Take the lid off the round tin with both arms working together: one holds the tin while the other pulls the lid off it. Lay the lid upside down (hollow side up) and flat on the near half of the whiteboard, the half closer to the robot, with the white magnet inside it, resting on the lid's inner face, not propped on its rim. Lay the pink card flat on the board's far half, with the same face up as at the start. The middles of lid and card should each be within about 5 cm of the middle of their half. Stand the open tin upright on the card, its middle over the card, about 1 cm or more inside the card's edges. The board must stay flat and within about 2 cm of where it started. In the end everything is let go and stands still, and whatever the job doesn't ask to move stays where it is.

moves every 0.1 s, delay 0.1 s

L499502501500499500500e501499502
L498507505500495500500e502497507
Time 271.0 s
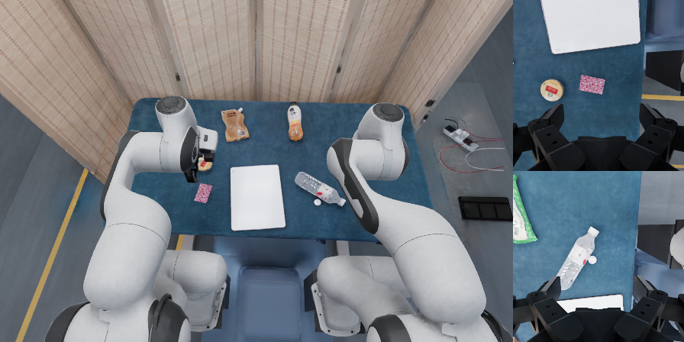C563 R574718359499600500496500400085e570633241 L450715366500600502494502400085e444633246

L496516510500489501500e505493515
L493528517500482502500e508488526
L489543522499476502500e510483539
L486557525498471503500e512479553
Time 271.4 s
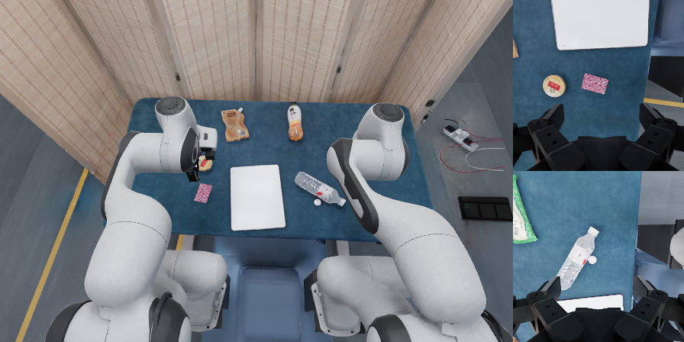C563 R574718359499600500496500400085e570633241 L449717368500600504505504400085e445632248

L484567525497467503500e513478564
L483574524496464503500e511479572
L482577521496462502500e509482577
L483580518497460501500e505486580
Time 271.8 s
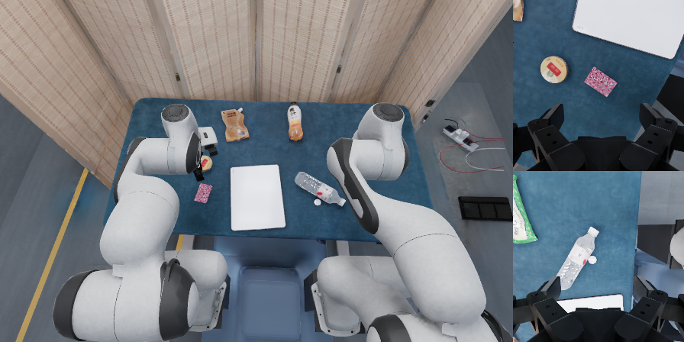C563 R574718359499600500496500400085e570633241 L445733375497600504538505408085e448628261

L484581513498460501500e501491581
L487580507498460500500e497496579
L489577501498462499500e493500576
L492572497498464499500e490504572
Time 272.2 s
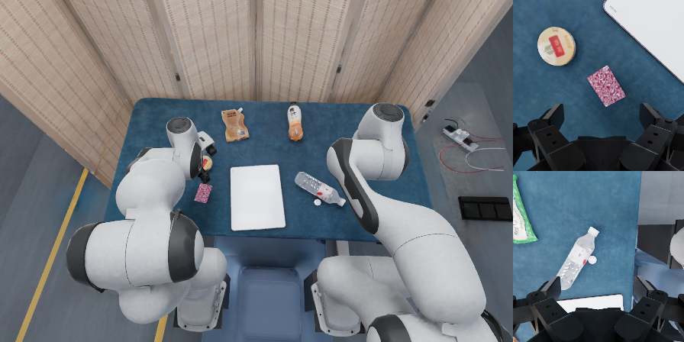C563 R574718359499600500496500400085e570633241 L441754379497600503573504431085e448625281

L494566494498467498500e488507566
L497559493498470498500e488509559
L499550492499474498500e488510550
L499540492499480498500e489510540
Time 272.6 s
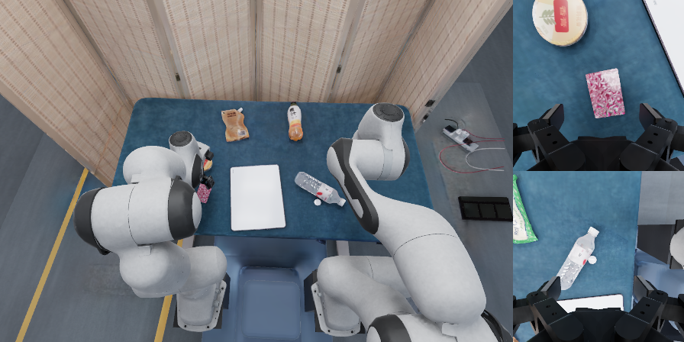C563 R574718359499600500496500400085e570633241 L440772378499600501592502460085e446626297

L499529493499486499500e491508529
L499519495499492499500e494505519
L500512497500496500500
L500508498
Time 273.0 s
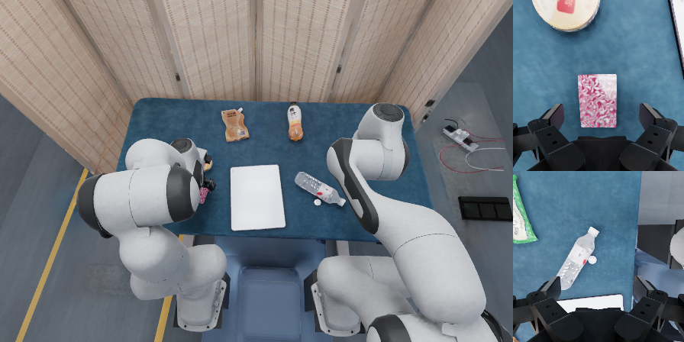C563 R574718359499600500496500400085e570633241 L439778377500600500596500473085e444627305

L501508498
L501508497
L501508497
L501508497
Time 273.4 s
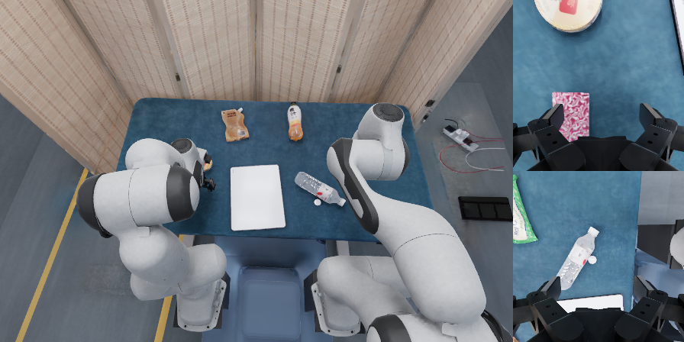C563 R574718359499600500496500400085e570633241 L439779377500600501597501474085e444628305

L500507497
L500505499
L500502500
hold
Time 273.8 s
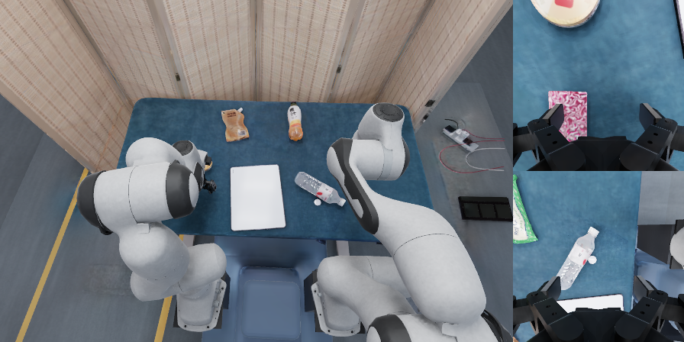C563 R574718359499600500496500400085e570633241 L439781376500600500597500474085e443628307

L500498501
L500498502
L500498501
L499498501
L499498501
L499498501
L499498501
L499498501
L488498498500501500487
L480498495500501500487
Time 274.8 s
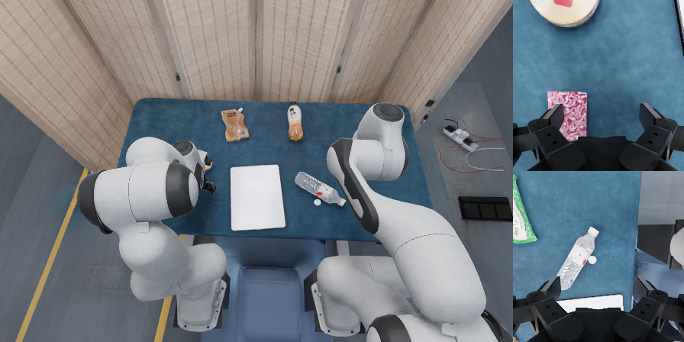C563 R574718359499600500496500400085e570633241 L439781376500600500597500474085e443628307

L474498492500502500488
L477498492
L480498491
L484498491500503500500
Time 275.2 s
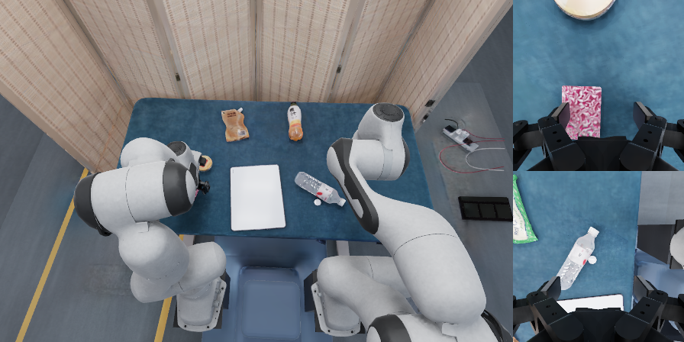C563 R574718359499600500496500400085e570633241 L433781375500600500597500474072e442628307

L486498491500503500500
L487498490500503500500
L487498490
L488498490
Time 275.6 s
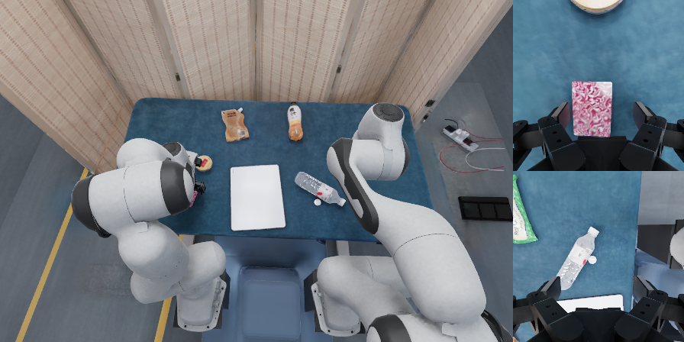C563 R574718359499600500496500400085e570633241 L430781375500600500596500473072e441628307

L488498489
L489498489500503500500
L492498490
L495498491
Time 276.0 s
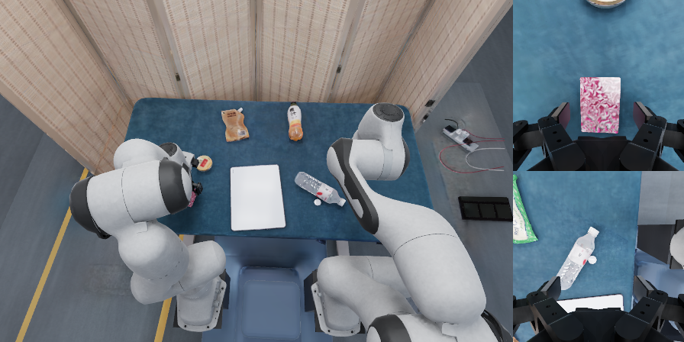C563 R574718359499600500496500400085e570633241 L427781374500600500596500473072e440628307

L497498491
L498498492
L499497493
L500497495
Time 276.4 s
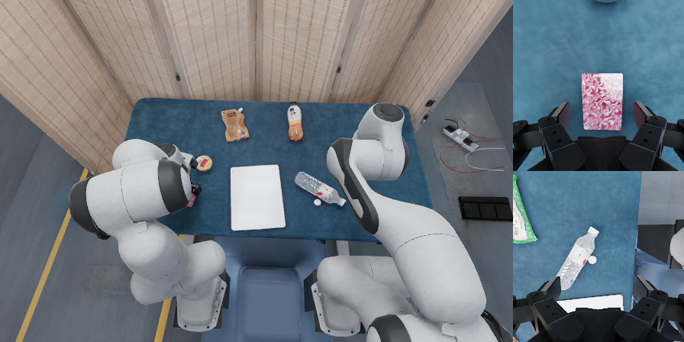C563 R574718359499600500496500400085e570633241 L425781373500600500596500471072e440628306

L501496497
L502497499
L502498500
L502499501
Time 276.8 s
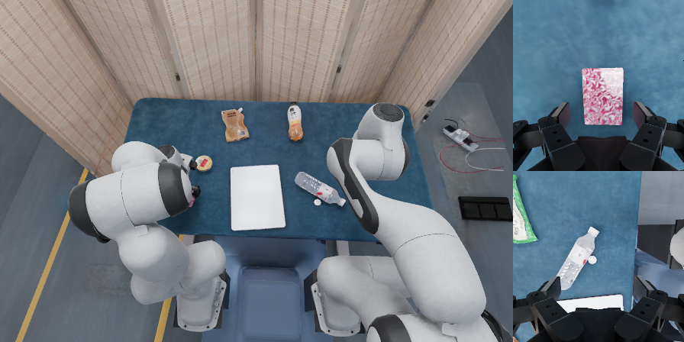C563 R574718359499600500496500400085e570633241 L425781371499600500595501470072e440628305

L502501501
L501501501
hold
hold
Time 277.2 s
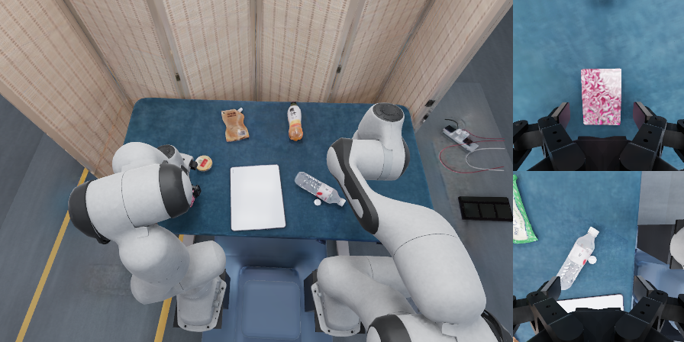C563 R574718359499600500496500400085e570633241 L425780372499600501596501470072e441627304

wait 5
L501508501
L501513502
L501517502
L501520502
L501521501
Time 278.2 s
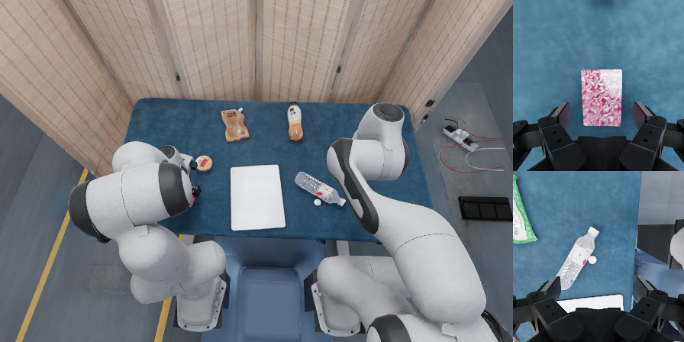C563 R574718359499600500496500400085e570633241 L425781372500600501596501471072e440628305

L501521501
L500518502
L500517503
L500517504
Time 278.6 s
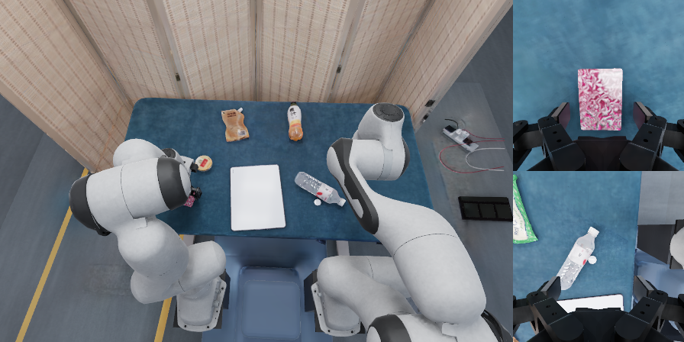C563 R574718359499600500496500400085e570633241 L426785371500600501595500470072e439629309

L500515505
L501512505
L501510505
L500509506
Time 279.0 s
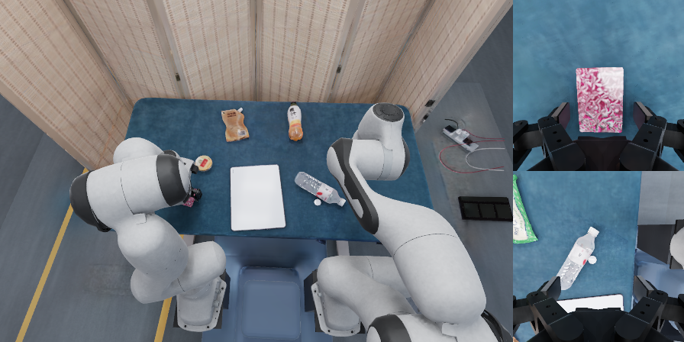C563 R574718359499600500496500400085e570633241 L426787370500600501595500470072e438630311

L500508506
L500508506
L500508506
L500506505
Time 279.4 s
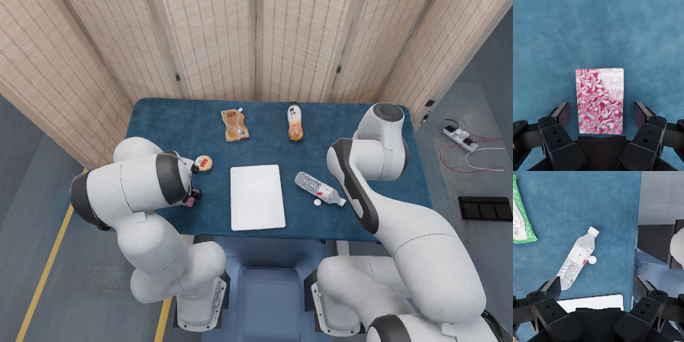C563 R574718359499600500496500400085e570633241 L426787371500600501595501470072e438630312

L500504504
L500502502
hold
L499498499
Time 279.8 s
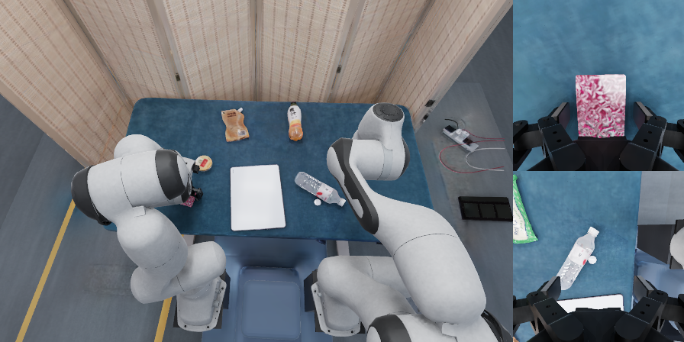C563 R574718359499600500496500400085e570633241 L426789372500600500596500471072e437632315

L499497499
L500497499
L500497499
L500497499
L500497499
L500497499
L500497499
L500497499500500500494
L500497499500501500494
L500497499500500500491
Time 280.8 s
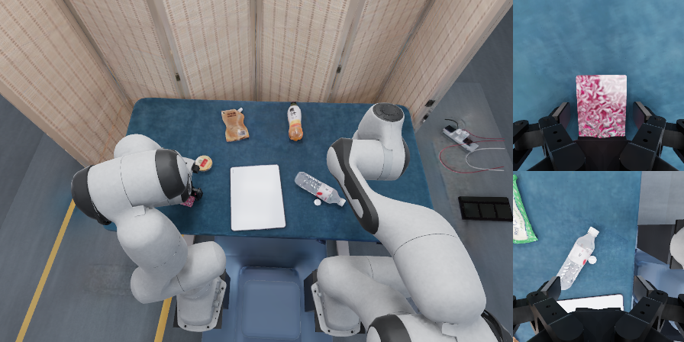C563 R574718359499600500496500400085e570633241 L426789372500600500596500471069e436632315

L500497499
L501498498500500500493
L501498497
L501499497499500500491
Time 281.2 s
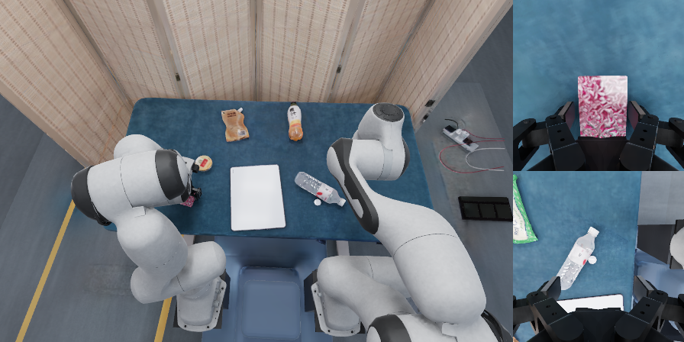C563 R574718359499600500496500400085e570633241 L425789373500600501596501471060e437631315

L501499497499500500494
L501499497499500500495
L500501497
L500494498
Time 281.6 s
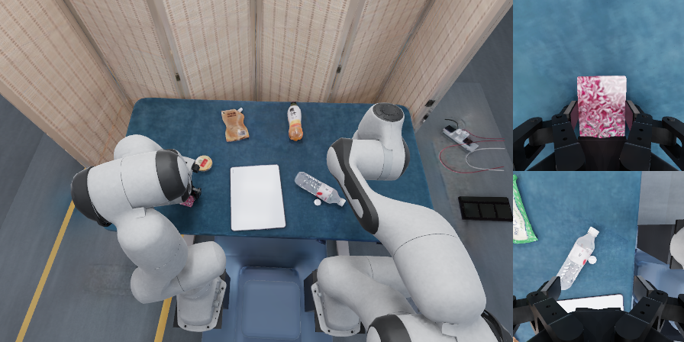C563 R574718359499600500496500400085e570633241 L426788372500600500596501470053e437631314

L499486498
L499478499
L500473500
L500478500
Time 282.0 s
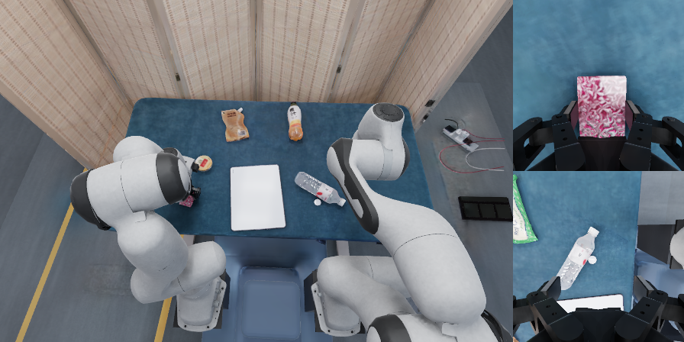C563 R574718359499600500496500400085e570633241 L426786372499600499596500471053e438630311

L500485500
L500493499
hold
L501501499
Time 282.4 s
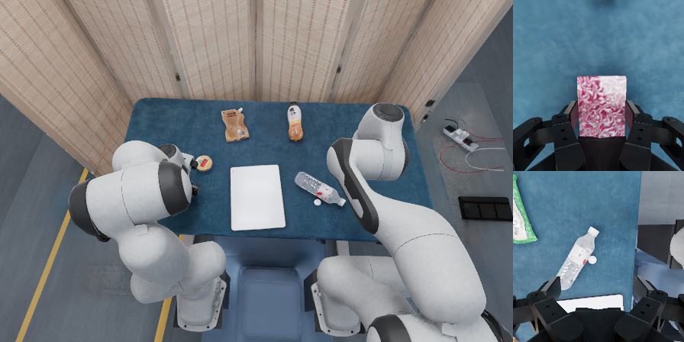C563 R574718359499600500496500400085e570633241 L425781372498600500596502471053e440628305

L501502500
hold
hold
hold
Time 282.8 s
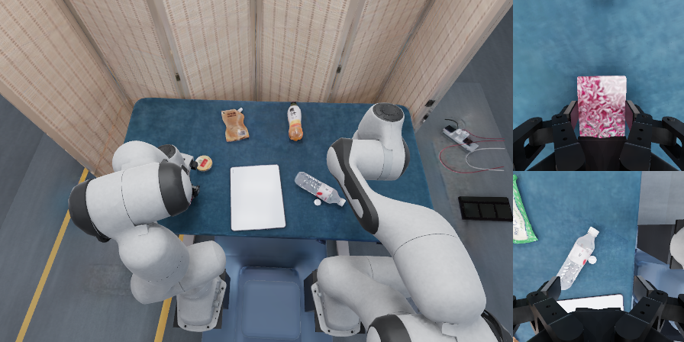C563 R574718359499600500496500400085e570633241 L426781372499600500596501471053e440628305

hold
hold
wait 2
L515501505500502499500
L529501509500504499500
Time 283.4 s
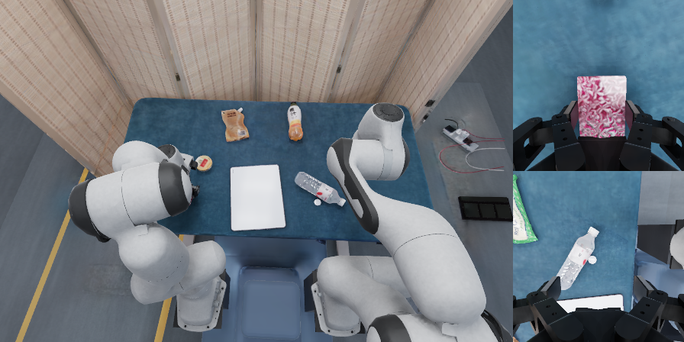C563 R574718359499600500496500400085e570633241 L426781372499600500596500471053e440628305

L538501512500506500500
L546501514500506500500
L549501515500506500500
L550501517500505500500
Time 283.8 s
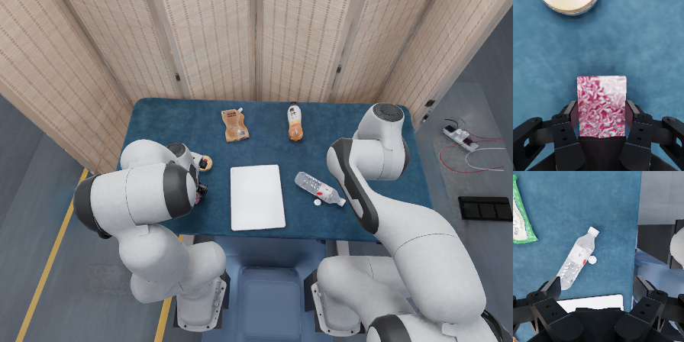C563 R574718359499600500496500400085e570633241 L436781374500600500593500464053e443628305

L538501515500504500500
L537502516500504500500
L539503516499504500500
L544505517499505500500
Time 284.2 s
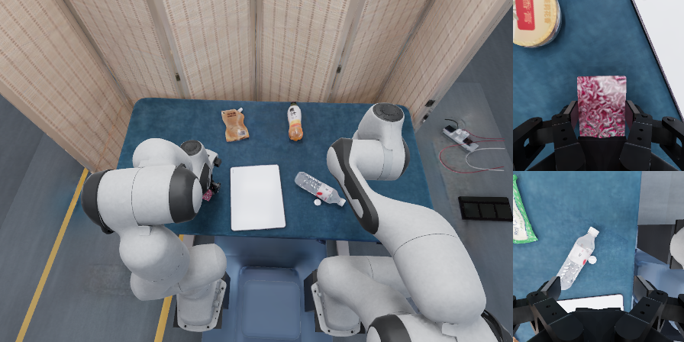C563 R574718359499600500496500400085e570633241 L448780377500600501591500458053e446628306

L538506515498504500500
L540507516498504501500
L541507516498505501500
L545507518498505501500
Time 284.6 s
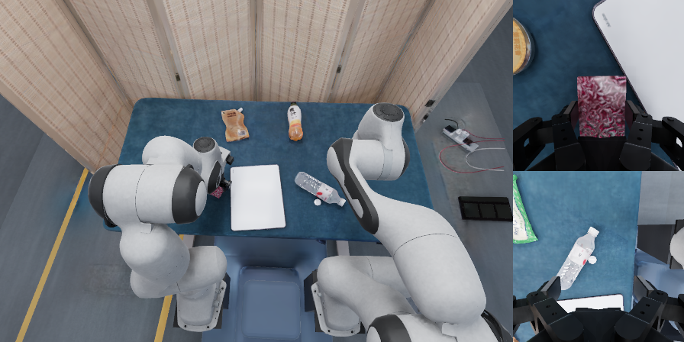C563 R574718359499600500496500400085e570633241 L460779379501600502589500454053e448628308

L537507516498504501500
L539507516498504501500
L540507516498505501500
L545507518499506501500
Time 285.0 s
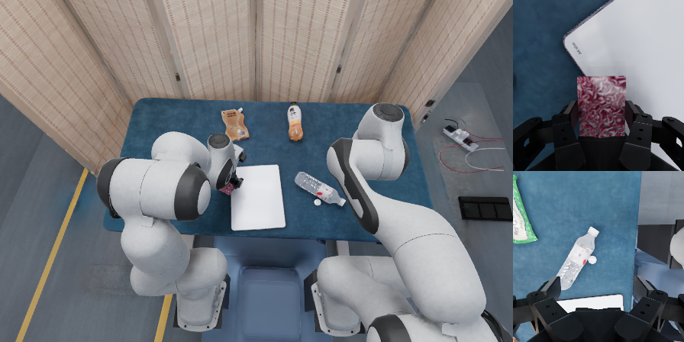C563 R574718359499600500496500400085e570633241 L471779382501600501586500449053e450629311

L537507515499504501500
L539508516499504501500
L538508515498504501500
L537508516498505502500
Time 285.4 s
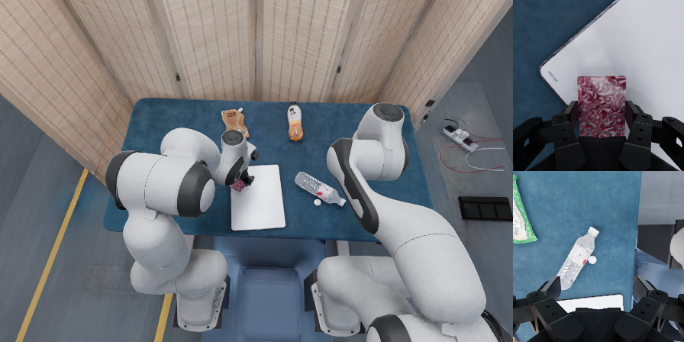C563 R574718359499600500496500400085e570633241 L482779385501600501583500444053e452631314

L535508515499504502500
L527508513499503502500
L521512511
L515515510
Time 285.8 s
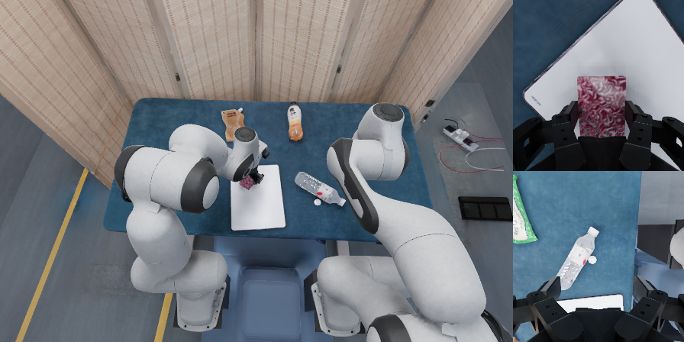C563 R574718359499600500496500400085e570633241 L492779388501600501580499440053e454633318

L512516509499501502500
L511516509
L510516509
L508513509
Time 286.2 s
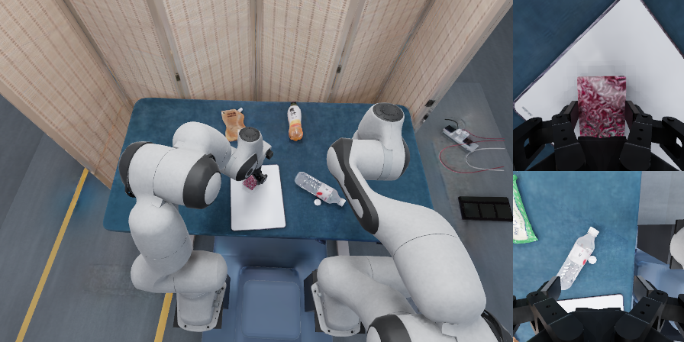C563 R574718359499600500496500400085e570633241 L495781388501600500579499438053e454634321

L505514509
L502515509
L501515509
L501513509
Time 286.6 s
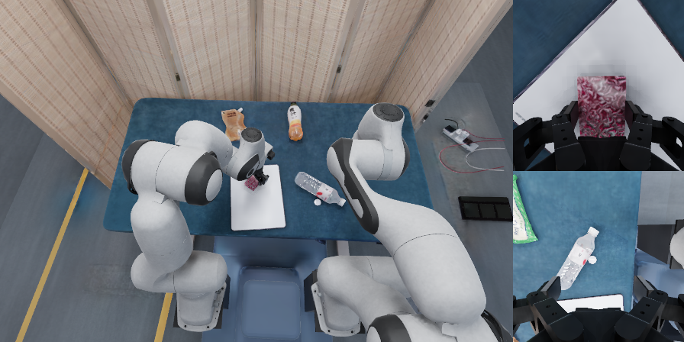C563 R574718359499600500496500400085e570633241 L496783388501600499579498438053e455636323

L502511509
L503509509
L503508509
L503507507
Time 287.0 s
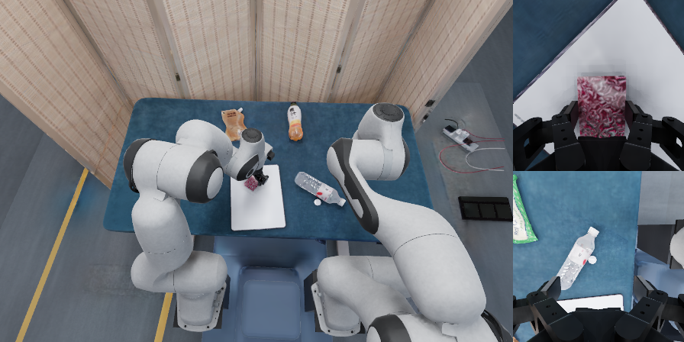C563 R574718359499600500496500400085e570633241 L496785389500600499579499438053e455637325

L503506505
L501504503
hold
hold
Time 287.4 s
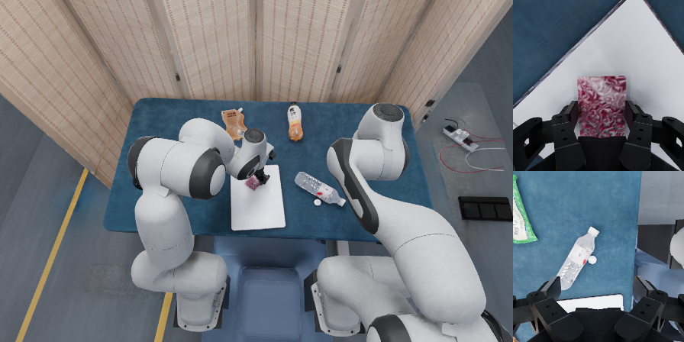C563 R574718359499600500496500400085e570633241 L497787390500600500579500439053e456638327

L499497500
L499497499
L499497499
L499497499
L499497499
L499497499
L499497499
L499497499
L499497499500500500520
L499497499500500500520
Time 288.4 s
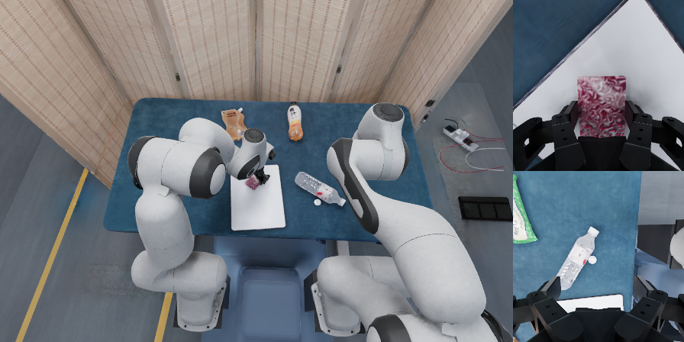C563 R574718359499600500496500400085e570633241 L497787391500600500579500439054e456638327

L499497499500500500518
L499497498500500500506
L499498498
L499499497
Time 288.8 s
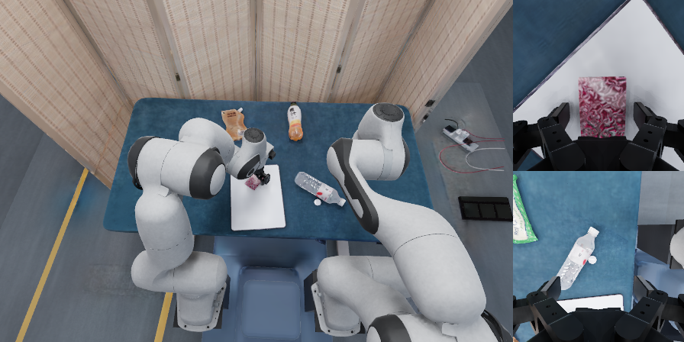C563 R574718359499600500496500400085e570633241 L497787391500600500579500439072e456638327

L499500497
L499500496
L499500496
L498500497
L498500498
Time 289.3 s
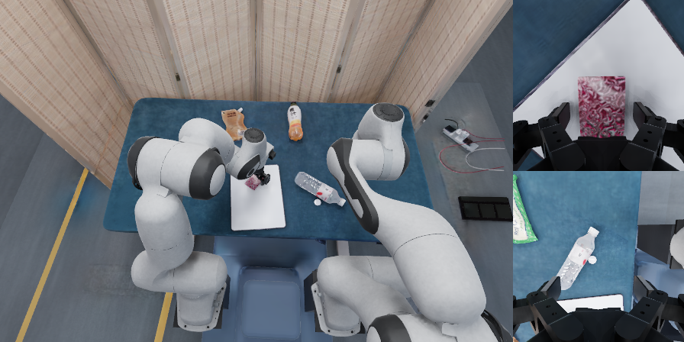C563 R574718359499600500496500400085e570633241 L497786391500600500579500439072e456638327

L499495499
L500490500
L500478500
L500468500
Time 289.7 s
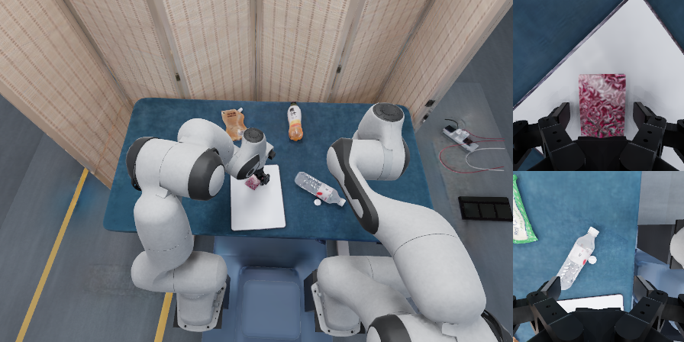C563 R574718359499600500496500400085e570633241 L497785391500600500579500439072e455637325

L493464502500508500513
L484464504500516500513
L477474505500522499512
L474485506500524499500
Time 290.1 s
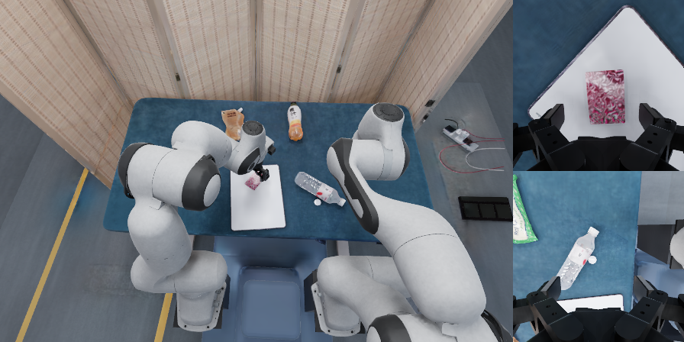C563 R574718359499600500496500400085e570633241 L495776392499600500573501432084e454633319

L474495506499525499500
L476501506499526499500
L479503507498526499500
L480503508499527499500
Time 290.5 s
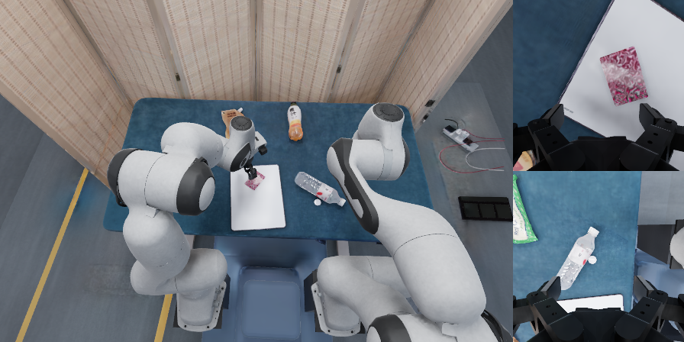C563 R574718359499600500496500400085e570633241 L485773394499600501553501415085e451631315

L480502509499527498500
L480503509499527498500
L479503510499526498500
L480504510499526499500
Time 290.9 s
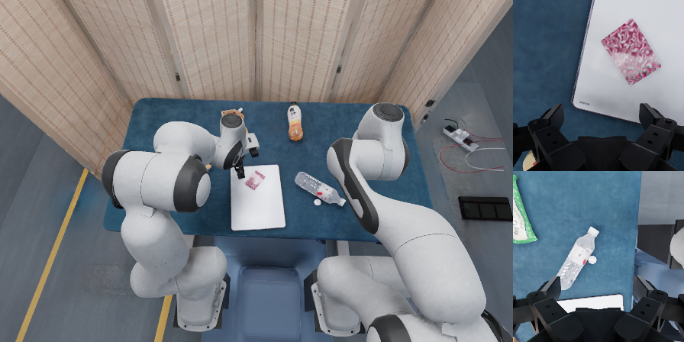C563 R574718359499600500496500400085e570633241 L477773396499600501528501404085e449631316

L480504510499526499500
L481504511499527499500
L480505512499527499500
L479505513499527499500
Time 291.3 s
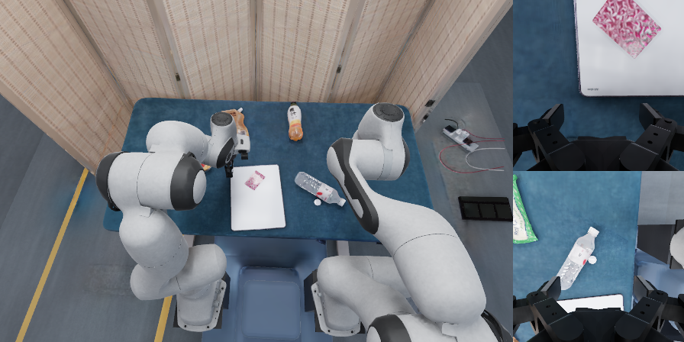C563 R574718359499600500496500400085e570633241 L470773398499600500501500400085e446631316

L479506514499528499500
L479506515499528499500
L479507516499528499500
L479507518499528499500
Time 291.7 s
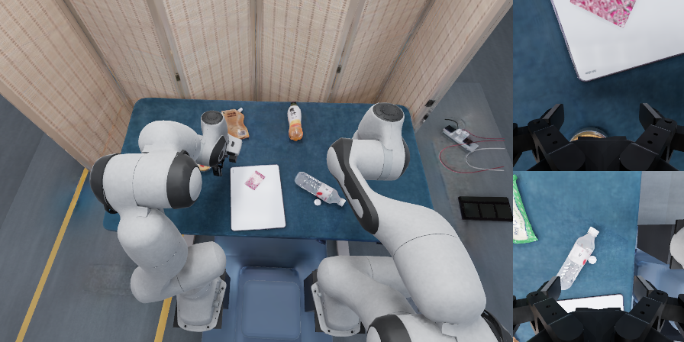C563 R574718359499600500496500400085e570633241 L462773400499600500474500403085e444631316

L480508519499528499500
L480508521499528498500
L480510521499527498500
L480511522499527498500
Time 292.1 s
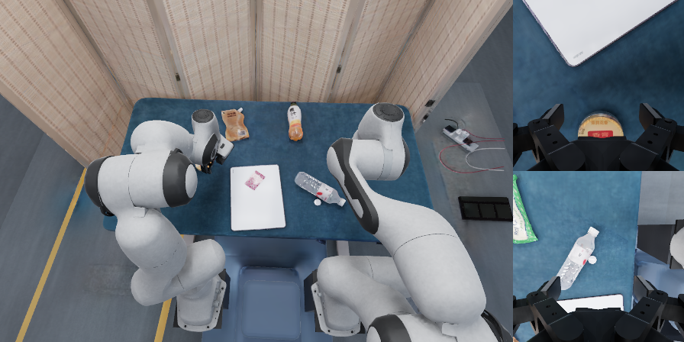C563 R574718359499600500496500400085e570633241 L453772401498600501449500414085e441631316

L480512522498528498500
L480512522498528498500
L488512520498520498500
L490512520499518498500
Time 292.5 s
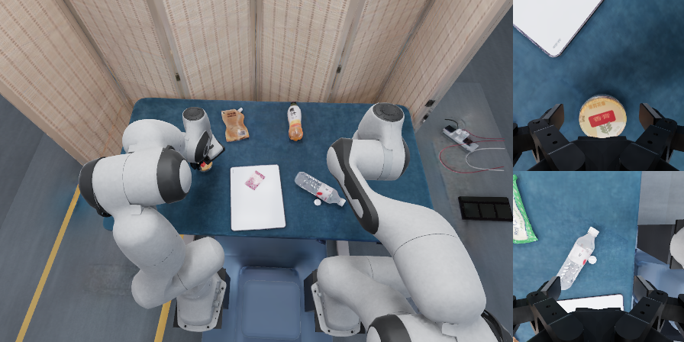C563 R574718359499600500496500400085e570633241 L446772404498600501428499431085e438632317

L491511519499517498500
L491511519499517498500
L494510517499513498500
L494511517499511497500
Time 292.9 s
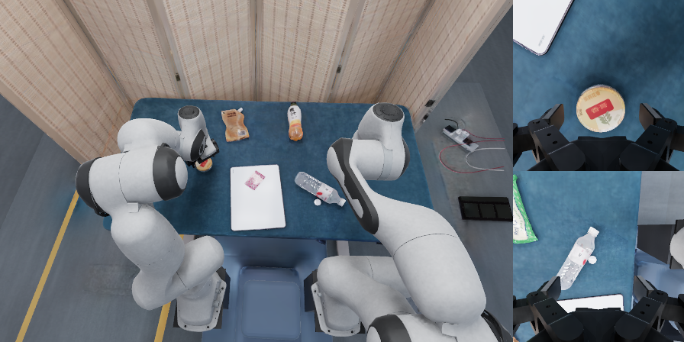C563 R574718359499600500496500400085e570633241 L442772405498600501419499442085e436633318

L495511516499511497500
L495511516499511498500
L494511516499511498500
L494511517499511498500
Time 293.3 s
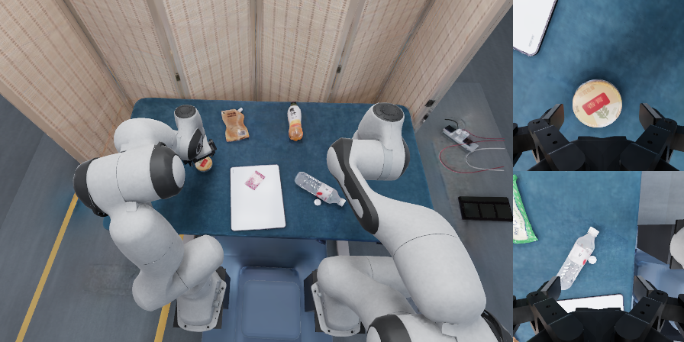C563 R574718359499600500496500400085e570633241 L439773406498600501413499450085e434633318

L495510516499510498500
L498510515499507498500
L500510514499505497500
L502511514499503497500
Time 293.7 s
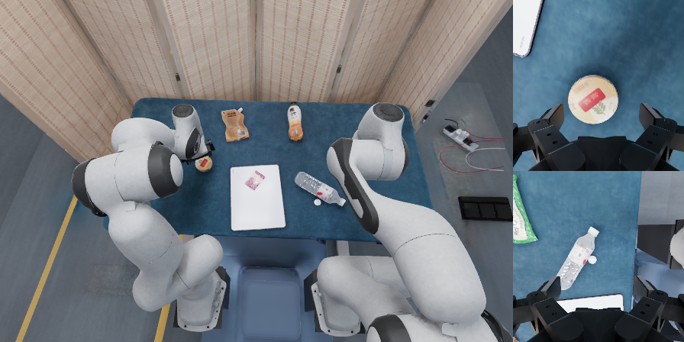C563 R574718359499600500496500400085e570633241 L437773407498600501410499457085e433634319

L503511513499503497500
L503511513499502498500
L503510513499502498500
L502510512499502498500
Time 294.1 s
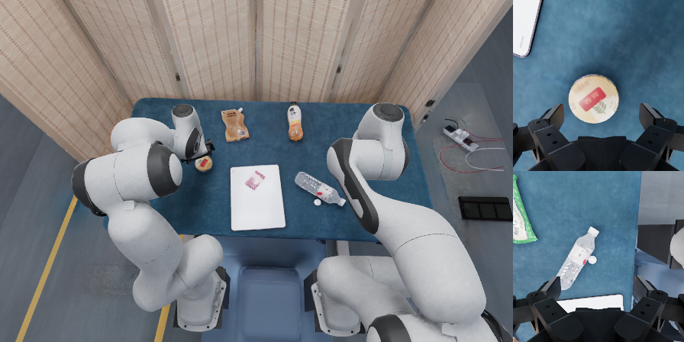C563 R574718359499600500496500400085e570633241 L437773408498600501409499459085e433634319

L502509508
L502508504
L501505500
hold
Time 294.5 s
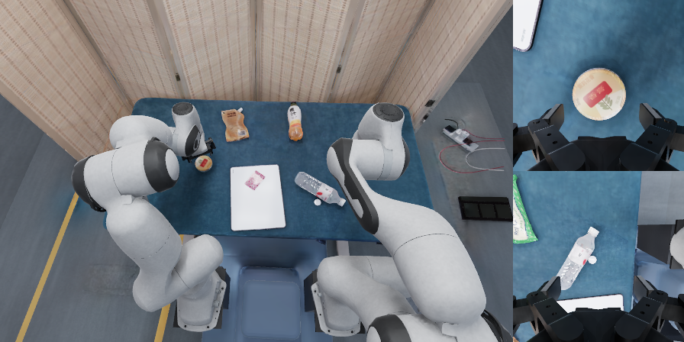C563 R574718359499600500496500400085e570633241 L438775411500600500408500460085e430637323

L499497498
L498496498
L498496498
L498496498
L498496498
L498496498
L498496498
L498496498
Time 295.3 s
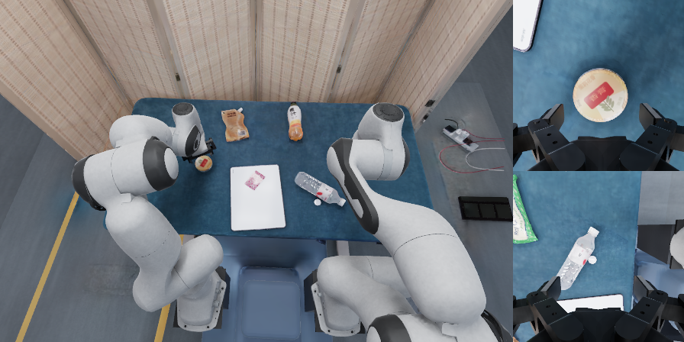C563 R574718359499600500496500400085e570633241 L438776411501600500408501460085e430637323

L499497497
L499498496
L500500496
L500501496
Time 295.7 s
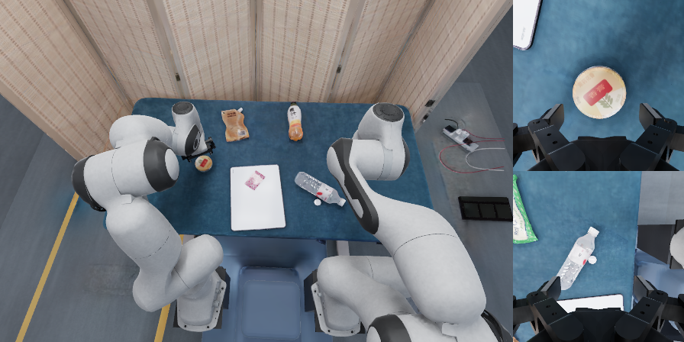C563 R574718359499600500496500400085e570633241 L438775412500600500408500460085e430637323

L501502496
L501501498
hold
hold
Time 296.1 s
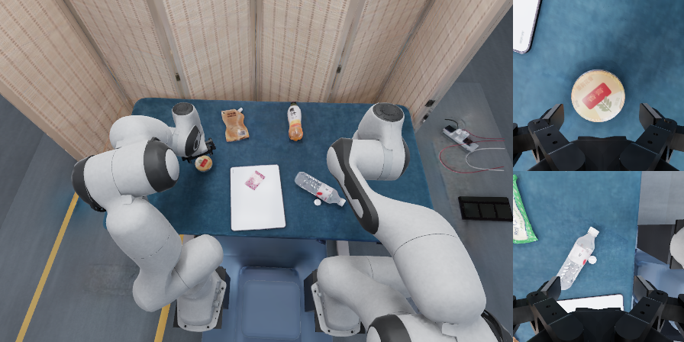C563 R574718359499600500496500400085e570633241 L438775410500600500408500460085e430637323

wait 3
L502509500
L504516499
L505521499
L507523500
L507524502
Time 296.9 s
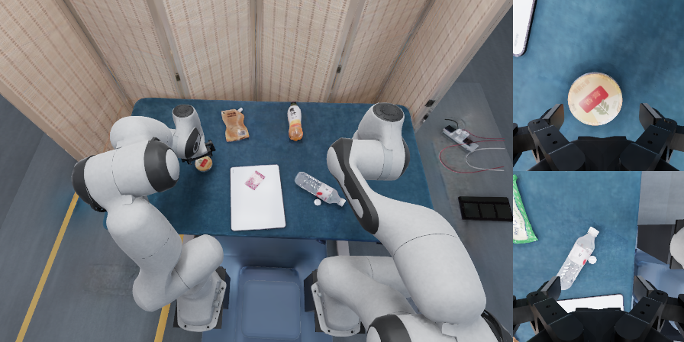C563 R574718359499600500496500400085e570633241 L437776409499600500408499461085e431636323

L507524505
L506523506
L506521507
L506521507
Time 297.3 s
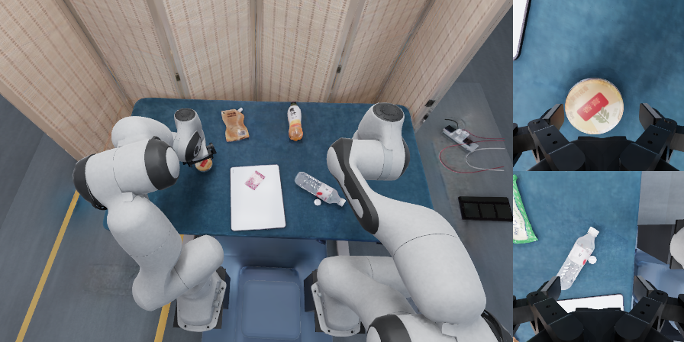C563 R574718359499600500496500400085e570633241 L437780408498600500408499461085e430638324

L506521508
L506520508
L506517508
L506515509
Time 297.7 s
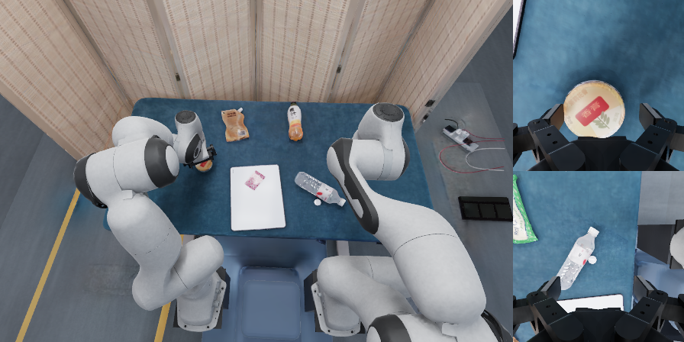C563 R574718359499600500496500400085e570633241 L438782408499600500408499461085e429639326

L505513509
L505512510
L505512510
L505511509
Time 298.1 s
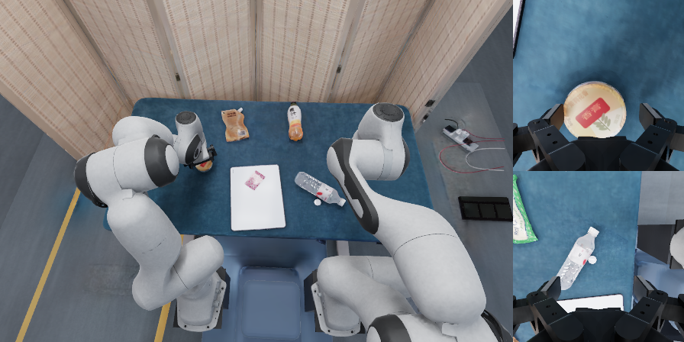C563 R574718359499600500496500400085e570633241 L438783408499600500408499461085e429639327

L503509508
L501506506
L500502504
L499499501
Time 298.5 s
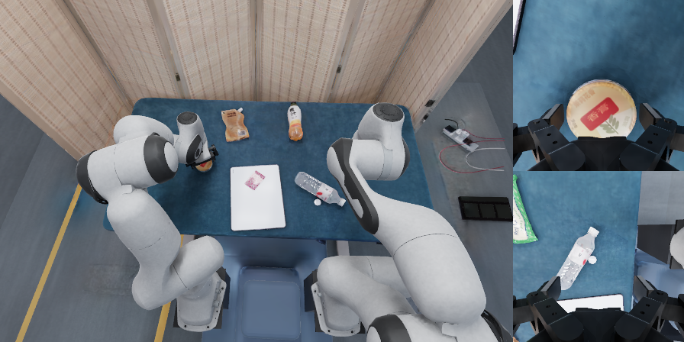C563 R574718359499600500496500400085e570633241 L439787410500600500408500460085e428642329

L499496499
L499496498
L499496498
L499496498
L499496498
L499496498
L499496498
L499496498
L500495497
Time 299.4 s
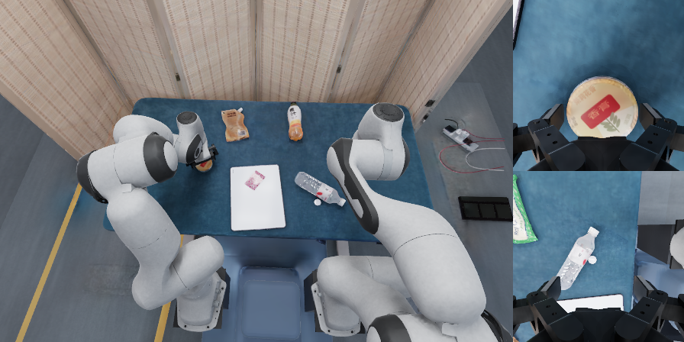C563 R574718359499600500496500400085e570633241 L439787411500600500408500460085e427642330

L500494497
L500496496499500500460
L501497495499500500460
L502499494499500500460
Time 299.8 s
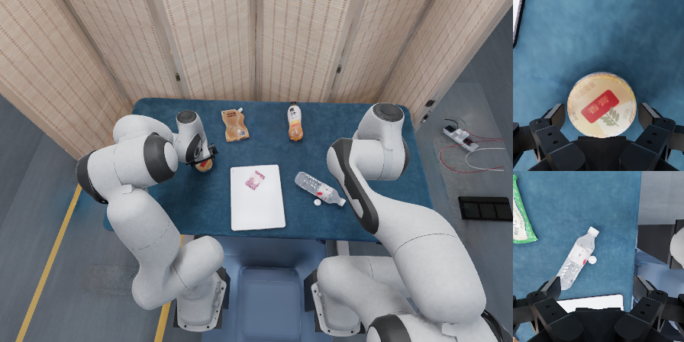C563 R574718359499600500496500400085e570633241 L439785411500600501408500460077e428642329

L502500494498500500460
L502501493498500499460
L502501494498500499460
L502500495
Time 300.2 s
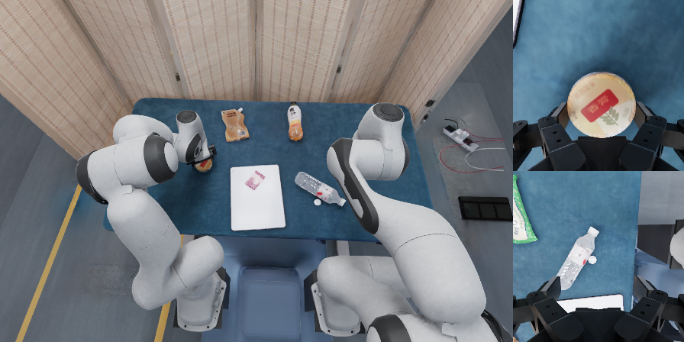C563 R574718359499600500496500400085e570633241 L438785411500600501408500460072e428641329

L502500495
L502500496
L501500496
R495504503501493499500 L500485497
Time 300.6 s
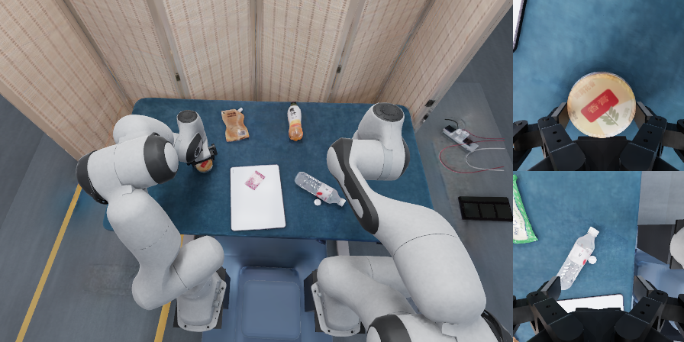C563 R574718359499600500496500400085e570633241 L439785411500600500408500460072e428641329

R490509506502487498500 L500470498500499499490
R490509506503486497500 L499468500
R487514509503482496500 L507465498501492500490
R485517511504478495500 L515467494500485499490
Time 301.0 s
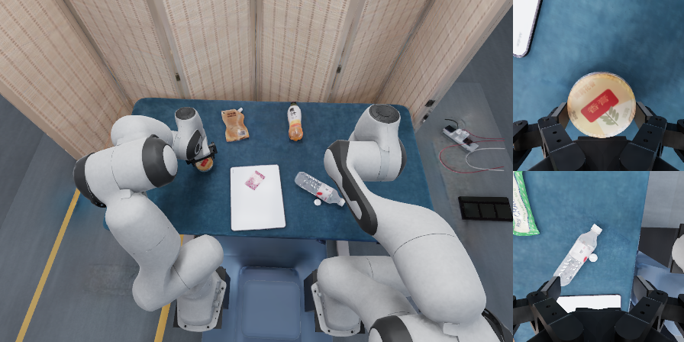C563 R571719360500600501505501400085e571633241 L440780410502600499409501458072e429639326

R484519513505474494500 L524477490500478497490
R482521514505473493500 L528486489500475496490
R482522514505472493500 L529493489500473496490
R482521514504472493500 L529497491499473496490
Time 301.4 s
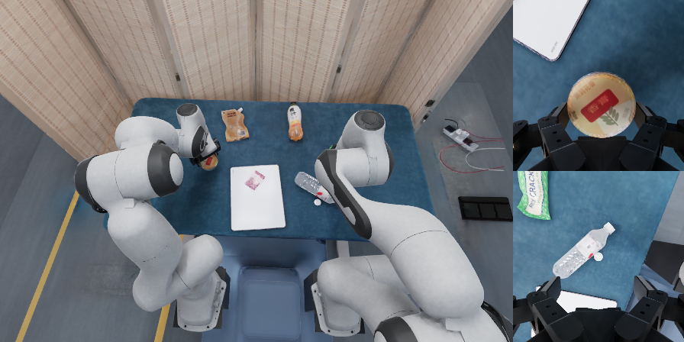C563 R566723363503600507529506404085e573633242 L447774406506600498420503440072e434635320

R482521514504472493500 L530497493500473496490
R482521515504472493500 L531497496501473496490
R481521515505472494500 L531496496502472496490
R481521515505472494500 L531495496502472496490
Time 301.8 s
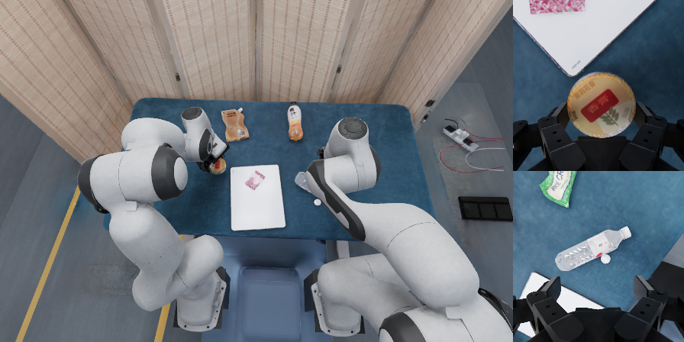C563 R561728367506599513554508416085e575631246 L456774402512599496440504420072e436633319

R480521514504472494500 L530495496502472496490
R480521514504472493500 L530495496502472496490
R480521514504472493500 L530495496502472497490
R480521515505472494500 L530495496501472497490
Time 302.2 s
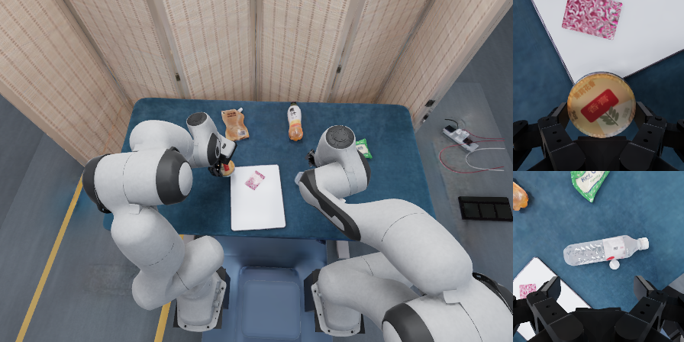C563 R555734370507598520575508434085e576630250 L466774398517598499465505406072e439632317

R480521514504472494500 L531494496501472497490
R479521514504472494500 L531494496502473496490
R479521514504472495500 L531494497502473496490
R479521514505471496500 L530494496502472496490
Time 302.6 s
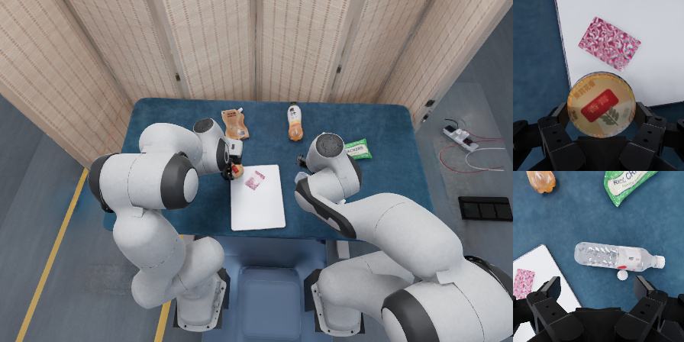C563 R549739374507596527590506457085e576628256 L475774395522598502493504400072e443631315

R480521514505471498500 L530494496502472497490
R481521513505472499500 L530494497502472497490
R482520512506472501500 L531494497501472496490
R482520512506472502500 L532494497501472496490
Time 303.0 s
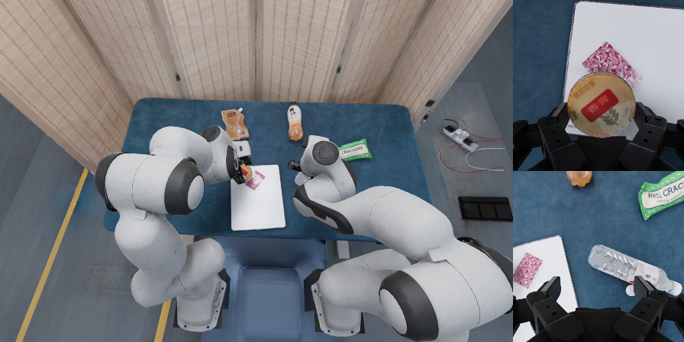C563 R543743378500594533599506485085e576626264 L484774391525597507521501402072e446631314

R482519511506473504500 L531494497501473496490
R482519511506473505500 L531494497502473496490
R482518510506474506500 L522493500502481498490
R482518510506474507500 L513493503503489499490
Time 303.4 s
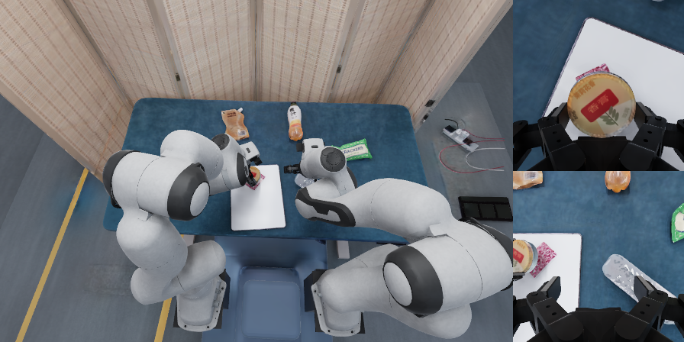C563 R538748381486591538599510513085e580625273 L493774388527596512547498411072e449630313

R483517509506475508500 L506493507503494500490
R483516509506475509500 L502493510503496500490
R482515510507474510500e553520550 L502493509503497500490
R481514510507473511500e562528550 L502494509503498500490
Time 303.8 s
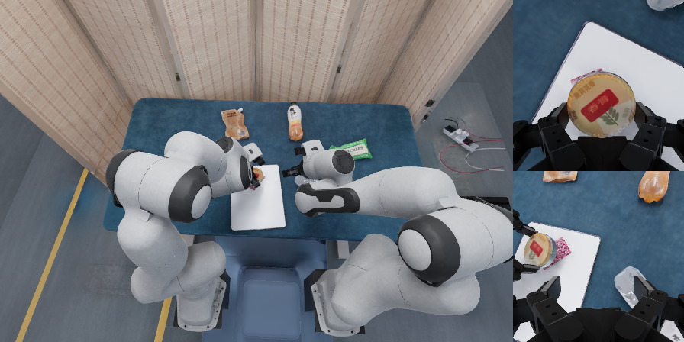C563 R535752383471588538592515536085e589627285 L495774387526596513552498414072e451630313

R479512510507472513500e572536548 L502494508503499500490
R476511508506470514500e580546545 L503496506
R475510506506469516500e585554541 L503498504
R474509505505471517500 L502499502
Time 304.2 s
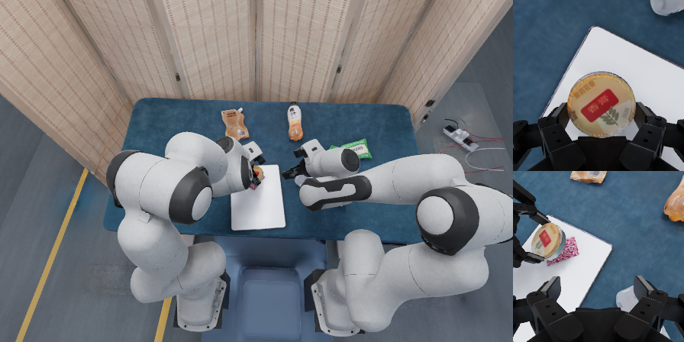C563 R532757386457584534579516559085e602634297 L495773389526595516553500415072e451630312

R474507506505472517500 L501500502
R475505508505473517500
R477505510505473517500
R478506511506474516500
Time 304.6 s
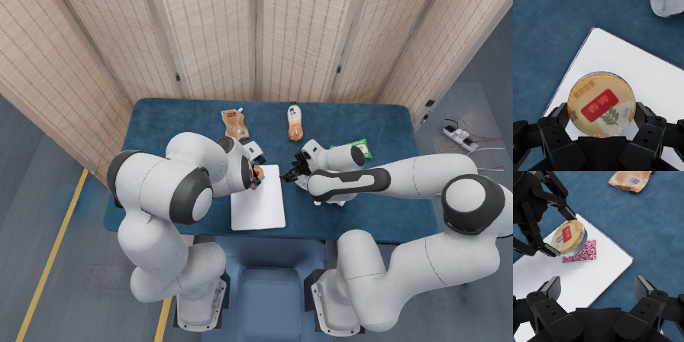C563 R526761387439576523557522579085e621648306 L495773389526595517553500415072e451630312

R478506512506474516500
R478507512506474516500
R478508513506474515500
R479509514507474515500
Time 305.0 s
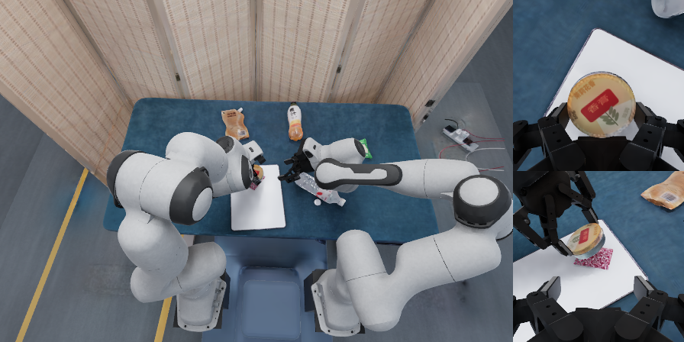C563 R522763388428569510535523591085e633664310 L495772389526595517553501415072e451630312

R480510514507475515500
R480511514507475514500
R481512514507475514500
R481512514507475513500e500569528
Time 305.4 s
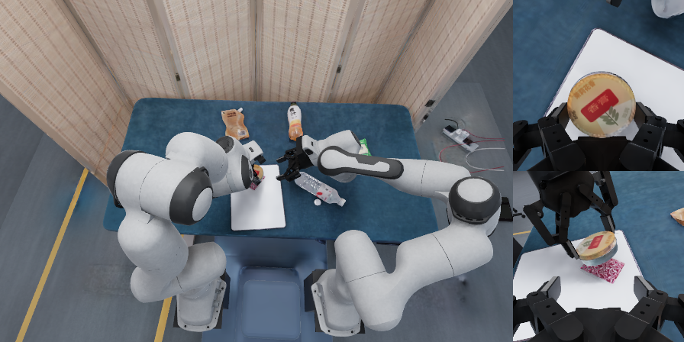C563 R517766390419558491504520598085e639683317 L495772389526595517553501415072e451630312

R482513515506475513500e494564530
R482514515506476513500
R487512514505483510500
R488513513504485509500
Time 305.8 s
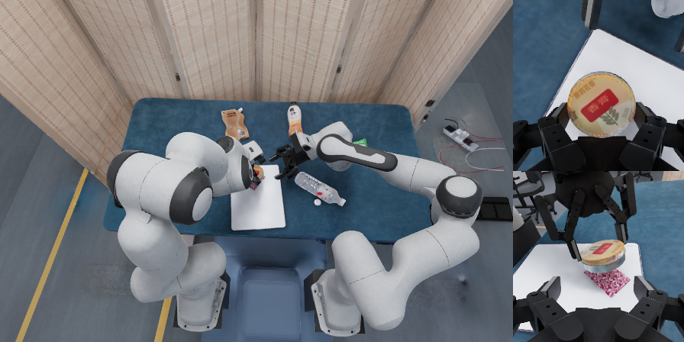C563 R512768392417550474477513596085e638697324 L495772389526595517553501415072e451630312

R490512510504485508500e483522524
R493511509505485508500e481515524
R495508509503489506500
R495506509503490506500
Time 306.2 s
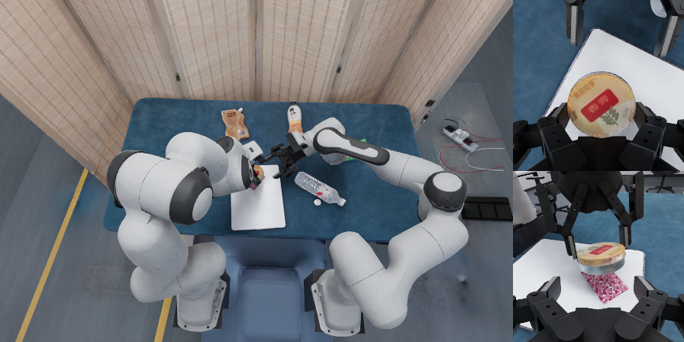C563 R510771393419546465464508593085e634703330 L495772389526595516553500415072e451630312

R494505508502490506500
R493505507502488507500e481507520
R492505508502488508500e479509521
R494505508501491507500
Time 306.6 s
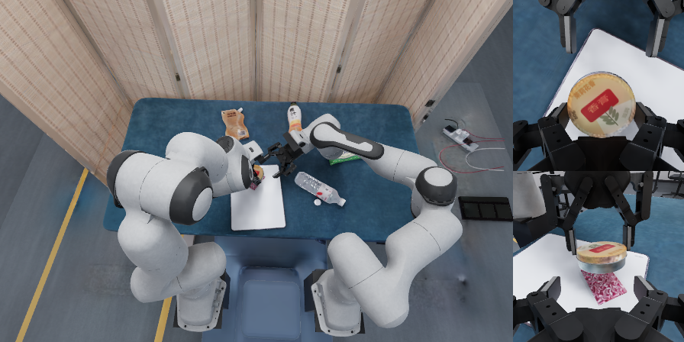C563 R508773394422544456452503588085e630704335 L495772389526595516553500415072e451630312

R496504508500495505500
R498502506499498504500
R500500504499499504500
R500500503499500504500
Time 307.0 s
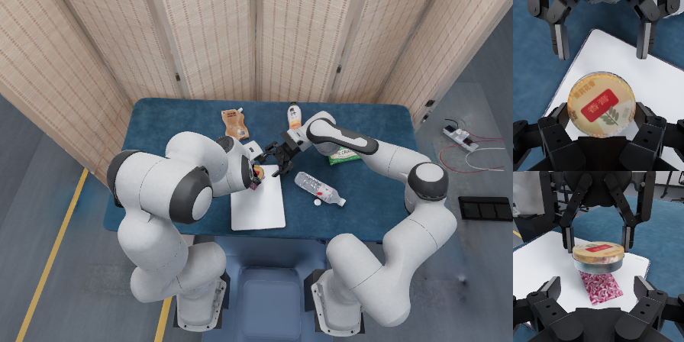C563 R507774396423543452448501585085e626705338 L496773389526595516553500415072e451630312

R500499503499500503500
R500500502
hold
hold
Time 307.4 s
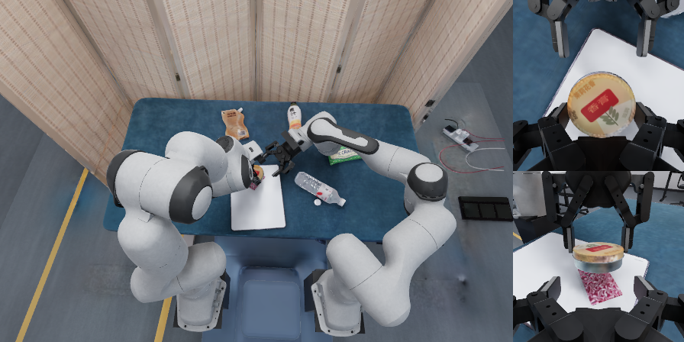C563 R507774396422541452448500585085e626706338 L495773389526595516553500415072e451630312

hold
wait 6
R493507496
R486514492
R485515492
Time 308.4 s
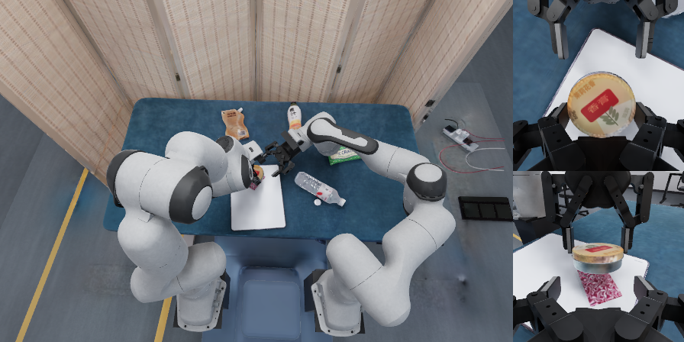C563 R506775396422540451447501585085e626707339 L495773389526595516553500415072e451630312

R482515491
R481513491
R484510492
R485507492
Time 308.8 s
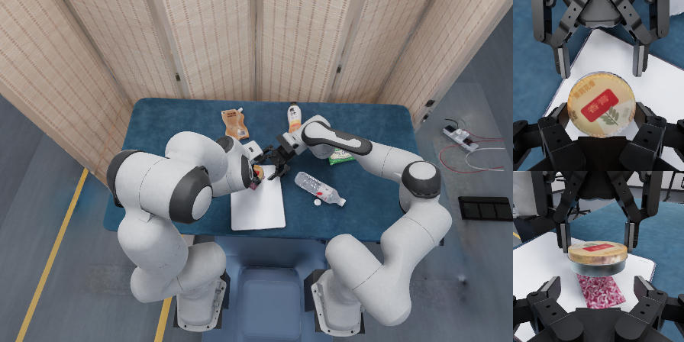C563 R502778393423540450446502584085e623708341 L495773389526595516553500415072e451630312

R488505492e499498501
R489504492e500496500
R491503493
R491499493
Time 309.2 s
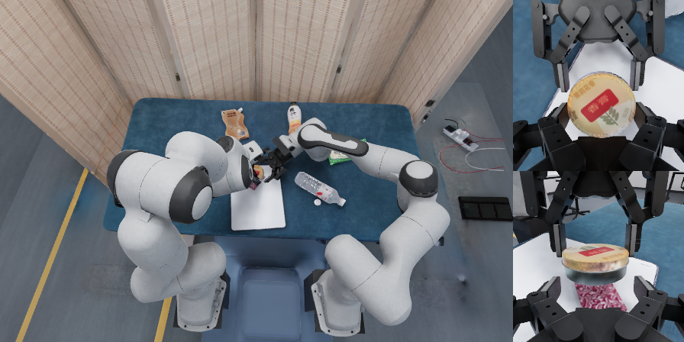C563 R498780392423540450446501584085e622708342 L496773389526595516553500415072e451630312

R491496493
R493496494
R496497495
R498497497
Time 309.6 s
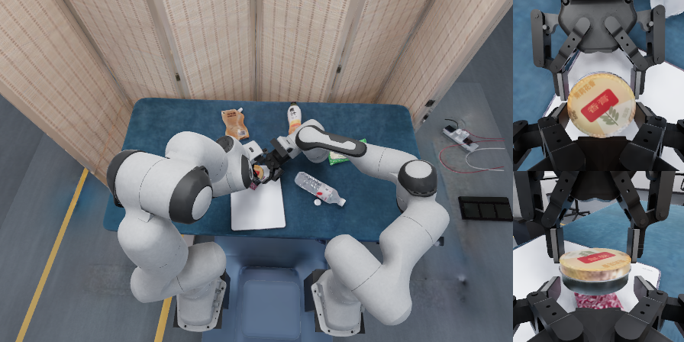C563 R496779390423539450446501584085e622708342 L496773389526595516553500415072e451630312

R499497498
R499497498
R499497498
R500497498
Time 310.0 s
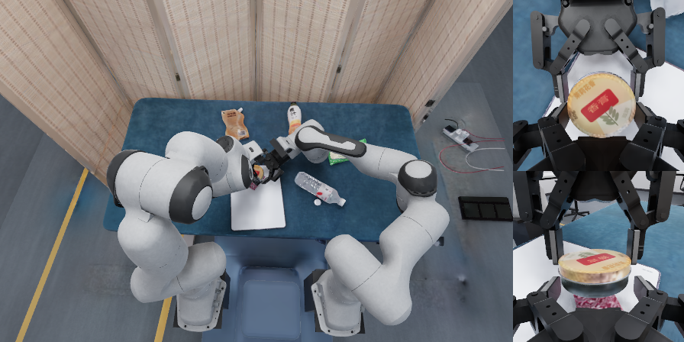C563 R495779390422539451447500585085e622708342 L496773389526595516553500415072e451630312

R502498497
R504498498
R504499499
R503500500
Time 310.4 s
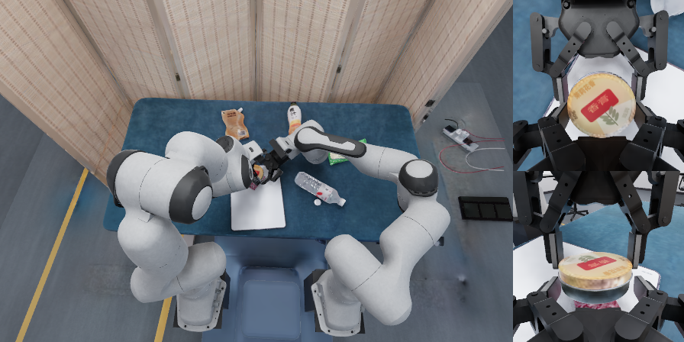C563 R495779390422540452447500585085e622707342 L495773389526595516553500415072e451630312

hold
hold
hold
hold
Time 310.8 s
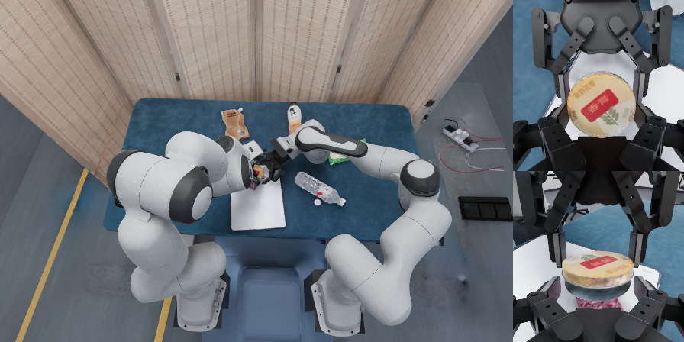C563 R496779389423541452447500585085e623706341 L496773389526595516553500415072e451630312

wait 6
R498500501500500501460
R498500501500500501460
R498500501500500501460
R498500500500500501460
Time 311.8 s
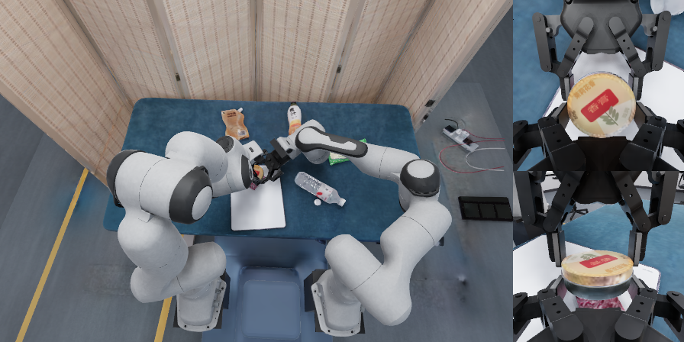C563 R496779390422541452448500585070e623706341 L495773389526595516553500415072e451630312

R499500500500500501460
R499500500500500501460
hold
hold
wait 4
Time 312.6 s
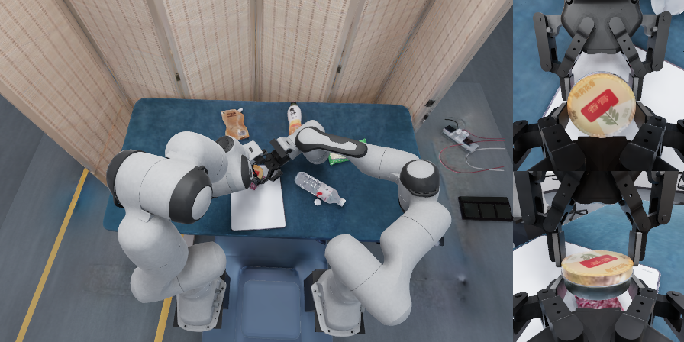C563 R496779390422541452448500585070e623707341 L495773389526595516553500415072e451630312

L500496499
L499492499
L498488498
L497485497
L497482497
L496480496
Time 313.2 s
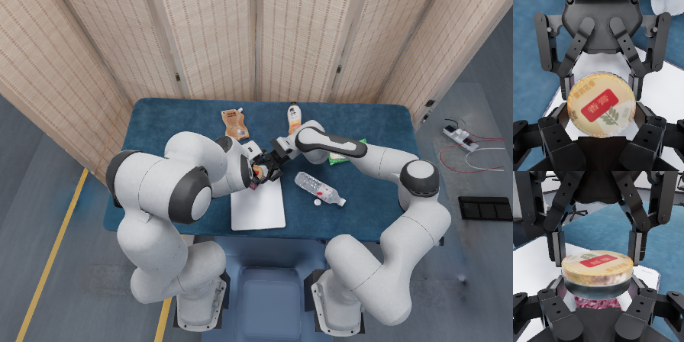C563 R495778390422540452448500585070e622707341 L495772389527595516553500415072e451630312

R502502500 L497478496
R503504500 L497478496
R504506500 L497477496
R505508501e498494501 L498478496
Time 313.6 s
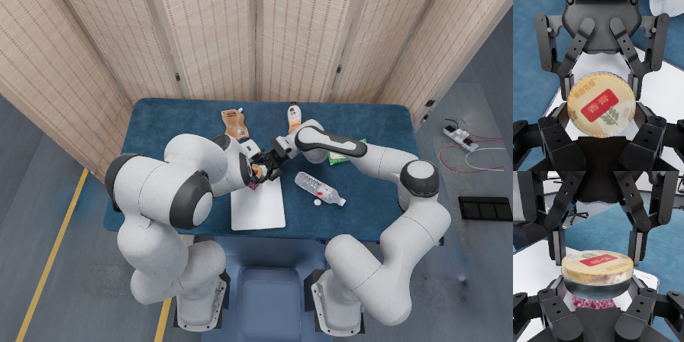C563 R494777389422539452447500585070e622707341 L494770389527595516553499415072e452629309

R505509501e498494501 L498480496
R506511501 L499482496
R507513502502500497490 L500483497
R508513502502500497490 L500484497
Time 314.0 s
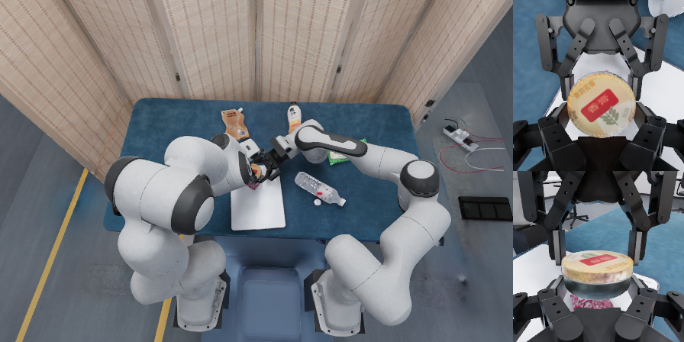C563 R494775389421537451448500585070e622707341 L493769389527595516553499415072e453628307

R508513503502500497490 L501484497
R508514503503500497490 L500485498
R508514505503501496490 L500486500
R507514505503501496490 L501489500
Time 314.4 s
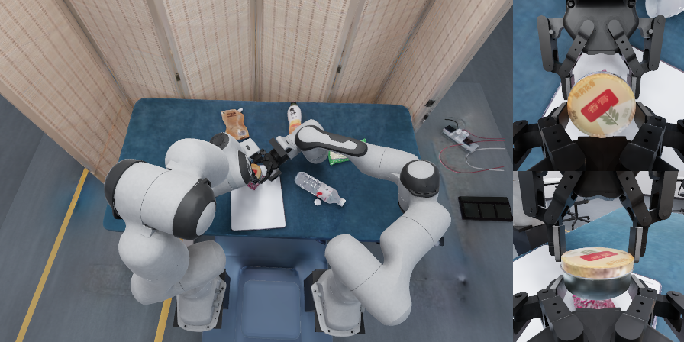C563 R494776388421537451447501585070e622707341 L494767388527595515553498415072e454628304

R504507503503500497490 L498496500
R502501503503499498490 L494505499
R501499502503499498490 L494510499
R501498502502499498490 L495511499498498499490
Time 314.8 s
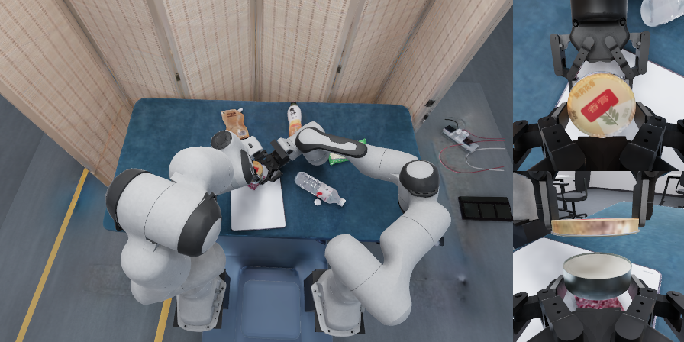C563 R495779389421538452448500586070e622707341 L494763388526595517551502414072e457626298

R501498501 L498509502
R501498500 L501507504
L504505504
L505504504
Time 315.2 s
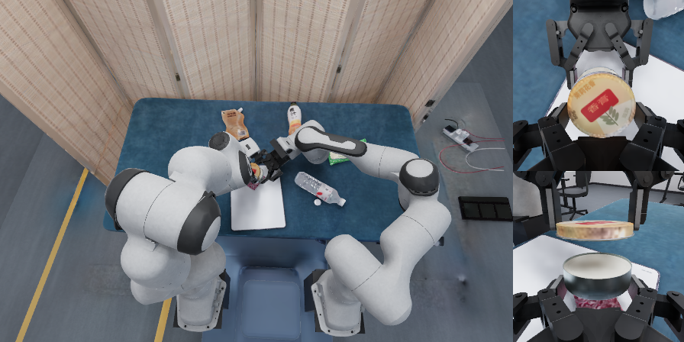C563 R495779390422541452448499585070e622706342 L492764387525595516553501415072e456627298

L505502504
L505500505
L504498505
L502498503
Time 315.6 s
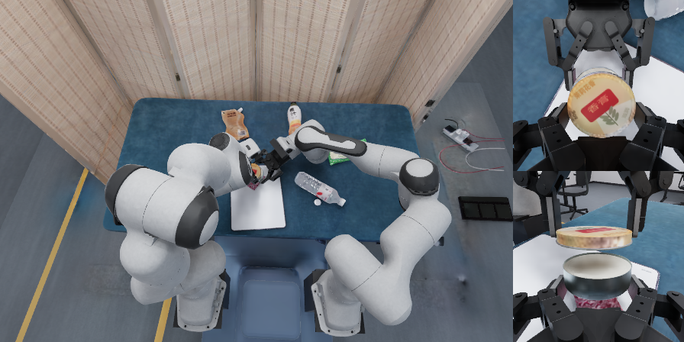C563 R496779390422541452447499585070e622705342 L493766387526595516553500415072e455627301

L500498502
hold
hold
hold
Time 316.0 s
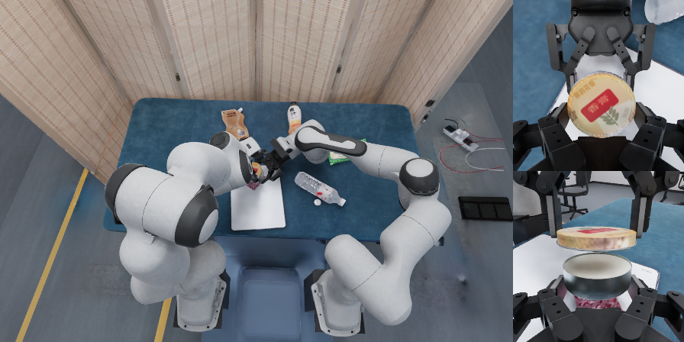C563 R496779390422541452447499585070e622705342 L494765388527595517553500415072e455627301

hold
hold
hold
hold
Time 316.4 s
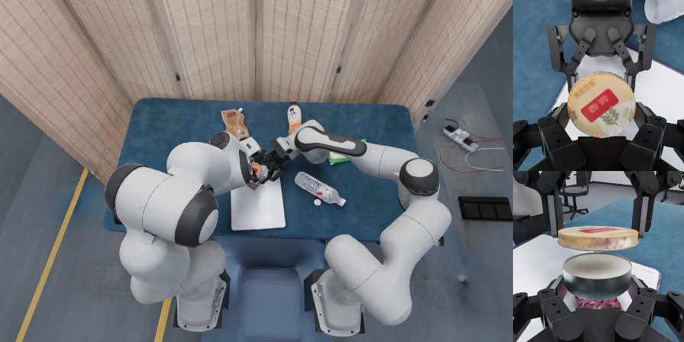C563 R496779390422541452447500585070e622705342 L494765388527595516553500415072e455627301

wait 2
R500503499 L500497501502502494490
R499508499 L500494503504504488490
R499511499 L501491505507506482490
R499512499 L503488507508507478490
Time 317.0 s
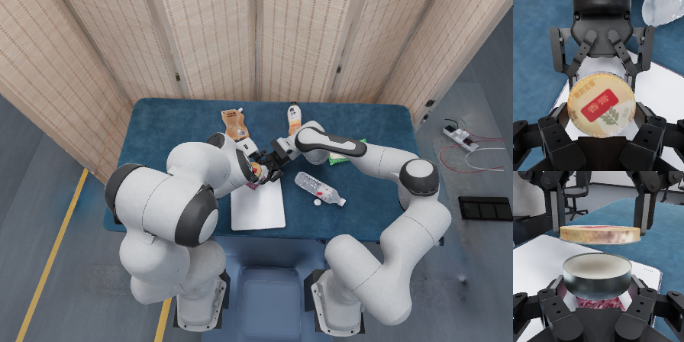C563 R496780389422540452448500585070e622706342 L493765388533593518551498414072e455627301

R499511501 L504485510509507477490
R499510503 L504482512510507476490
R499510505 L503481514510507476490
R499510506 L502480514511506476490
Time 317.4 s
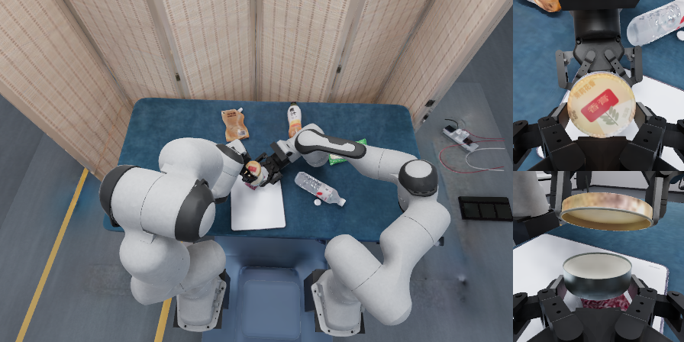C563 R496782387422539451448502585070e622708342 L494763389554582520543493410072e453627302

R499511507503499500490 L503481514511506476490
R499511507503499500490 L504482514511506475490
R499510507504499500490 L504484514511506475490
R498509507504499500490 L504486516511505474490
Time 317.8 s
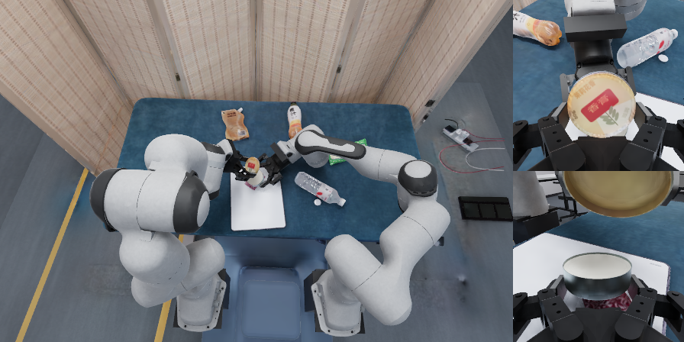C563 R496783387422539451448503585070e622708341 L494758390573565520534491406072e449627304

R498508507504499499490 L504487518511505474490
R498507507504499499490 L505487520511505473490
R498507507504499499490 L505487520511505473490
R498506506503499500490 L504487520511505473490
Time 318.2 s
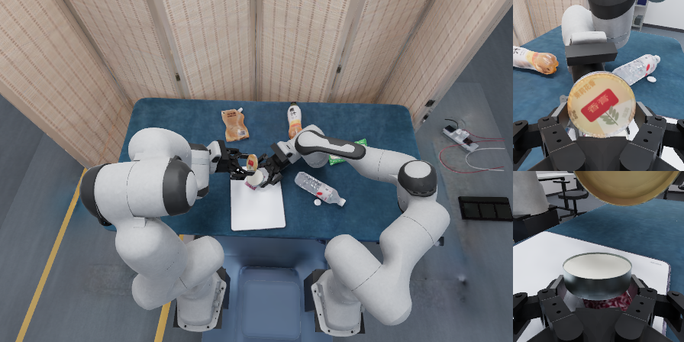C563 R496784388422539451448502585070e622709342 L494754392588544519525492404072e441630311

R497505505 L503491517509504480490
R498504503 L502492516508504482490
R499502501 L502490515509504481490
L502487513509504483490
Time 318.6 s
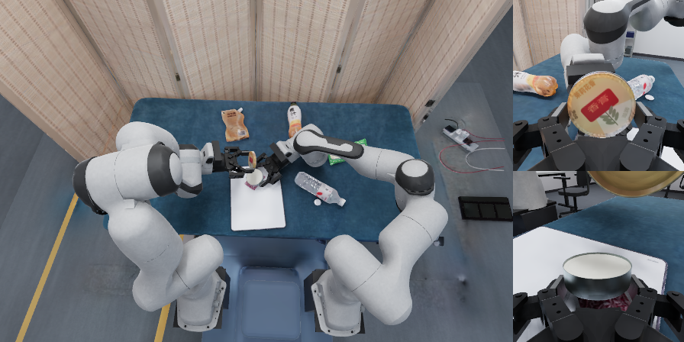C563 R495785389422540451447500585070e621709343 L495753394595525517519493402072e432635321

L500487514509504481490
L500487514509504480490
L500488513509503483490
L499491513507501488490
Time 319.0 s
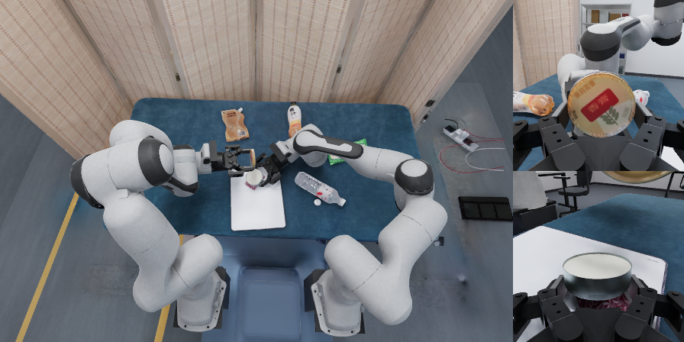C563 R495786389422540451447500585070e620709343 L495750395599509513513495401072e426641327

L499493511506500492490
L499491509505500494490
L499490507505500496490
L499489507505500496490
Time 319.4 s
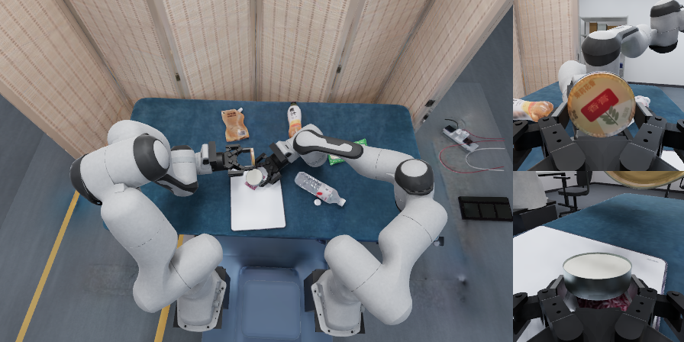C563 R495786389422540452447500585070e621709343 L495751397599503512512496401072e422645331

L499492506504500497490
L500495504502500498490
L501498502
L502500500
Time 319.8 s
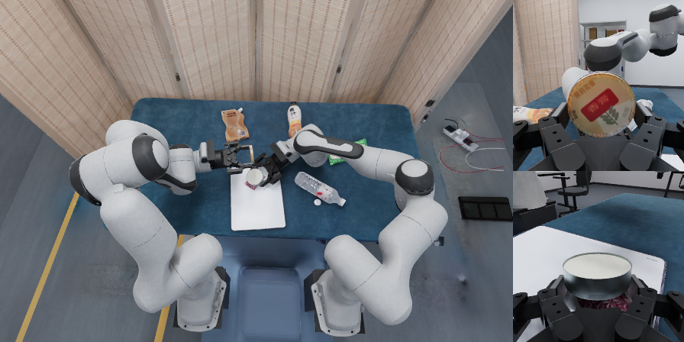C563 R496786389422540452447500585070e621709343 L495748398599500512512500401072e421645331

L502500499
hold
hold
hold
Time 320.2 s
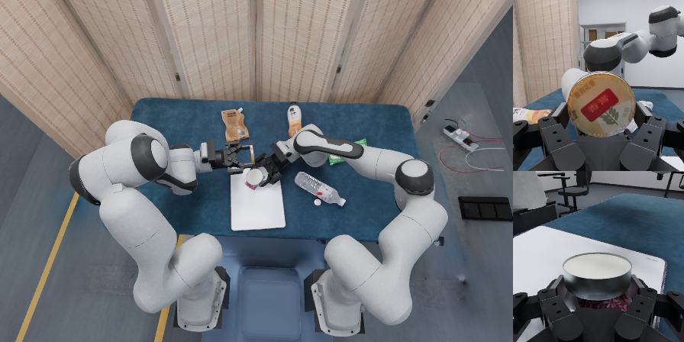C563 R495786389422540452447500585070e621709343 L495748398599499512512500401072e421645331

hold
R500499500500500500515
R500499501500500500515
R500499501500500500515
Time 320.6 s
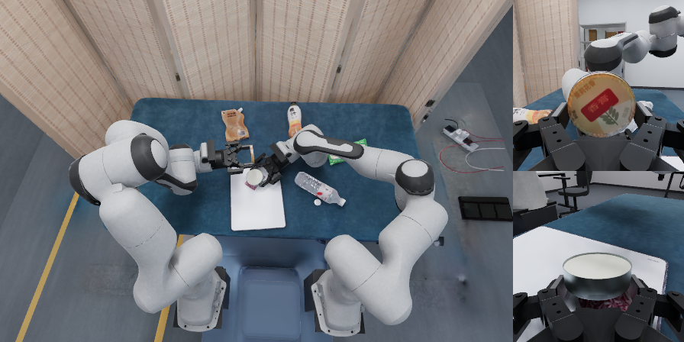C563 R495786389422540452447500585073e621709343 L495748398599499512512500401072e421645331

R500499501500500500510
hold
hold
hold
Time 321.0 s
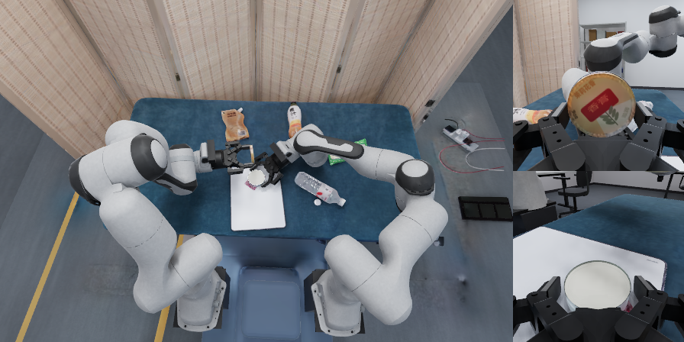C563 R495785389422540452447500585085e621709342 L495748398599499512512500401072e421645331

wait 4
R507495504
R514489509
R518482511496502499500
R520478511491503498500
R516477508484506496500
R510478505478508495500
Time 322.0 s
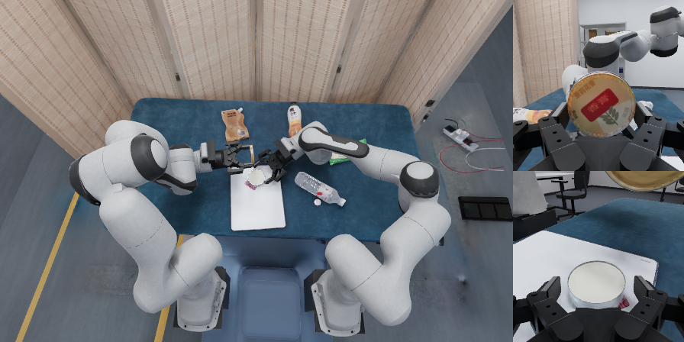C563 R500781392420538453450502586085e623709341 L495748398599499512512500401072e421645331

R505479502475508494500
R502480500473508494500
R501480500473508494500
R502481501473509494500e497477503
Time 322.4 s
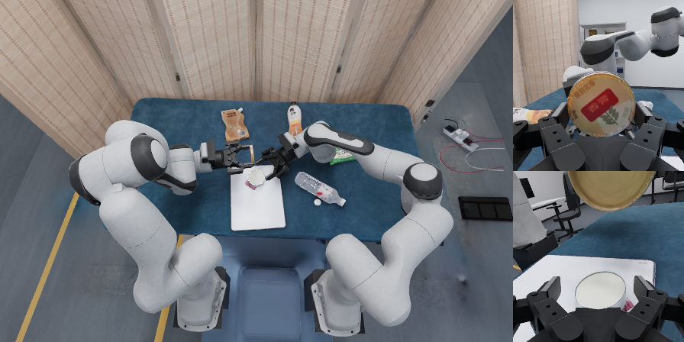C563 R501775392417528453458523588085e625708339 L495748398599499512512500401072e421645331

R504481501473509493500e498475502
R505483499473509492500
R506484497473508492500
R505483496473508492500
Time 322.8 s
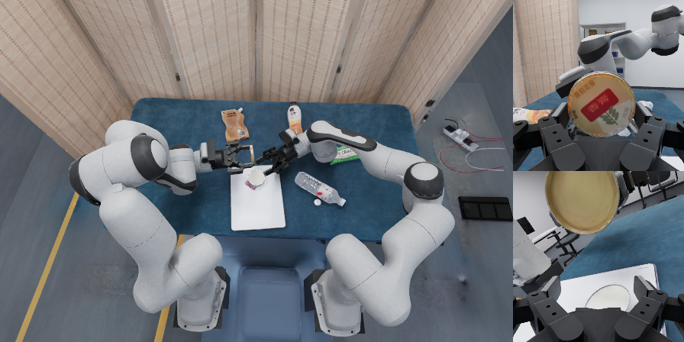C563 R500770394413519455466543584085e625707339 L495748398599499512512500401072e421645331

R505483495473509493500
R504484495473509493500
R504485496473510492500
R503486497473510492500
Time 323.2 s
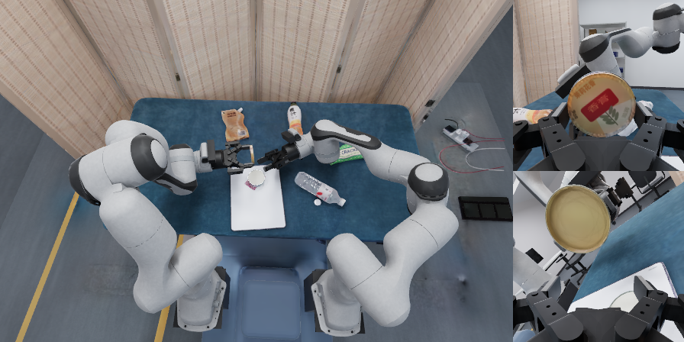C563 R501763394409509459475567570085e627704337 L495748398599499512512499401072e421645331

R502486497473510492500
R502486497473510492500
R502486497473510491500
R502486497472510491500
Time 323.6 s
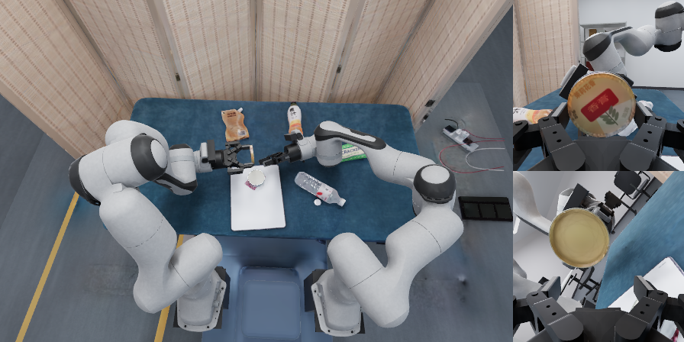C563 R501759394406502467483584552085e630702334 L495748398599500512512499401072e421645331

R502485497472510491500
R502484497473510492500
R501484497473510492500
R501485497473510492500
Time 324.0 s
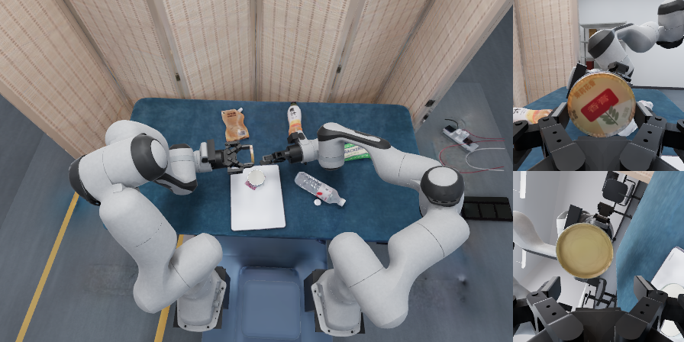C563 R501754394403498475490594533085e632699331 L495748398599500512512499401072e421645331

R501487497474509492500e506474487
R502489496476508492500e505475487
R502493497483506493500
R502498497489503494500
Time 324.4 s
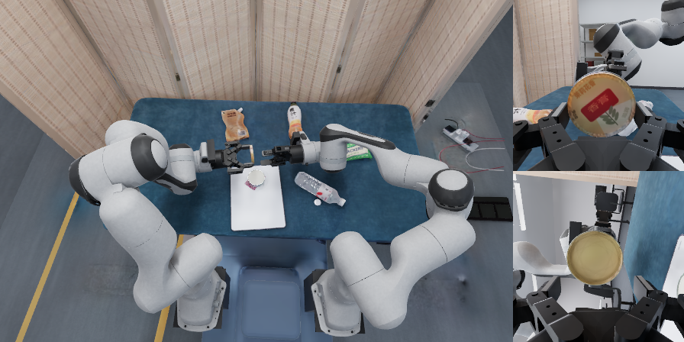C563 R501749394401497486495600508085e635695327 L495748399599500512512500401072e421645331

R501501498493502495500
R500503499495501495500
R500503499495501496500
R500503499496501496500
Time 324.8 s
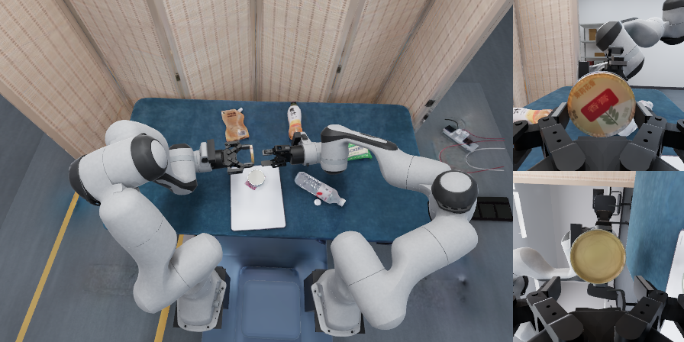C563 R501748394401497487496600503085e636693326 L495748399599500512512500401072e421645331

R500503499497500496500
R500503499498500496500
R499502499
R498502500
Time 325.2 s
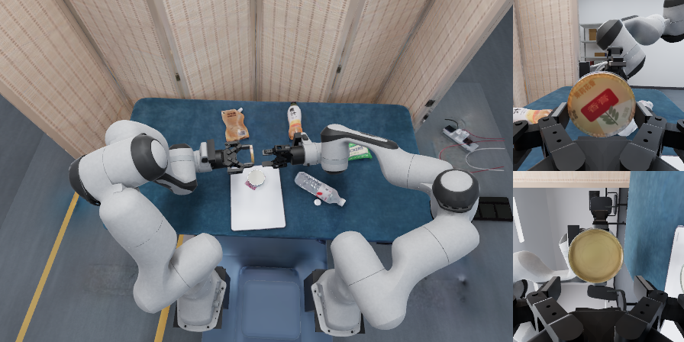C563 R502748393401499488499600500085e635691326 L495748399599500512512500401072e421645331

R497501501
R497500501
R498500502
R500499502
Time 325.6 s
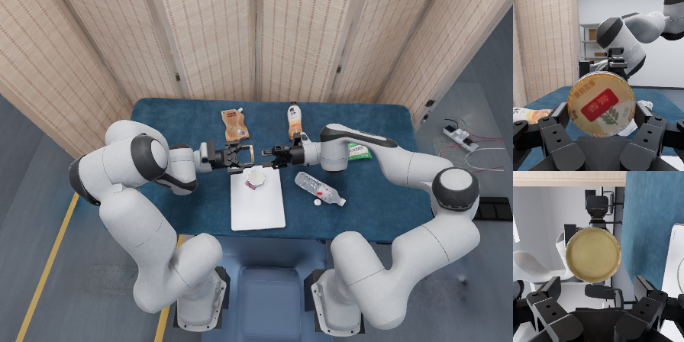C563 R502749393401501488501600500085e635689326 L495748398599500512512499401072e421645331

R500499503
R501499503
R492498502
R483498501
R476497502
R473496502
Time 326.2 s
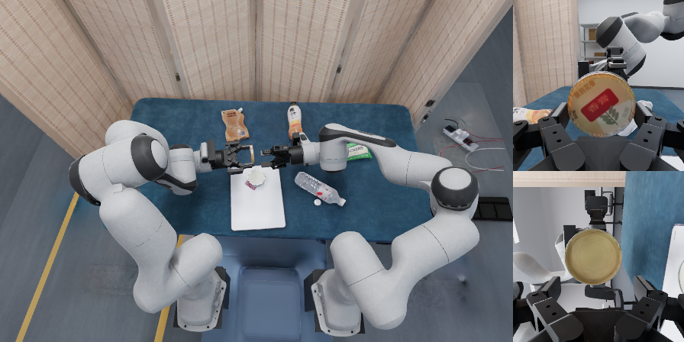C563 R500749393401502488502600499085e634689327 L495748398599500512512499401072e421645331

R476496502
R483497507501500503500
R490497511501501503500
R495497514500502504500
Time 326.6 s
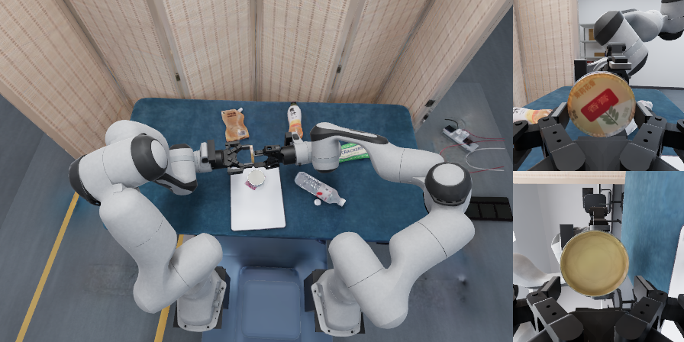C563 R493748393401503487503600500085e631689331 L495748398599500512512499401072e421645331

R497498515500502504500
R497498514500501504500
R496498513500501503500
R496498510500500503500
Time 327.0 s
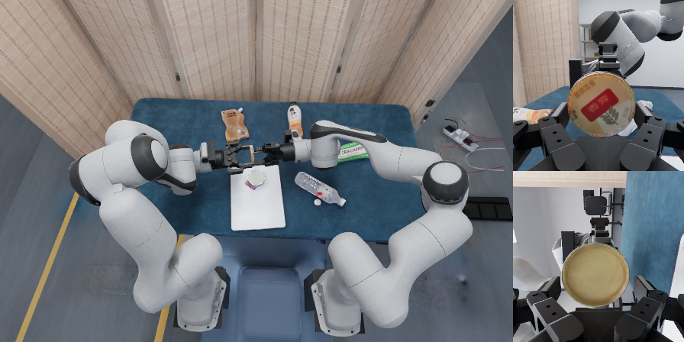C563 R493748396401503488503600500085e630690332 L495748398599500512512499401072e421645331

R496499507499500503500
R497499504499500503500
R498499503499500503500
R499499502500500503500
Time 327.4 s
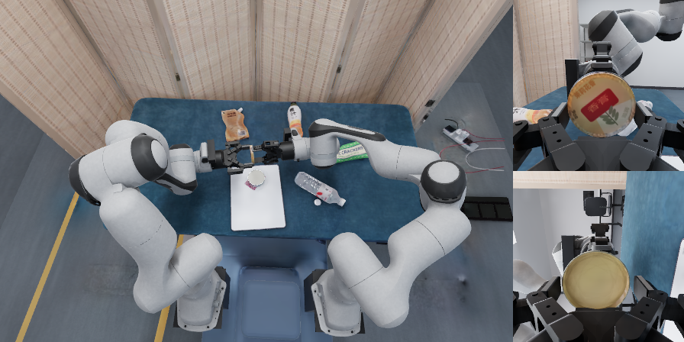C563 R492748398401503488503600500085e629690333 L495748398599500512512499401072e421645331

R499499502500500503500
R499499502500500503500
hold
hold
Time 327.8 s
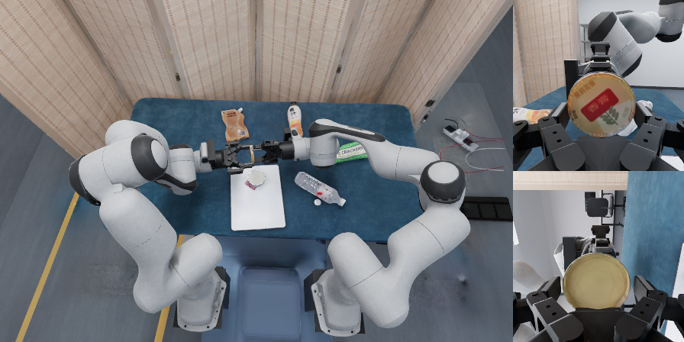C563 R492748398401501489501600500085e629692333 L495748398599500512512499401072e421645331

hold
hold
R501501498
R501501498
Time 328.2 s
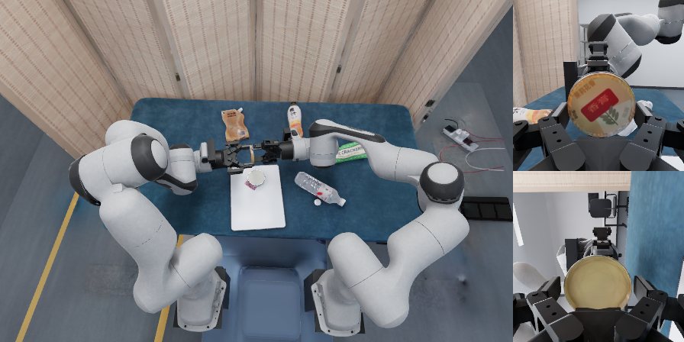C563 R491747399401499489499600499085e630694333 L495748398599500512512499401072e421645331

R501501498
R501501498
R501501499
hold
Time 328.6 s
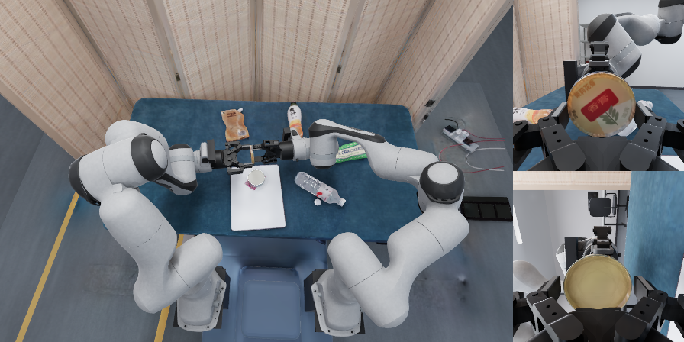C563 R492747398401500489500600500085e630694333 L495748398599500512512499401072e421645331

R501501499500500499460
R501501499500500499460
R501501499500500499460
R501500499500500500460
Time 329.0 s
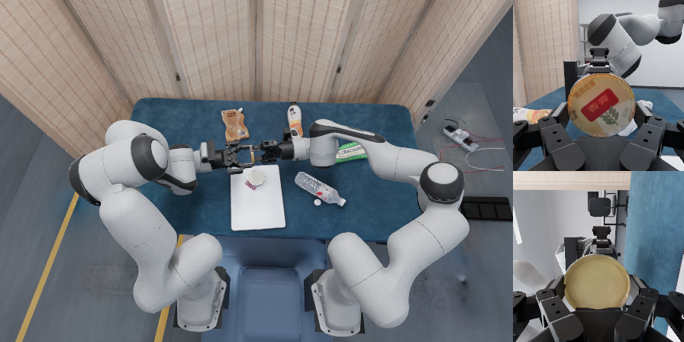C563 R492748398401500489500600500072e630694333 L495748398599500512512499401072e421645331

R501500499500500500460
R501500499500500500460
hold
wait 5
L500500500500500500514
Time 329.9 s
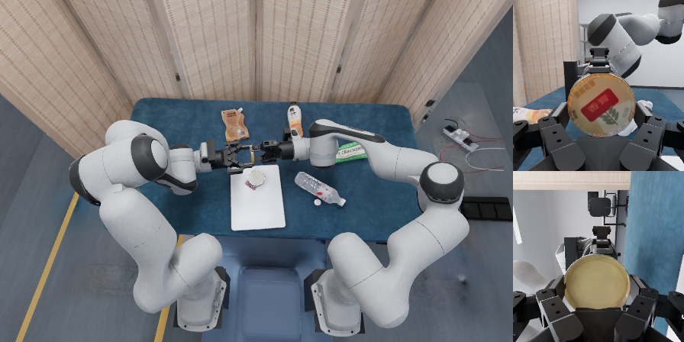C563 R492748398401500489500600500072e630694333 L495748398599500512512499401072e421645331

L500500500500500500513
L500500501500500500513
L500500501500499500508
hold
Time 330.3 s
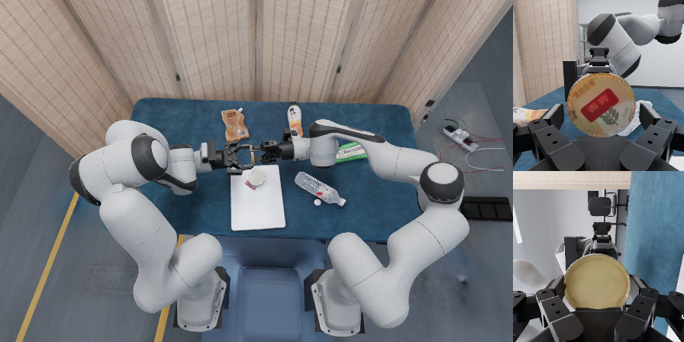C563 R492748398401500488500600500072e630693333 L495748398599500511511499401085e421645331

hold
hold
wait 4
R502499500 L496499500
R504499501 L493500499
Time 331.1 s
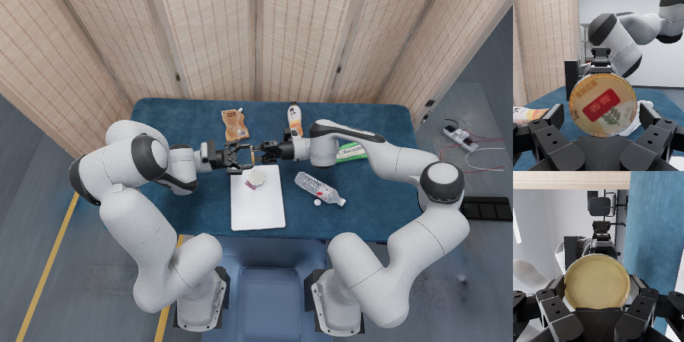C563 R492748398401500488500600500072e630693333 L495748398599500512512499401085e421645331

R506501498500499497490 L487500498
R506503496501499495490 L482500497
R505508489503498489490 L469499494
R504512483504497483490 L459498491
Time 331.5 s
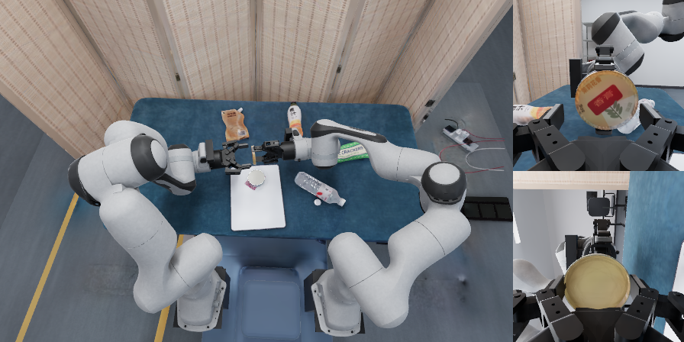C563 R493748398401501488501600501072e630691332 L493749399599501514514499401085e420645330

R502513482504497482490 L459497489501503499500
R501515481505497479490 L455497488500503498500
R501514481506497478490 L454497489500503498500
R500514483505497478490 L456497490500504498500
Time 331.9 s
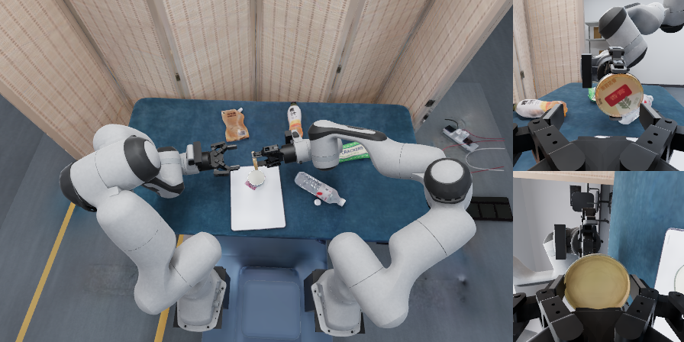C563 R494751393402515486515599505072e628681331 L480749398599501515515500401085e417644328

R500514482505497478490 L454497491500504499500
R500515483505497477490e478459494 L453497492499504499500
R499514484504498478490 L454497493499504499500
R499515483505498476490 L453498493498504498500
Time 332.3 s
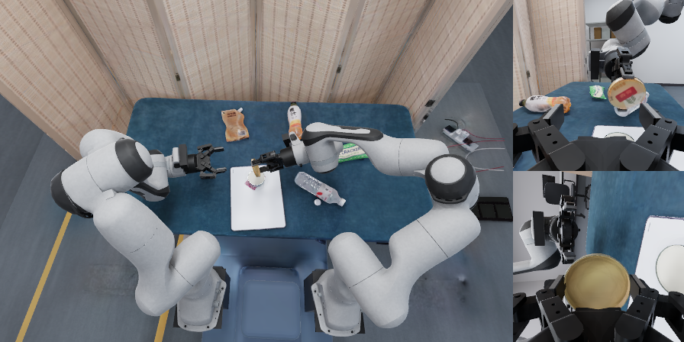C563 R495754387406531484530595511072e624671329 L469749395599501516516501401085e413644325

R498516481506497474490 L452499493498504498500
R498512486505498478490 L463500494498505498500
R498513485506497476490 L477501496498505498500
R499514484507497475490 L489502497498505497500
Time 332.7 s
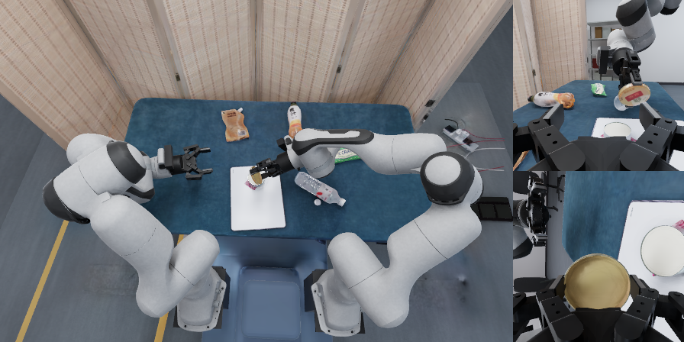C563 R496759381415549484547587516072e617660327 L456748394599502516516501401085e410645323

R500516481508497472490 L497504498498505497500
R500516479509497470490 L498504497498505497500
R500516478510497469490 L498505497498505497500
R501516478510497468490 L498505497498505497500
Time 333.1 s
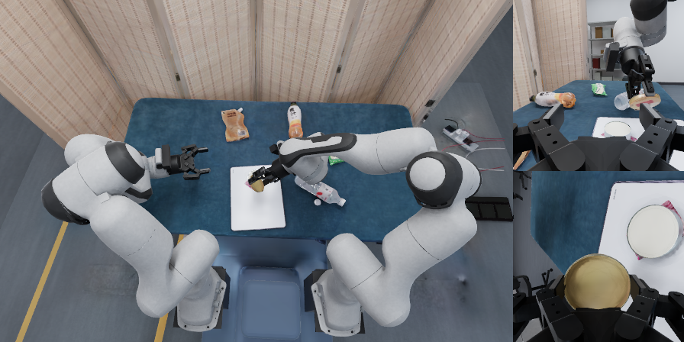C563 R496764373430570483566572523072e602646323 L454747394599502516516501401085e409645322

R501515479511497468490 L498505499499504497500
R501514480511496468490 L497505502499502498500
R501514481512496469490e422471461 L498504502
R501513482513497470490e431479463 L498502501
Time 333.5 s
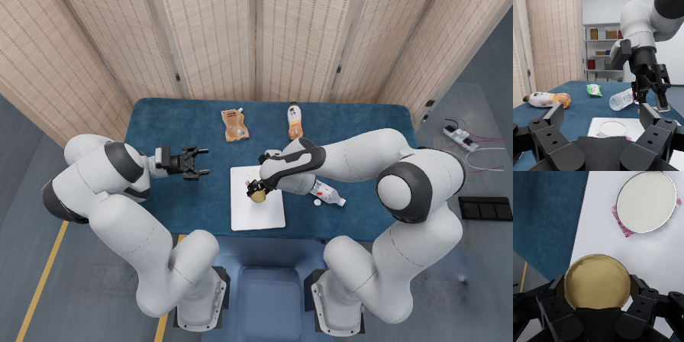C563 R497770364454588485582548531072e581634315 L453748393599501513513500401085e408646324

R500512483513497471490
R498512481512497473490 L499498499
R496515483511497477490 L499497499
R493518484509498482490 L499497499
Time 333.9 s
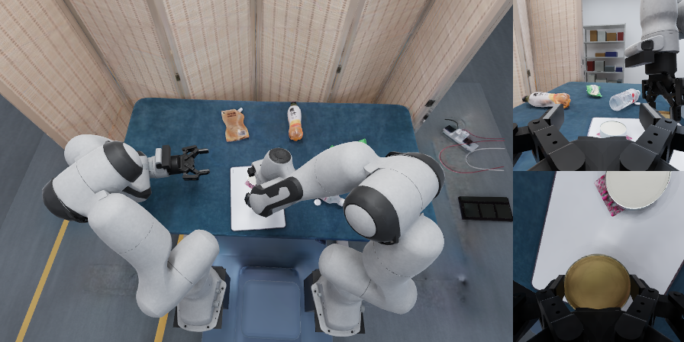C563 R500776357484599493591517539072e565630307 L453749393599499512512499401085e407648325

R493520486506499487490e509515536 L500498499
R491518490502500493490e513516539 L500498499
R485519493 L501498499
R481518498497500503490 L501498499
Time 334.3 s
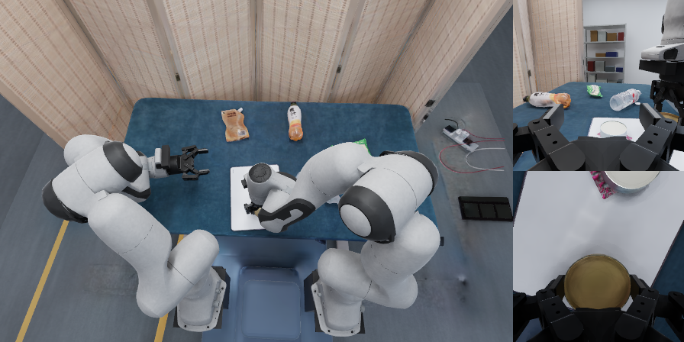C563 R503780353503600502591496541072e563631309 L453749394599499513513499401085e407648324

R481517501498500504490 L501498499
R480516500498501504490 L501498499
R479515498497501504490e516522541 L501498499
R479514497497501504490e517523540 L501498499
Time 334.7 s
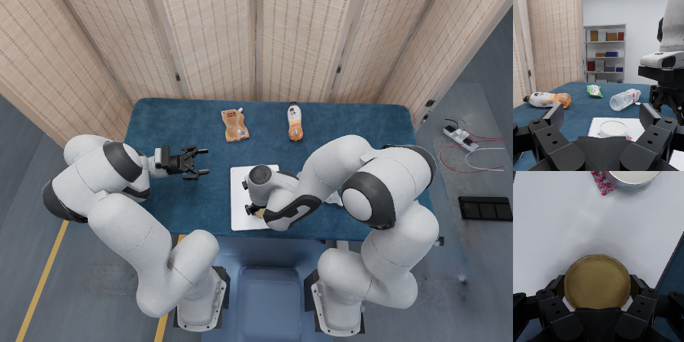C563 R504783354503600502591496542072e566634315 L453749394599500513513499401085e407648324

R479513498498501504490 L502499498
R478512499498501504490 L502499498
R479509499498501504490e515520531 L502500498
R480506499499501504490e513518526 L502501498
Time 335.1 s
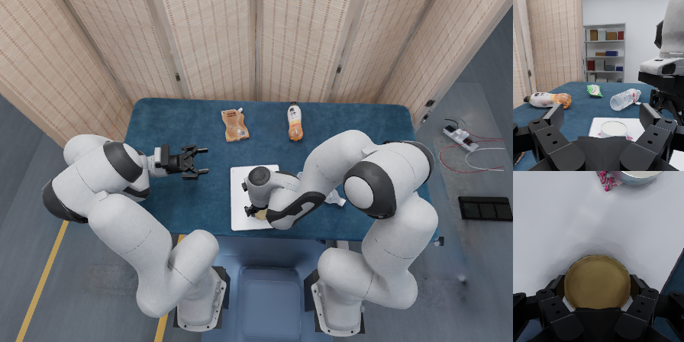C563 R503786353504600501591496542072e568636320 L453748394599500512512500401085e407647324

R480504499499501504490 L501501498
R480503499498501505490
R480502499499501504490
R480502499499501504490
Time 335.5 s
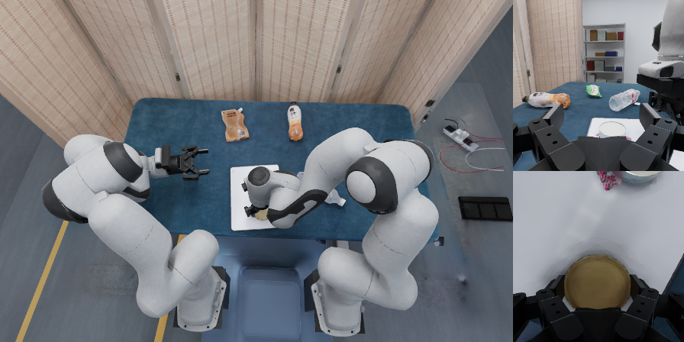C563 R503787353504600501591496542072e570638324 L453748393599500512512499401085e407647324

R482502498499501504490
R487503497498501503490
R494503497
R499503498
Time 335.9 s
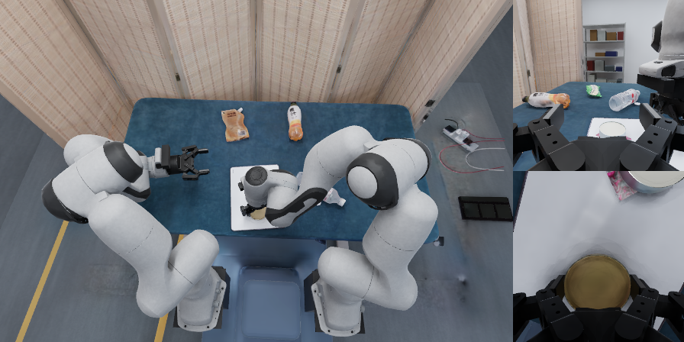C563 R498787353501600501591499541072e571640326 L453748393599500512512499401085e407647324

R501501499
R502500499
R502499500
R502498500
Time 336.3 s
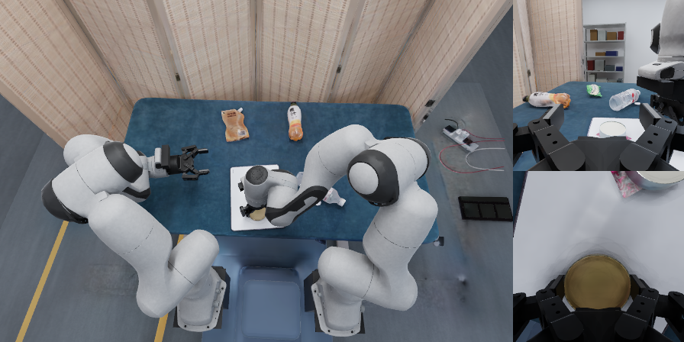C563 R498788353499600499591501541072e572642328 L453748393599500512512499401085e407647324

R502498500
R502498500
R502499500
R502499500
R502499500
R502499500
R502499500501500499514
R502499500501500499513
R502499500501500499513
R501499500501500500508
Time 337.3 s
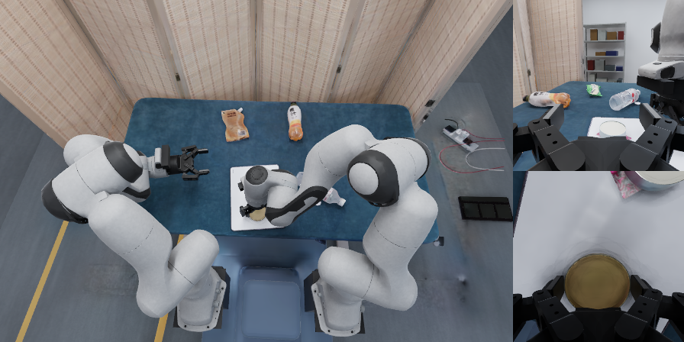C563 R498788353500600499591500541081e572641328 L453748393599500512512499401085e407647324

hold
hold
hold
hold
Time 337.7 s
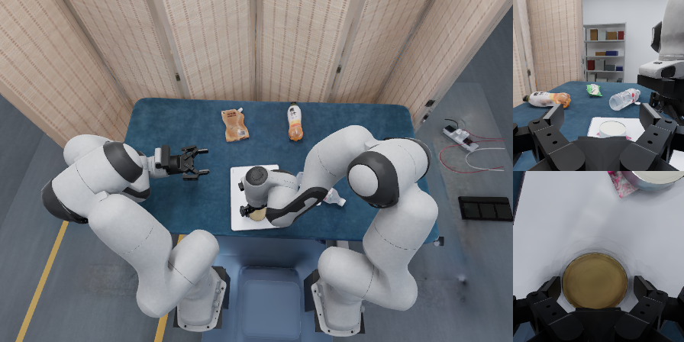C563 R499788353501600500591499541085e572641327 L453748393599500512512499401085e407647324

hold
hold
hold
R499496500
R500492500
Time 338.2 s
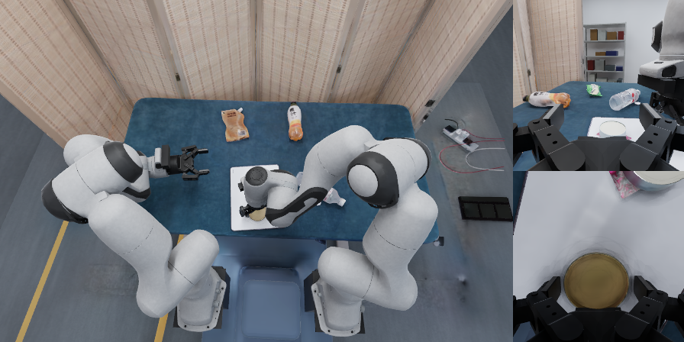C563 R498787353500600500591500541085e572641327 L453748393599500512512499401085e407647324

R501481500e518495492
R501471499e524491485
R518465501499507499465
R534465504498513499465
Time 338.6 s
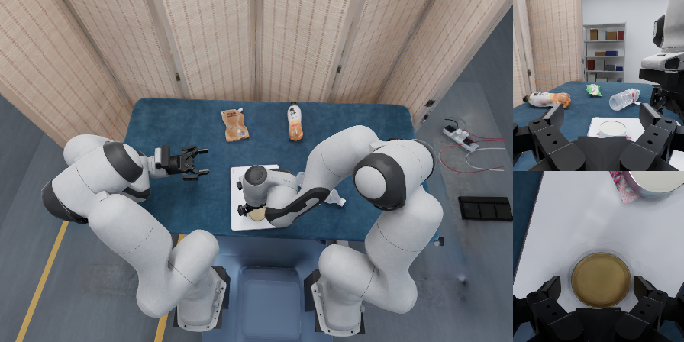C563 R497782353499600501592501540084e575639324 L453748393599500512512499401085e407647324

R549476506498518498467
R558487507499519497481
R546496504499515498495
R541498503498516499500
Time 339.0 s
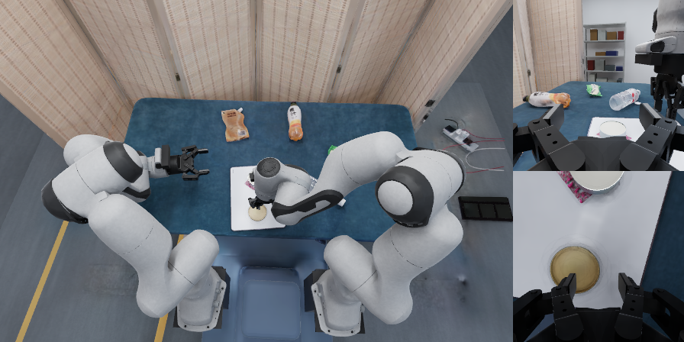C563 R509775355500600501597500523050e583634314 L453748393599500512512499401085e407647324

R538497503498518501500
R528496503499516501500
R531496505499518502500
R535496506500520502500
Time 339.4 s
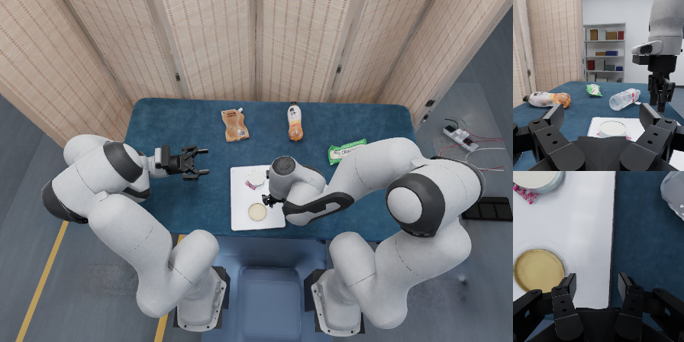C563 R521776356502600500600498507050e587632308 L453748393599500512512499401085e407647324

R528495505500516502500
R532495507500517502500
R535495508501519502500
R527495507501516502500
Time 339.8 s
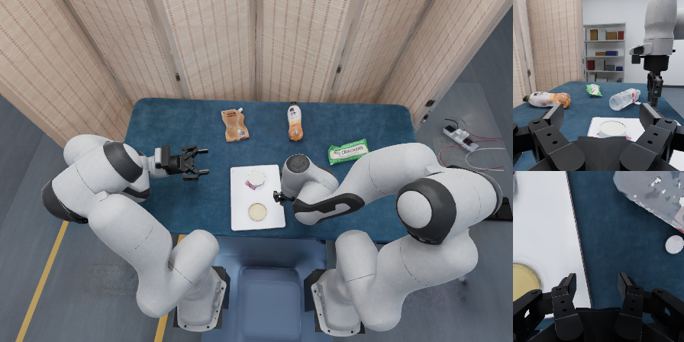C563 R532776357502600499599498489050e591631303 L453748393599500512512499401085e407647324

R530494508501517502500
R533494509501518502500
R525493508502515502500
R527493508501515503500
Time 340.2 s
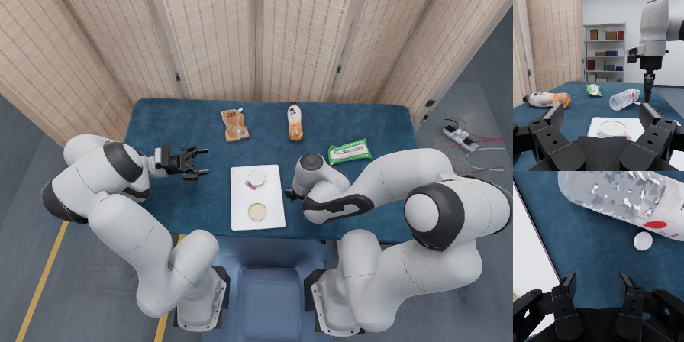C563 R543776358503600499596497471050e595631299 L453748393599500512512499401085e407647324

R524492508501514503500e527506482
R523492508501514503500
R516491507501511504500
R512491506501509504500
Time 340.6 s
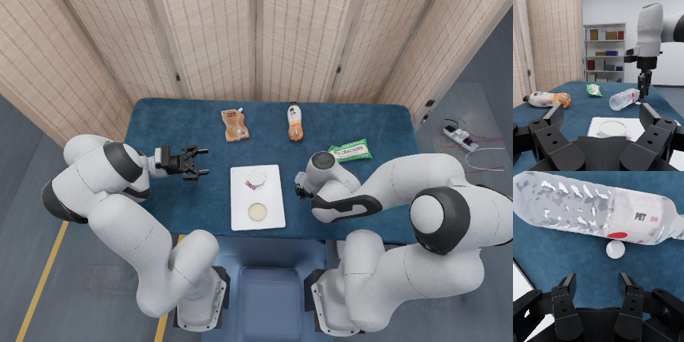C563 R553776359504600499590496457050e597631295 L453748393599500512512499401085e407647324

R509490505501508504500
R507490505501507504500
R506490505501506504500
R505491505501505504500
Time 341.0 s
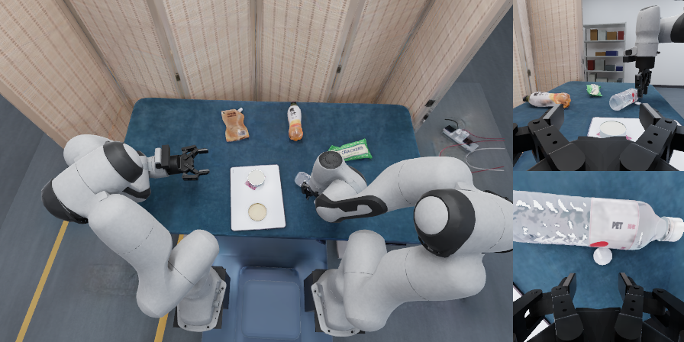C563 R557776360503600499586497449050e598631293 L453748393599500513513499401085e407647324

R505491505501505503500
R505491505501505503500e527509488
R504491505501505503500e527510488
R502491505501503504500
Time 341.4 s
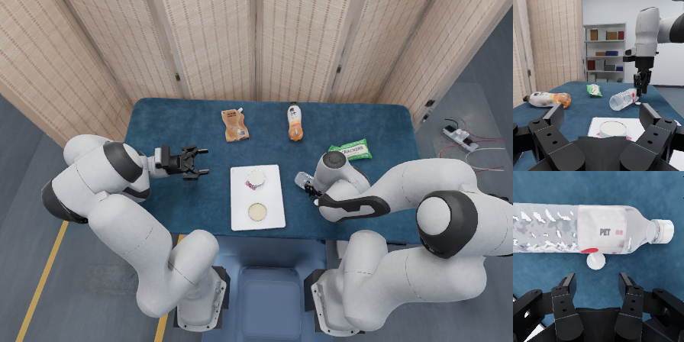C563 R560776360504600500584497445050e599631292 L453748393599500513513499401085e407647324

R499491505500502504500
R499491505500501504500
R498491505500501504500
R498491505501501504500
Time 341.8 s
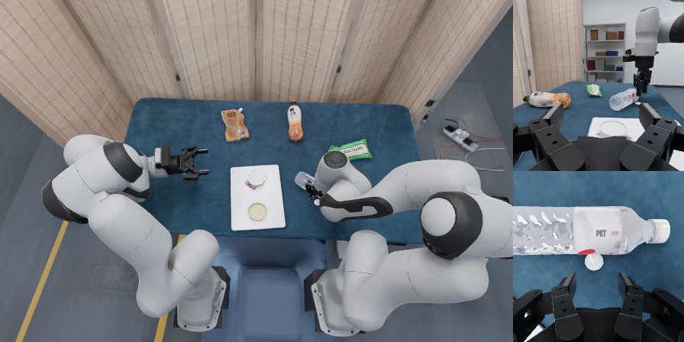C563 R560776360503600499583497444050e601631291 L453748393599500513513499401085e407647324

R499491505501501504500
R498492505501500504500
R497493505501500503500
R496494504
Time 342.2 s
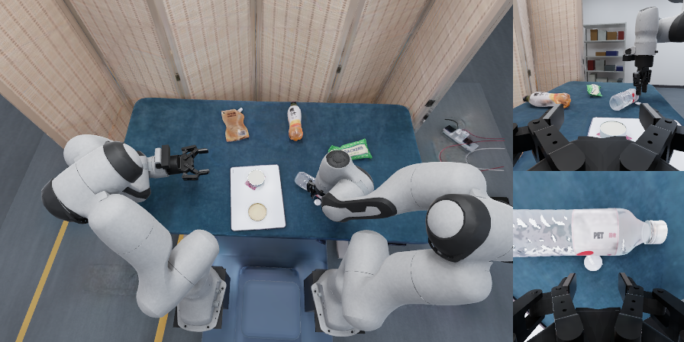C563 R561775361502600500582498443050e604632290 L453748393599500513513499401085e407647324

R496496503
R498499501
hold
R502502500
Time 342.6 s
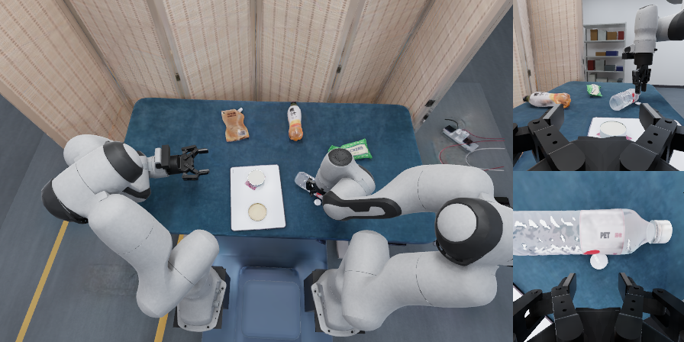C563 R560774362499600500582501443050e608634289 L453748393599500513513499401085e407647324

R502502499
R503502499
R503502499
R503502500
R503502500
R502502500
R502502500
hold
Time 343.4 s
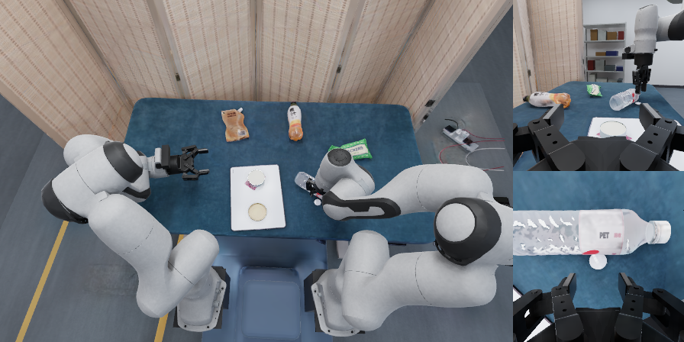C563 R560774361500600500582500443050e607634289 L453748393599500513513499401085e407647324

hold
R498500501
R497499501
R497499501
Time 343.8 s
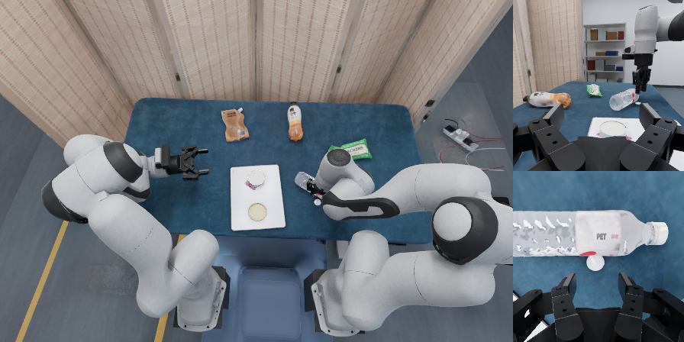C563 R561774361501600500582499443050e606633289 L453748393599500513513499401085e407647324

R498500501
hold
hold
hold
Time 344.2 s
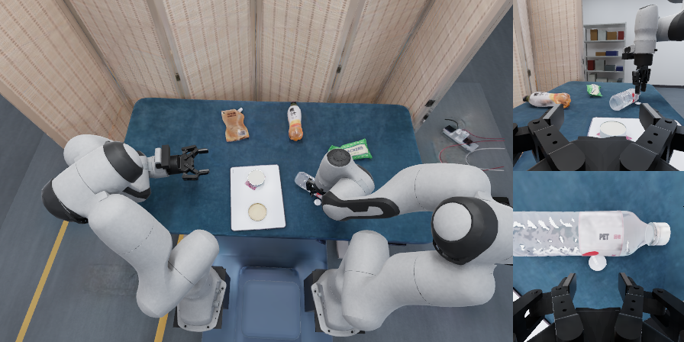C563 R560774362501600501583500444050e606633289 L453748393599500513513499401085e407647324

hold
R501511500
R501519501
R502521500
R504521501
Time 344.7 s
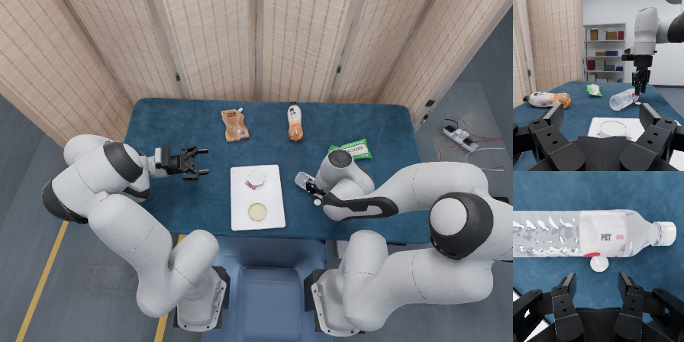C563 R560776362498600501582502443050e604633292 L453748393599500513513499401085e407647324

R504518502
R504516504
R503513504e493503520
R502508504e500504513
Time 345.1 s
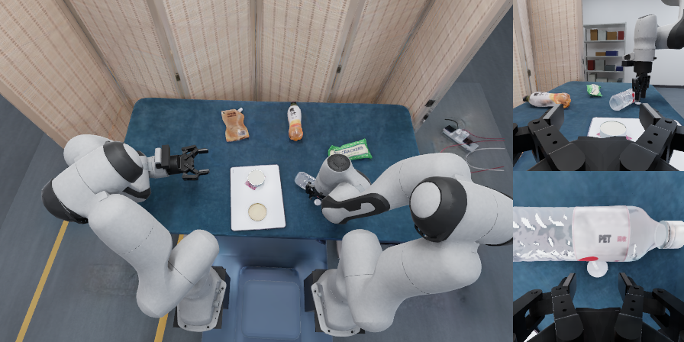C563 R561782362499600500583501444050e599632299 L453748393599500513513499401085e407647324

R501507503
R500508502
R499507501
R497508500
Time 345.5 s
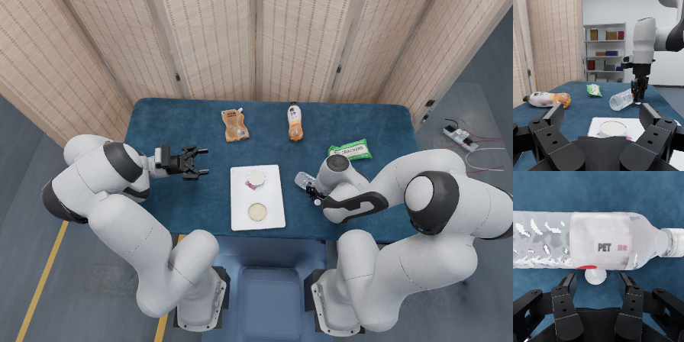C563 R562784362501600501584500445050e598633302 L453748393599500513513499401085e407647324

R496509500
R496508500499503501500
R495506499499503501500
R494504499499503501500
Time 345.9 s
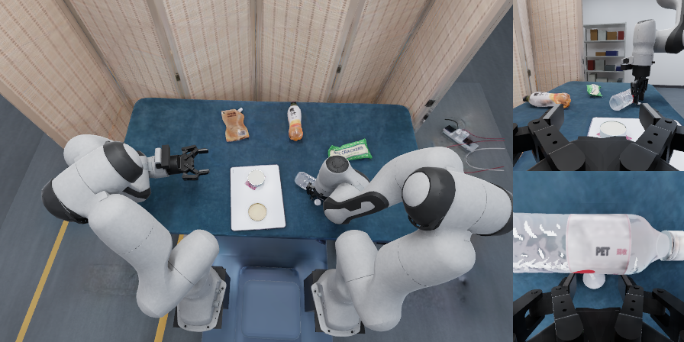C563 R563786363501600501584499445050e597633304 L453748393599500513513499401085e407647324

R494504499499503502500
R494504499499503502500e515507504
R494504499499503502500
R494503498499502502500
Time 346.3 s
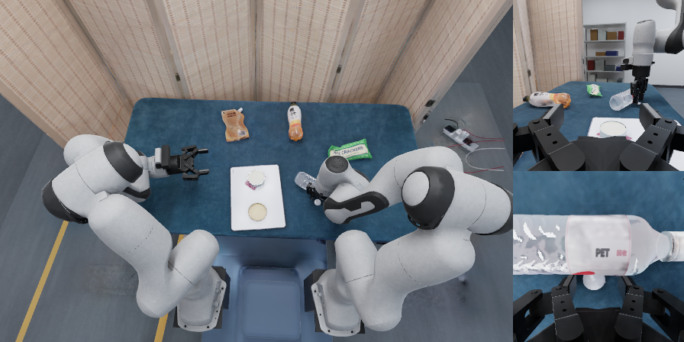C563 R563786363502600501583499445050e598634304 L453748393599500513513499401085e407647324

R494503498
R497502499
hold
hold
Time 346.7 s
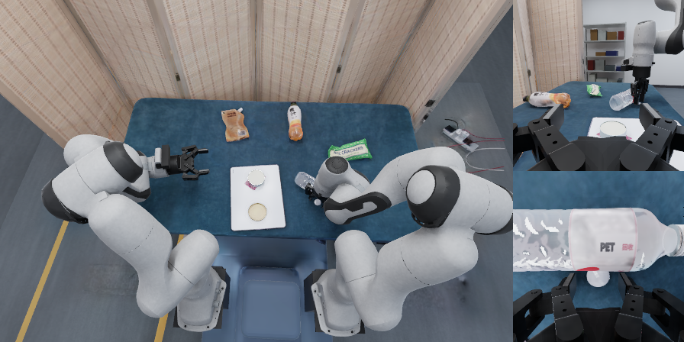C563 R561787362500600501582501443050e600635305 L453748393599500513513499401085e407647324

hold
hold
hold
hold
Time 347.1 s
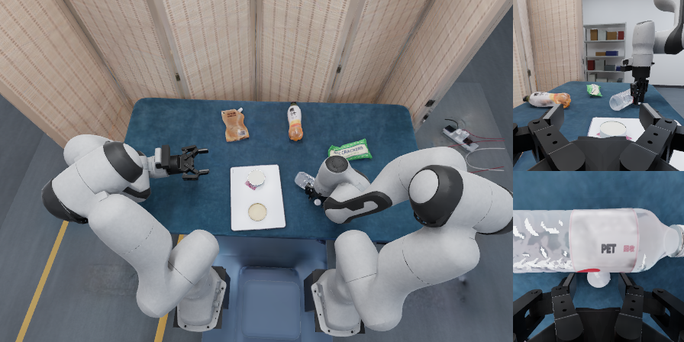C563 R561787363499600500582501443050e601635305 L453748393599500513513499401085e407647324

R501500499500500499493
R501500499500501499493
R501500500500500499488
R501499500500500499494
R501499500500500499490
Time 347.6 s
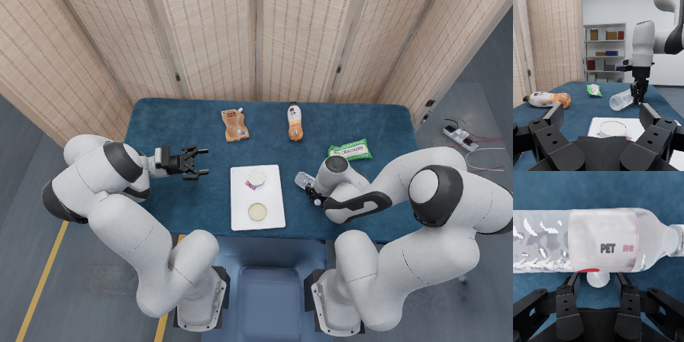C563 R561787363499600500582500443040e601635305 L453748393599500513513499401085e407647324

R501499500500500499495
R501499500500500499490
R501499500500500499494
R501499500500500499492e503501499
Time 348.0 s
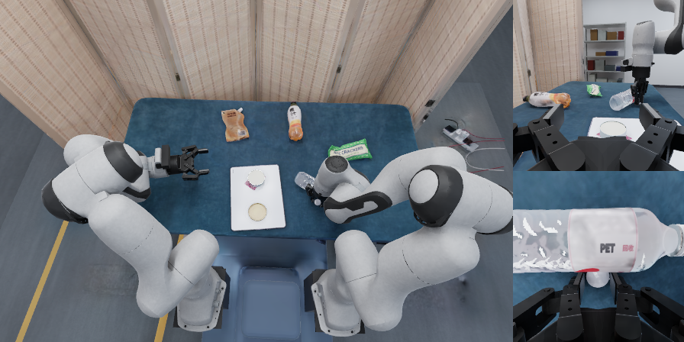C563 R561787362500600500582500443029e601635305 L453748393599500513513499401085e407647324

Re503501499
R500499501500500500473
R501499501501500501473
R499487497501500501473
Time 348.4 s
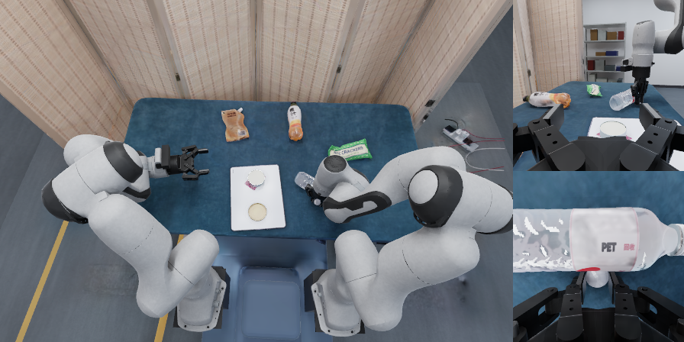C563 R561787363501600499582499443027e601635305 L453748393599500513513499401085e407647324

R496474493
R483472488500496501490
R473476483499490500490e502493474
R468485481497488500490e504498487
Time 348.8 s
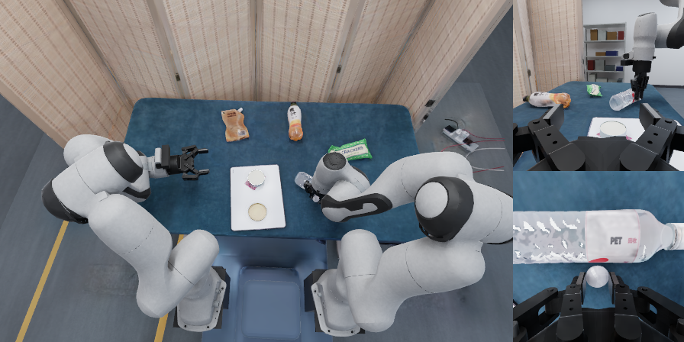C563 R558780363501600502583500444027e601633299 L453748393599500513513499401085e407647324

R458493482497486502490
R452496485496485503490
R449499486496485504490
R446500487496484504490
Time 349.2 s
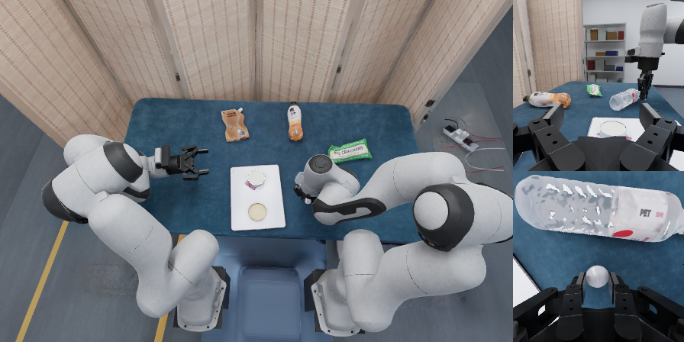C563 R548777360504600503589498455027e598632298 L453748393599500513513499401085e407647324

R446499490496483503490
R449500492497483503490
R451500494497483502490
R452501494497483502490
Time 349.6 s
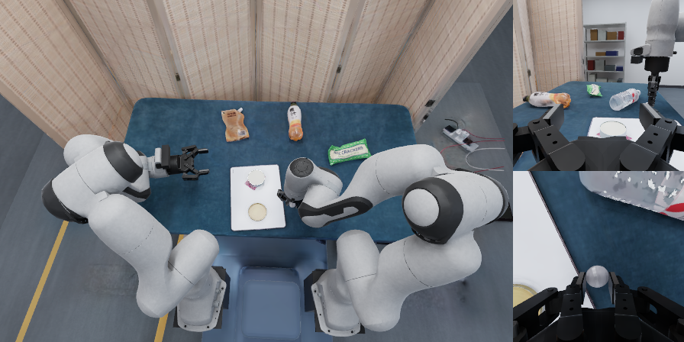C563 R531777356502600502595499469027e594632304 L453748393599500513513499401085e407647324

R454501495497483501490
R454502495497483501490
R456502495497484500490
R460502495497485500490
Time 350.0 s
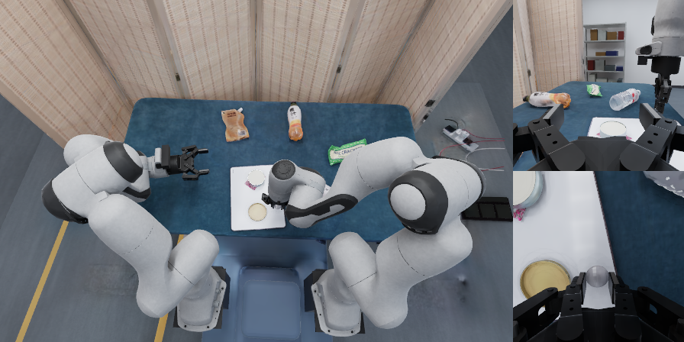C563 R517776354501600503599500485027e587633310 L453748393599500513513499401085e407647324

R468502496497488501490
R473502496496489501490
R478502496496491501490
R481503496495492501490
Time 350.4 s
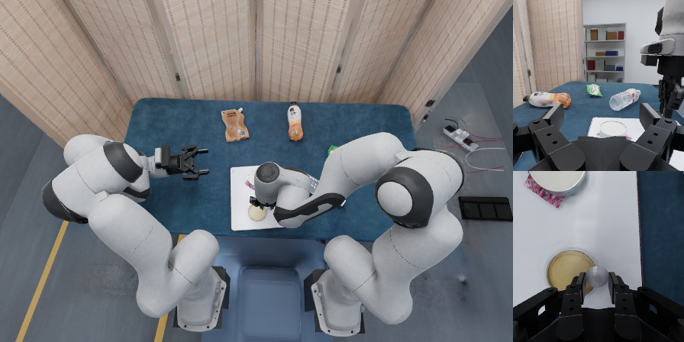C563 R507776354502600504600498496027e581634315 L453748393599500513513499401085e407647324

R482503495495493502490e503511519
R484504494494494502490
R485504494494494502490
R486504494494494502490
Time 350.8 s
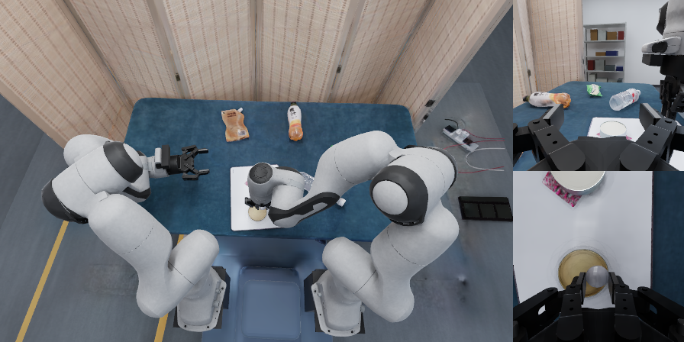C563 R503776354502600505600498501027e579634316 L453748393599500513513499401085e407647324

R487505494495494502490
R487505495495494502490
R490505495495495502490
R493505496495495502490
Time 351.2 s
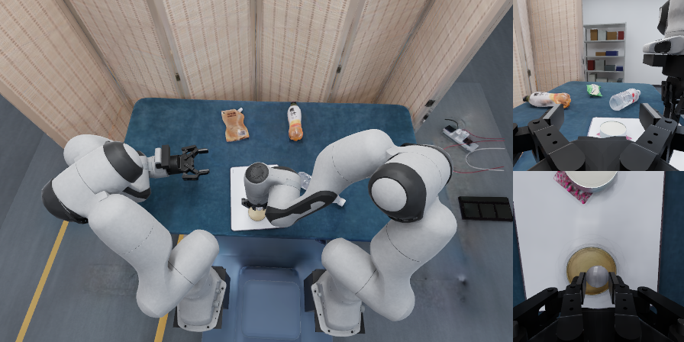C563 R500776353502600504600498504027e579635318 L453748393599500513513499401085e407647324

R496505497495496502490
R497505497495496502490
R497505497496497502490
R497505496496497502490
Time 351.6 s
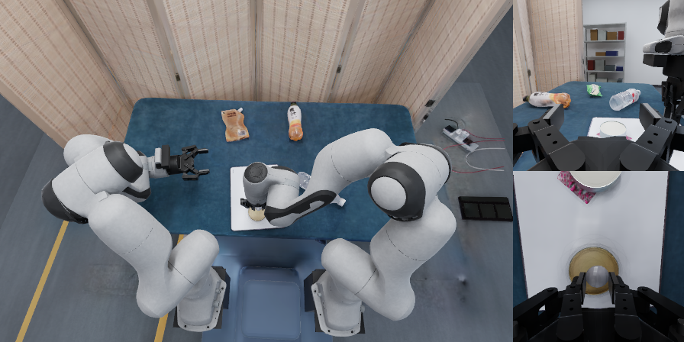C563 R499776353502600504600498505027e579636319 L453748393599500513513499401085e407647324

R497504496496497502490
R497503497497498502490
R497501498
hold
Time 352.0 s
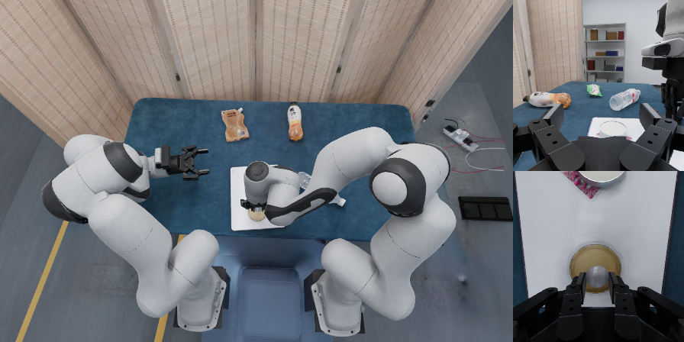C563 R499777352500600500600500508027e580637321 L453748393599500513513499401085e407647324

hold
hold
R501499501
R502499501
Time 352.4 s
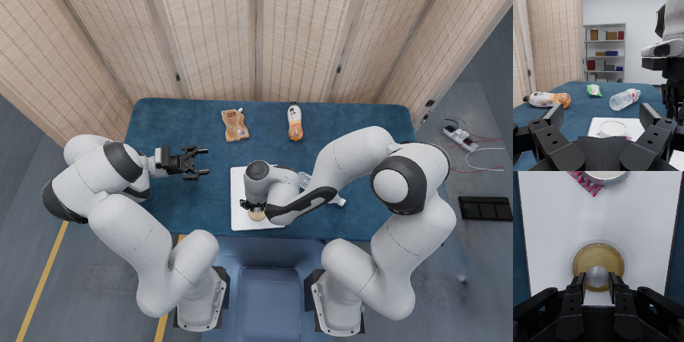C563 R498777352499600499600501508027e581638323 L453748393599500513513499401085e407647324

R502499502
R502499502
R502499502
R502499501
R502499501
R502505500
R502510500
R502513500
R500512500
R498510501
R496509501e503510513
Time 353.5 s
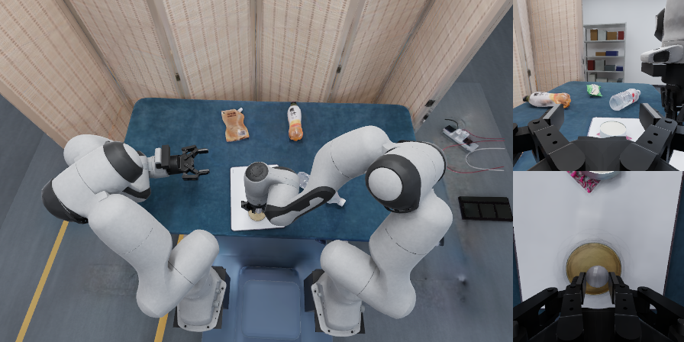C563 R499780351501600498600499509027e579639324 L453748393599500513513499401085e407647324

R496508501502502502490e506511514
R495509499501502502490
R493511497499502503490
R493511496498502503490
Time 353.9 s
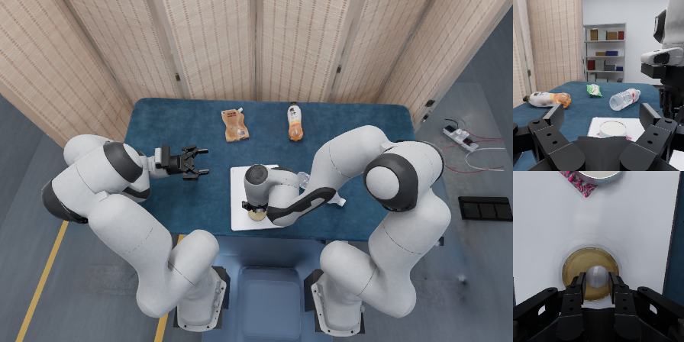C563 R500782353503600502600497510027e579639325 L453748393599500513513499401085e407647324

R492509496498502503490e512517520
R491507496498502503490e513516519
R492506495498503503490
R493505495497503503490
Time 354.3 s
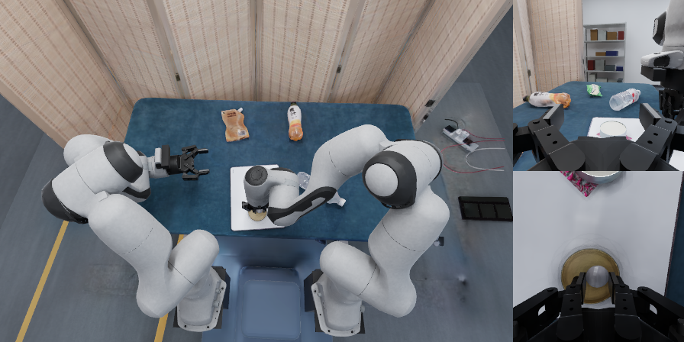C563 R500783353503600502599497510027e579641326 L453748393599500513513499401085e407647324

R493505496498503503490
R495504497498502502490
R497503498
R499502499
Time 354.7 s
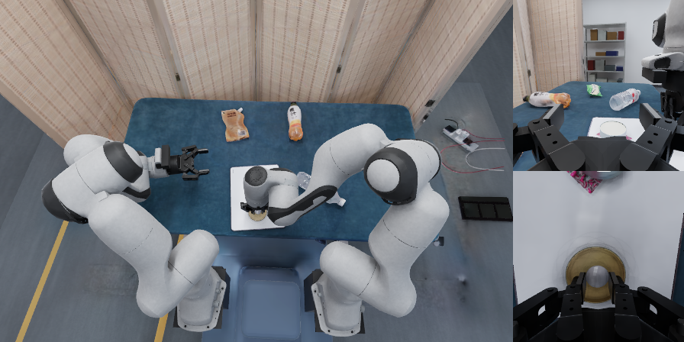C563 R498784352501600501600499508027e581643329 L453748393599500513513499401085e407647324

hold
hold
R502499501
R502499501
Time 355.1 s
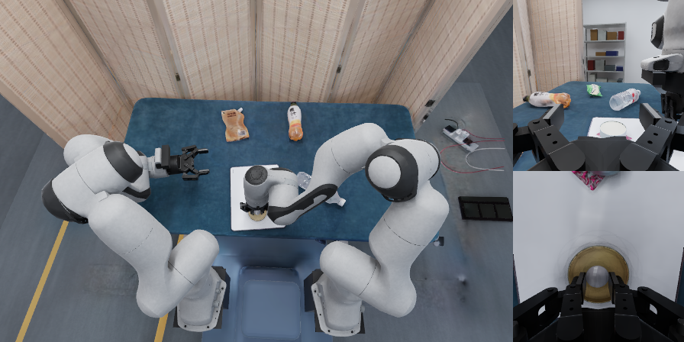C563 R498784351500600499600500507027e582645331 L453748393599500513513499401085e407647324

R502499500
R502499500
R502499500
R502499500
R502499500
R502499500501500500514
R501499500501500500511
R501499500501500500511
R501499500500500500505
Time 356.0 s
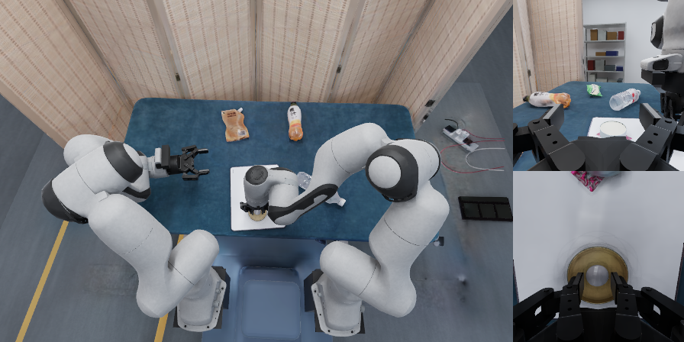C563 R498784352500600500600500507033e582645331 L453748393599500513513499401085e407647324

hold
hold
hold
hold
hold
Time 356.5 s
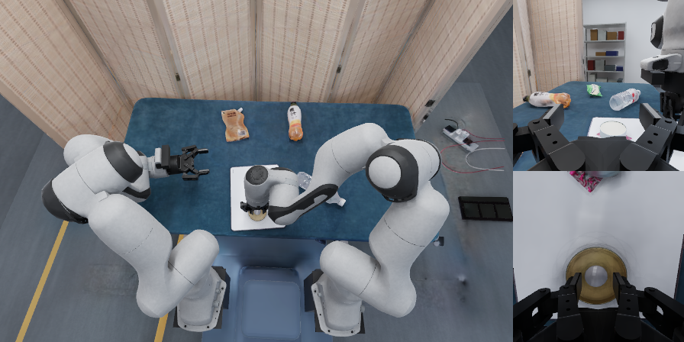C563 R498784352500600500600500507038e582644330 L453748393599500513513499401085e407647324

hold
hold
R499495499
R499492499
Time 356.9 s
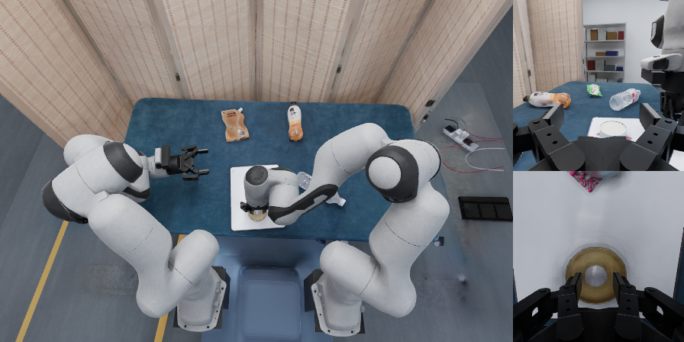C563 R499784352500600500600500507038e582644330 L453748393599500513513499401085e407647324

R500485499
R501481499
R502468499500499499540
R504457500500498498540
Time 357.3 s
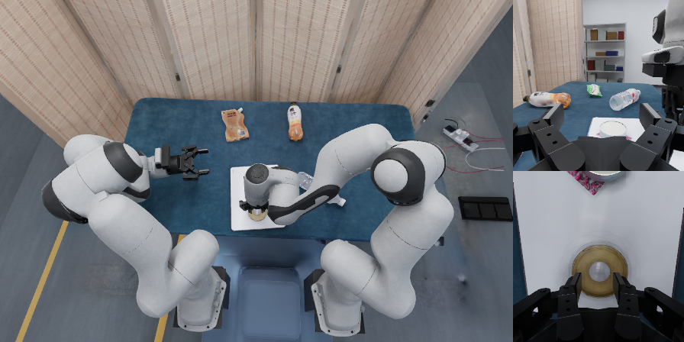C563 R497780352498600500600502506038e584642327 L453748393599500513513499401085e407647324

R505454501500498498540e527488473
R505456502500498498534e529493478
R504472501498498499523
R502485499497498500512
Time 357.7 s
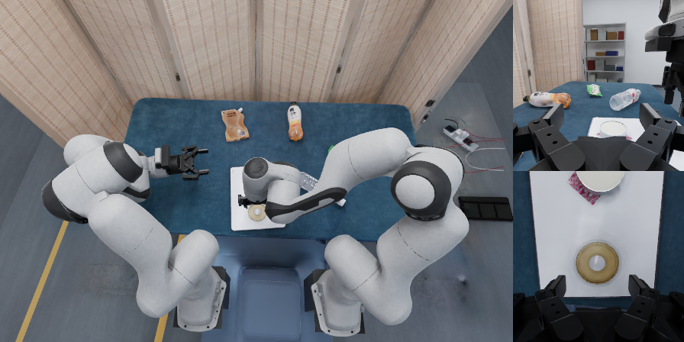C563 R498767352501600503600499506079e589638319 L453748393599500513513499401085e407647324

R500494497496498501500
R498497496496498501500
R497496497496498501500
R497496498496498501500
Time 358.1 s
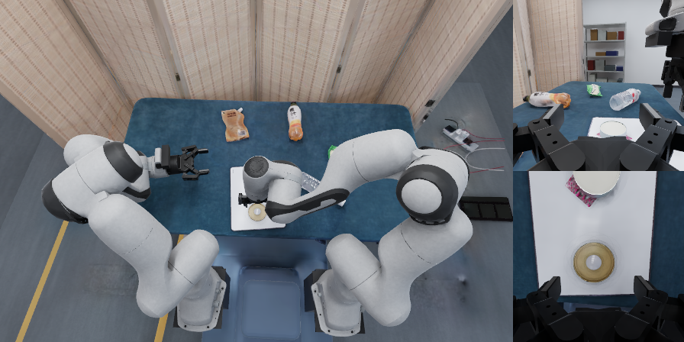C563 R499765352501600504600498506085e591637317 L453748393599500513513499401085e407647324

R496496499496499502500
R496495500497499502500
R496496501
R497497500
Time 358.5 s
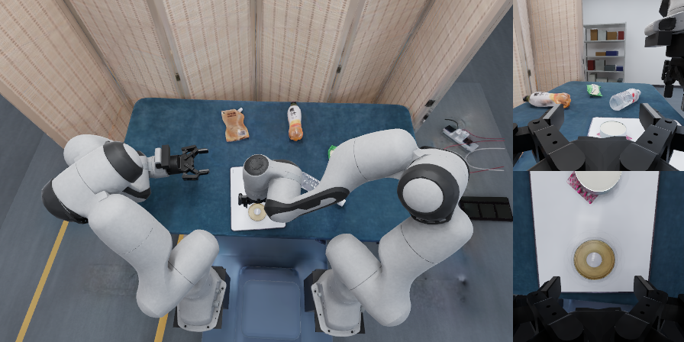C563 R499765352501600501600499508085e592638318 L453748393599500513513499401085e407647324

hold
hold
hold
R502501501
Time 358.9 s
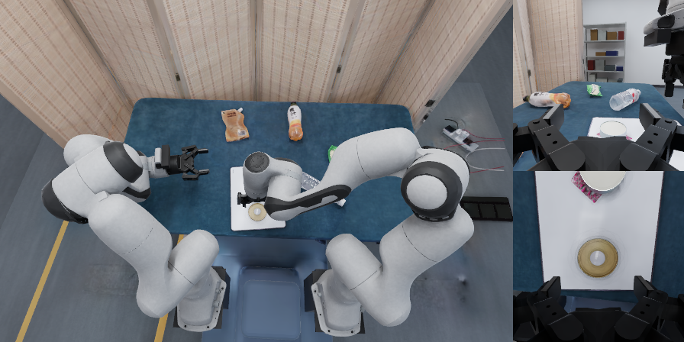C563 R498764351499600499600501508085e594639319 L453748393599500513513499401085e407647324

R502501501
R502501501
R502501501
R501501501
R501501501
R501501501
R501501501
R501501501
R501501501
R501501501
R501501501
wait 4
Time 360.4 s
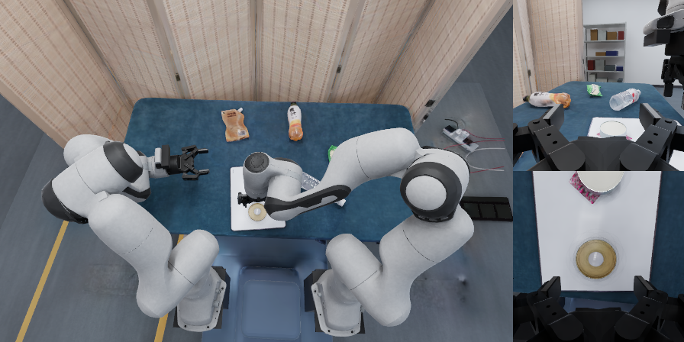C563 R499764352500600500600500508085e593639319 L453748393599500513513499401085e407647324

hold
hold
hold
hold
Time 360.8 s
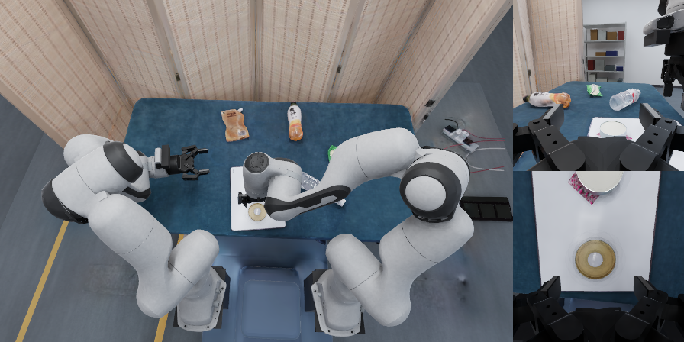C563 R499764352501600500600499508085e593639319 L453748393599500513513499401085e407647324

done
